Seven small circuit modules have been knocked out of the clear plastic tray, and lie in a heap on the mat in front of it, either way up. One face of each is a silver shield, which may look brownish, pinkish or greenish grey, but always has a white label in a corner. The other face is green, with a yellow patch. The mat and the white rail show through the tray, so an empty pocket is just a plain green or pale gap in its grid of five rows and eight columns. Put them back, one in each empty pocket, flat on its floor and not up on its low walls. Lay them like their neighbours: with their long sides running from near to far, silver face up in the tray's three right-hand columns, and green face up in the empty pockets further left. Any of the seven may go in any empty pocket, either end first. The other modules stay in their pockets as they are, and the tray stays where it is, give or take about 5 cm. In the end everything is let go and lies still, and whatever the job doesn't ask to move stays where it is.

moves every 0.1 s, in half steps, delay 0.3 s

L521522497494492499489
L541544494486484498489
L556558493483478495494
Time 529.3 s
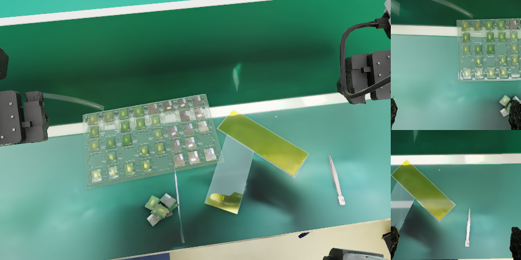C561 R570605326494588547599501511094 L432605307492588547599501515094

L552552490484470497488
L546548489488464500489
L544546489488462500494
L544548489488460500489
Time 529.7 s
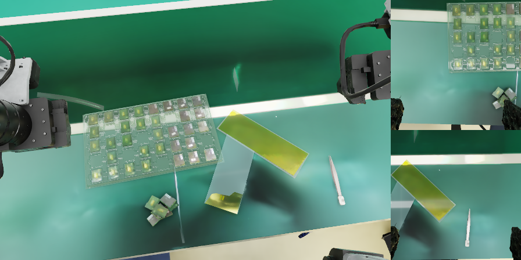C561 R570605326494588547599501511094 L441615307494593536599500517078

L544550491488458500489
L544556493486460500494
L545564495482460499488
L545568495480460501489
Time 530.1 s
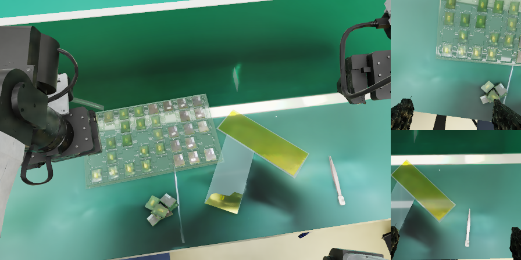C561 R570605326494588547599501511094 L451623305491596526596501529062

L546566493482462501494
L548566491482462501489
L548566491482462501489
L548566491480464499494
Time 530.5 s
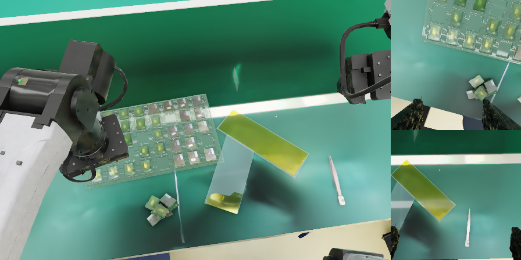C561 R570605326494588547599501511094 L459632304490598516591503541051

L548570489478464499500
L553570486478464497500
L555570483476466496500
L556572481477466494500
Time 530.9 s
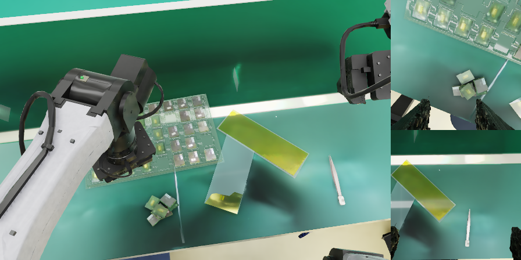C561 R570605326494588547599501511094 L469644304489599504584507554040

L551572482477466494500
L548568481477468494500
L537552482480474497500
L531544481482478497500
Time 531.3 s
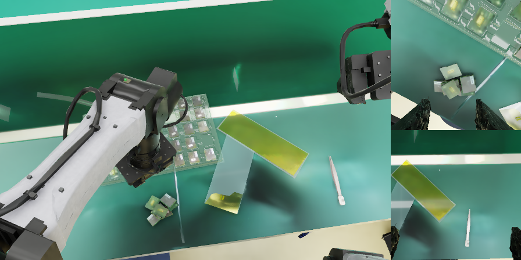C561 R570605326494588547599501511094 L477655304491599493576512565040

L524536479484482497500
L518534479482484499500
L514532478482486499500
L512526478484490499500
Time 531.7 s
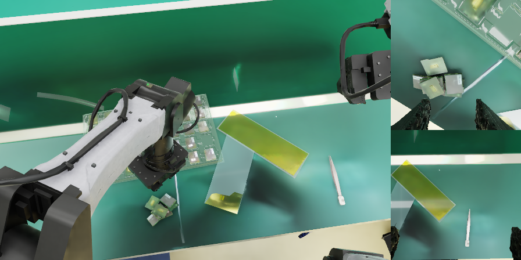C561 R570605326494588547599501511094 L482662304495599487569513571040

L510522477486492500500
L508522475484492501500
L506524475484492501500
L504522474484494501500
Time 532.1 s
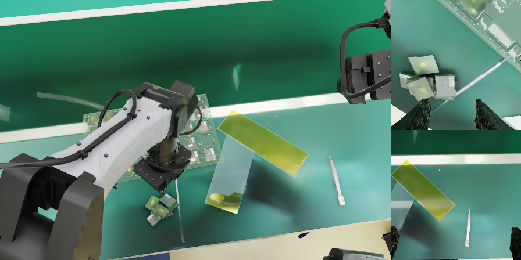C561 R570605326494588547599501511094 L484666304496599484566514574040

L502516474486494502500
L502514474486494502500
L500512474485496504500
L498510473485496504500
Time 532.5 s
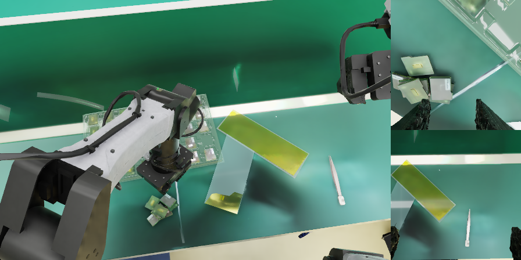C561 R570605326494588547599501511094 L485668304497598483564515575040

L498508473485498504500
L498506475487498504500
L498506475487498504500
L496504475488498502500
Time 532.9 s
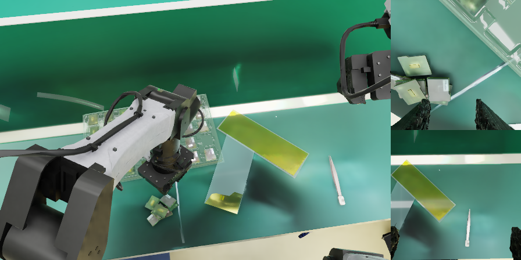C561 R570605326494588547599501511094 L486669304498598482563515576040

L495502479489498502500
L493498481491498503500
L492498485493500503500
L494498487493500503500
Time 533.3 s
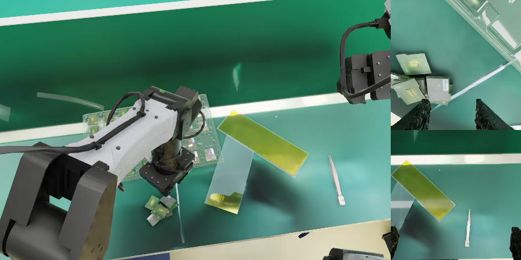C561 R570605326494588547599501511094 L486670303498598480563517576040

L495498491
L497498495
hold
hold
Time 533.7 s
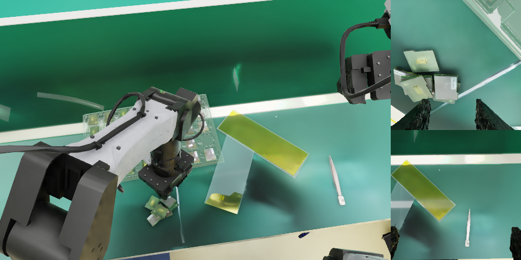C561 R570605326494588547599501511094 L485670301497597476562520576040

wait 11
L502498502500516498500
L500494500499530496500
L498492498497544493500
L499490496497552493500
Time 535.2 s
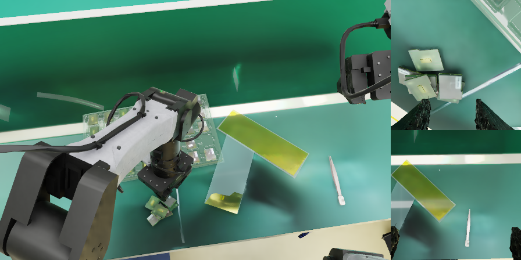C561 R570605326494588547599501511094 L485670301496597476563521575040

L497490493497556493500
L495490491497558493500
L491490493497560493500
L489490492499560494500
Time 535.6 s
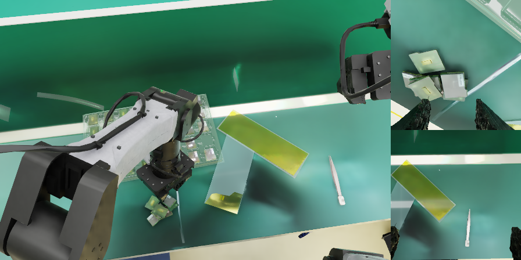C561 R570605326494588547599501511094 L485670300496597474575520563040

L487492492499562496500
L487494490501562496500
L486494488499562496505
L482496485498562498505
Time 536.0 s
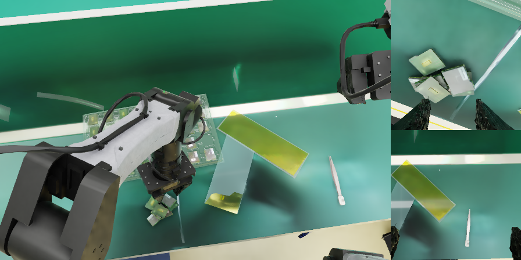C561 R570605326494588547599501511094 L485669298494596473591517539040

L482496485501560496500
L482496485501560496500
L484496487501562494500
L487494494503562494500
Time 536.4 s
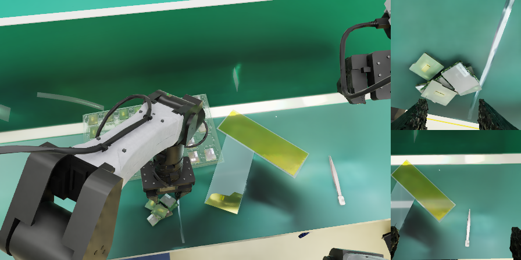C561 R570605326494588547599501511094 L484670296489595472598515513044

L488496496505562493500
L490498500505562493500
L491498505507552493500
L496498512509544493500
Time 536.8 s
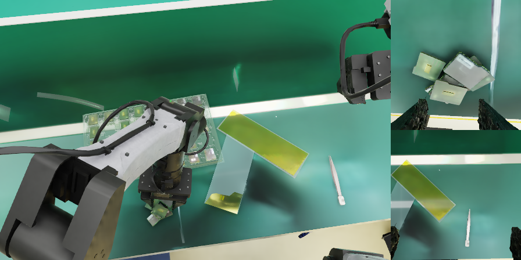C561 R570605326494588547599501511094 L482671293486595471599512490044

L497498516511530494500
L501496518513520494500
L501496518515514496500
L501494518515510496500
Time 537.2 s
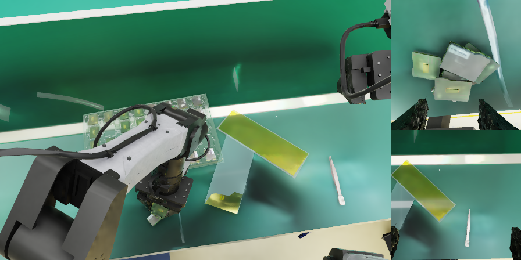C561 R570605326494588547599501511094 L481672291482594471594508467044

L501494516515508496500
L503494517515508496500
L504494515512506498500
L502498512508504499500
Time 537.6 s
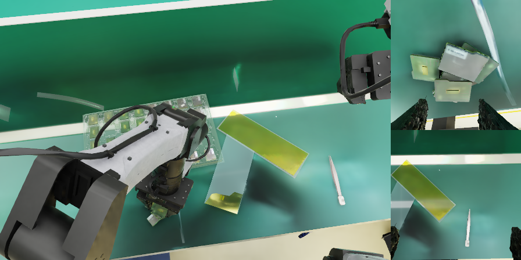C561 R570605326494588547599501511094 L481672291482594472593507464044

L501502506
hold
hold
hold
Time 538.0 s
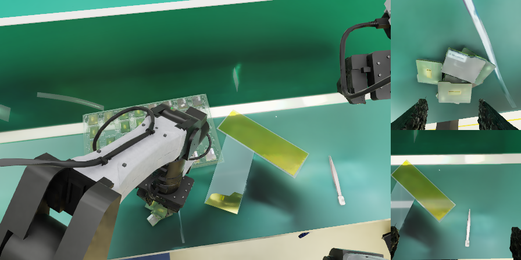C561 R570605326494588547599501511094 L481671293482596478592508462044

hold
L499506496
L499512496
L499514496
L500516498
L502518498
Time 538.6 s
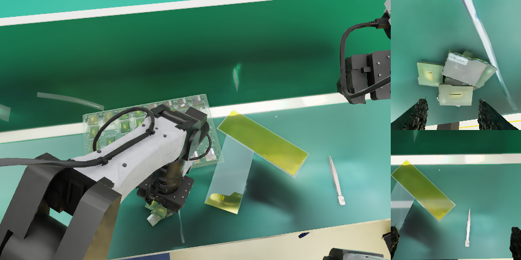C561 R570605326494588547599501511094 L481671293482596478592509462044

L500518498
L502514498
L502510500
L502506500
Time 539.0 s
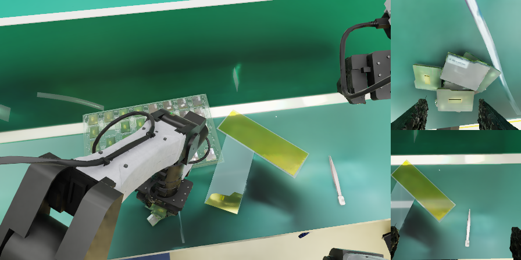C561 R570605326494588547599501511094 L480674292482596478592509461044

L500506500
L500506498
L500506498
L500504498
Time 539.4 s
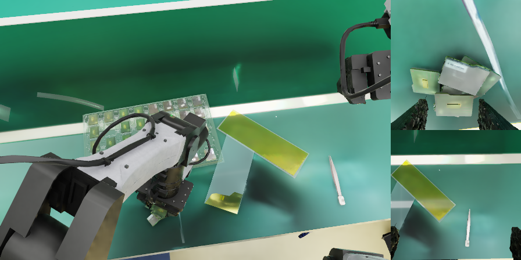C561 R570605326494588547599501511094 L481674292482596479592508461044

L500504498
L500504498
L500504498
L500504498
L500504498
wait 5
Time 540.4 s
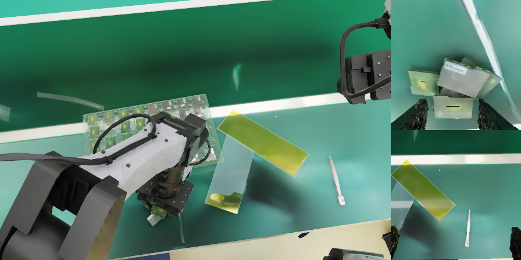C561 R570605326494588547599501511094 L481675292482596478592509461044

L500500500500500500480
L500500500500500500480
L500500500500500500490
hold
hold
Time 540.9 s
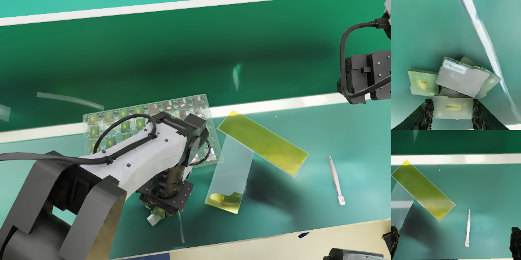C561 R570605326494588547599501511094 L481675292482596478592509461032

hold
L500478500502500500506
L500456500
L495450507504482501500
L490446515506466501500
L478450525508452501500
L469452531508444501500
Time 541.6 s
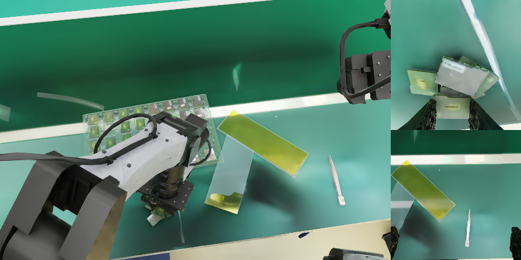C561 R570605326494588547599501511094 L481674292482596478592509461029

L464456537508440501500
L465460539508442501500
L466466537506442501500
L468472535506442501500
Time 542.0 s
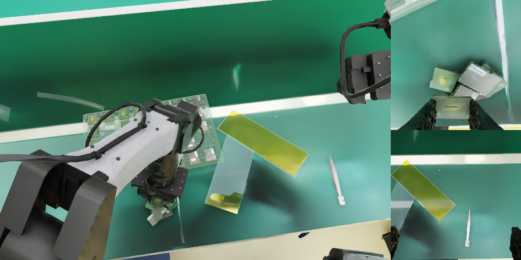C561 R570605326494588547599501511094 L477670298485597479598512485029

L468480535504440501500
L468486535502440500500
L468488537502440500500
L467486539502440500500
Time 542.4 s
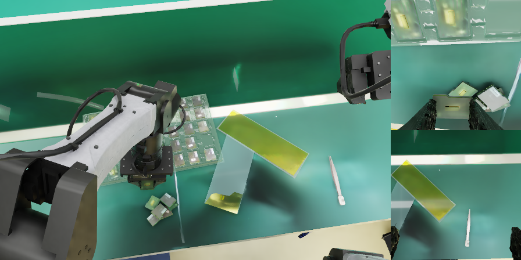C561 R570605326494588547599501511094 L472667306489598482598513514029

L469486540504440499500
L469488540504440499500
L467490539504440499500
L469492542506440499500
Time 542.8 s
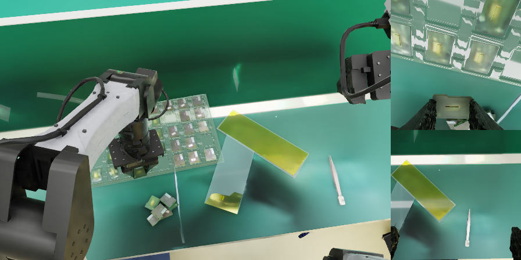C561 R570605326494588547599501511094 L468667312493598483591513538029

L468492546506440499500
L470492548508440499500
L469494552510440500500
L467496552510440500500
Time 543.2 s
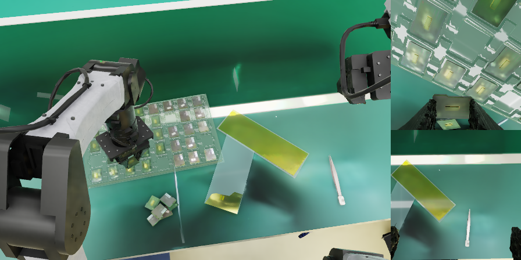C561 R570605326494588547599501511094 L462667319496599485575513565029

L467498555512438500500
L466498561514438500500
L466500563514438500500
L467500566514438500500
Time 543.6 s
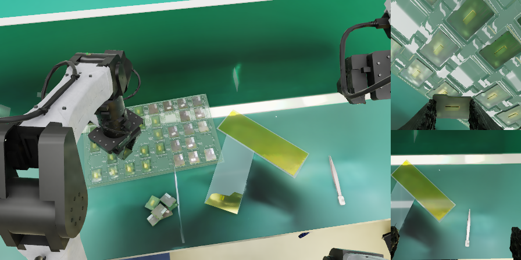C561 R570605326494588547599501511094 L458668325499599487553512584029

L465504565516438501500
L466504563516440499500
L474502549514454498500
L476502547512458498500
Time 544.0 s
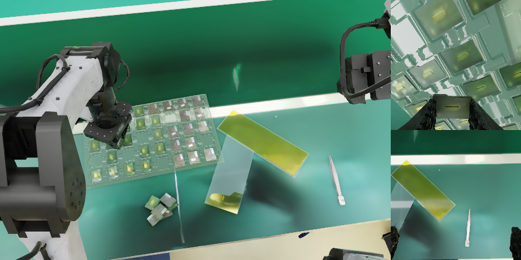C561 R570605326494588547599501511094 L453669333500600491527509596029

L479502543512462500500
L479502545512464500500
L480500539512470500500
L478500535512474500500
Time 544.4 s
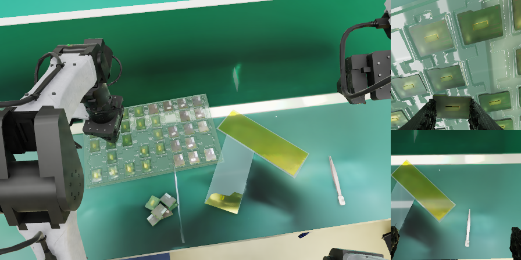C561 R570605326494588547599501511094 L450671338500600494507506600029

L479500533512476500500
L479502533510476500500
L481502531510480500500
L483502530510482500500
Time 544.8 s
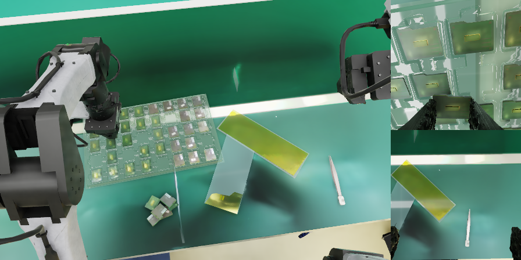C561 R570605326494588547599501511094 L448672340500600496495504600029

L483500528510482500500
L484500526508484499500
L484500522508488499500
L484498522508490499500
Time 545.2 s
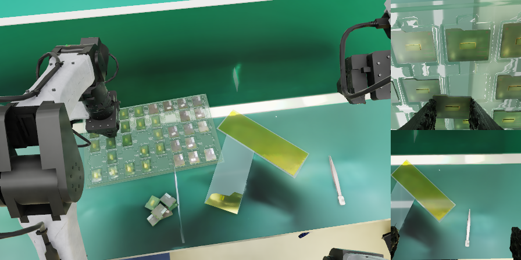C561 R570605326494588547599501511094 L448674342500600497488503599029

L485494520508494499500
L485494518506494499500
L485494516506496499500
L487494516506496499500
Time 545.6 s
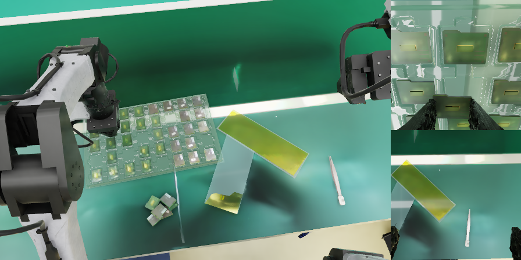C561 R570605326494588547599501511094 L447675343500600498484502599029

L489494517506496499500
L494496513
L501498508
hold
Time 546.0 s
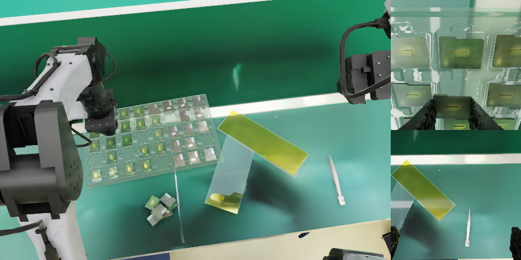C561 R570605326494588547599501511094 L446674344500600499482501598029

hold
hold
hold
L498504498
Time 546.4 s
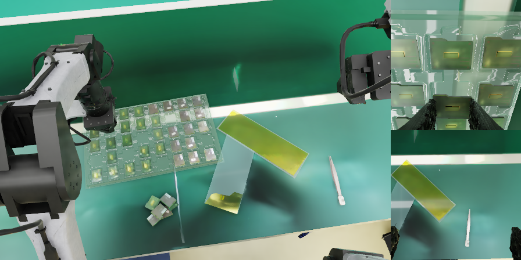C561 R570605326494588547599501511094 L445674345500600501481499598029

L494506497
L495508495
L495510493
L497512491
L498512489
L498514488
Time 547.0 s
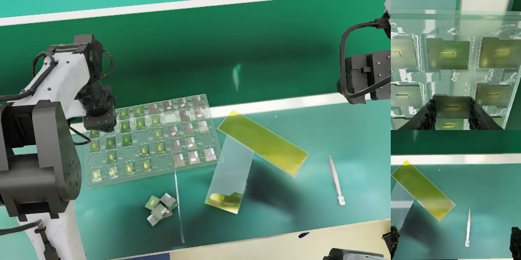C561 R570605326494588547599501511094 L445674346501600502481498598029

L498514488
L498514486
L498514486
L498512486
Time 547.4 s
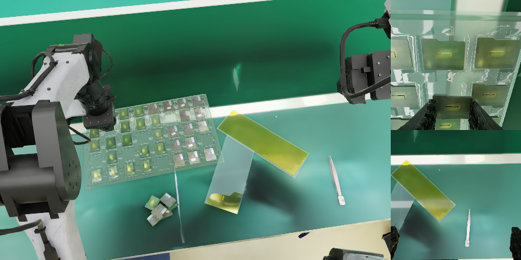C561 R570605326494588547599501511094 L445674346500600504481497598029

L500510486
L500508490
L501504494
hold
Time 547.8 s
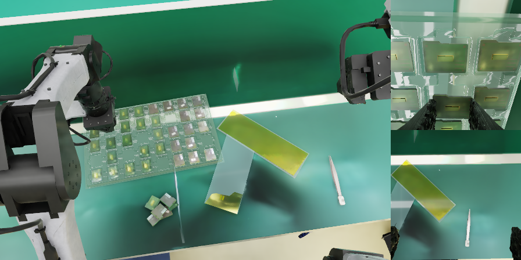C561 R570605326494588547599501511094 L445675345501600502481498598029

hold
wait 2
L500500500500500500514
L500500500500500500509
hold
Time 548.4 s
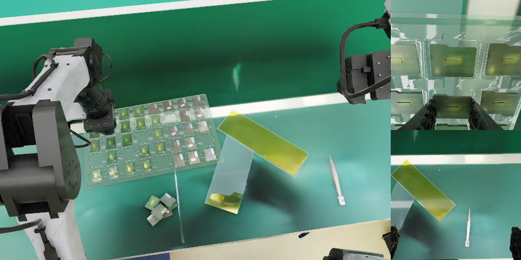C561 R570605326494588547599501511094 L445676345501600501481499598029

hold
hold
hold
hold
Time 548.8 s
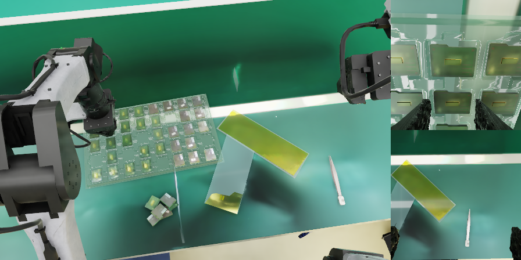C561 R570605326494588547599501511094 L445676345501600501481499598039

L500474500
L500450500
L505446495498516500500
L508444487496532497500
L517450472492544497500
L524452461490552496500
L531450458493554495500
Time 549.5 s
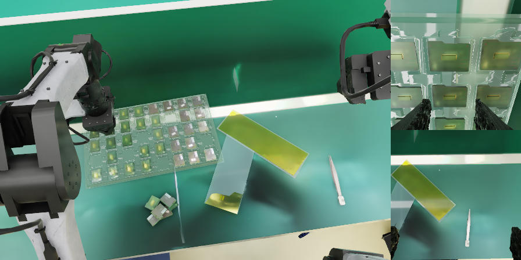C561 R570605326494588547599501511094 L445673345501600501486499599039

L533446457495556495500
L540446452495558493500
L543450448495560493500
L543456446493560493500
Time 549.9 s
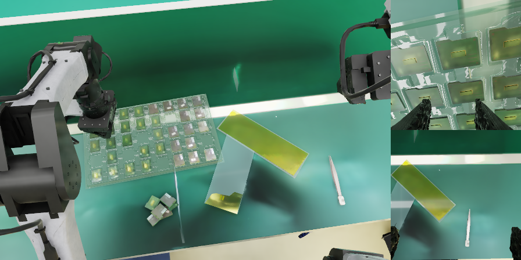C561 R570605326494588547599501511094 L446672341502600495508504600039

L541460446493560495500
L541460446493560495500
L539460445493560495500
L537460445493558493500
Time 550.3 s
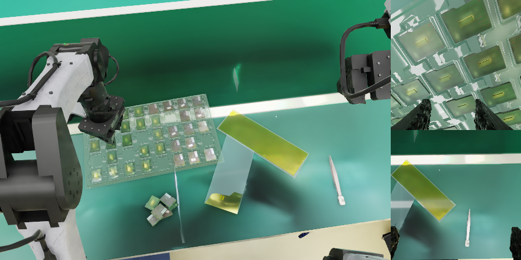C561 R570605326494588547599501511094 L451670335503600491536507593039

L537460445493558493500
L535462445493558493500
L537464445493558495500
L535466445493558495500
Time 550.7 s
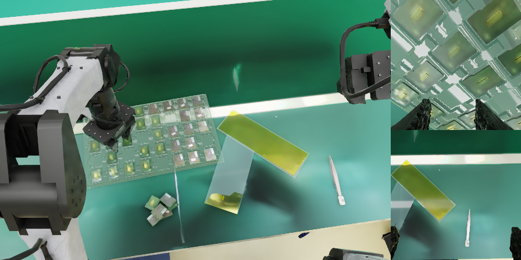C561 R570605326494588547599501511094 L456670330503599487557509582039

L535466445493558495500
L533466447493558495500
L531466446493558495500
L529468446493558495500
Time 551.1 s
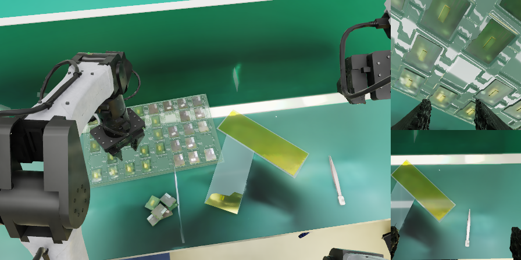C561 R570605326494588547599501511094 L461670323502598482579510560039

L527470444492558497500
L527470444494558497500
L525470445494560497500
L523472447494560497500
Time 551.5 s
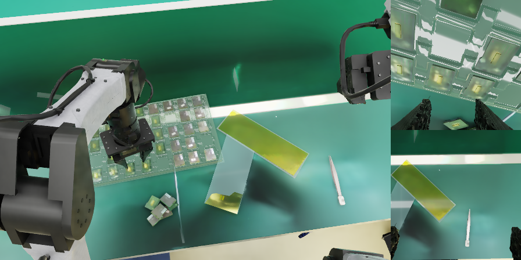C561 R570605326494588547599501511094 L466670317500598478593508536039

L520472451494558499500
L518476450494558499500
L518476450494558499500
L518476450494558499500
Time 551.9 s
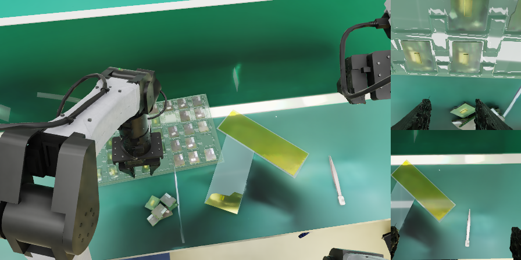C561 R570605326494588547599501511094 L471670311498597476599506512039

L520478453496558499500
L519480454496558499500
L517482456496558499500
L509480471500542500500
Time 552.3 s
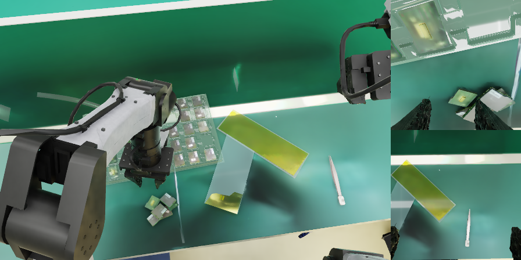C561 R570605326494588547599501511094 L475671304492596473598503482039

L508482477500538500500
L507482481502534498500
L509484479502534498500
L506484485504530499500
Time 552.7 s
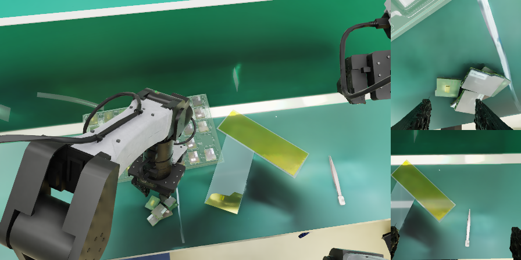C561 R570605326494588547599501511094 L478672298488595471592500462039

L507484491506526499500
L507486495506526499500
L507486493506524499500
L507488495506522499500
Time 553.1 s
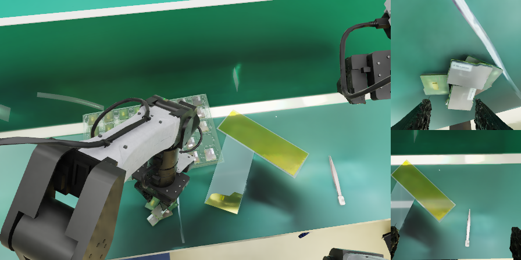C561 R570605326494588547599501511094 L479673295485594470586497448039

L505488497506520499500
L502486500508516499500
L502484502508512499500
L502482502508510499500
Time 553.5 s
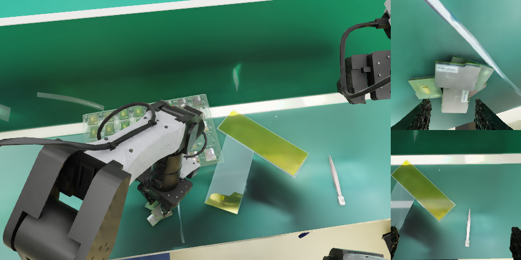C561 R570605326494588547599501511094 L480674293483594471580496441039

L502480502508508499500
L502480502508506501500
L500478502508506501500
L500480502506504501500
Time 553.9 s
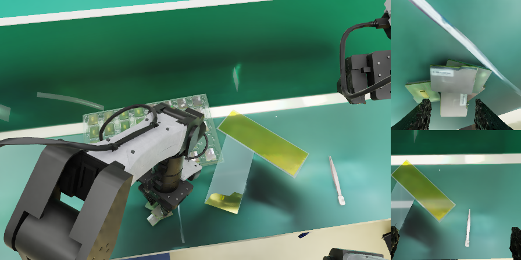C561 R570605326494588547599501511094 L480675293483594471579495438039

L498488500
L496494497
L497498495
L499498496
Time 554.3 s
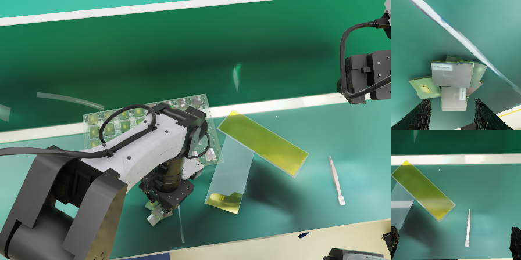C561 R570605326494588547599501511094 L481672294483595476577498437039

L499498496
L499498496
L499498496
L499498496
hold
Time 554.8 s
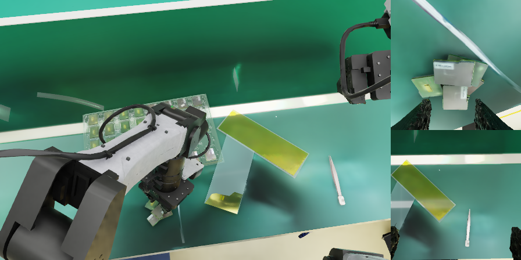C561 R570605326494588547599501511094 L481672294482595476577498436039

hold
hold
hold
hold
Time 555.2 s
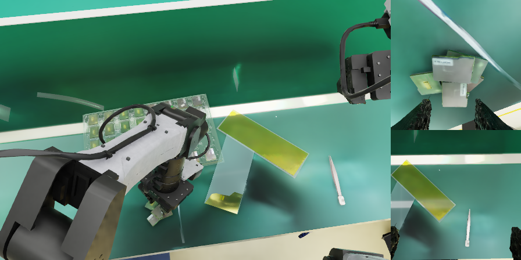C561 R570605326494588547599501511094 L480672293482595475577498436039

L502506500
L500512498
L501516496500502500500
L499522494
L497526491
L497530493
L502526500
L505522507505502497500
L505518507505502497500
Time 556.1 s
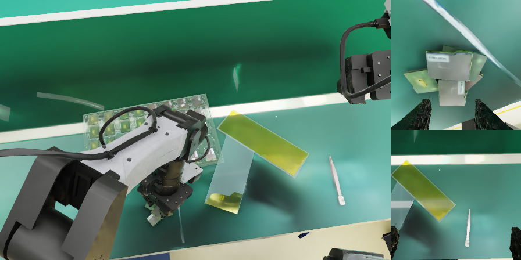C561 R570605326494588547599501511094 L479673291480594473577497436039

L505518507505502497500
L503518507
L503518507
L503514505
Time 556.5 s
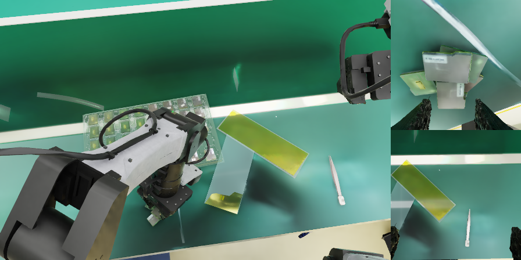C561 R570605326494588547599501511094 L480674291481594473577497436039

L503510505
L502506502
hold
hold
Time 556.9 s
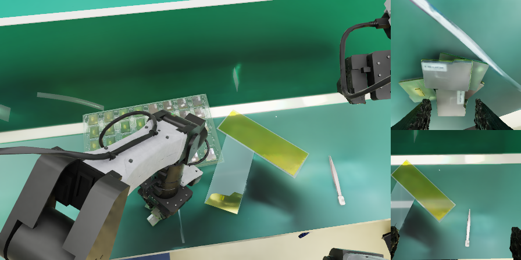C561 R570605326494588547599501511094 L480675291481595475576498435039

hold
hold
L498502498
L498504498
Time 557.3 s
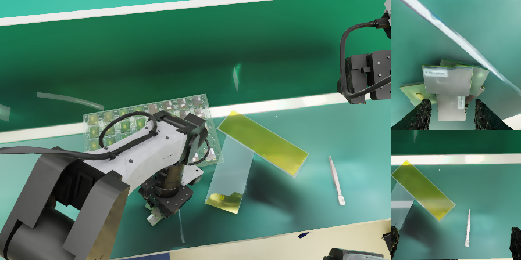C561 R570605326494588547599501511094 L480676292482595476576498435039

L498504498500500502480
L500504500500500502480
L500502500500500500490
hold
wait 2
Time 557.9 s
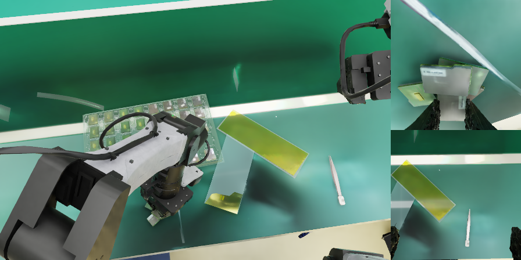C561 R570605326494588547599501511094 L480676292482595475576498435023

L500502502500498500506
hold
L500480502
L500458502
L500448522504484499500
L501440543509468497500
L502444565511460498500
L499452573509454497500
L498466564504458499500
L498476562500458498500
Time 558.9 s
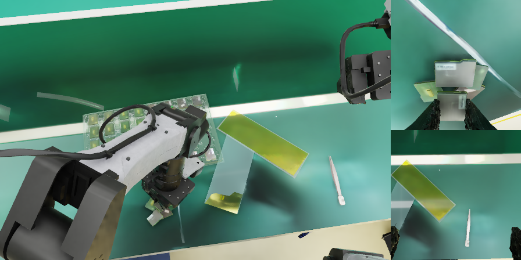C561 R570605326494588547599501511094 L481671299485597480581500441023

L500478565500458498500
L502478563501460496500
L504480565503458494500
L503482567503458494500
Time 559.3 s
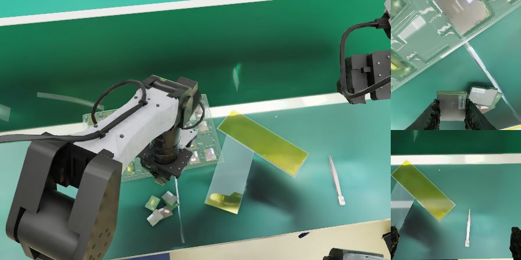C561 R570605326494588547599501511094 L481669312489598483590503456023

L504484565503460494500
L505488570503458494500
L505490570503456494500
L504492565503458492500
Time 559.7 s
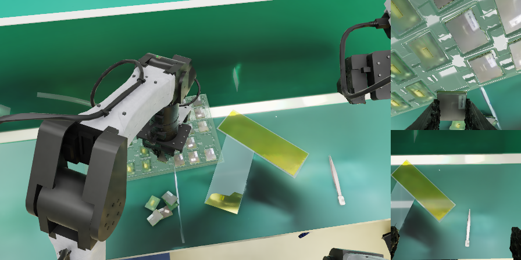C561 R570605326494588547599501511094 L482668323492599487595503470023

L502496565503458492500
L500498561503458492500
L503498559503462492500
L504496541501468494500
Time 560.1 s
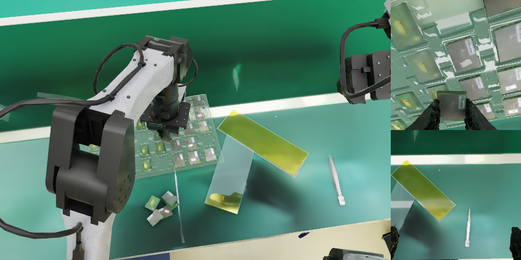C561 R570605326494588547599501511094 L483669338496600491599503489023

L503496531499472494500
L502498525499474494500
L500498522499476494500
L497500520499478496500
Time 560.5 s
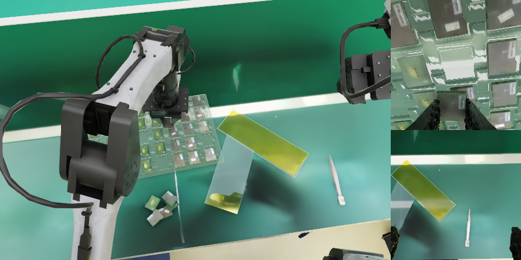C561 R570605326494588547599501511094 L483671347499600495600502502023

L497496516499482496500
L498496514499484494500
L498498512499484494500
L498498514499484494500
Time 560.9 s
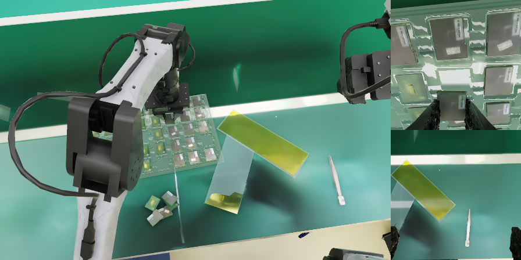C561 R570605326494588547599501511094 L484673351499600496600501510023

L498498514501486494500
L500498512501486494500
L501494508501488494500
L501494508501490494500
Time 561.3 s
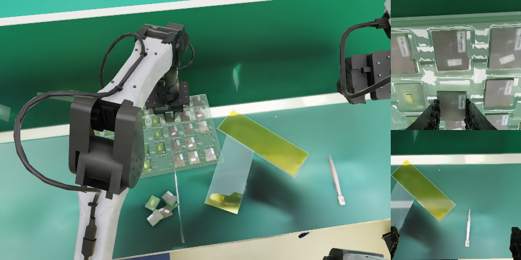C561 R570605326494588547599501511094 L484674352500600496599501513023

L501494508501492494500
L501494508501492494500
L501494508501492494500
L501494508501492494500
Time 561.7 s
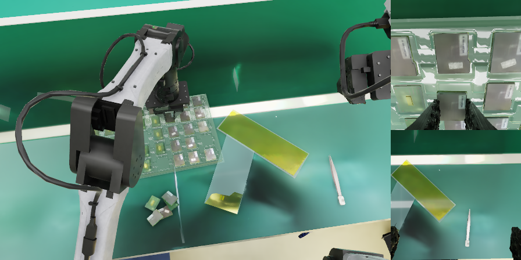C561 R570605326494588547599501511094 L484675352500600496599501515023

L501494508501492496500
L501494506
L500494502
L501498496
L499500494
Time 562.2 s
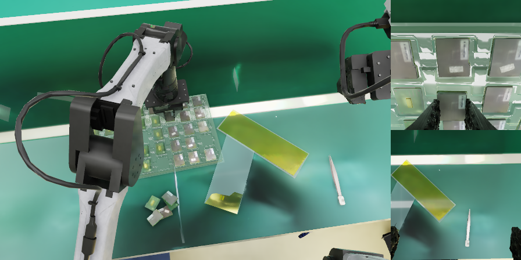C561 R570605326494588547599501511094 L484674354502600497598499518023

L499500494
L499500496
L499500496
hold
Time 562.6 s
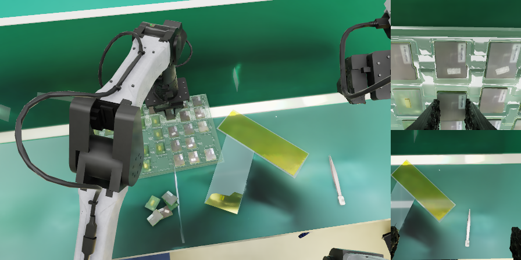C561 R570605326494588547599501511094 L484674353503600497598498519023

hold
hold
L502504498
L507506495500502500500
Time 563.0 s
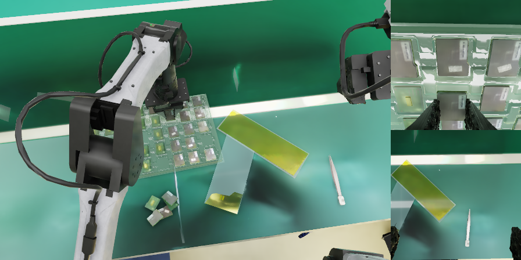C561 R570605326494588547599501511094 L484674353502600496598499519023

L507508495
L507510495
L505510495
L505510497
L504510499
L506508501
L508508501
L508508501
L506508501
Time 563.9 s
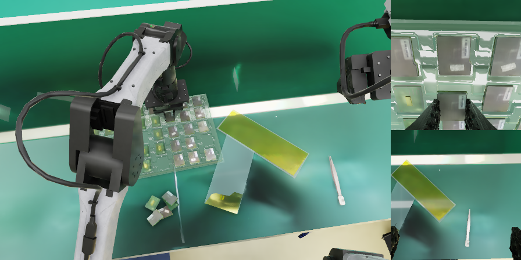C561 R570605326494588547599501511094 L484675352502600495598499519023

L506506503
L505502507
L505498509
L503496507
L502496502
L502496500
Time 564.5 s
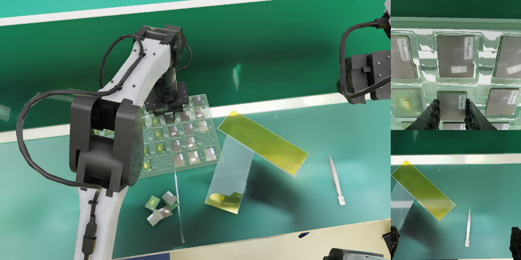C561 R570605326494588547599501511094 L484676352502600495598499519023

L502496500
L502494500
L502494500
L502494500
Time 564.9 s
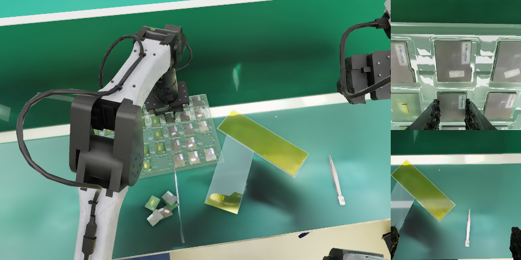C561 R570605326494588547599501511094 L484676353502600495598499519023

L502494500
L502494500
L502494500
L500494500
L500494500
L500494500
L500494500
L500494500
L500494500
L500496500
L500496500
L500496500
L500494500500500500516
L500492500500500500516
L500492500500500500510
L500492500
L500466500
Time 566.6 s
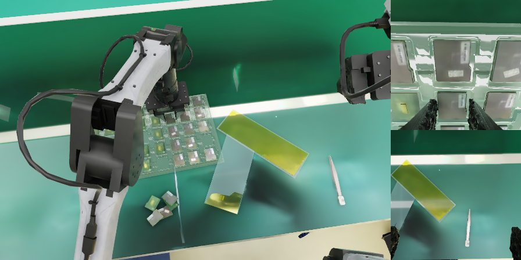C561 R570605326494588547599501511094 L484676352502600495598499519033

L500442500
L500434474497484504500
L500444439491470509500
L497466404484462510500
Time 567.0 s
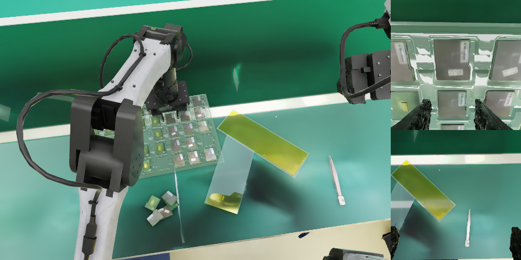C561 R570605326494588547599501511094 L484673354503600497598498519038

L497484394484460512500
L494498396486460512500
L495506432493468509500
L495510442498468510500
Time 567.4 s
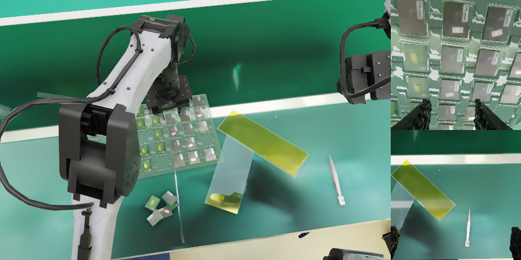C561 R570605326494588547599501511094 L485664342501600494595501531038

L497514443500466510500
L496516426498464512500
L498512447500470510500
L496516449500470510500
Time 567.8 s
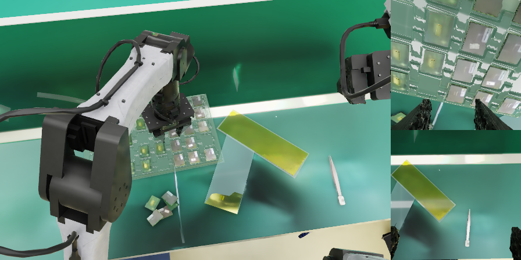C561 R570605326494588547599501511094 L485664328499599488589506545038

L495522444500468510500
L493528430496466512500
L497522443498470512500
L499522457500474510500
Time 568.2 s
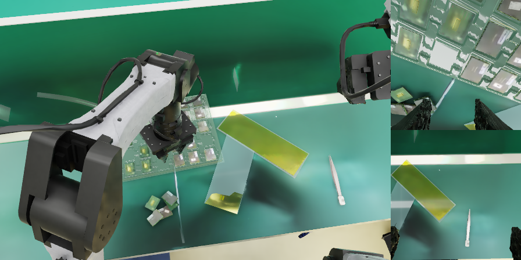C561 R570605326494588547599501511094 L486664317498599485582510556038

L497524467501476508500
L495526469499478508500
L494524475499482506500
L497520481499486506500
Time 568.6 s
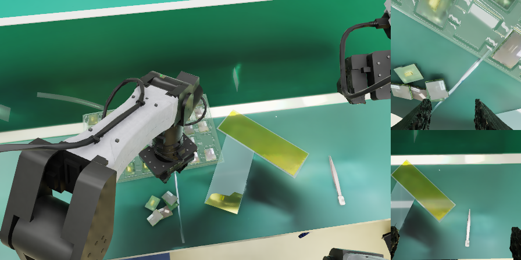C561 R570605326494588547599501511094 L486666307496599483575514565038

L497520483499488506500
L496520485499488506500
L494522485499490506500
L494522487497490504500
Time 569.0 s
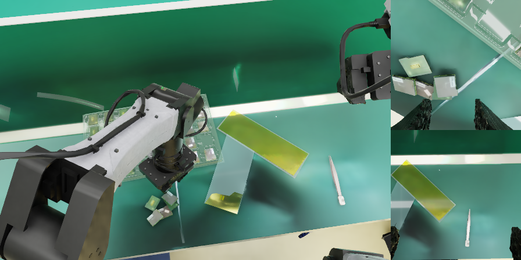C561 R570605326494588547599501511094 L486668304496598483570515569038

L496520489497492504500
L495520491497492504500
L497518493497494504500
L497514493
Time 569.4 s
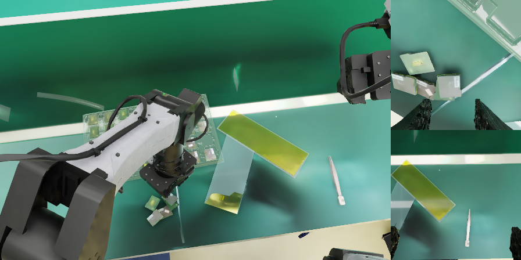C561 R570605326494588547599501511094 L486670302495598482568516572038

L497512493
L495512493
L495512493
L495512495
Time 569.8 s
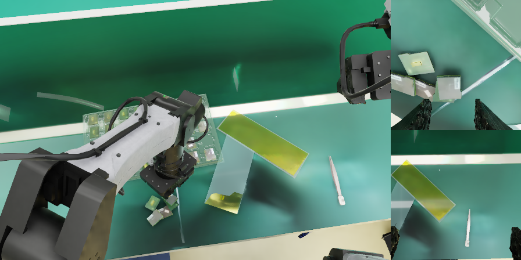C561 R570605326494588547599501511094 L486670302495598482567516573038

L496510497
L496508497
L496506497
L496506499
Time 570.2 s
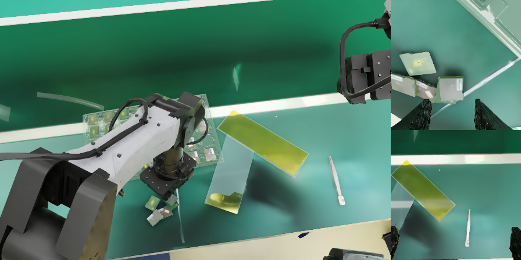C561 R570605326494588547599501511094 L486671301495598482566517573038

L498504500
L498504500
L498504500
L498504500
L498504500
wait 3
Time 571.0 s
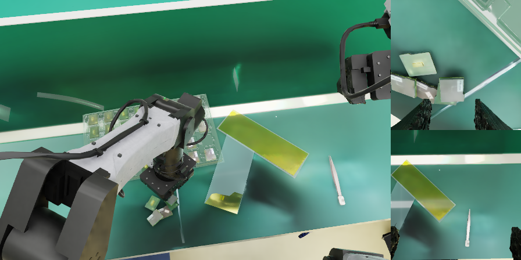C561 R570605326494588547599501511094 L486672301495598481566517574038

hold
L500508500498500502500
L500514498495500503500
L501518496493500505500
L500512498495500503500
L502506500
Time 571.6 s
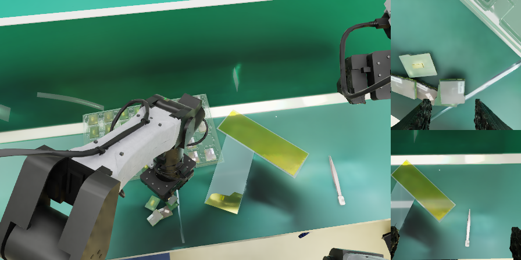C561 R570605326494588547599501511094 L486673301494598480565519573038

L502502502
L501502504
L501502504
L502502502
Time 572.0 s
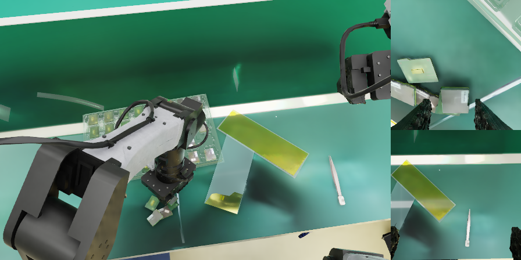C561 R570605326494588547599501511094 L485675300493597477565522573038

L502504502
hold
L500504500
L498508498
L498512498
L497512495
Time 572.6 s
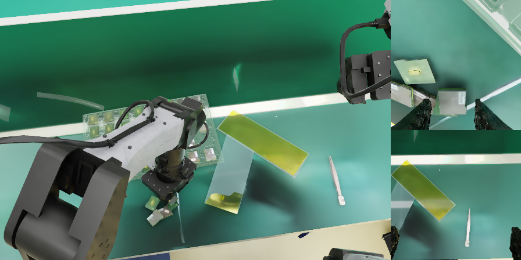C561 R570605326494588547599501511094 L486675300493597477565522573038

L497510495
L498506498
L498504498
L498504498
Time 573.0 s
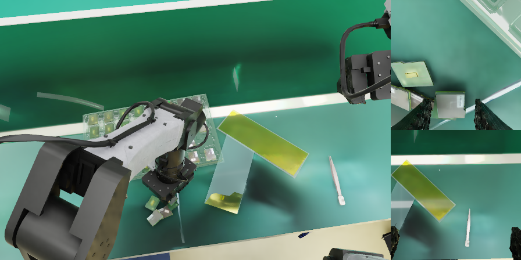C561 R570605326494588547599501511094 L486676300493597478565521573038

L498504498
L499502496
L499502496
hold
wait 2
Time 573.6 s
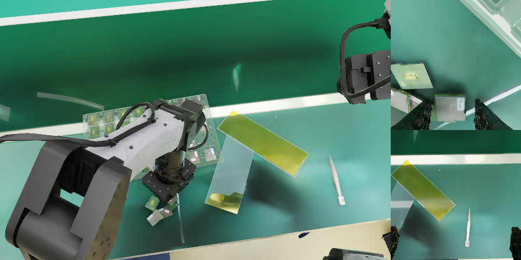C561 R570605326494588547599501511094 L485677300493597478565522573038

L500500498500500500480
L498500498500500500480
L500500500500500500490
hold
hold
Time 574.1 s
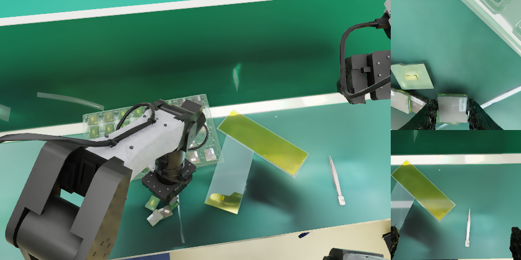C561 R570605326494588547599501511094 L485677300493597478565522573026

hold
L500478500500500500506
L500456500
L511442518503516494500
L520432538506530491500
L533436558506540487500
L539450563504544486500
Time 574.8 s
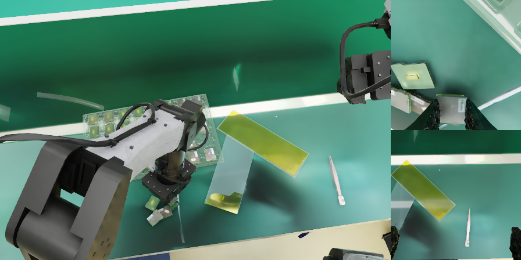C561 R570605326494588547599501511094 L486676300492597477565522573023

L536470556498544489500
L536484554495544491500
L538488557495544491500
L540486557498542489500
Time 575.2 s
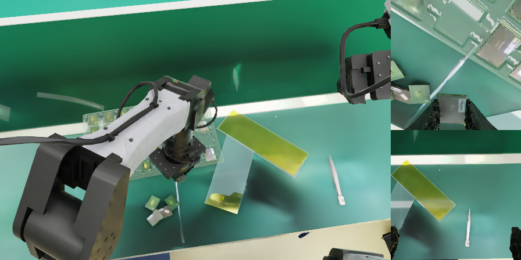C561 R570605326494588547599501511094 L492668313496599486578511562023

L542492557498544488500
L540496553498542488500
L539500549496540487500
L531500531494532489500
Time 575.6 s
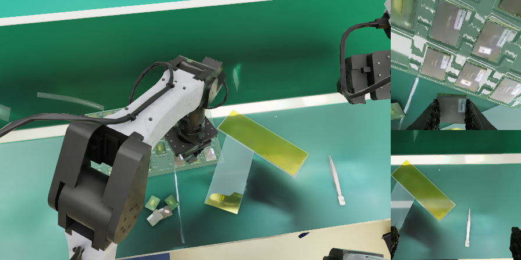C561 R570605326494588547599501511094 L498669324498599489588507547023

L527500521494528489500
L522500514493524491500
L522502514495522491500
L522502512495520491500
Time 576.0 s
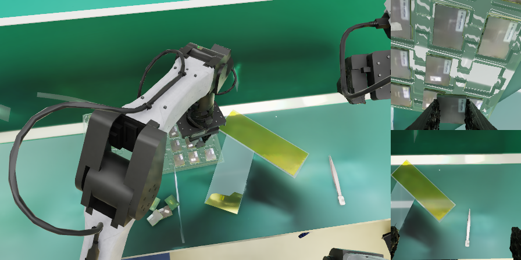C561 R570605326494588547599501511094 L503671333499600491594504534023

L519500507495516491500
L519500505495514491500
L518500503496514489500
L518502503496514489500
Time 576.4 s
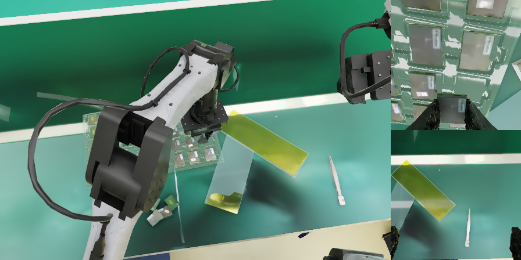C561 R570605326494588547599501511094 L504672336499600491596503527023

L516500503495512491500
L515500504495510491500
L515498504498510489500
L514496500495508491500
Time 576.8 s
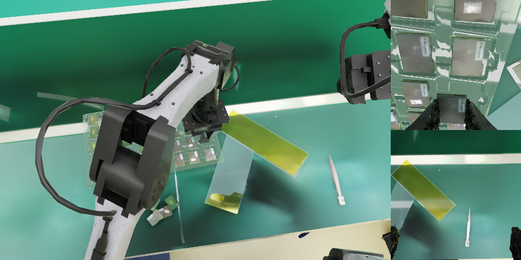C561 R570605326494588547599501511094 L505674337499600491597503523023

L512494498497508491500
L512494500497506491500
L512494500497506491500
L512494500497506491500
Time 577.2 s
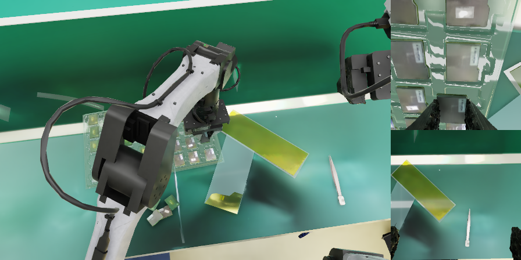C561 R570605326494588547599501511094 L506675337500600491598502521023

L510494500497504493500
L506496499497502495500
L503498496
L499500496
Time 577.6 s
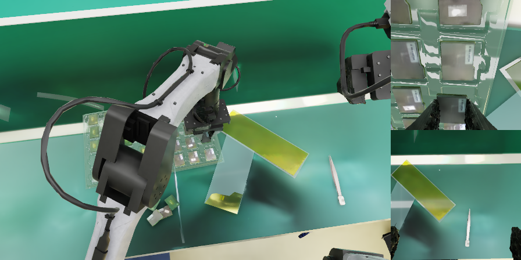C561 R570605326494588547599501511094 L507674338502600490598500519023

L496500497
hold
hold
hold
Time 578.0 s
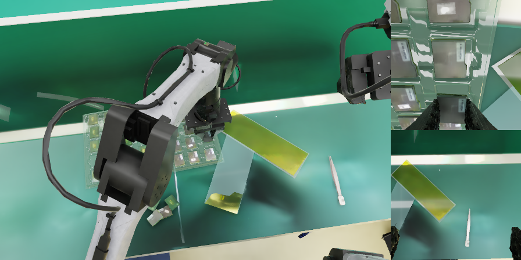C561 R570605326494588547599501511094 L507674337503599489598499518023

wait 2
L498504500505500507500
L498506498510500516500
L496508499510500516500
L496510499508500513500
L494510501507498509500
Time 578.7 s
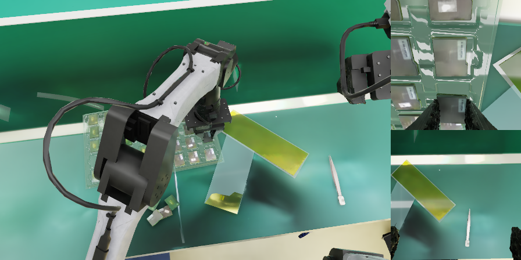C561 R570605326494588547599501511094 L507674337502599489598500518023

L489510504507496507500
L491510505505496507500
L493508507507496505500
L494504509507496505500
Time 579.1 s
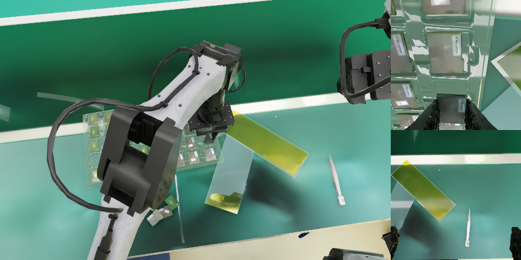C561 R570605326494588547599501511094 L508674336499599490599502516023

L494504509507496505500
L496502510508496503500
L499502508506498501500
L501498506
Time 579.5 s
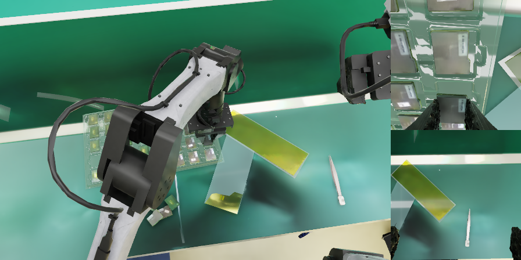C561 R570605326494588547599501511094 L507675336497599489598504517023

L503492507
L503492505
L503492505
L503492505
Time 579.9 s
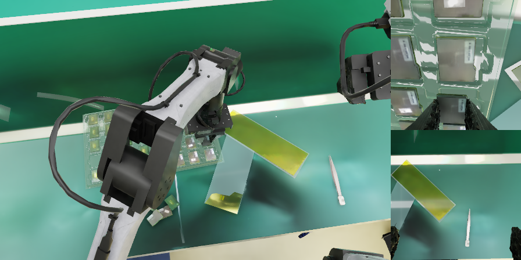C561 R570605326494588547599501511094 L507677336496599490598505518023

L503492505
L502492502
L502492500
L502492498
L501494496
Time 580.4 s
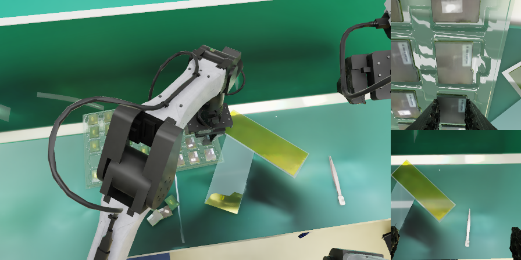C561 R570605326494588547599501511094 L507677337497600492598505518023

L501494496
L500494498
L500494498
L500496498
hold
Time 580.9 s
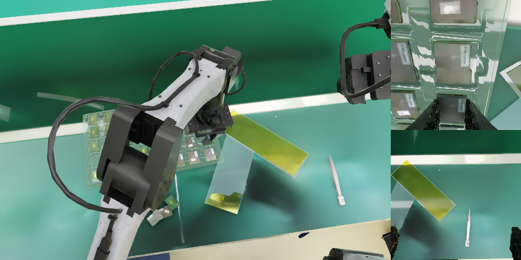C561 R570605326494588547599501511094 L507676337497600492598504518023

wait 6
L500496498500500500514
L500498498500500500514
L500498498500500500509
hold
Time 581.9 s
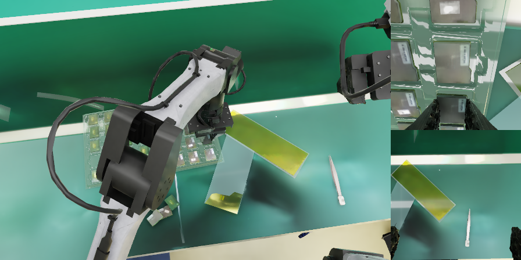C561 R570605326494588547599501511094 L507676337497600492598504518028

hold
hold
L498478498
L498452498
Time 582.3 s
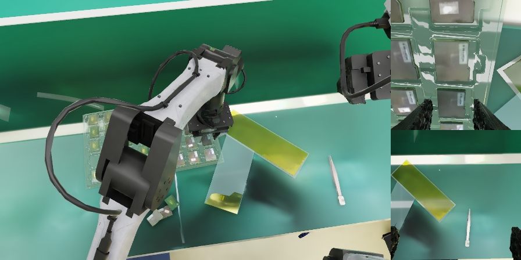C561 R570605326494588547599501511094 L507675337497600493598504518036

L489442480499488504500
L478446460501476506500
L464466432498470510500
L455488416496466514500
L455506424498468514500
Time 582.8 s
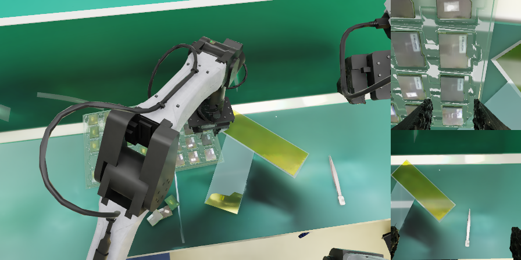C561 R570605326494588547599501511094 L507668336498600494598503522036

L458518435502468512500
L460524443507468509500
L464524448509470507500
L465528450511470508500
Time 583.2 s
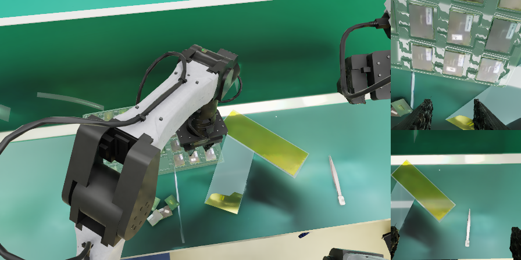C561 R570605326494588547599501511094 L499664320492599488593511535036

L471530455511470508500
L472534459511472508500
L480532474509476506500
L482532483509480506500
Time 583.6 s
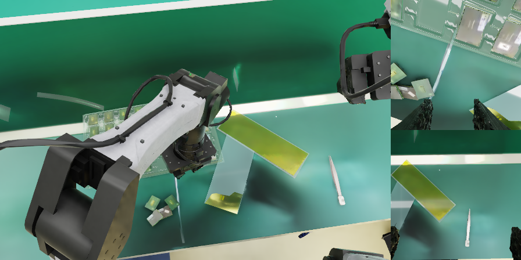C561 R570605326494588547599501511094 L493665307490599487587515547036

L485532490509484506500
L485532490507486505500
L487528492507488505500
L490526496507490505500
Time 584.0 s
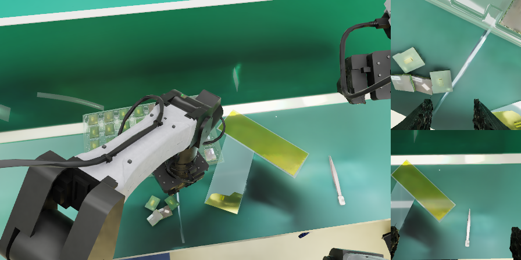C561 R570605326494588547599501511094 L490667302489599487582516555036

L492526499505490505500
L492528499505492505500
L490530498505492505500
L492526499506494503500
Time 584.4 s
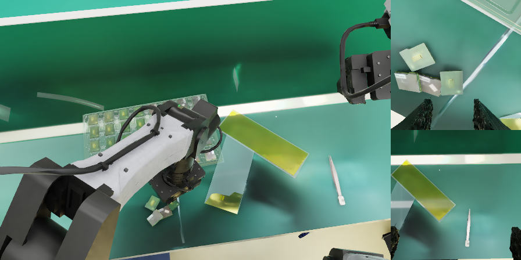C561 R570605326494588547599501511094 L488669299488598487579517559036

L493524503506494503500
L495522505506496503500
L495520505506496503500
L495520505
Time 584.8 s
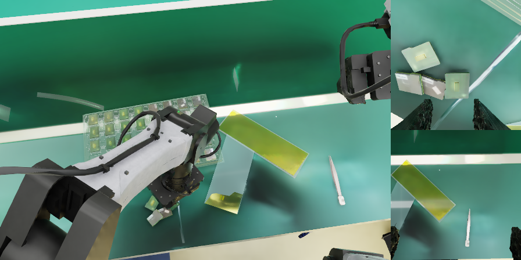C561 R570605326494588547599501511094 L487671297488598487577518561036

L495518505
L495516507
L495516505
L495514505
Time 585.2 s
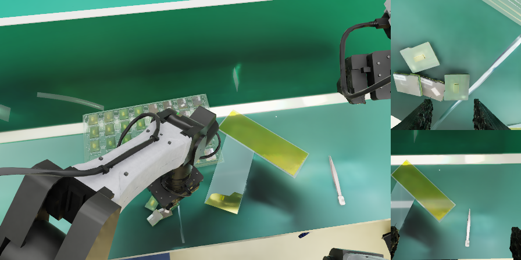C561 R570605326494588547599501511094 L487672297488599488576517562036

L497510504
L497506504
L498506500
L498504498
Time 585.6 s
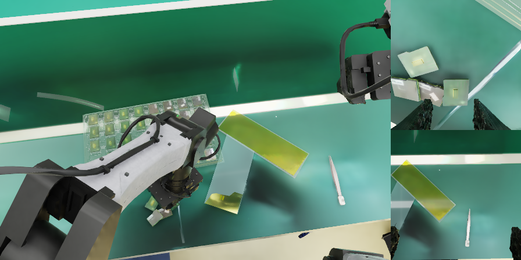C561 R570605326494588547599501511094 L487673298487599490576516563036

L498504498
L498504498
L498504498
L498504498
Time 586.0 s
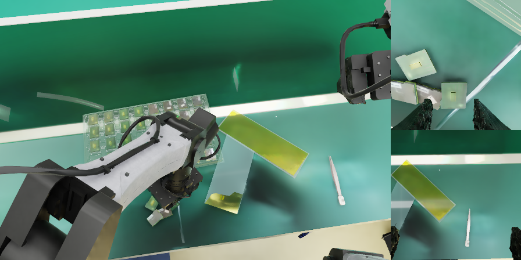C561 R570605326494588547599501511094 L487673298487599490576516563036

L498504498
hold
hold
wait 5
L500504498
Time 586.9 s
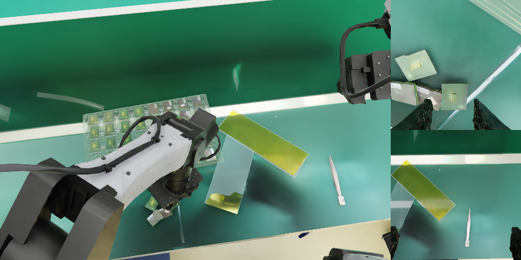C561 R570605326494588547599501511094 L487674298487599490576517563036

L501508496
L501510496
L502510498
L504506501
L504504503
L504504503
L504504503
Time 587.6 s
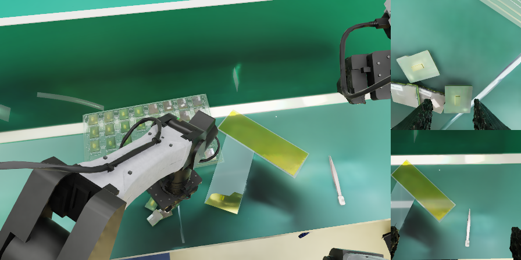C561 R570605326494588547599501511094 L486675297486598489576518563036

L504504503
L502504500
L502508500
L500512498
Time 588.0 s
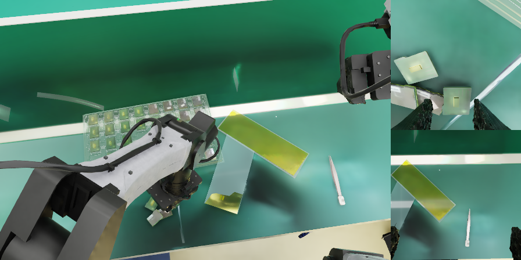C561 R570605326494588547599501511094 L486676297486598489576517563036

L500510500
L502506500
L504502503
hold
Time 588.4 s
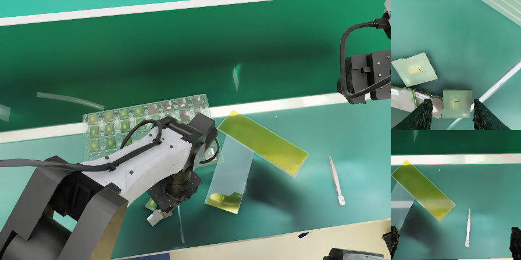C561 R570605326494588547599501511094 L486677297486598489576518563036

hold
hold
L502500500500500500482
L500500500500500500482
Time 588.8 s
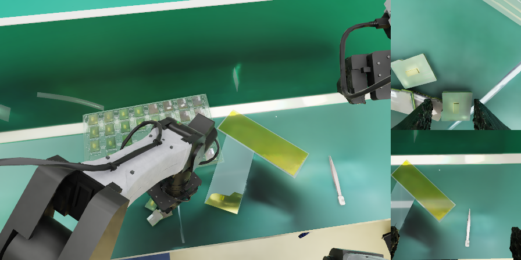C561 R570605326494588547599501511094 L486677297486599489576517563036

L500500500500500500490
hold
hold
hold
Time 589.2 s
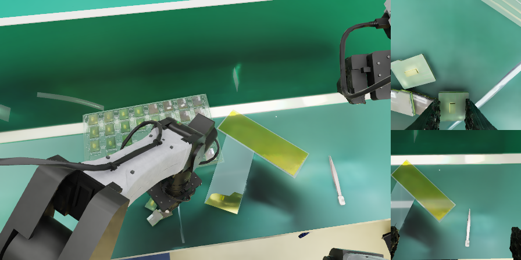C561 R570605326494588547599501511094 L486677297486599490576517563023

L500478500500500500506
L500456500
L491444521501512496500
L481434542504524490500
L468438562506532489500
L456448572504534488500
L454454576504536488500
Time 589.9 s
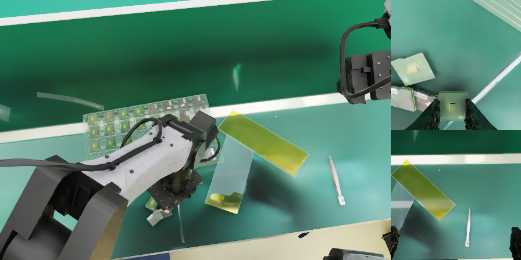C561 R570605326494588547599501511094 L487675299487599490577516562023

L457466576502538490500
L456482574499538492500
L458492572497538491500
L458496572500538490500
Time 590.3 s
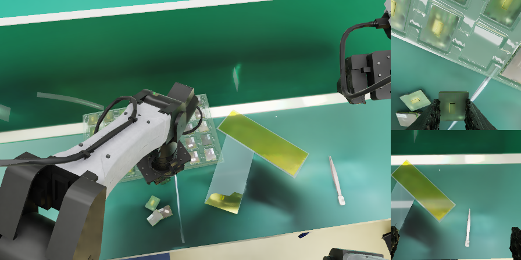C561 R570605326494588547599501511094 L481669311492600497584509553023

L464496573500538488500
L469498568500536486500
L479496555502530488500
L485498544502526488500
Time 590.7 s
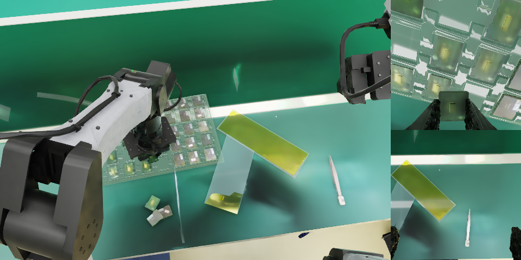C561 R570605326494588547599501511094 L473670325494600498592506539023

L490500537502524488500
L492500537502520488500
L492500535502516488500
L495496532504514490500
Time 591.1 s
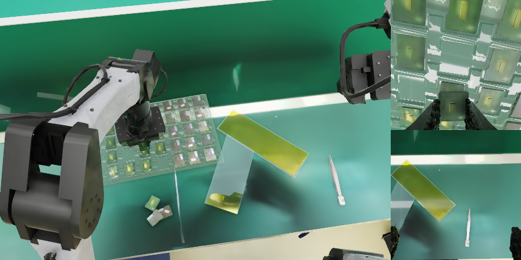C561 R570605326494588547599501511094 L469671332496600499595505530023

L498496528506512491500
L498498526506510491500
L498502528506510489500
L497500530506508491500
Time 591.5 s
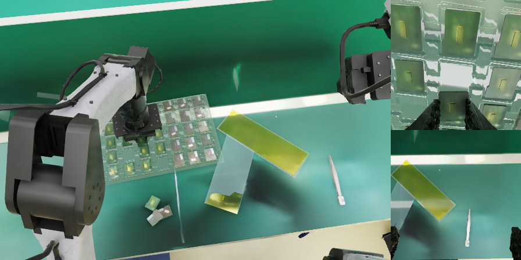C561 R570605326494588547599501511094 L467673335497600498597503523023

L499498532507506491500
L501494533510506489500
L502492529510506489500
L502492527507504491500
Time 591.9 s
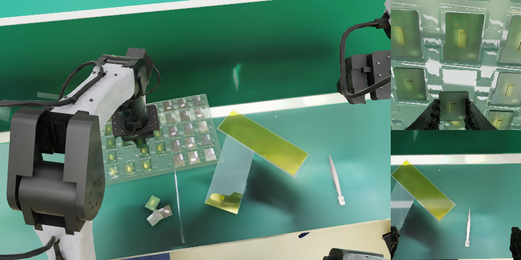C561 R570605326494588547599501511094 L466675335498600497598503521023

L502492525507504491500
L502492523507504493500
L504490523507504491500
L502490523507502491500
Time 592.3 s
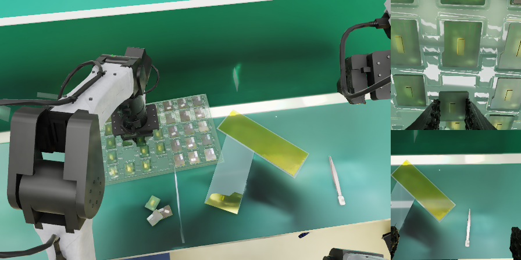C561 R570605326494588547599501511094 L466676336499600497598502520023

L503492521507502493500
L502494514505502495500
L503498507
hold
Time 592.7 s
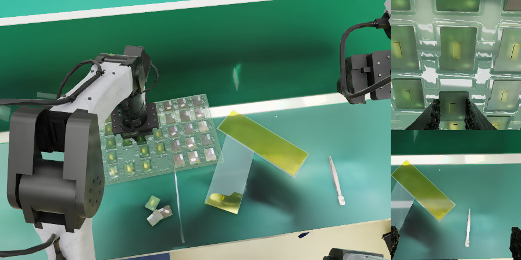C561 R570605326494588547599501511094 L466675338501600500598499519023

hold
hold
hold
L498502500
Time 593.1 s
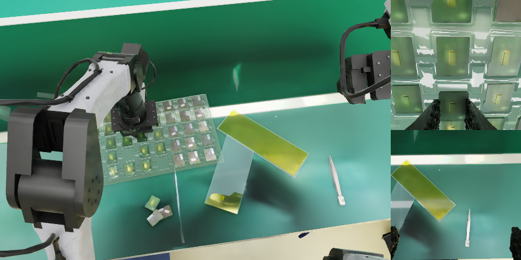C561 R570605326494588547599501511094 L467674339503600500598497518023

L498506502500498502500
L498506502
L498506500
L498504500
hold
L498504500
L498504498
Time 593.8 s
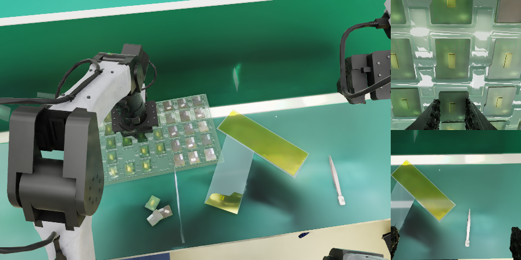C561 R570605326494588547599501511094 L467675339503600500598497518023

L498504498
L499504496
L499504496
L499504496
L499504496
L501504494
L501504494
L501504496
L501504494
L501504494
L501502496
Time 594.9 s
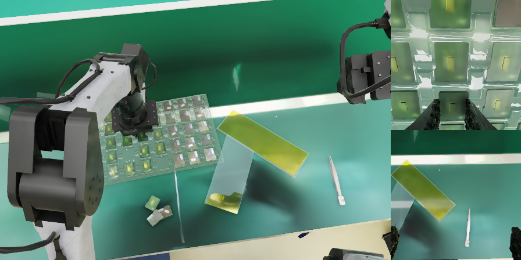C561 R570605326494588547599501511094 L467675339503600501598497518023

L499502496
hold
hold
hold
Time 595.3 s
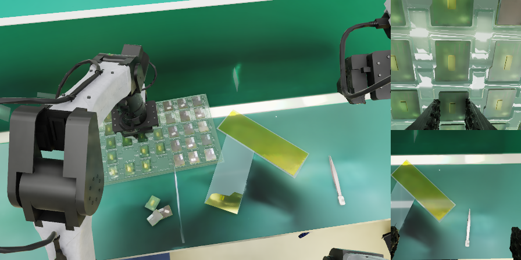C561 R570605326494588547599501511094 L467676339503600501598497518023

hold
hold
L500498502500500500514
L500498502500500500513
L500498502500500500508
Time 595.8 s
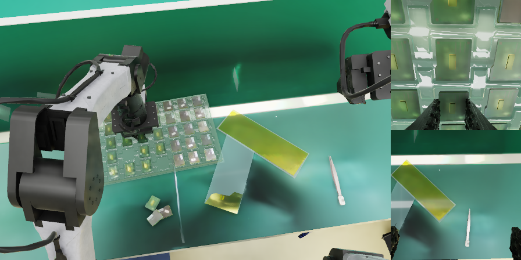C561 R570605326494588547599501511094 L467676339503600500598497518023

hold
hold
hold
L500472502
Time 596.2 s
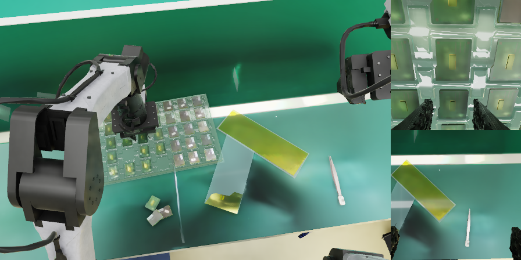C561 R570605326494588547599501511094 L467676339503600500598497518036

L500448500
L505438481502516500500
L509438455500532502500
L514446423500542502500
L521450404500546502500
L523458408502544502500
L522470414504544503500
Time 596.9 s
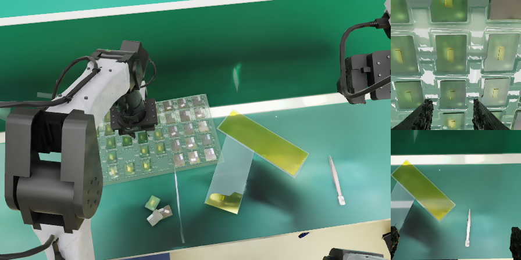C561 R570605326494588547599501511094 L467671336503600500599497511036

L519480416506544503500
L518486426508542503500
L521490434510542502500
L519494444512540500500
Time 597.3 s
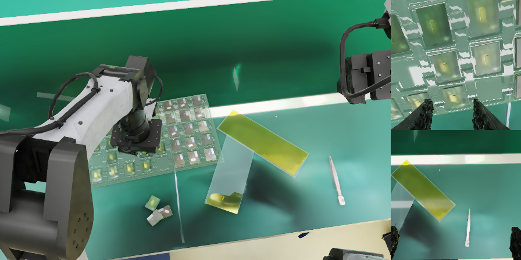C561 R570605326494588547599501511094 L471669320502600496600498491036

L516498448512536500500
L514496464512530500500
L512496478512526498500
L511498483512522498500
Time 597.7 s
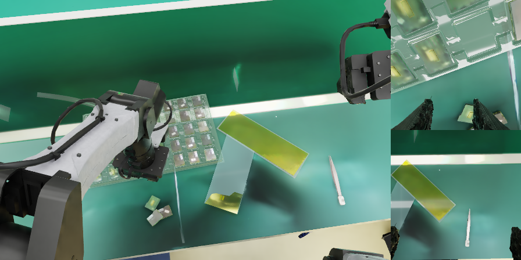C561 R570605326494588547599501511094 L473671307500600495596499474036

L509498483512520500500
L510496485512520500500
L509494491512516498500
L507494495511514498500
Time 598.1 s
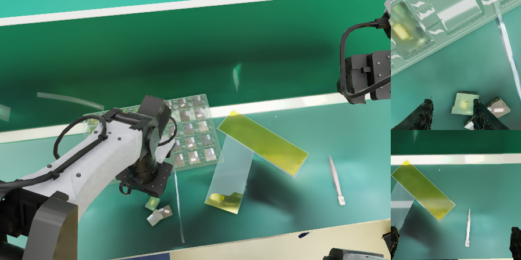C561 R570605326494588547599501511094 L475673302500600495594499465036

L505496497511514498500
L507498495511514498500
L505498497511514498500
L506496499510512500500
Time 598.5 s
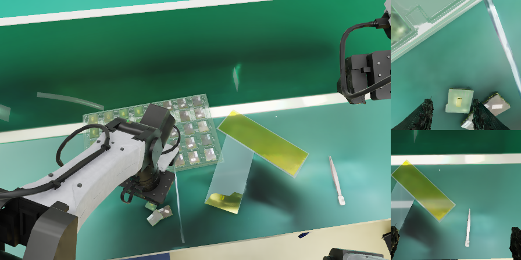C561 R570605326494588547599501511094 L475674300499600496592499460036

L505492505511510498500
L505488505511508498500
L503488505509508497500
L501488504508506499500
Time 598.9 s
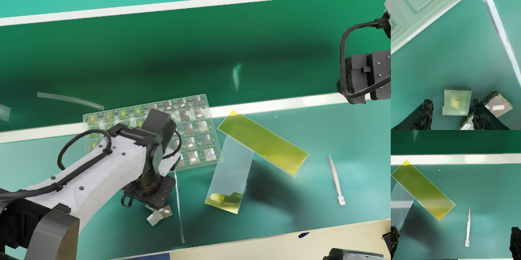C561 R570605326494588547599501511094 L476676298499600497591499458036

L502488502508506499500
L501486504508506499500
L502488502506506499500
L502492502504504499500
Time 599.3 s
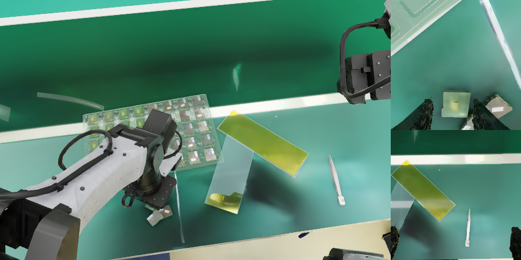C561 R570605326494588547599501511094 L476676299499600498590500457036

hold
hold
hold
hold
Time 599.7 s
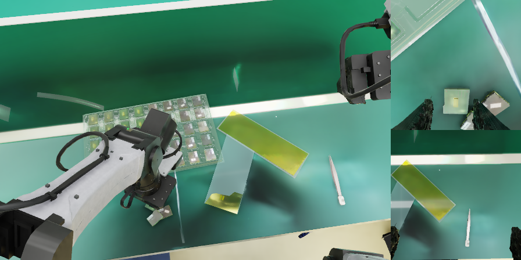C561 R570605326494588547599501511094 L476674299500600501589500455036

hold
L504506501
L506512503500502500500
L504512503
L502512502
L500512500
L498514498
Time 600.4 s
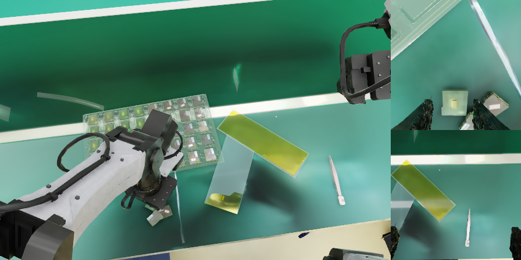C561 R570605326494588547599501511094 L477674299500600502589500454036

L498514498
L498514498
L498512498
L498512498
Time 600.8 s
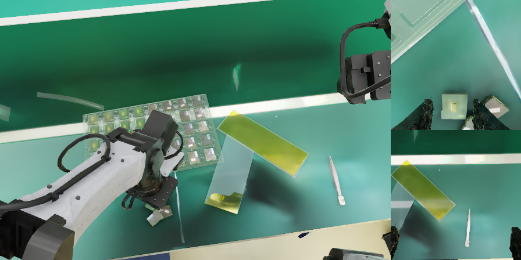C561 R570605326494588547599501511094 L477675299501600502589501453036

L499514496
L498518498
L499524496
L499520496
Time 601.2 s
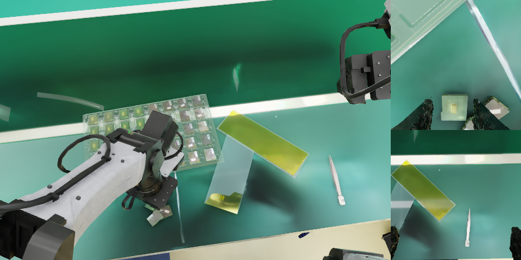C561 R570605326494588547599501511094 L477675300501600503588501453036

L498512498
L500506500
L500506500
L500506500
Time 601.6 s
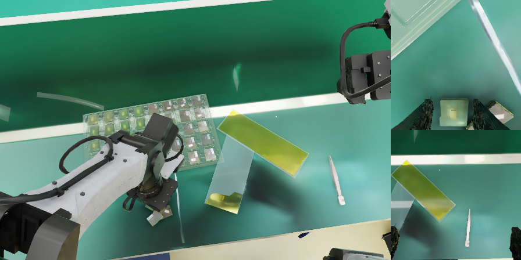C561 R570605326494588547599501511094 L477677299500600501588500453036

L500506500
L500504500
hold
hold
hold
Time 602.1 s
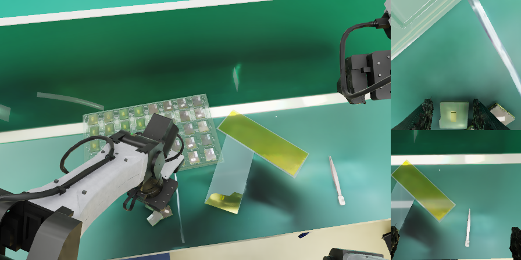C561 R570605326494588547599501511094 L477678299500600501588500453036

L500500502500500500483
L500500502500500500483
L500500502500500500491
hold
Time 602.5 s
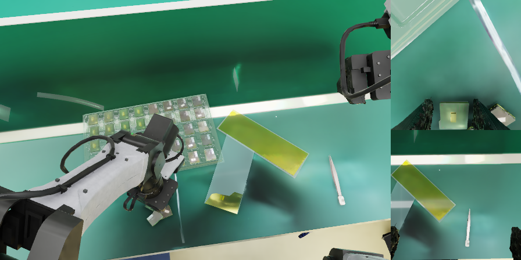C561 R570605326494588547599501511094 L477678299500600500588500453028

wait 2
L500476502500500500506
L500452502
L482440513500484500500
L460436520498468500500
L435448524498458500500
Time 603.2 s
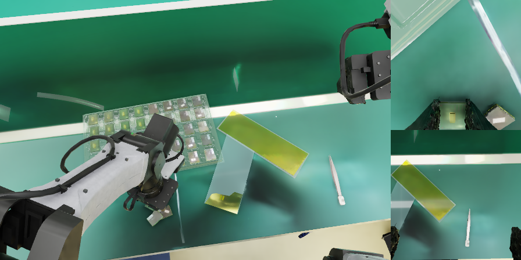C561 R570605326494588547599501511094 L477677300500600501588500453023

L421458528496456499500
L421466528496458501500
L424476530494462501500
L426488531492462501500
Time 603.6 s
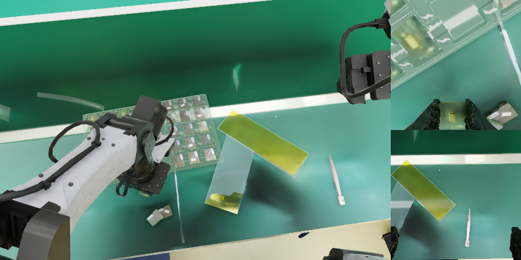C561 R570605326494588547599501511094 L470670307500600503594501467023

L425494528492462499500
L424500530492462499500
L428500531494462499500
L437502528494466499500
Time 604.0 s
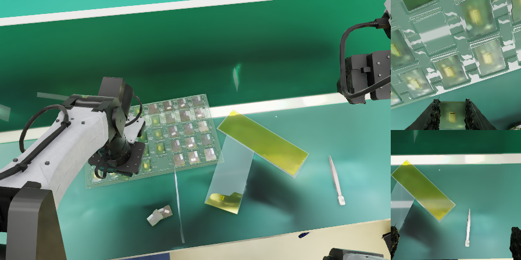C561 R570605326494588547599501511094 L459668314500600503599501483023

L451502516494472497500
L460502512494476497500
L468504507494478497500
L472506508494480497500
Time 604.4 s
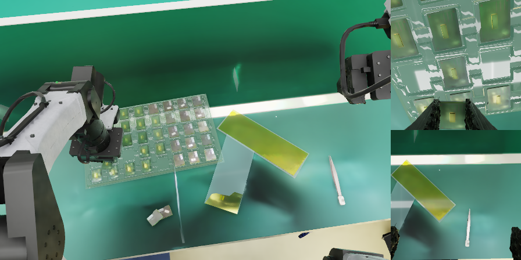C561 R570605326494588547599501511094 L447670322499600502600501501023

L477504504496480497500
L481502503496482497500
L483500503498484498500
L485502504498486498500
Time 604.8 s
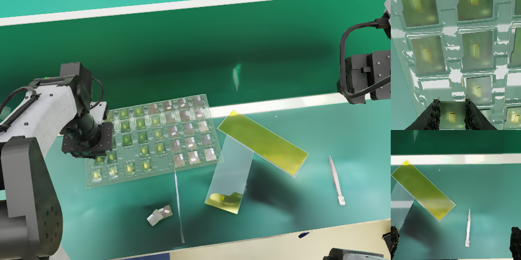C561 R570605326494588547599501511094 L443672324499600501600501508023

L485504504498484498500
L487502504500486498500
L489502506500486498500
L491500507502488498500
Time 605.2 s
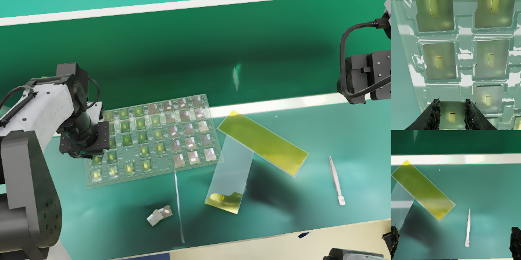C561 R570605326494588547599501511094 L441674324499600500599501512023

L493500507502490498500
L493496507502490498500
L493496507504490499500
L493496507502490498500
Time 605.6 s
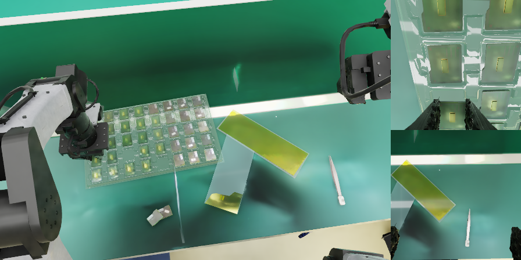C561 R570605326494588547599501511094 L440675324500600498599501514023

L493494507504492499500
L495494505502494498500
L499496506
L501496504
L504498503
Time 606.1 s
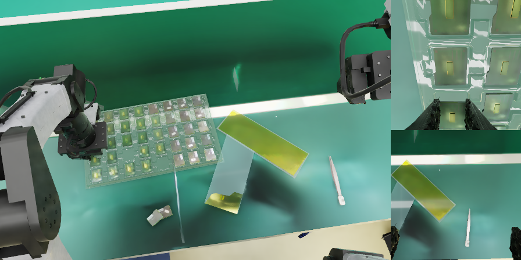C561 R570605326494588547599501511094 L439675325499600499599501516023

hold
hold
L501504496
L501506496
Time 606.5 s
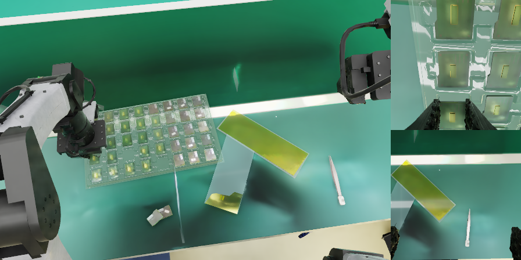C561 R570605326494588547599501511094 L439675326499600500598501518023

L501506496
L503508496
L501508496
L501510496
L501510494
L503510494
L501510494
L501510492
L501510492
L503508492
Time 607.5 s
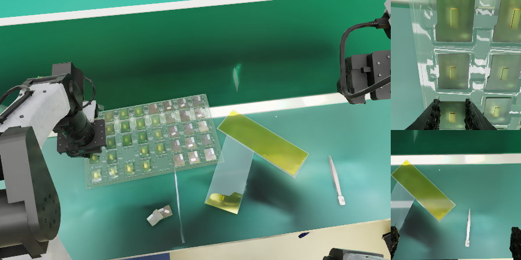C561 R570605326494588547599501511094 L439675326499600501598501518023

L503508492
L503504494
L503502496
hold
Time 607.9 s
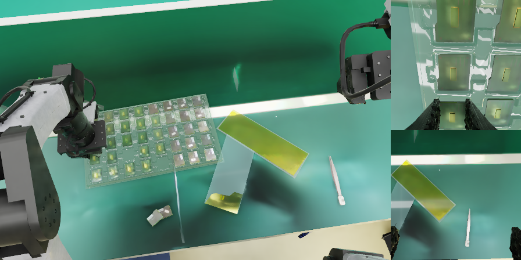C561 R570605326494588547599501511094 L439675326499600500598501518023

hold
hold
L502500498500498500514
L500500500500498500509
hold
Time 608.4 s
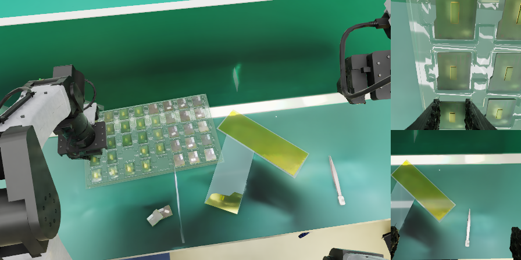C561 R570605326494588547599501511094 L439676325499600500598501518023

hold
hold
hold
hold
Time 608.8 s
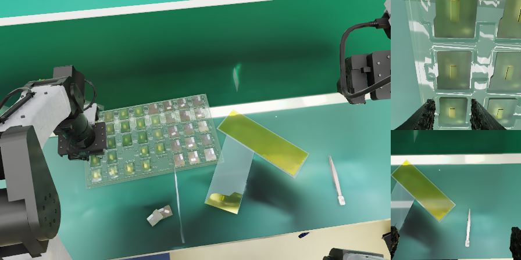C561 R570605326494588547599501511094 L439676325499600499598501518032

L500474502
L502448502
L516438486500490498500
L533434471501480494500
L551442445501474492506
L568452428501474492506
L571464424497476491500
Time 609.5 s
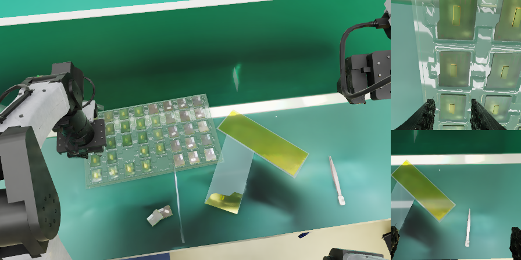C561 R570605326494588547599501511094 L439673325500600500598500521032

L570474426497474491500
L568480430499472492500
L563484433499474494500
L564486439503474494506
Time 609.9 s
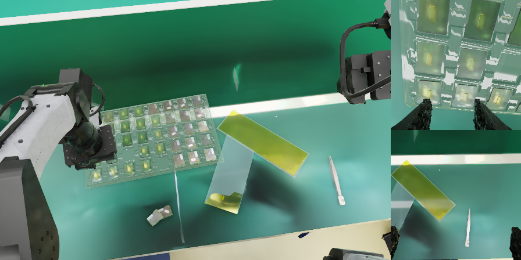C561 R570605326494588547599501511094 L449668316504600501594496534037

L566488444505472495506
L561492447507472493500
L562496451509470493500
L557500458509470493500
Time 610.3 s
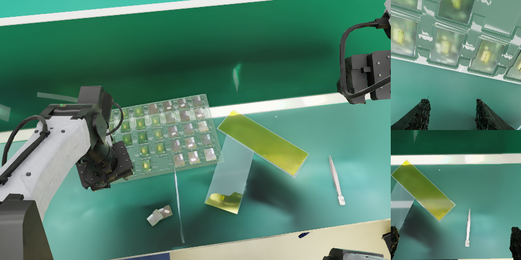C561 R570605326494588547599501511094 L459669304506600499589495545043

L555502462509474493500
L540498476509478493500
L533498485509480495500
L528498490509484495500
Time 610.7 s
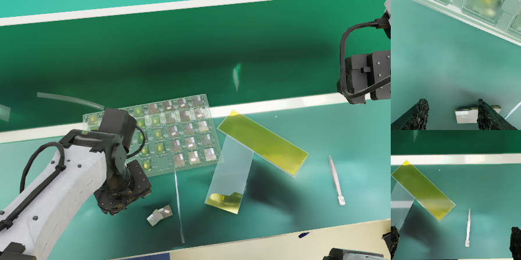C561 R570605326494588547599501511094 L467670295508600500584493554043

L528500488509486495500
L524500490509488495500
L519496495509492497500
L516496499509494497500
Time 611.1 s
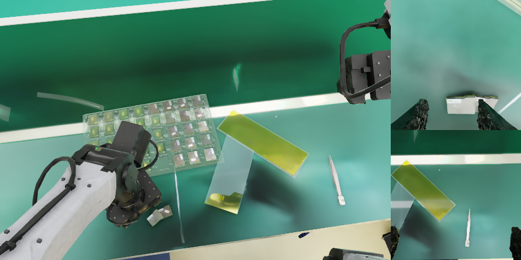C561 R570605326494588547599501511094 L472672291510600501579492561043

L514498498509494497500
L513502496509494497500
L512500498509496497500
L510498502509496497500
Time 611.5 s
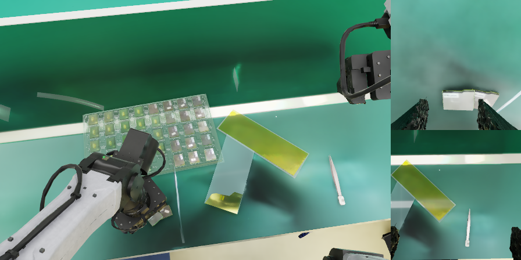C561 R570605326494588547599501511094 L475674289510599502576491565043

L507494505509498497500
L507492507509500497500
L505490505509502497500
L505490505506502499500
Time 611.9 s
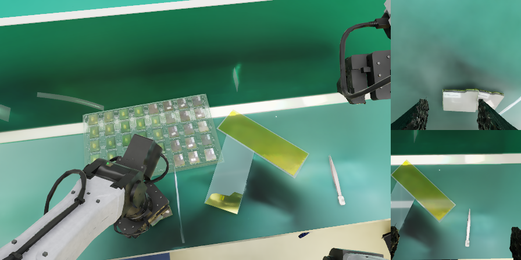C561 R570605326494588547599501511094 L476675288511599502574490567043

L506490503506502499500
L506488503506502499500
L504490503506502499500
L502494502
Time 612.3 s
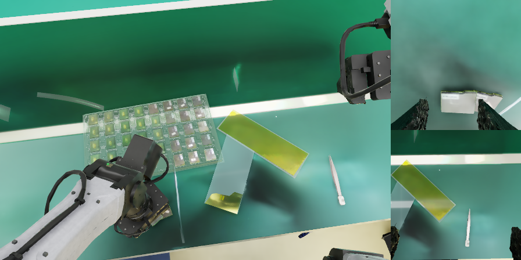C561 R570605326494588547599501511094 L476675288511599503574490567043

hold
hold
hold
hold
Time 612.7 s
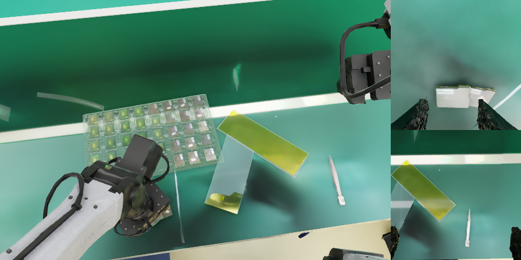C561 R570605326494588547599501511094 L477674289512599506574487566043

hold
L502504498
L504506499500504500500
L504508499
L504508501
L502508502
L502506502
L500506502
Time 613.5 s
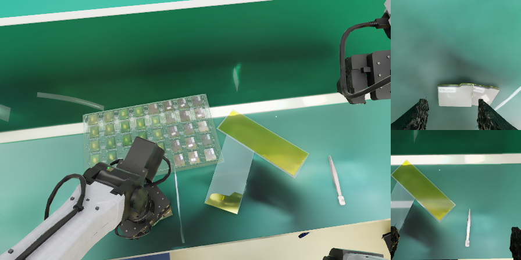C561 R570605326494588547599501511094 L477675288512599505575488565043

L500508500
L500508500
L500508500
L500512500
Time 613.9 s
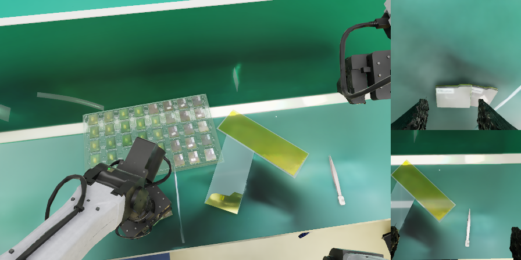C561 R570605326494588547599501511094 L477675288512599506575487565043

L502514500
L502512500
L502506500
hold
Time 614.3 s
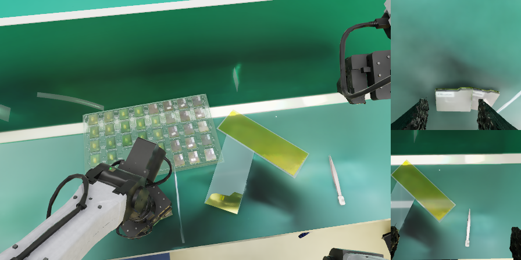C561 R570605326494588547599501511094 L477676288512599505575488565043

hold
hold
hold
L500500500498500500481
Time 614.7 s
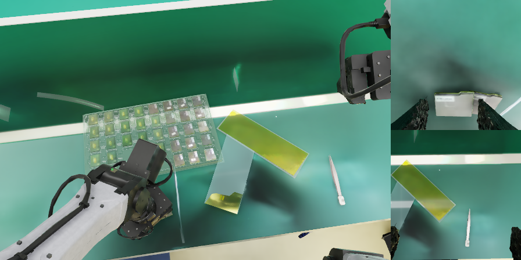C561 R570605326494588547599501511094 L478677288512599505575488565043

L500500500498500500481
L500500500500500500490
hold
hold
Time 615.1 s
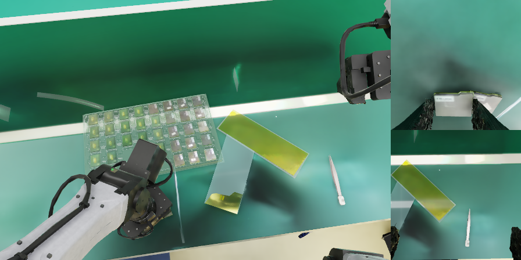C561 R570605326494588547599501511094 L478677288512599505575488565032

hold
L500478500500500500506
L500456500
L511454520508494487500
L522456538514488474500
R482506523509494507495 L525464545518486466500
R464510549516486515495 L530466553522486461500
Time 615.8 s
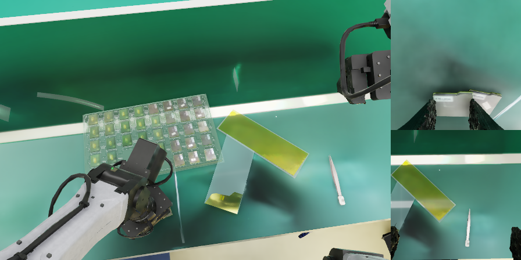C561 R570605326494588547599501511094 L478675289512599506575487565029

R456512558520484517500 L530468551524488465500
R440506569527480522495 L532466554526490462500
R431504576532476525495 L532464556527490460500
R439500567531478523500 L527466549524490465500
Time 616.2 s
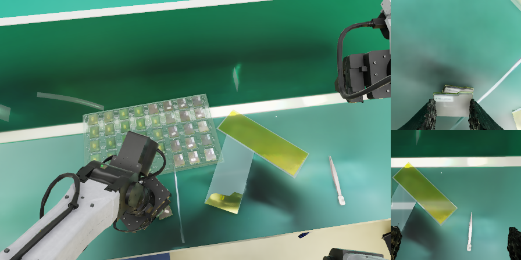C561 R568607329490587549599504514090 L481672294526596513568473568029

R433494566534476526495 L532456554528492462500
R425486567538472530495 L535446558531494458500
R435484552532476525500 L526452551528494464500
R430480548534474526494 L528442553530498462500
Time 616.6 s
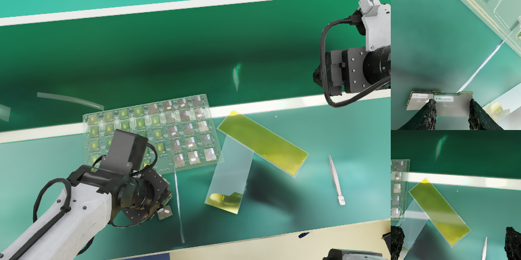C561 R561611337478581554597511523084 L484671298537591520561460568029

R422476546538470528495 L530436553535500459500
R411482540540464531493 L533422558540502454500
R405476536541460533495 L534412556542504452500
R405468525545458534492 L536402552546508451500
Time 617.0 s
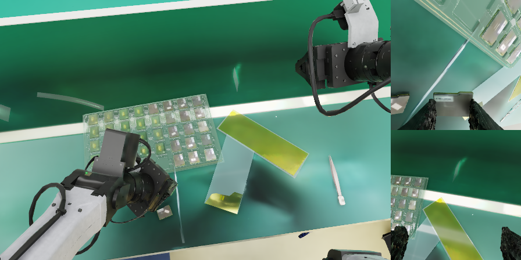C561 R551613345462570560591518537076 L487667304551580530551443565029

R404462517545456534494 L535396548548512451500
R407462501546456532492 L534392538550516453500
R408458491546454532495 L533386532550518455500
R412460478546452532493 L531382519551522458500
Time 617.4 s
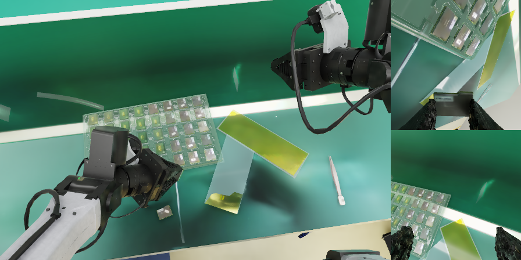C561 R539617348443556560580524554067 L491659310567563539538426555029

R416458468546452530495 L529380511553526458500
R422460455544450529492 L527382498555528462500
R424460445544448527495 L526384490554532464500
R431464434545448525500 L524386477554534468500
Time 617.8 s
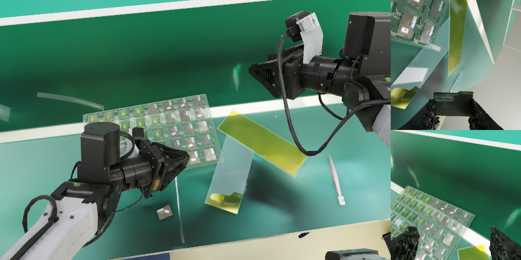C561 R529618347427541554567525570060 L495650313578545542528413541029

R435468425545448525500 L521386469555536470500
R443472412543446523500 L519394456555538474500
R448474405543446521500 L518400448554540476500
R456476398543446521500 L516408440554540480500
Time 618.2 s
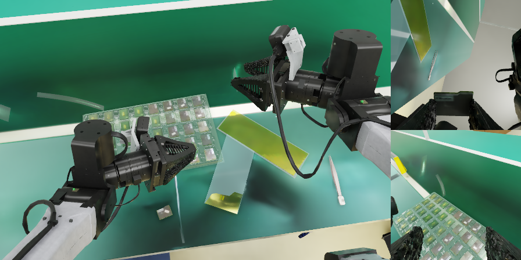C561 R518619340411524540544520587054 L500638311590522537516403520029

R462482395542448519500 L512416435553540482500
R475480417534460514500 L508432447544530489500
R481482416533460511500 L504448462536520492500
R485486417531462511500 L500462476527512496500
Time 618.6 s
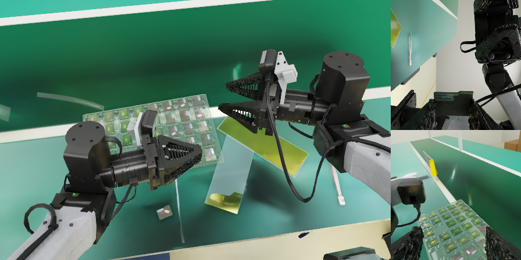C561 R511620329403512523524511596054 L502630305597509525508400503029

R488498413529462511500 L499472484521508497500
R490504421525466508500 L498476488516504499500
R495500432523472506500 L498476489516504499500
R497498443519476505500 L497480491514502498500
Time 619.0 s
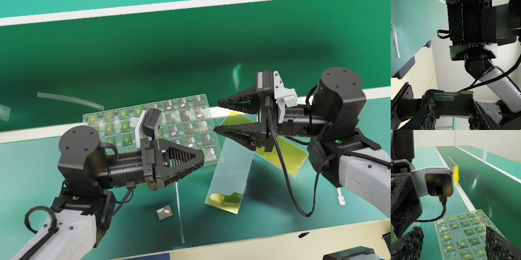C561 R508620318400505507507501600054 L503625301599503516504400491029

R498498449517480505500 L499488496508502499500
R499500455515482504500 L498496500
R498502459514484504500
R500502464512486502500
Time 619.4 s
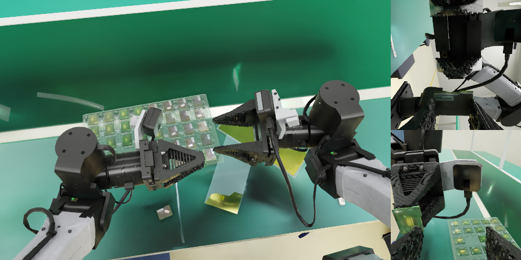C561 R507621310400502495495493600054 L503622300599501514503401484029

R500502464510486502500 L497500504
R500504464510488502500
R499506469506490501500
R500508476502492500500
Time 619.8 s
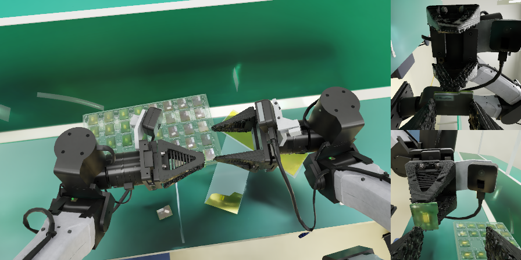C561 R507621306401501490490487599054 L503622299599501514503401484029

R499504482504494501500
R499504484504494501500
R499504484504494501500
R501504484504494501500
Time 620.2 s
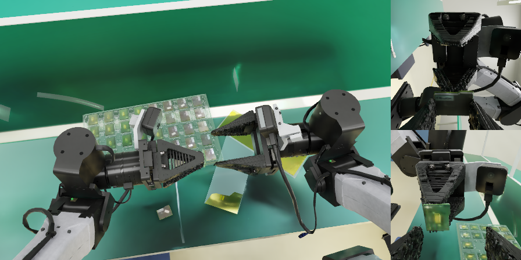C561 R507621305401501488488487598054 L503622300599501514503401484029

R500502488
R501500492
R501498496
hold
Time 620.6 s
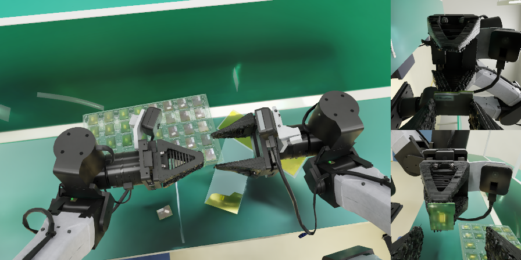C561 R507622303401502486486486598054 L503622300599501514503401484029

hold
hold
hold
R495500495
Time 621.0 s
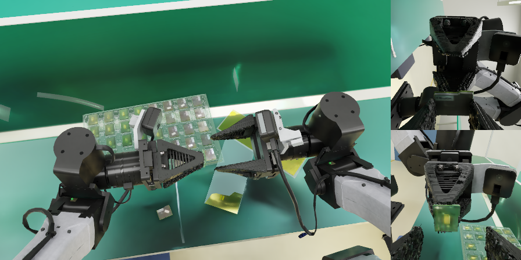C561 R507622302401501485485485598054 L503622300599501514503401485029

R489500490
R487500492
R490500498
R493502507498506500500
R494502511496508499500
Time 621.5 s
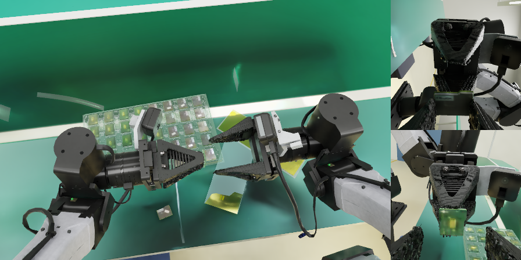C561 R506622300402501482482484597054 L503622300599501514503401485029

R496502512496508499500
R496500514496508499500
R496500514496508499500
R494502513496508499500
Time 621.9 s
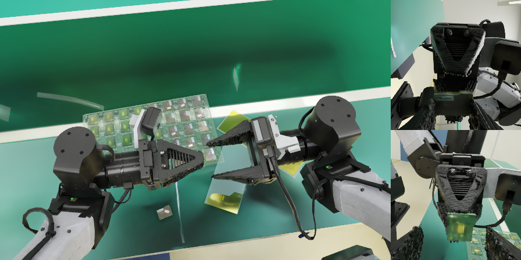C561 R505622299402501481481484597054 L503622300599501514503401485029

R494502511496508499500
R491502509496506499500
R485502506
R487502504
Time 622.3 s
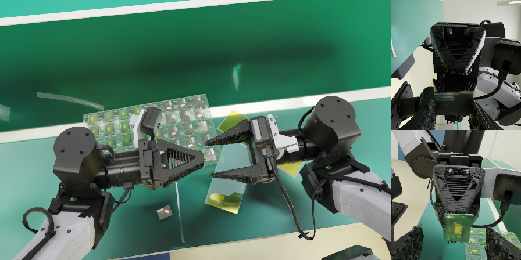C561 R505621300401501483483483597054 L503622300599501514503401485029

R491502507
R496502510
R499502508
R499502508
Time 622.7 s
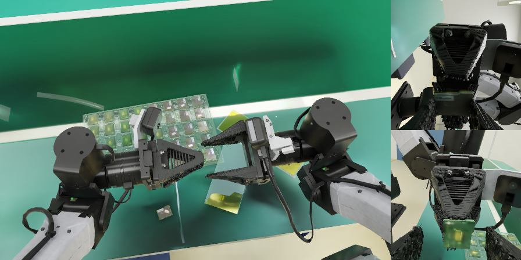C561 R503621299401501483484483597054 L503622300599501514503401485029

R499502506
R499502506
R499502506
R499502504
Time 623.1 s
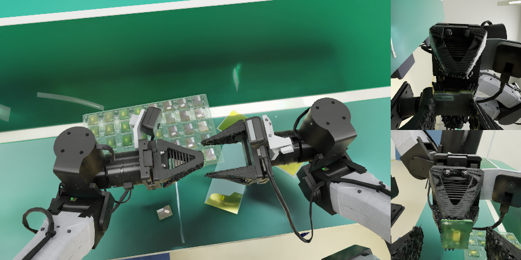C561 R503621300401501484484483597054 L503622300599501514503401485029

hold
hold
hold
hold
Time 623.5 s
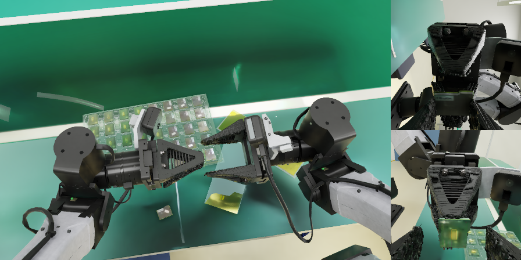C561 R503622300401501485485485598054 L503622300599501514503401485029

R500498500500500500465
R500498500502500500465
R500498500502500500481
hold
hold
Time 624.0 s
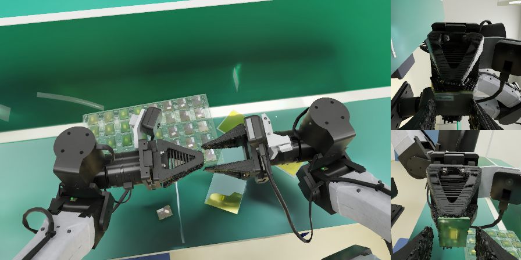C561 R503622300401501485485485598030 L503622300599501514503401485029

hold
R500500500500500500506
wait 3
L500500500500500500518
L500500500500500500518
L500500500500500500511
hold
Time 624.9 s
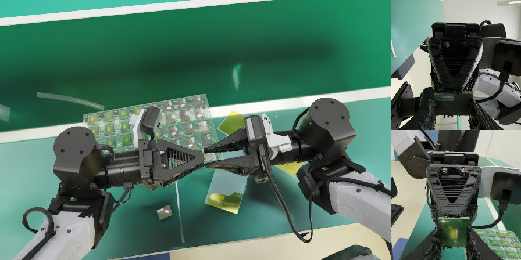C561 R503622300401501485485485598023 L503622300599501514503401485033

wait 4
R516500503 L486500498
R530498505 L470500495
R515500519488502496500 L453502515500488500500
R497502530475504492500 L444506532498478500500
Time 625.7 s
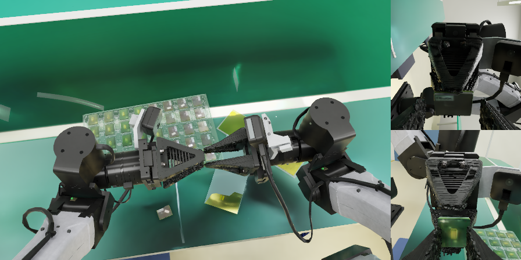C561 R503622300401501485485485598023 L503622300599501514503401485046

R486500526473502492500 L457508530496480501500
R478502537467506489500 L454510535496476501500
R473510542461510488500 L446512544494470501500
R474510538463510488500 L449510540496472501500
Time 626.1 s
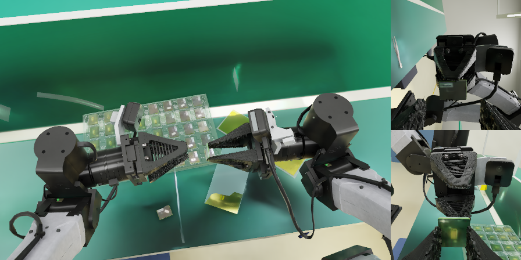C561 R504622304401502488488490599023 L495622304597501524505401484046

R473516540462512486500 L444510546494468501500
R471516542460514484500 L438514549492466501500
R474512538464512486500 L442514545492468501500
R472518538462514484500 L436518546492466501500
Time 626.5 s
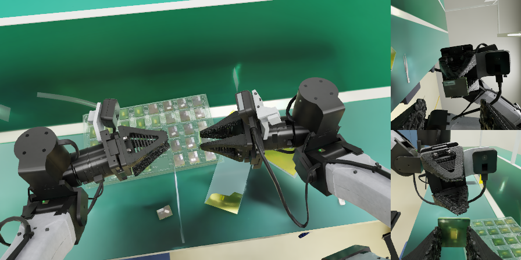C561 R501623310401506492492506599023 L486622310592501538507401486046

R472522536460514484500 L430520546489464502500
R475520532466512484500 L435522542490468500500
R475522532464514484500 L429522539490466500500
R473524532464514482500 L425524537490464500500
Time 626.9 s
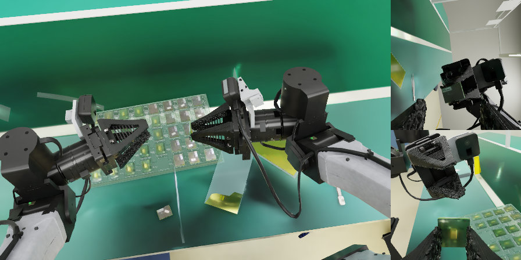C561 R497625315401512496499521598023 L477622316585502552510401488046

R473520528466512482500 L430522533490468500500
R473522528466514482500 L426522533489466502500
R475526528465516480500 L422524532489466502500
R476526525468514483500 L429526527490468500500
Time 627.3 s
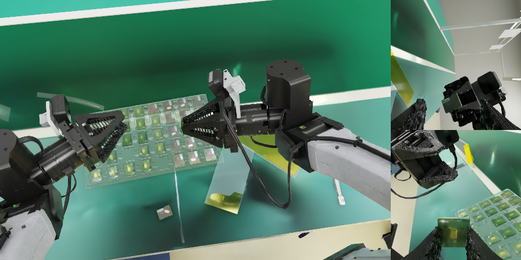C561 R493628320402520501508535593023 L466624321575505566512401493046

R476530523467514481500 L423530524488466500500
R476530523467514479500 L419530524488464500500
R477526519471512481500 L424526520489468502500
R477530517469514479500 L422530522488466502500
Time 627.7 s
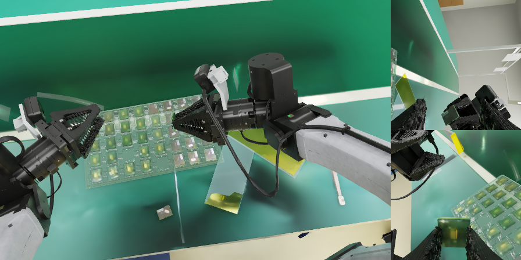C561 R489632324405530504519549585023 L453626325561508579515401498047

R477536515467516477500 L420536522485464504500
R480532513471514479500 L428536517486468502500
R480536513470514475500 L453530513488480500500
R480540513468516471500 L478522509492490501500
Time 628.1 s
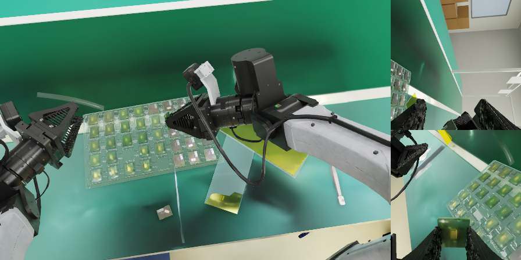C561 R485637327409541506530557576023 L441628328546512588516401505047

R476544510465520466500 L491516507494496499500
R479550505463520464500 L493514505
R484554499464522460500 L495512503
R490556500464524458500 L495512503
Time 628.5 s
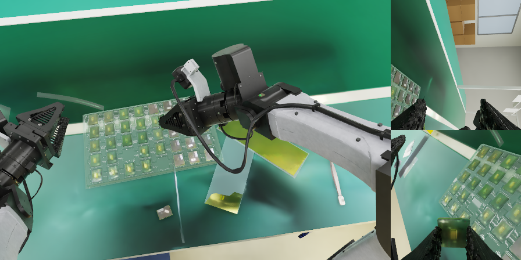C561 R481642329416553506544562566023 L436630329539515591516402510047

R493558495466524456500 L495510503
R497556491469524455500 L498506502
R502556486471522453500
R504556485471522451500
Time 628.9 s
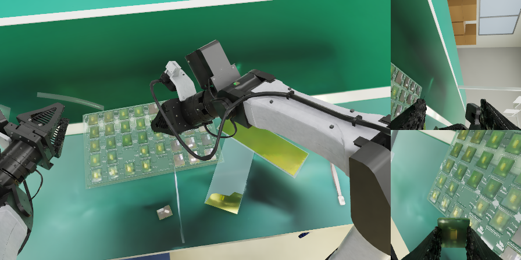C561 R478648329426567505559561553023 L435631329539516591515402511047

R509554481474522449500
R514554478476524448500
R519550473478522446500
R523548471481522444500
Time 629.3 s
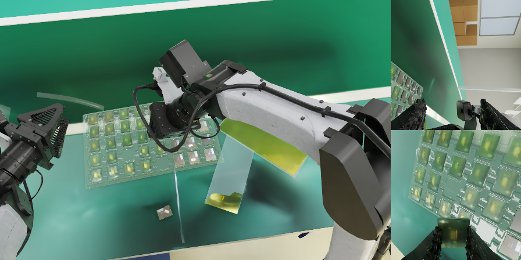C561 R476655328445583502577550539023 L435632329538517591515402512047

R527544470483522443500
R534544467483522441500
R540540466487520439500
R544536465490518438500
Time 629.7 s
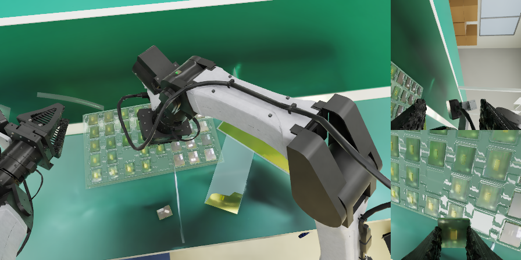C561 R475660326462593500588536530023 L435632329538517591515402512047

R543540470491514452500
R538540478491510466500
R537540484492508476500
R530540489493506483500
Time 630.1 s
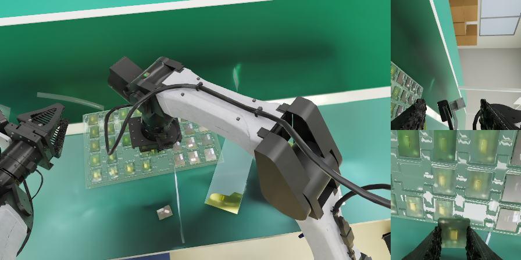C561 R475664323485599499596515523023 L435632329538517591515402512047

R526544488492504485500
R526544488492504485500
R522546489492504487500
R518546491494504489500
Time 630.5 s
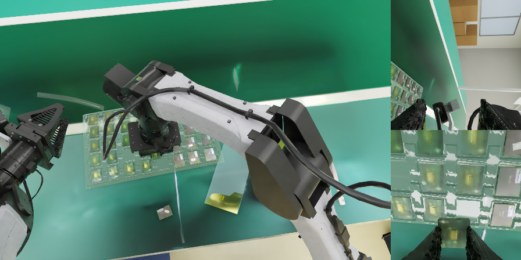C561 R477666322491600499597509521023 L435632329538517591515402512047

R517546493494504489500
R515542492496504489500
R515536494495502491500
R515532492495502491500
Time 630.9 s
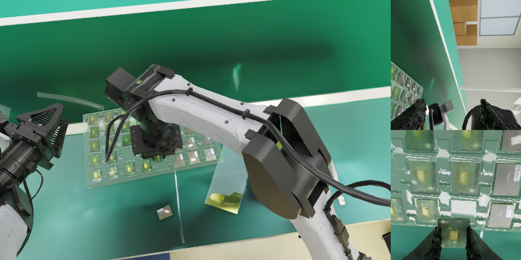C561 R478669321493600498598507520023 L435632329538517591515402512047

R515530492495502491500
R513528492495502491500
R515526492495502491500
R513524494495502491500
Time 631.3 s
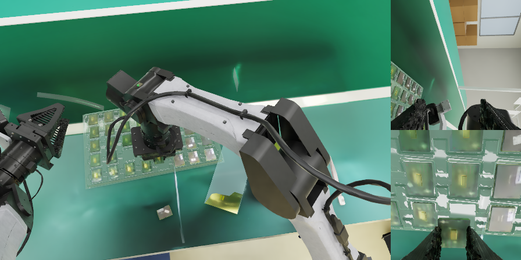C561 R478670321494600498598507520023 L435632329538517591515402512047

R509518495495502493500
R507508497
R505500497
R502494498
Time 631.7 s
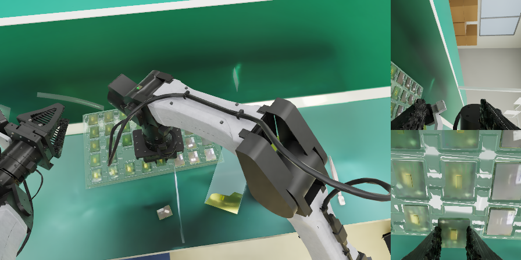C561 R479673321497600497598504519023 L435632329538517591515402512047

R502494498
R502494498
R502494498
R502494498
R500494500
R500494500
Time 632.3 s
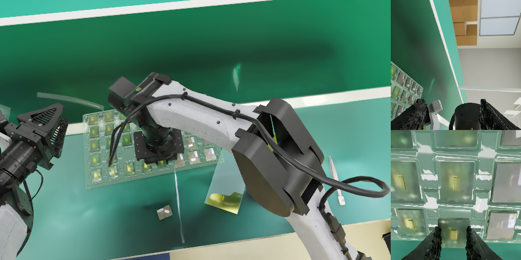C561 R480674320498600496598503519023 L435632329538517591515402512047

R498494502
R497494504
R495494503
R495494503
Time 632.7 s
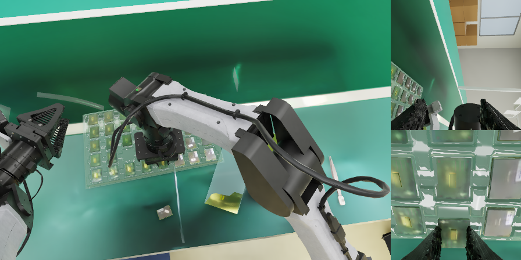C561 R480674320498600495598502519023 L435632329538517591515402512047

R496496501
hold
hold
hold
R499504504
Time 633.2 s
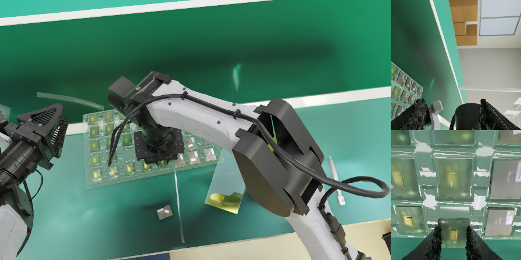C561 R480674320498600496598503519023 L435632329538517591515402512047

R501508508
R501510506
R499512504
R497512504
R497514504
R497514504
R497516504
R497516504
R497516504
R497516504
R497516504
R500516502
R500514502
R502514498
R504510499
R505506497
hold
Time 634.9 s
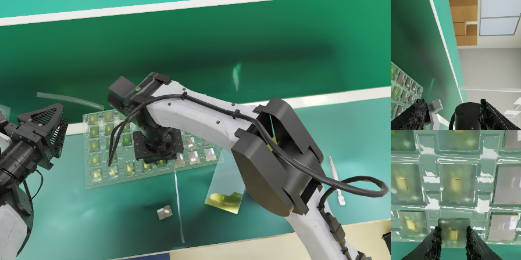C561 R479674321497600496598504519023 L435632329538517591515402512047

hold
hold
hold
R502498500500500500514
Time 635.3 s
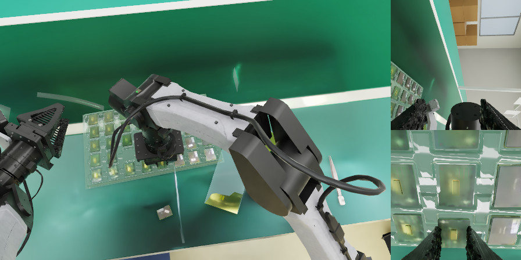C561 R479676321498600496598503519023 L435632329538517591515402512047

R502498500500500500509
R502498500500500500505
hold
hold
hold
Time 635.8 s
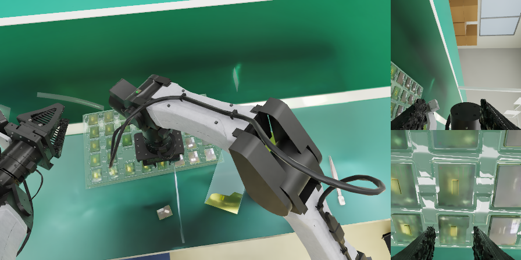C561 R480676320498600496598503519033 L435632329538517591515402512047

hold
R500472500
R500448500
R502438486502494500500
R500430474504490501500
R505438444506486501507
R506440422508484501507
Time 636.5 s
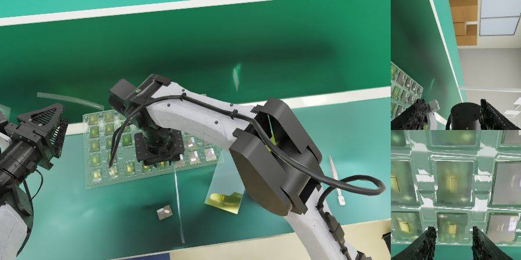C561 R480674320498600495598502519033 L435632329538517591515402512047

R503446432508486503505
R493462432509486506505
R494478436509488506505
R496482449510492504500
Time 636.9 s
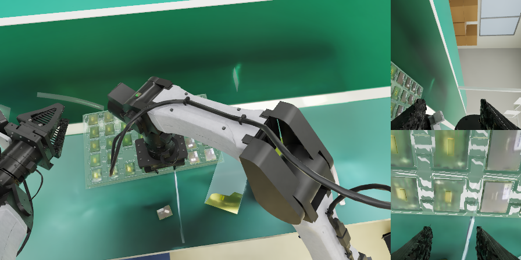C561 R482670311501600494597501526039 L435632329538517591515402512047

R487484451511492508500
R482482459513494510500
R489486458511494510500
R485482469511496510500
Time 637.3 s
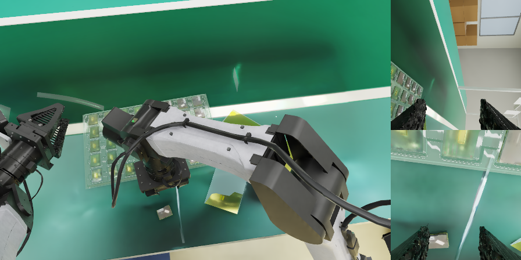C561 R484671303503600494595499532043 L435632329538517591515402512047

R483482477511498510500
R482484483511500510500
R484484483511500510500
R486484486511500510500
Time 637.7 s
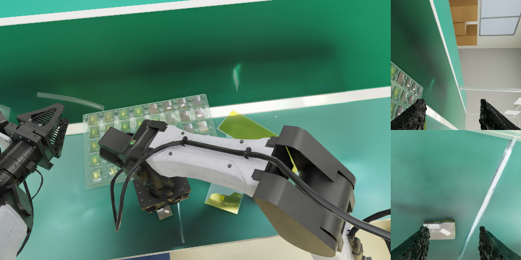C561 R484674296503600495593499537043 L435632329538517591515402512047

R485478490511500510500
R483480491509500509500
R483482493509500509500
R485480494509500509500
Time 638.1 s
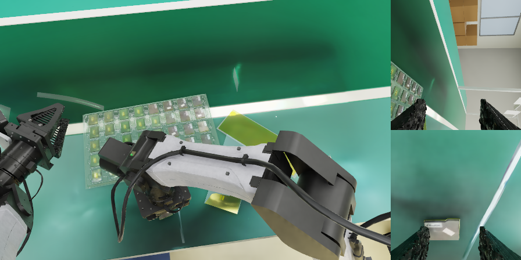C561 R484676293504600496592498539043 L435632329538517591515402512047

R487480494509500507500
R487480494509502507500
R487480494507502507500
R486480496507502507500
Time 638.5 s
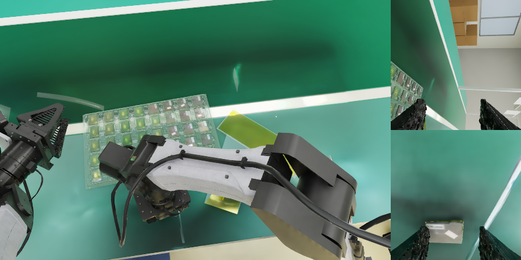C561 R484677292503600497592499539043 L435632329538517591515402512047

R486478496507502507500
R486478496507502507500
R486478496507502507500
R486478496507502507500
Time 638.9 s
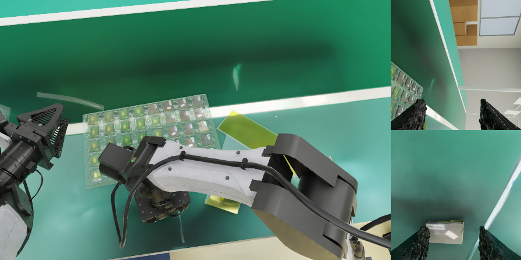C561 R484677292503600498592498539043 L435632329538517591515402512047

R488480496505502507500
R494482499503502505500
R498490502
hold
hold
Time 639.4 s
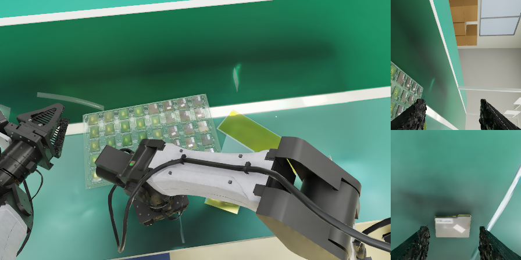C561 R482675292500600500592500539043 L435632329538517591515402512047

hold
R500506500
R500512498
R500514498
R500516498
R500514498
R500514498
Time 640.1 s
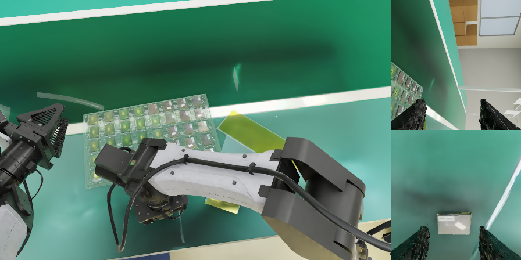C561 R482675292499600501592500538043 L435632329538517591515402512047

R500514498
R502514498
R500514498
R502516498
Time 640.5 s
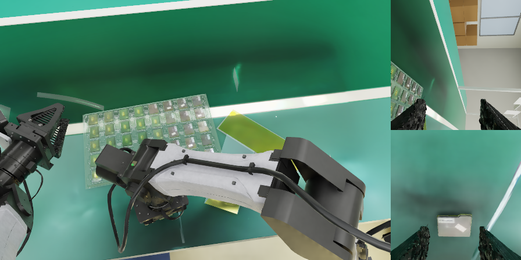C561 R482675292499600501592501538043 L435632329538517591515402512047

R502520498
R502524498
R500522498
R500518498
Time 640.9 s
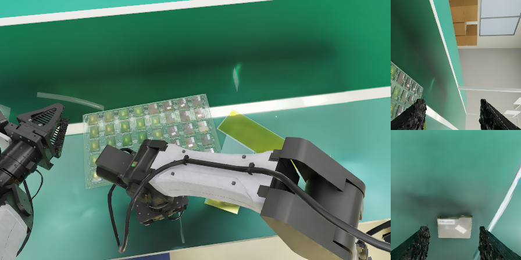C561 R482676292499600501592501538043 L435632329538517591515402512047

R500516498
R502516498
R503516496
R503516496
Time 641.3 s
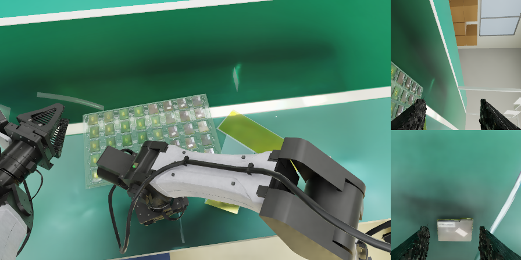C561 R482676292498600501592501538043 L435632329538517591515402512047

R503516496
R504514499
R502508498
hold
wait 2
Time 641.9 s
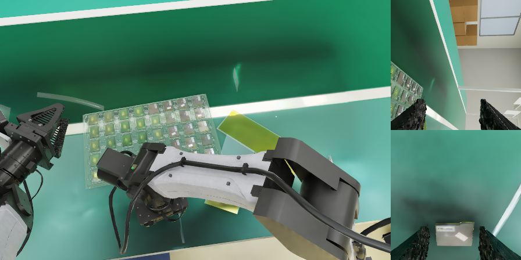C561 R482678292500600500592500539043 L435632329538517591515402512047

R500500500500500500481
R500500500500500500481
R500500500500500500489
hold
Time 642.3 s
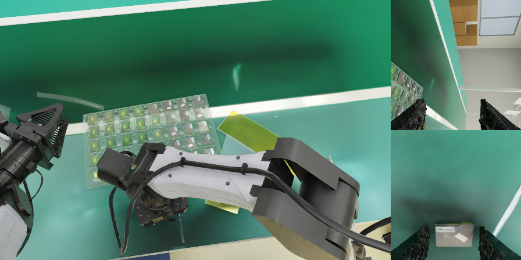C561 R482678292500600500592500539036 L435632329538517591515402512047

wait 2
R500478500500500500506
R500456500
R501456520496510512500
R502456541495522521500
R499456557493532533500 L522496501508510511500
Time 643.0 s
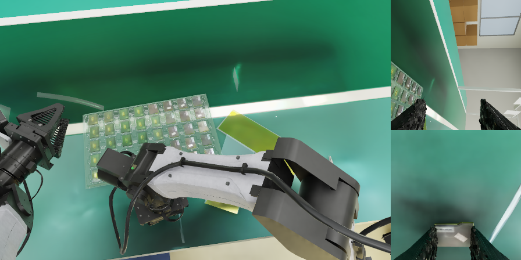C561 R482678292500600500592500539029 L435632329538517591515402512047

R497454570493538541500 L544492501515520523500
R491450569494538548500 L563490500521528532500
R483448566496536552500 L578486496527534537500
R481446566495534554500 L580484491532538540500
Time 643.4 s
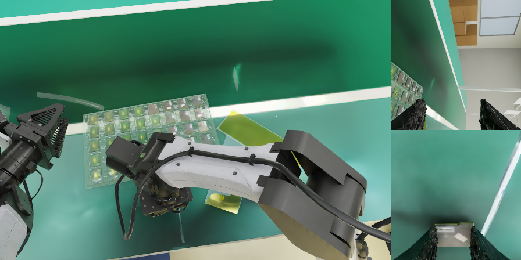C561 R485677296496600498595504529029 L435632329538517591517402511047

R481442568497532556500 L583480487536540540500
R479436570499532559500 L584480483538542541500
R481430570501530559500 L586480479538542539500
R481422568502528561500 L585480477541542537500
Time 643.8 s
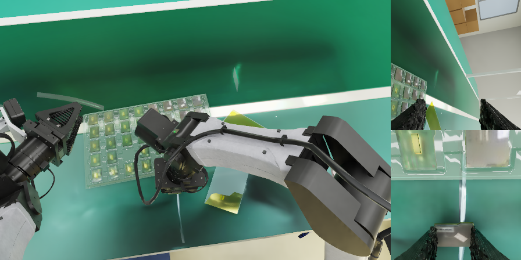C561 R488676307477597497597523507029 L445631329549515586534406497047

R483416570504526563500 L583482475541542537500
R485410567506524564500 L582482470541542535500
R487404567510522566500 L580482468543542535500
R488396561512518567500 L581484464545540534500
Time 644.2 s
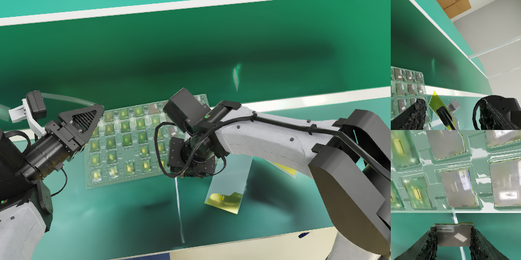C561 R490673315461592500592539492029 L455629328559511580545414478047

R491390557515514569500 L579486462546540532500
R493380554517510570500 L577488460546540530500
R496374548521508572500 L573486459546540528500
R498364536523502573500 L572486455549540526505
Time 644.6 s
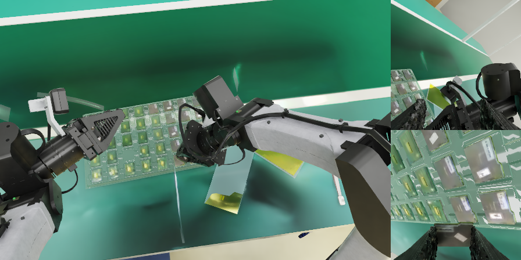C561 R493667324439579508576561477029 L466627324572508569553429453047

R500360526527498571500 L572488453549540526505
R500352512529490571500 L571490451549540524500
R504348499533486570500 L567490448549540522500
R507348479536478566500 L563492445549538520500
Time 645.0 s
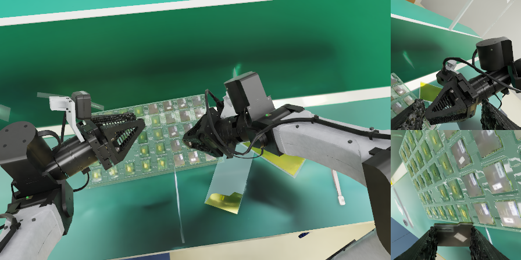C561 R496658328422561516556579473029 L476626320582505558551447432051

R508348463538474565500 L562492443549538520500
R508354447541468559500 L560492443550538518500
R511360433542464555500 L557494444548538516500
R509382445540468543500 L542500454535530512500
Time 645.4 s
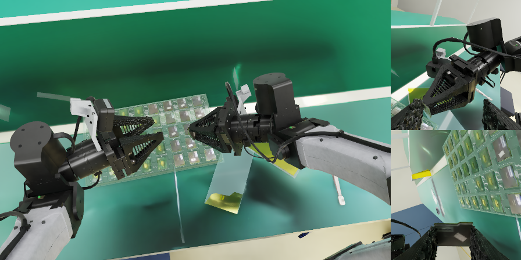C561 R498646326409537517533592479029 L485624314589503545543469415051

R512392437539466537500 L538500453535528510500
R515404433539468533500 L536500455533526507500
R518414428538468530500 L538502453531528507500
R517424432536470526500 L533502457527524506500
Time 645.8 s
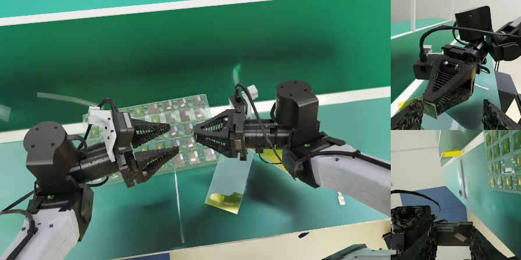C561 R499636319402517509517598490029 L491623309594502533533490406051

R515430442535474522500 L526502462524522504500
R514438448532478517500 L522502465518520503500
R515444456530480515500 L519506469514518502500
R514450462528484513500 L519506473510516502500
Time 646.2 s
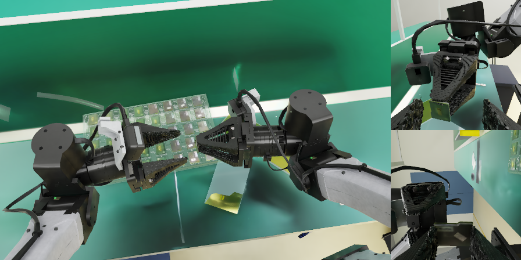C561 R500630310400507498507600498029 L495622305597501525525505403051

R514456466526486512500 L516506474510514502500
R513460468524488512500 L516506474508514501500
R513460468525488510500 L514506476508514501500
R513460468525488510500 L516504474508514501500
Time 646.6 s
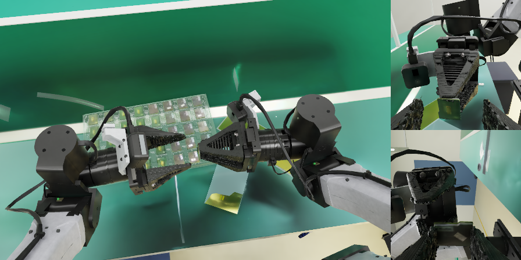C561 R501628305400504492504600503029 L496622303598500521521512403051

R512460474525488510500 L514506478506512501500
R511466480521490509500 L511506480502512500500
R508470485519492507500 L509506481500510500500
R508474487519494507500 L509506481500510502500
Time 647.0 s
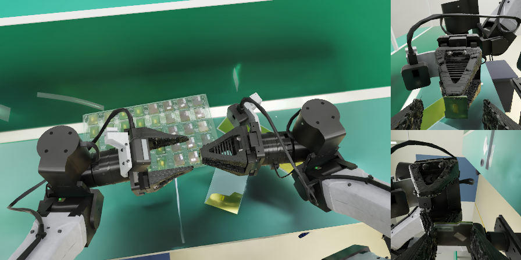C561 R502626303401502489502600506029 L497622302598500519519515403051

R510476489517496505500 L509506483498510502500
R510476489517496505500 L509508483496510501500
R507478491515498504500 L506508487494508499500
R505484495514498504500 L503506492494504499500
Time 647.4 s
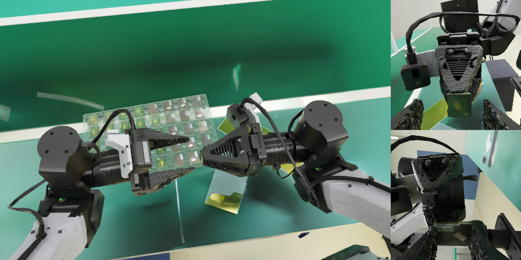C561 R502625302401501487500600508029 L498621301598500518517519403051

R502490498510498504500 L503506496494502499500
R502496500506500501500 L502506498
L500504500
L500504502
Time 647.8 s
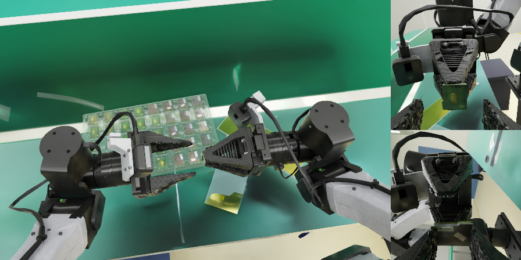C561 R503623300401500486498599513029 L499622300599500515514518403051

hold
hold
hold
hold
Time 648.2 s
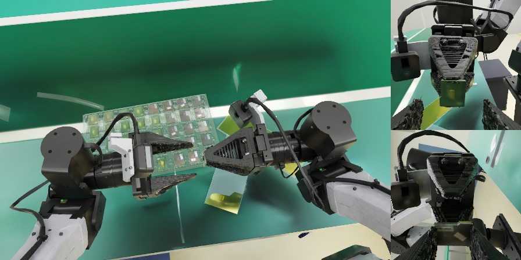C561 R503622300401500485497599516029 L499622300599500514514516402051

hold
hold
hold
hold
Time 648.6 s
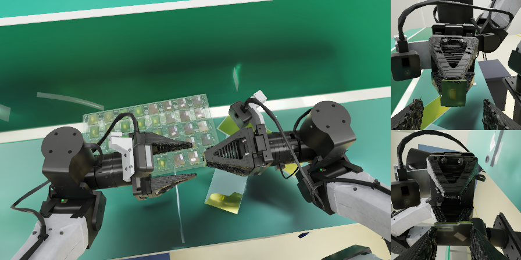C561 R503623300401500485498599515029 L499622300599500514514515402051

R500496502
R500496502
R500496502
R500496502
hold
R500496502
R500496502 L506502503
L512502504
L515502504
L517502505
L519500509
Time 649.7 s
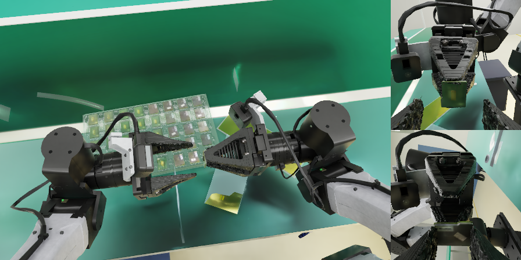C561 R503623300401500486498599514029 L499623300599500514514516402051

L518500511
L513500510
L506498511
L500496510
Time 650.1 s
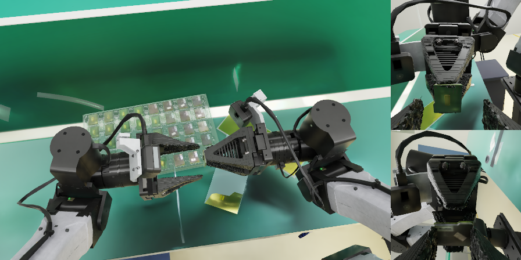C561 R503622300401500486498599515029 L502623299599500512512516402051

L501496508
L501496506
L501496506
L501496504
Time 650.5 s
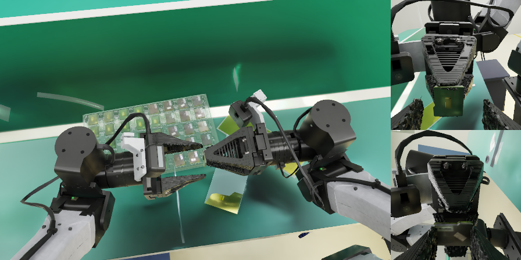C561 R503622300401500486498599515029 L503624300599500512512516402051

L501496504
L502496502
hold
hold
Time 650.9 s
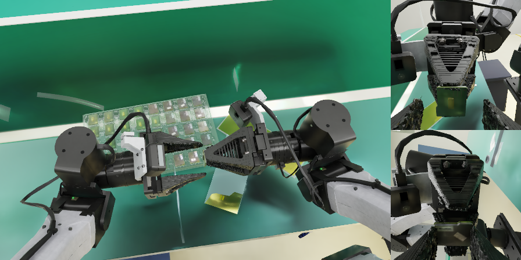C561 R503622300401500486498599515029 L503624300599500514514516402051

hold
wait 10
L500498500502500500467
L500498500502500500467
L500500500500500500483
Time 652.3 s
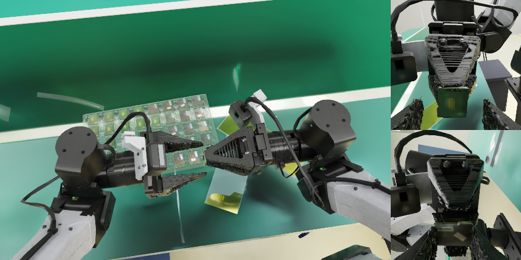C561 R503622300401500486498599515029 L503623301599500514514516402051

hold
hold
hold
L500500500502500500506
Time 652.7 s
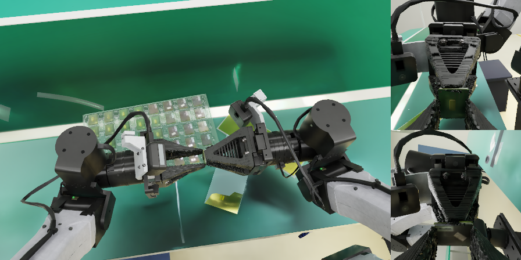C561 R503622301401500486498599515029 L503623301599500514514516402023

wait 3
R498502500500500500518
R498502500500500500518
R500502500500500500511
R500502500
R498502498
R500500498
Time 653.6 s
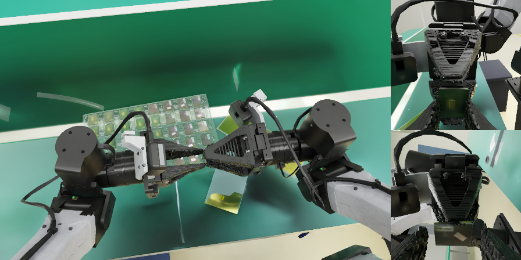C561 R503622301401500486498599515046 L503623301599500514514516402023

R500502500
R500502498
R514500500 L484500497
R530502503 L470500495
R537504532498514500500 L469504515486492502500
R536508554496526497500 L476512535473486502500
R525510548494524497500 L487514532469488501500
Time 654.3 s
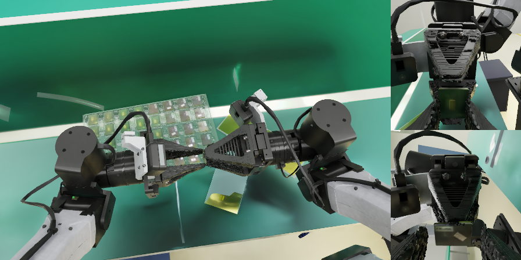C561 R505622302401500487498599515046 L502623301599500515515517403023

R525514559492528497500 L487526544463482502500
R528514575493536495500 L483538556453476503500
R527514573495536495500 L483538554455476503500
R530520580493538493500 L481542556453474505500
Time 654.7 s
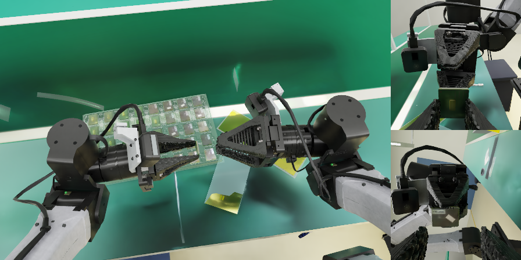C561 R510623308400501497500599514046 L500622305598502519519513403023

R535528585491542491500 L479546555449472504500
R534526576491538493500 L480544549453476505500
R540530579489540490500 L476550549451474504500
R544534580490542488500 L474552550448472506500
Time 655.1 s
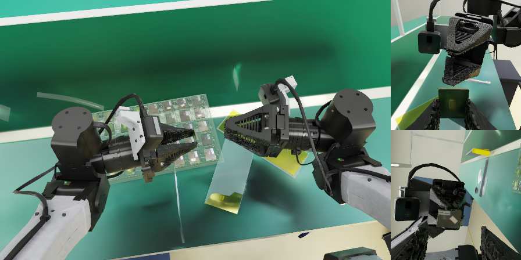C561 R514624318401503514505599513046 L499624312596507529529499404023

R539530573492536489500 L475550543453474505500
R543536574490538486500 L473552542451472504500
R545544576489540482500 L471558542448470506500
R540540565488534484500 L474552536455474505500
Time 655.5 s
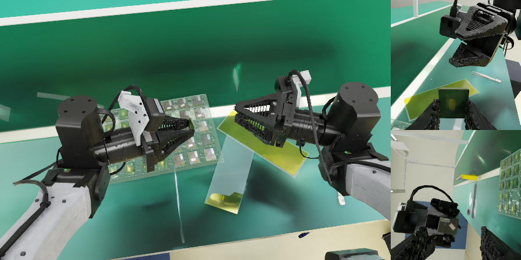C561 R519627327405507530510599509046 L497628319592515536538487409023

R527532545492524489500 L470556536452472507500
R516524525493514493500 L466562535450470508500
R512516516497508495500 L462568536444466509500
R508512511497506495500 L458572536442464511500
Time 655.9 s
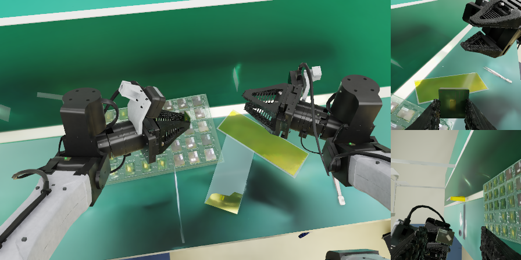C561 R524630336411514544517599503046 L495633325586525544549475417023

R509510509499506496500 L455576529441464513500
R507510509498506498500 L454578523441464515500
R505506509 L451580514441464517500
R505504507 L450580510440464519500
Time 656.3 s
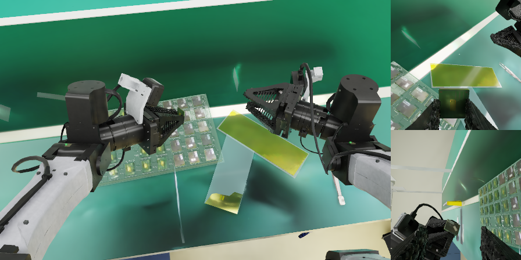C561 R525632337413516547519598501046 L491640332577541550564462433023

R503500505 L449578502440464519500
L448578496440464519500
L447578488442464521500
R498496500 L448576484442464523500
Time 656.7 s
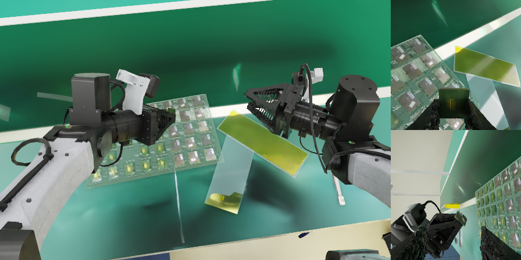C561 R526633338414517548519598499046 L486647336566556550575457450023

L447572477441466525500
L444568473443466525500
L445566465443468527500
L444564457443468527500
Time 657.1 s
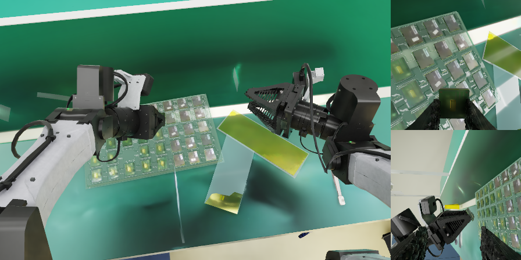C561 R526633339414517549519598499046 L479654337550573546586458472023

L445560451443470529500
L444556446442470531500
L444550443442472533500
L443546438442474535500
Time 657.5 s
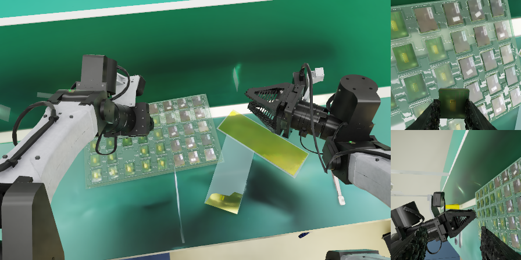C561 R526633339414517549519598499046 L472660337534587536594467492023

L442538432441474537500
L443532428441476537500
L456528432451482529500
L469536440463486518500
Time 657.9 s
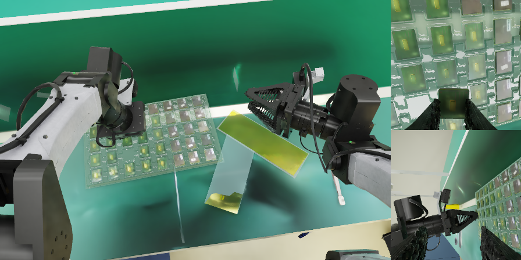C561 R526633339414517549519598499046 L464664335514597520598484509023

L480544446472490512500
L487548453477492506500
L491552456477494504500
L492554458477494504500
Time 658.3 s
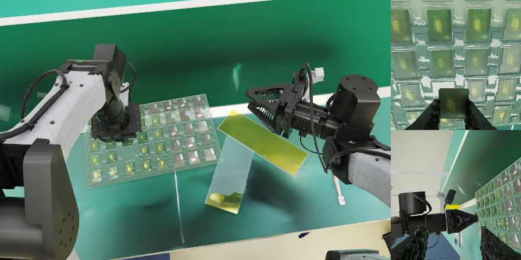C561 R526633339414517549519598500046 L460665332504599509599495516023

L494550465481494503500
L493548467483494503500
L495548467483494503500
L495548471485494504500
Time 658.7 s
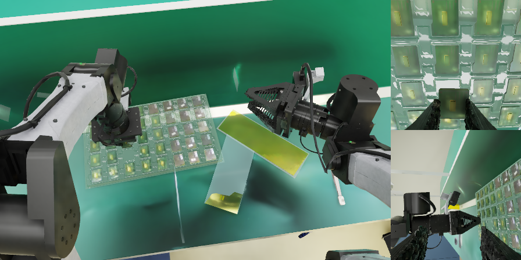C561 R526633339414517549519598500046 L460668330503600506599496516023

L495544471486494502500
L495538471486494502500
L495534471486494502500
L495532471486494502500
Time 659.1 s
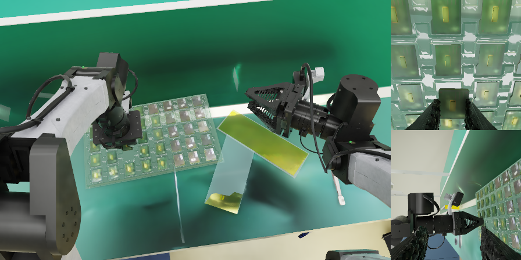C561 R526633339414517549519598500046 L459670329502600505599497516023

L495532469484494501500
L495532469484494501500
L496528473486494502500
L495516481489496502500
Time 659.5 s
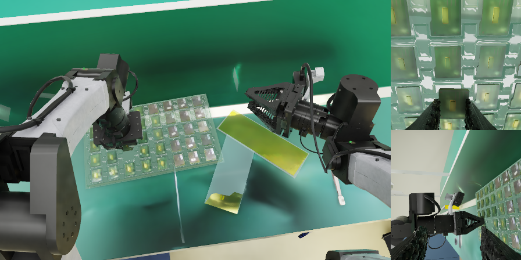C561 R526633339414517549519598500046 L459671329502600505599497516023

L496506489
L497500491
L497500491
L499500492
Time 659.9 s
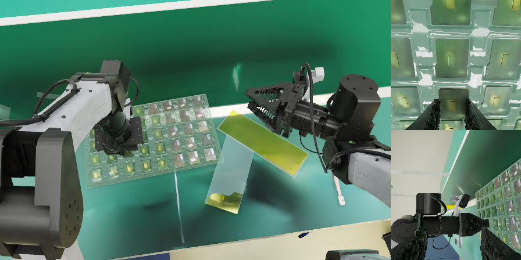C561 R526633339414517549519598500046 L459674327502600501598498519023

L499500492
L499500492
L499500494
L499500496
hold
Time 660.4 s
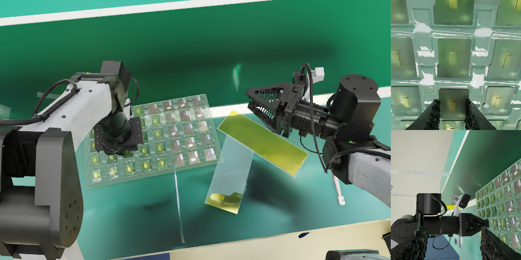C561 R526633339414517549519598500046 L459674327501600500598499519023

hold
hold
hold
hold
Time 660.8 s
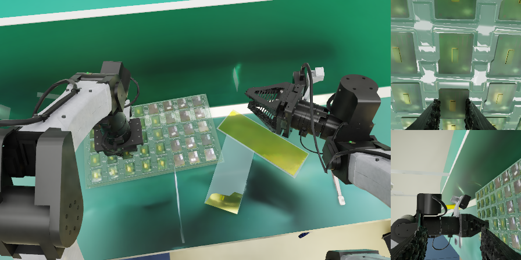C561 R526633339414517549519598500046 L459674326501600499598499519023

L502500502
L502504502
L502504502
L502504502
L502504502
L502504502
L502504502
L502506502
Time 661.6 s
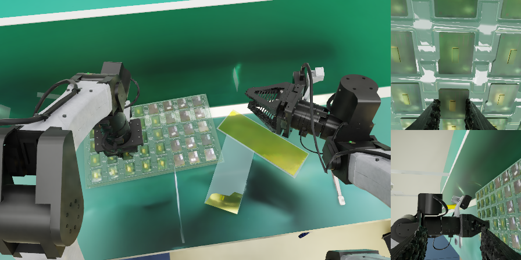C561 R526633339414517549519598500046 L459675326501600498598499519023

L502506502
L501504504
L503502509
L503500509
L503500509
L501500506
L501500504
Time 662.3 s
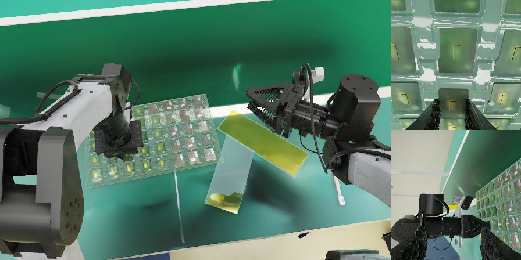C561 R526633339414517549519598500046 L459676325501600498598499519023

hold
hold
hold
hold
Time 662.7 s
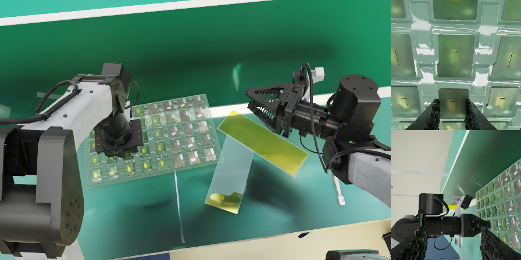C561 R526633339414517549519598500046 L459676326501600499598499519023

L500500500500500500514
L500500500500500500509
hold
hold
hold
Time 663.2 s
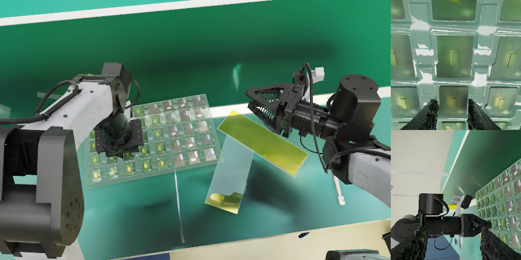C561 R526633339414517549519598500046 L459676326501600499598499519034

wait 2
L500474500
L500448500
L493428491502490500500
L486410484502482500500
L466398456502474500500
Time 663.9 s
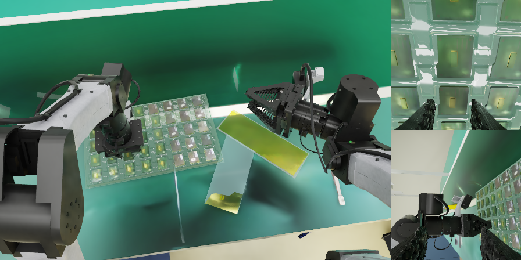C561 R526633339414517549519598500046 L459675326501600499598499519032

L447388439504470501500
L435400425504468503500
L431424412500470502500
L443450412494474501500
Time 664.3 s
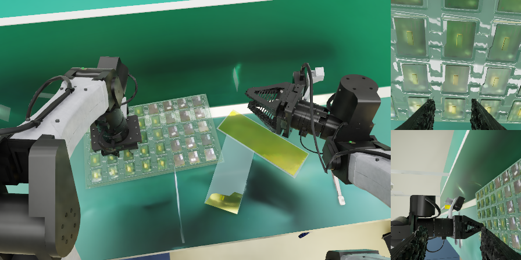C561 R526633339414517549519598500046 L457665324501600501597499526032

L445464412492476501500
L444466416494478501500
L448468419498480502500
L463470439498486502500
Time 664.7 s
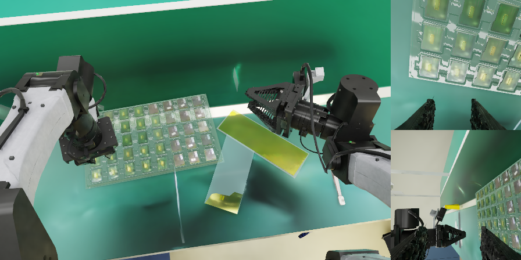C561 R526633339414517549519598500046 L447657314500600502592499539032

L470474447498490502500
L473478453498494500500
L472480449498492500500
L477478454
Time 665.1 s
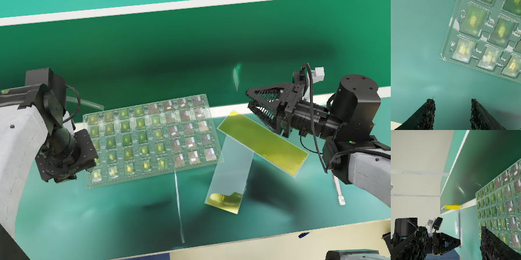C561 R526633339414517549519598500046 L441655307499600502588500548032

L482478459500496500500
L486480461
L486480463498498500500
L488480464
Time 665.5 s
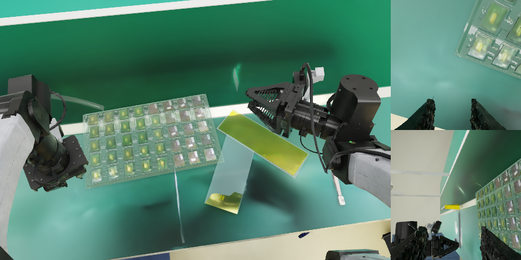C561 R526633339414517549519598500046 L437655303499600502585500552032

L488480464498498500500
L491482466
L495482471
L498484475
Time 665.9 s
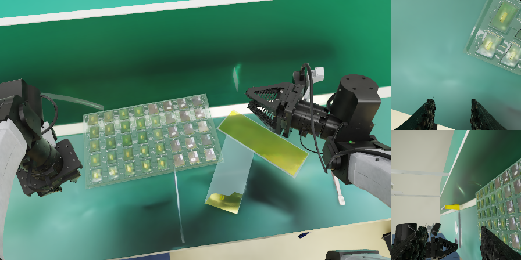C561 R526633339414517549519598500046 L435654300499600502584500554032

L500484476
L500484476
L500484476
L499486480
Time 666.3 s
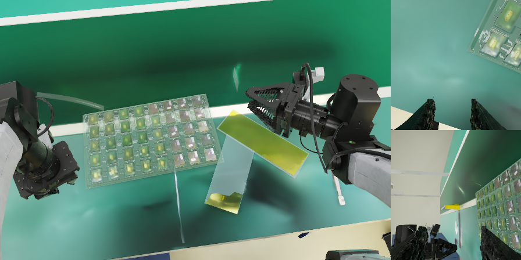C561 R526633339414517549519598500046 L434654299499600502584500555032

L500492486
L499498492
hold
hold
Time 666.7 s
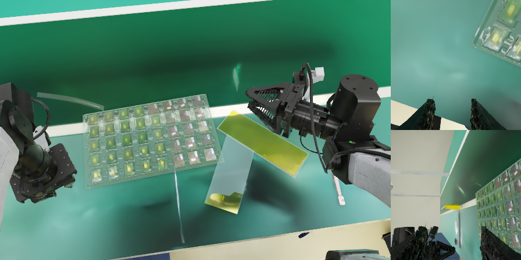C561 R526633339414517549519598500046 L434652297499600502584500554032

hold
hold
hold
hold
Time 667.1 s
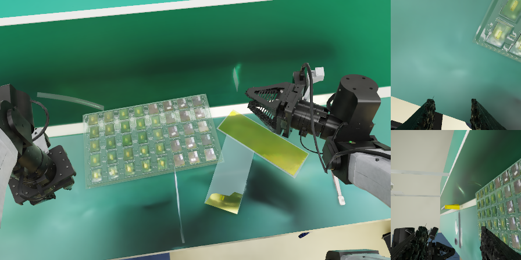C561 R526633339414517549519598500046 L434652296499600501584500554032

hold
hold
hold
hold
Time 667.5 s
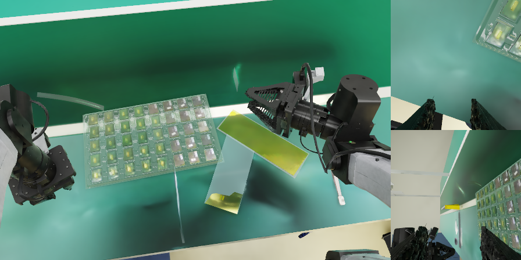C561 R526633339414517549519598500046 L434652296499600501584500554032

hold
hold
hold
hold
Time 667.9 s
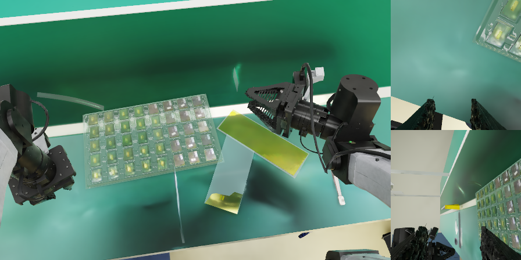C561 R526633339414517549519598500046 L434652296499600501584500554032

done
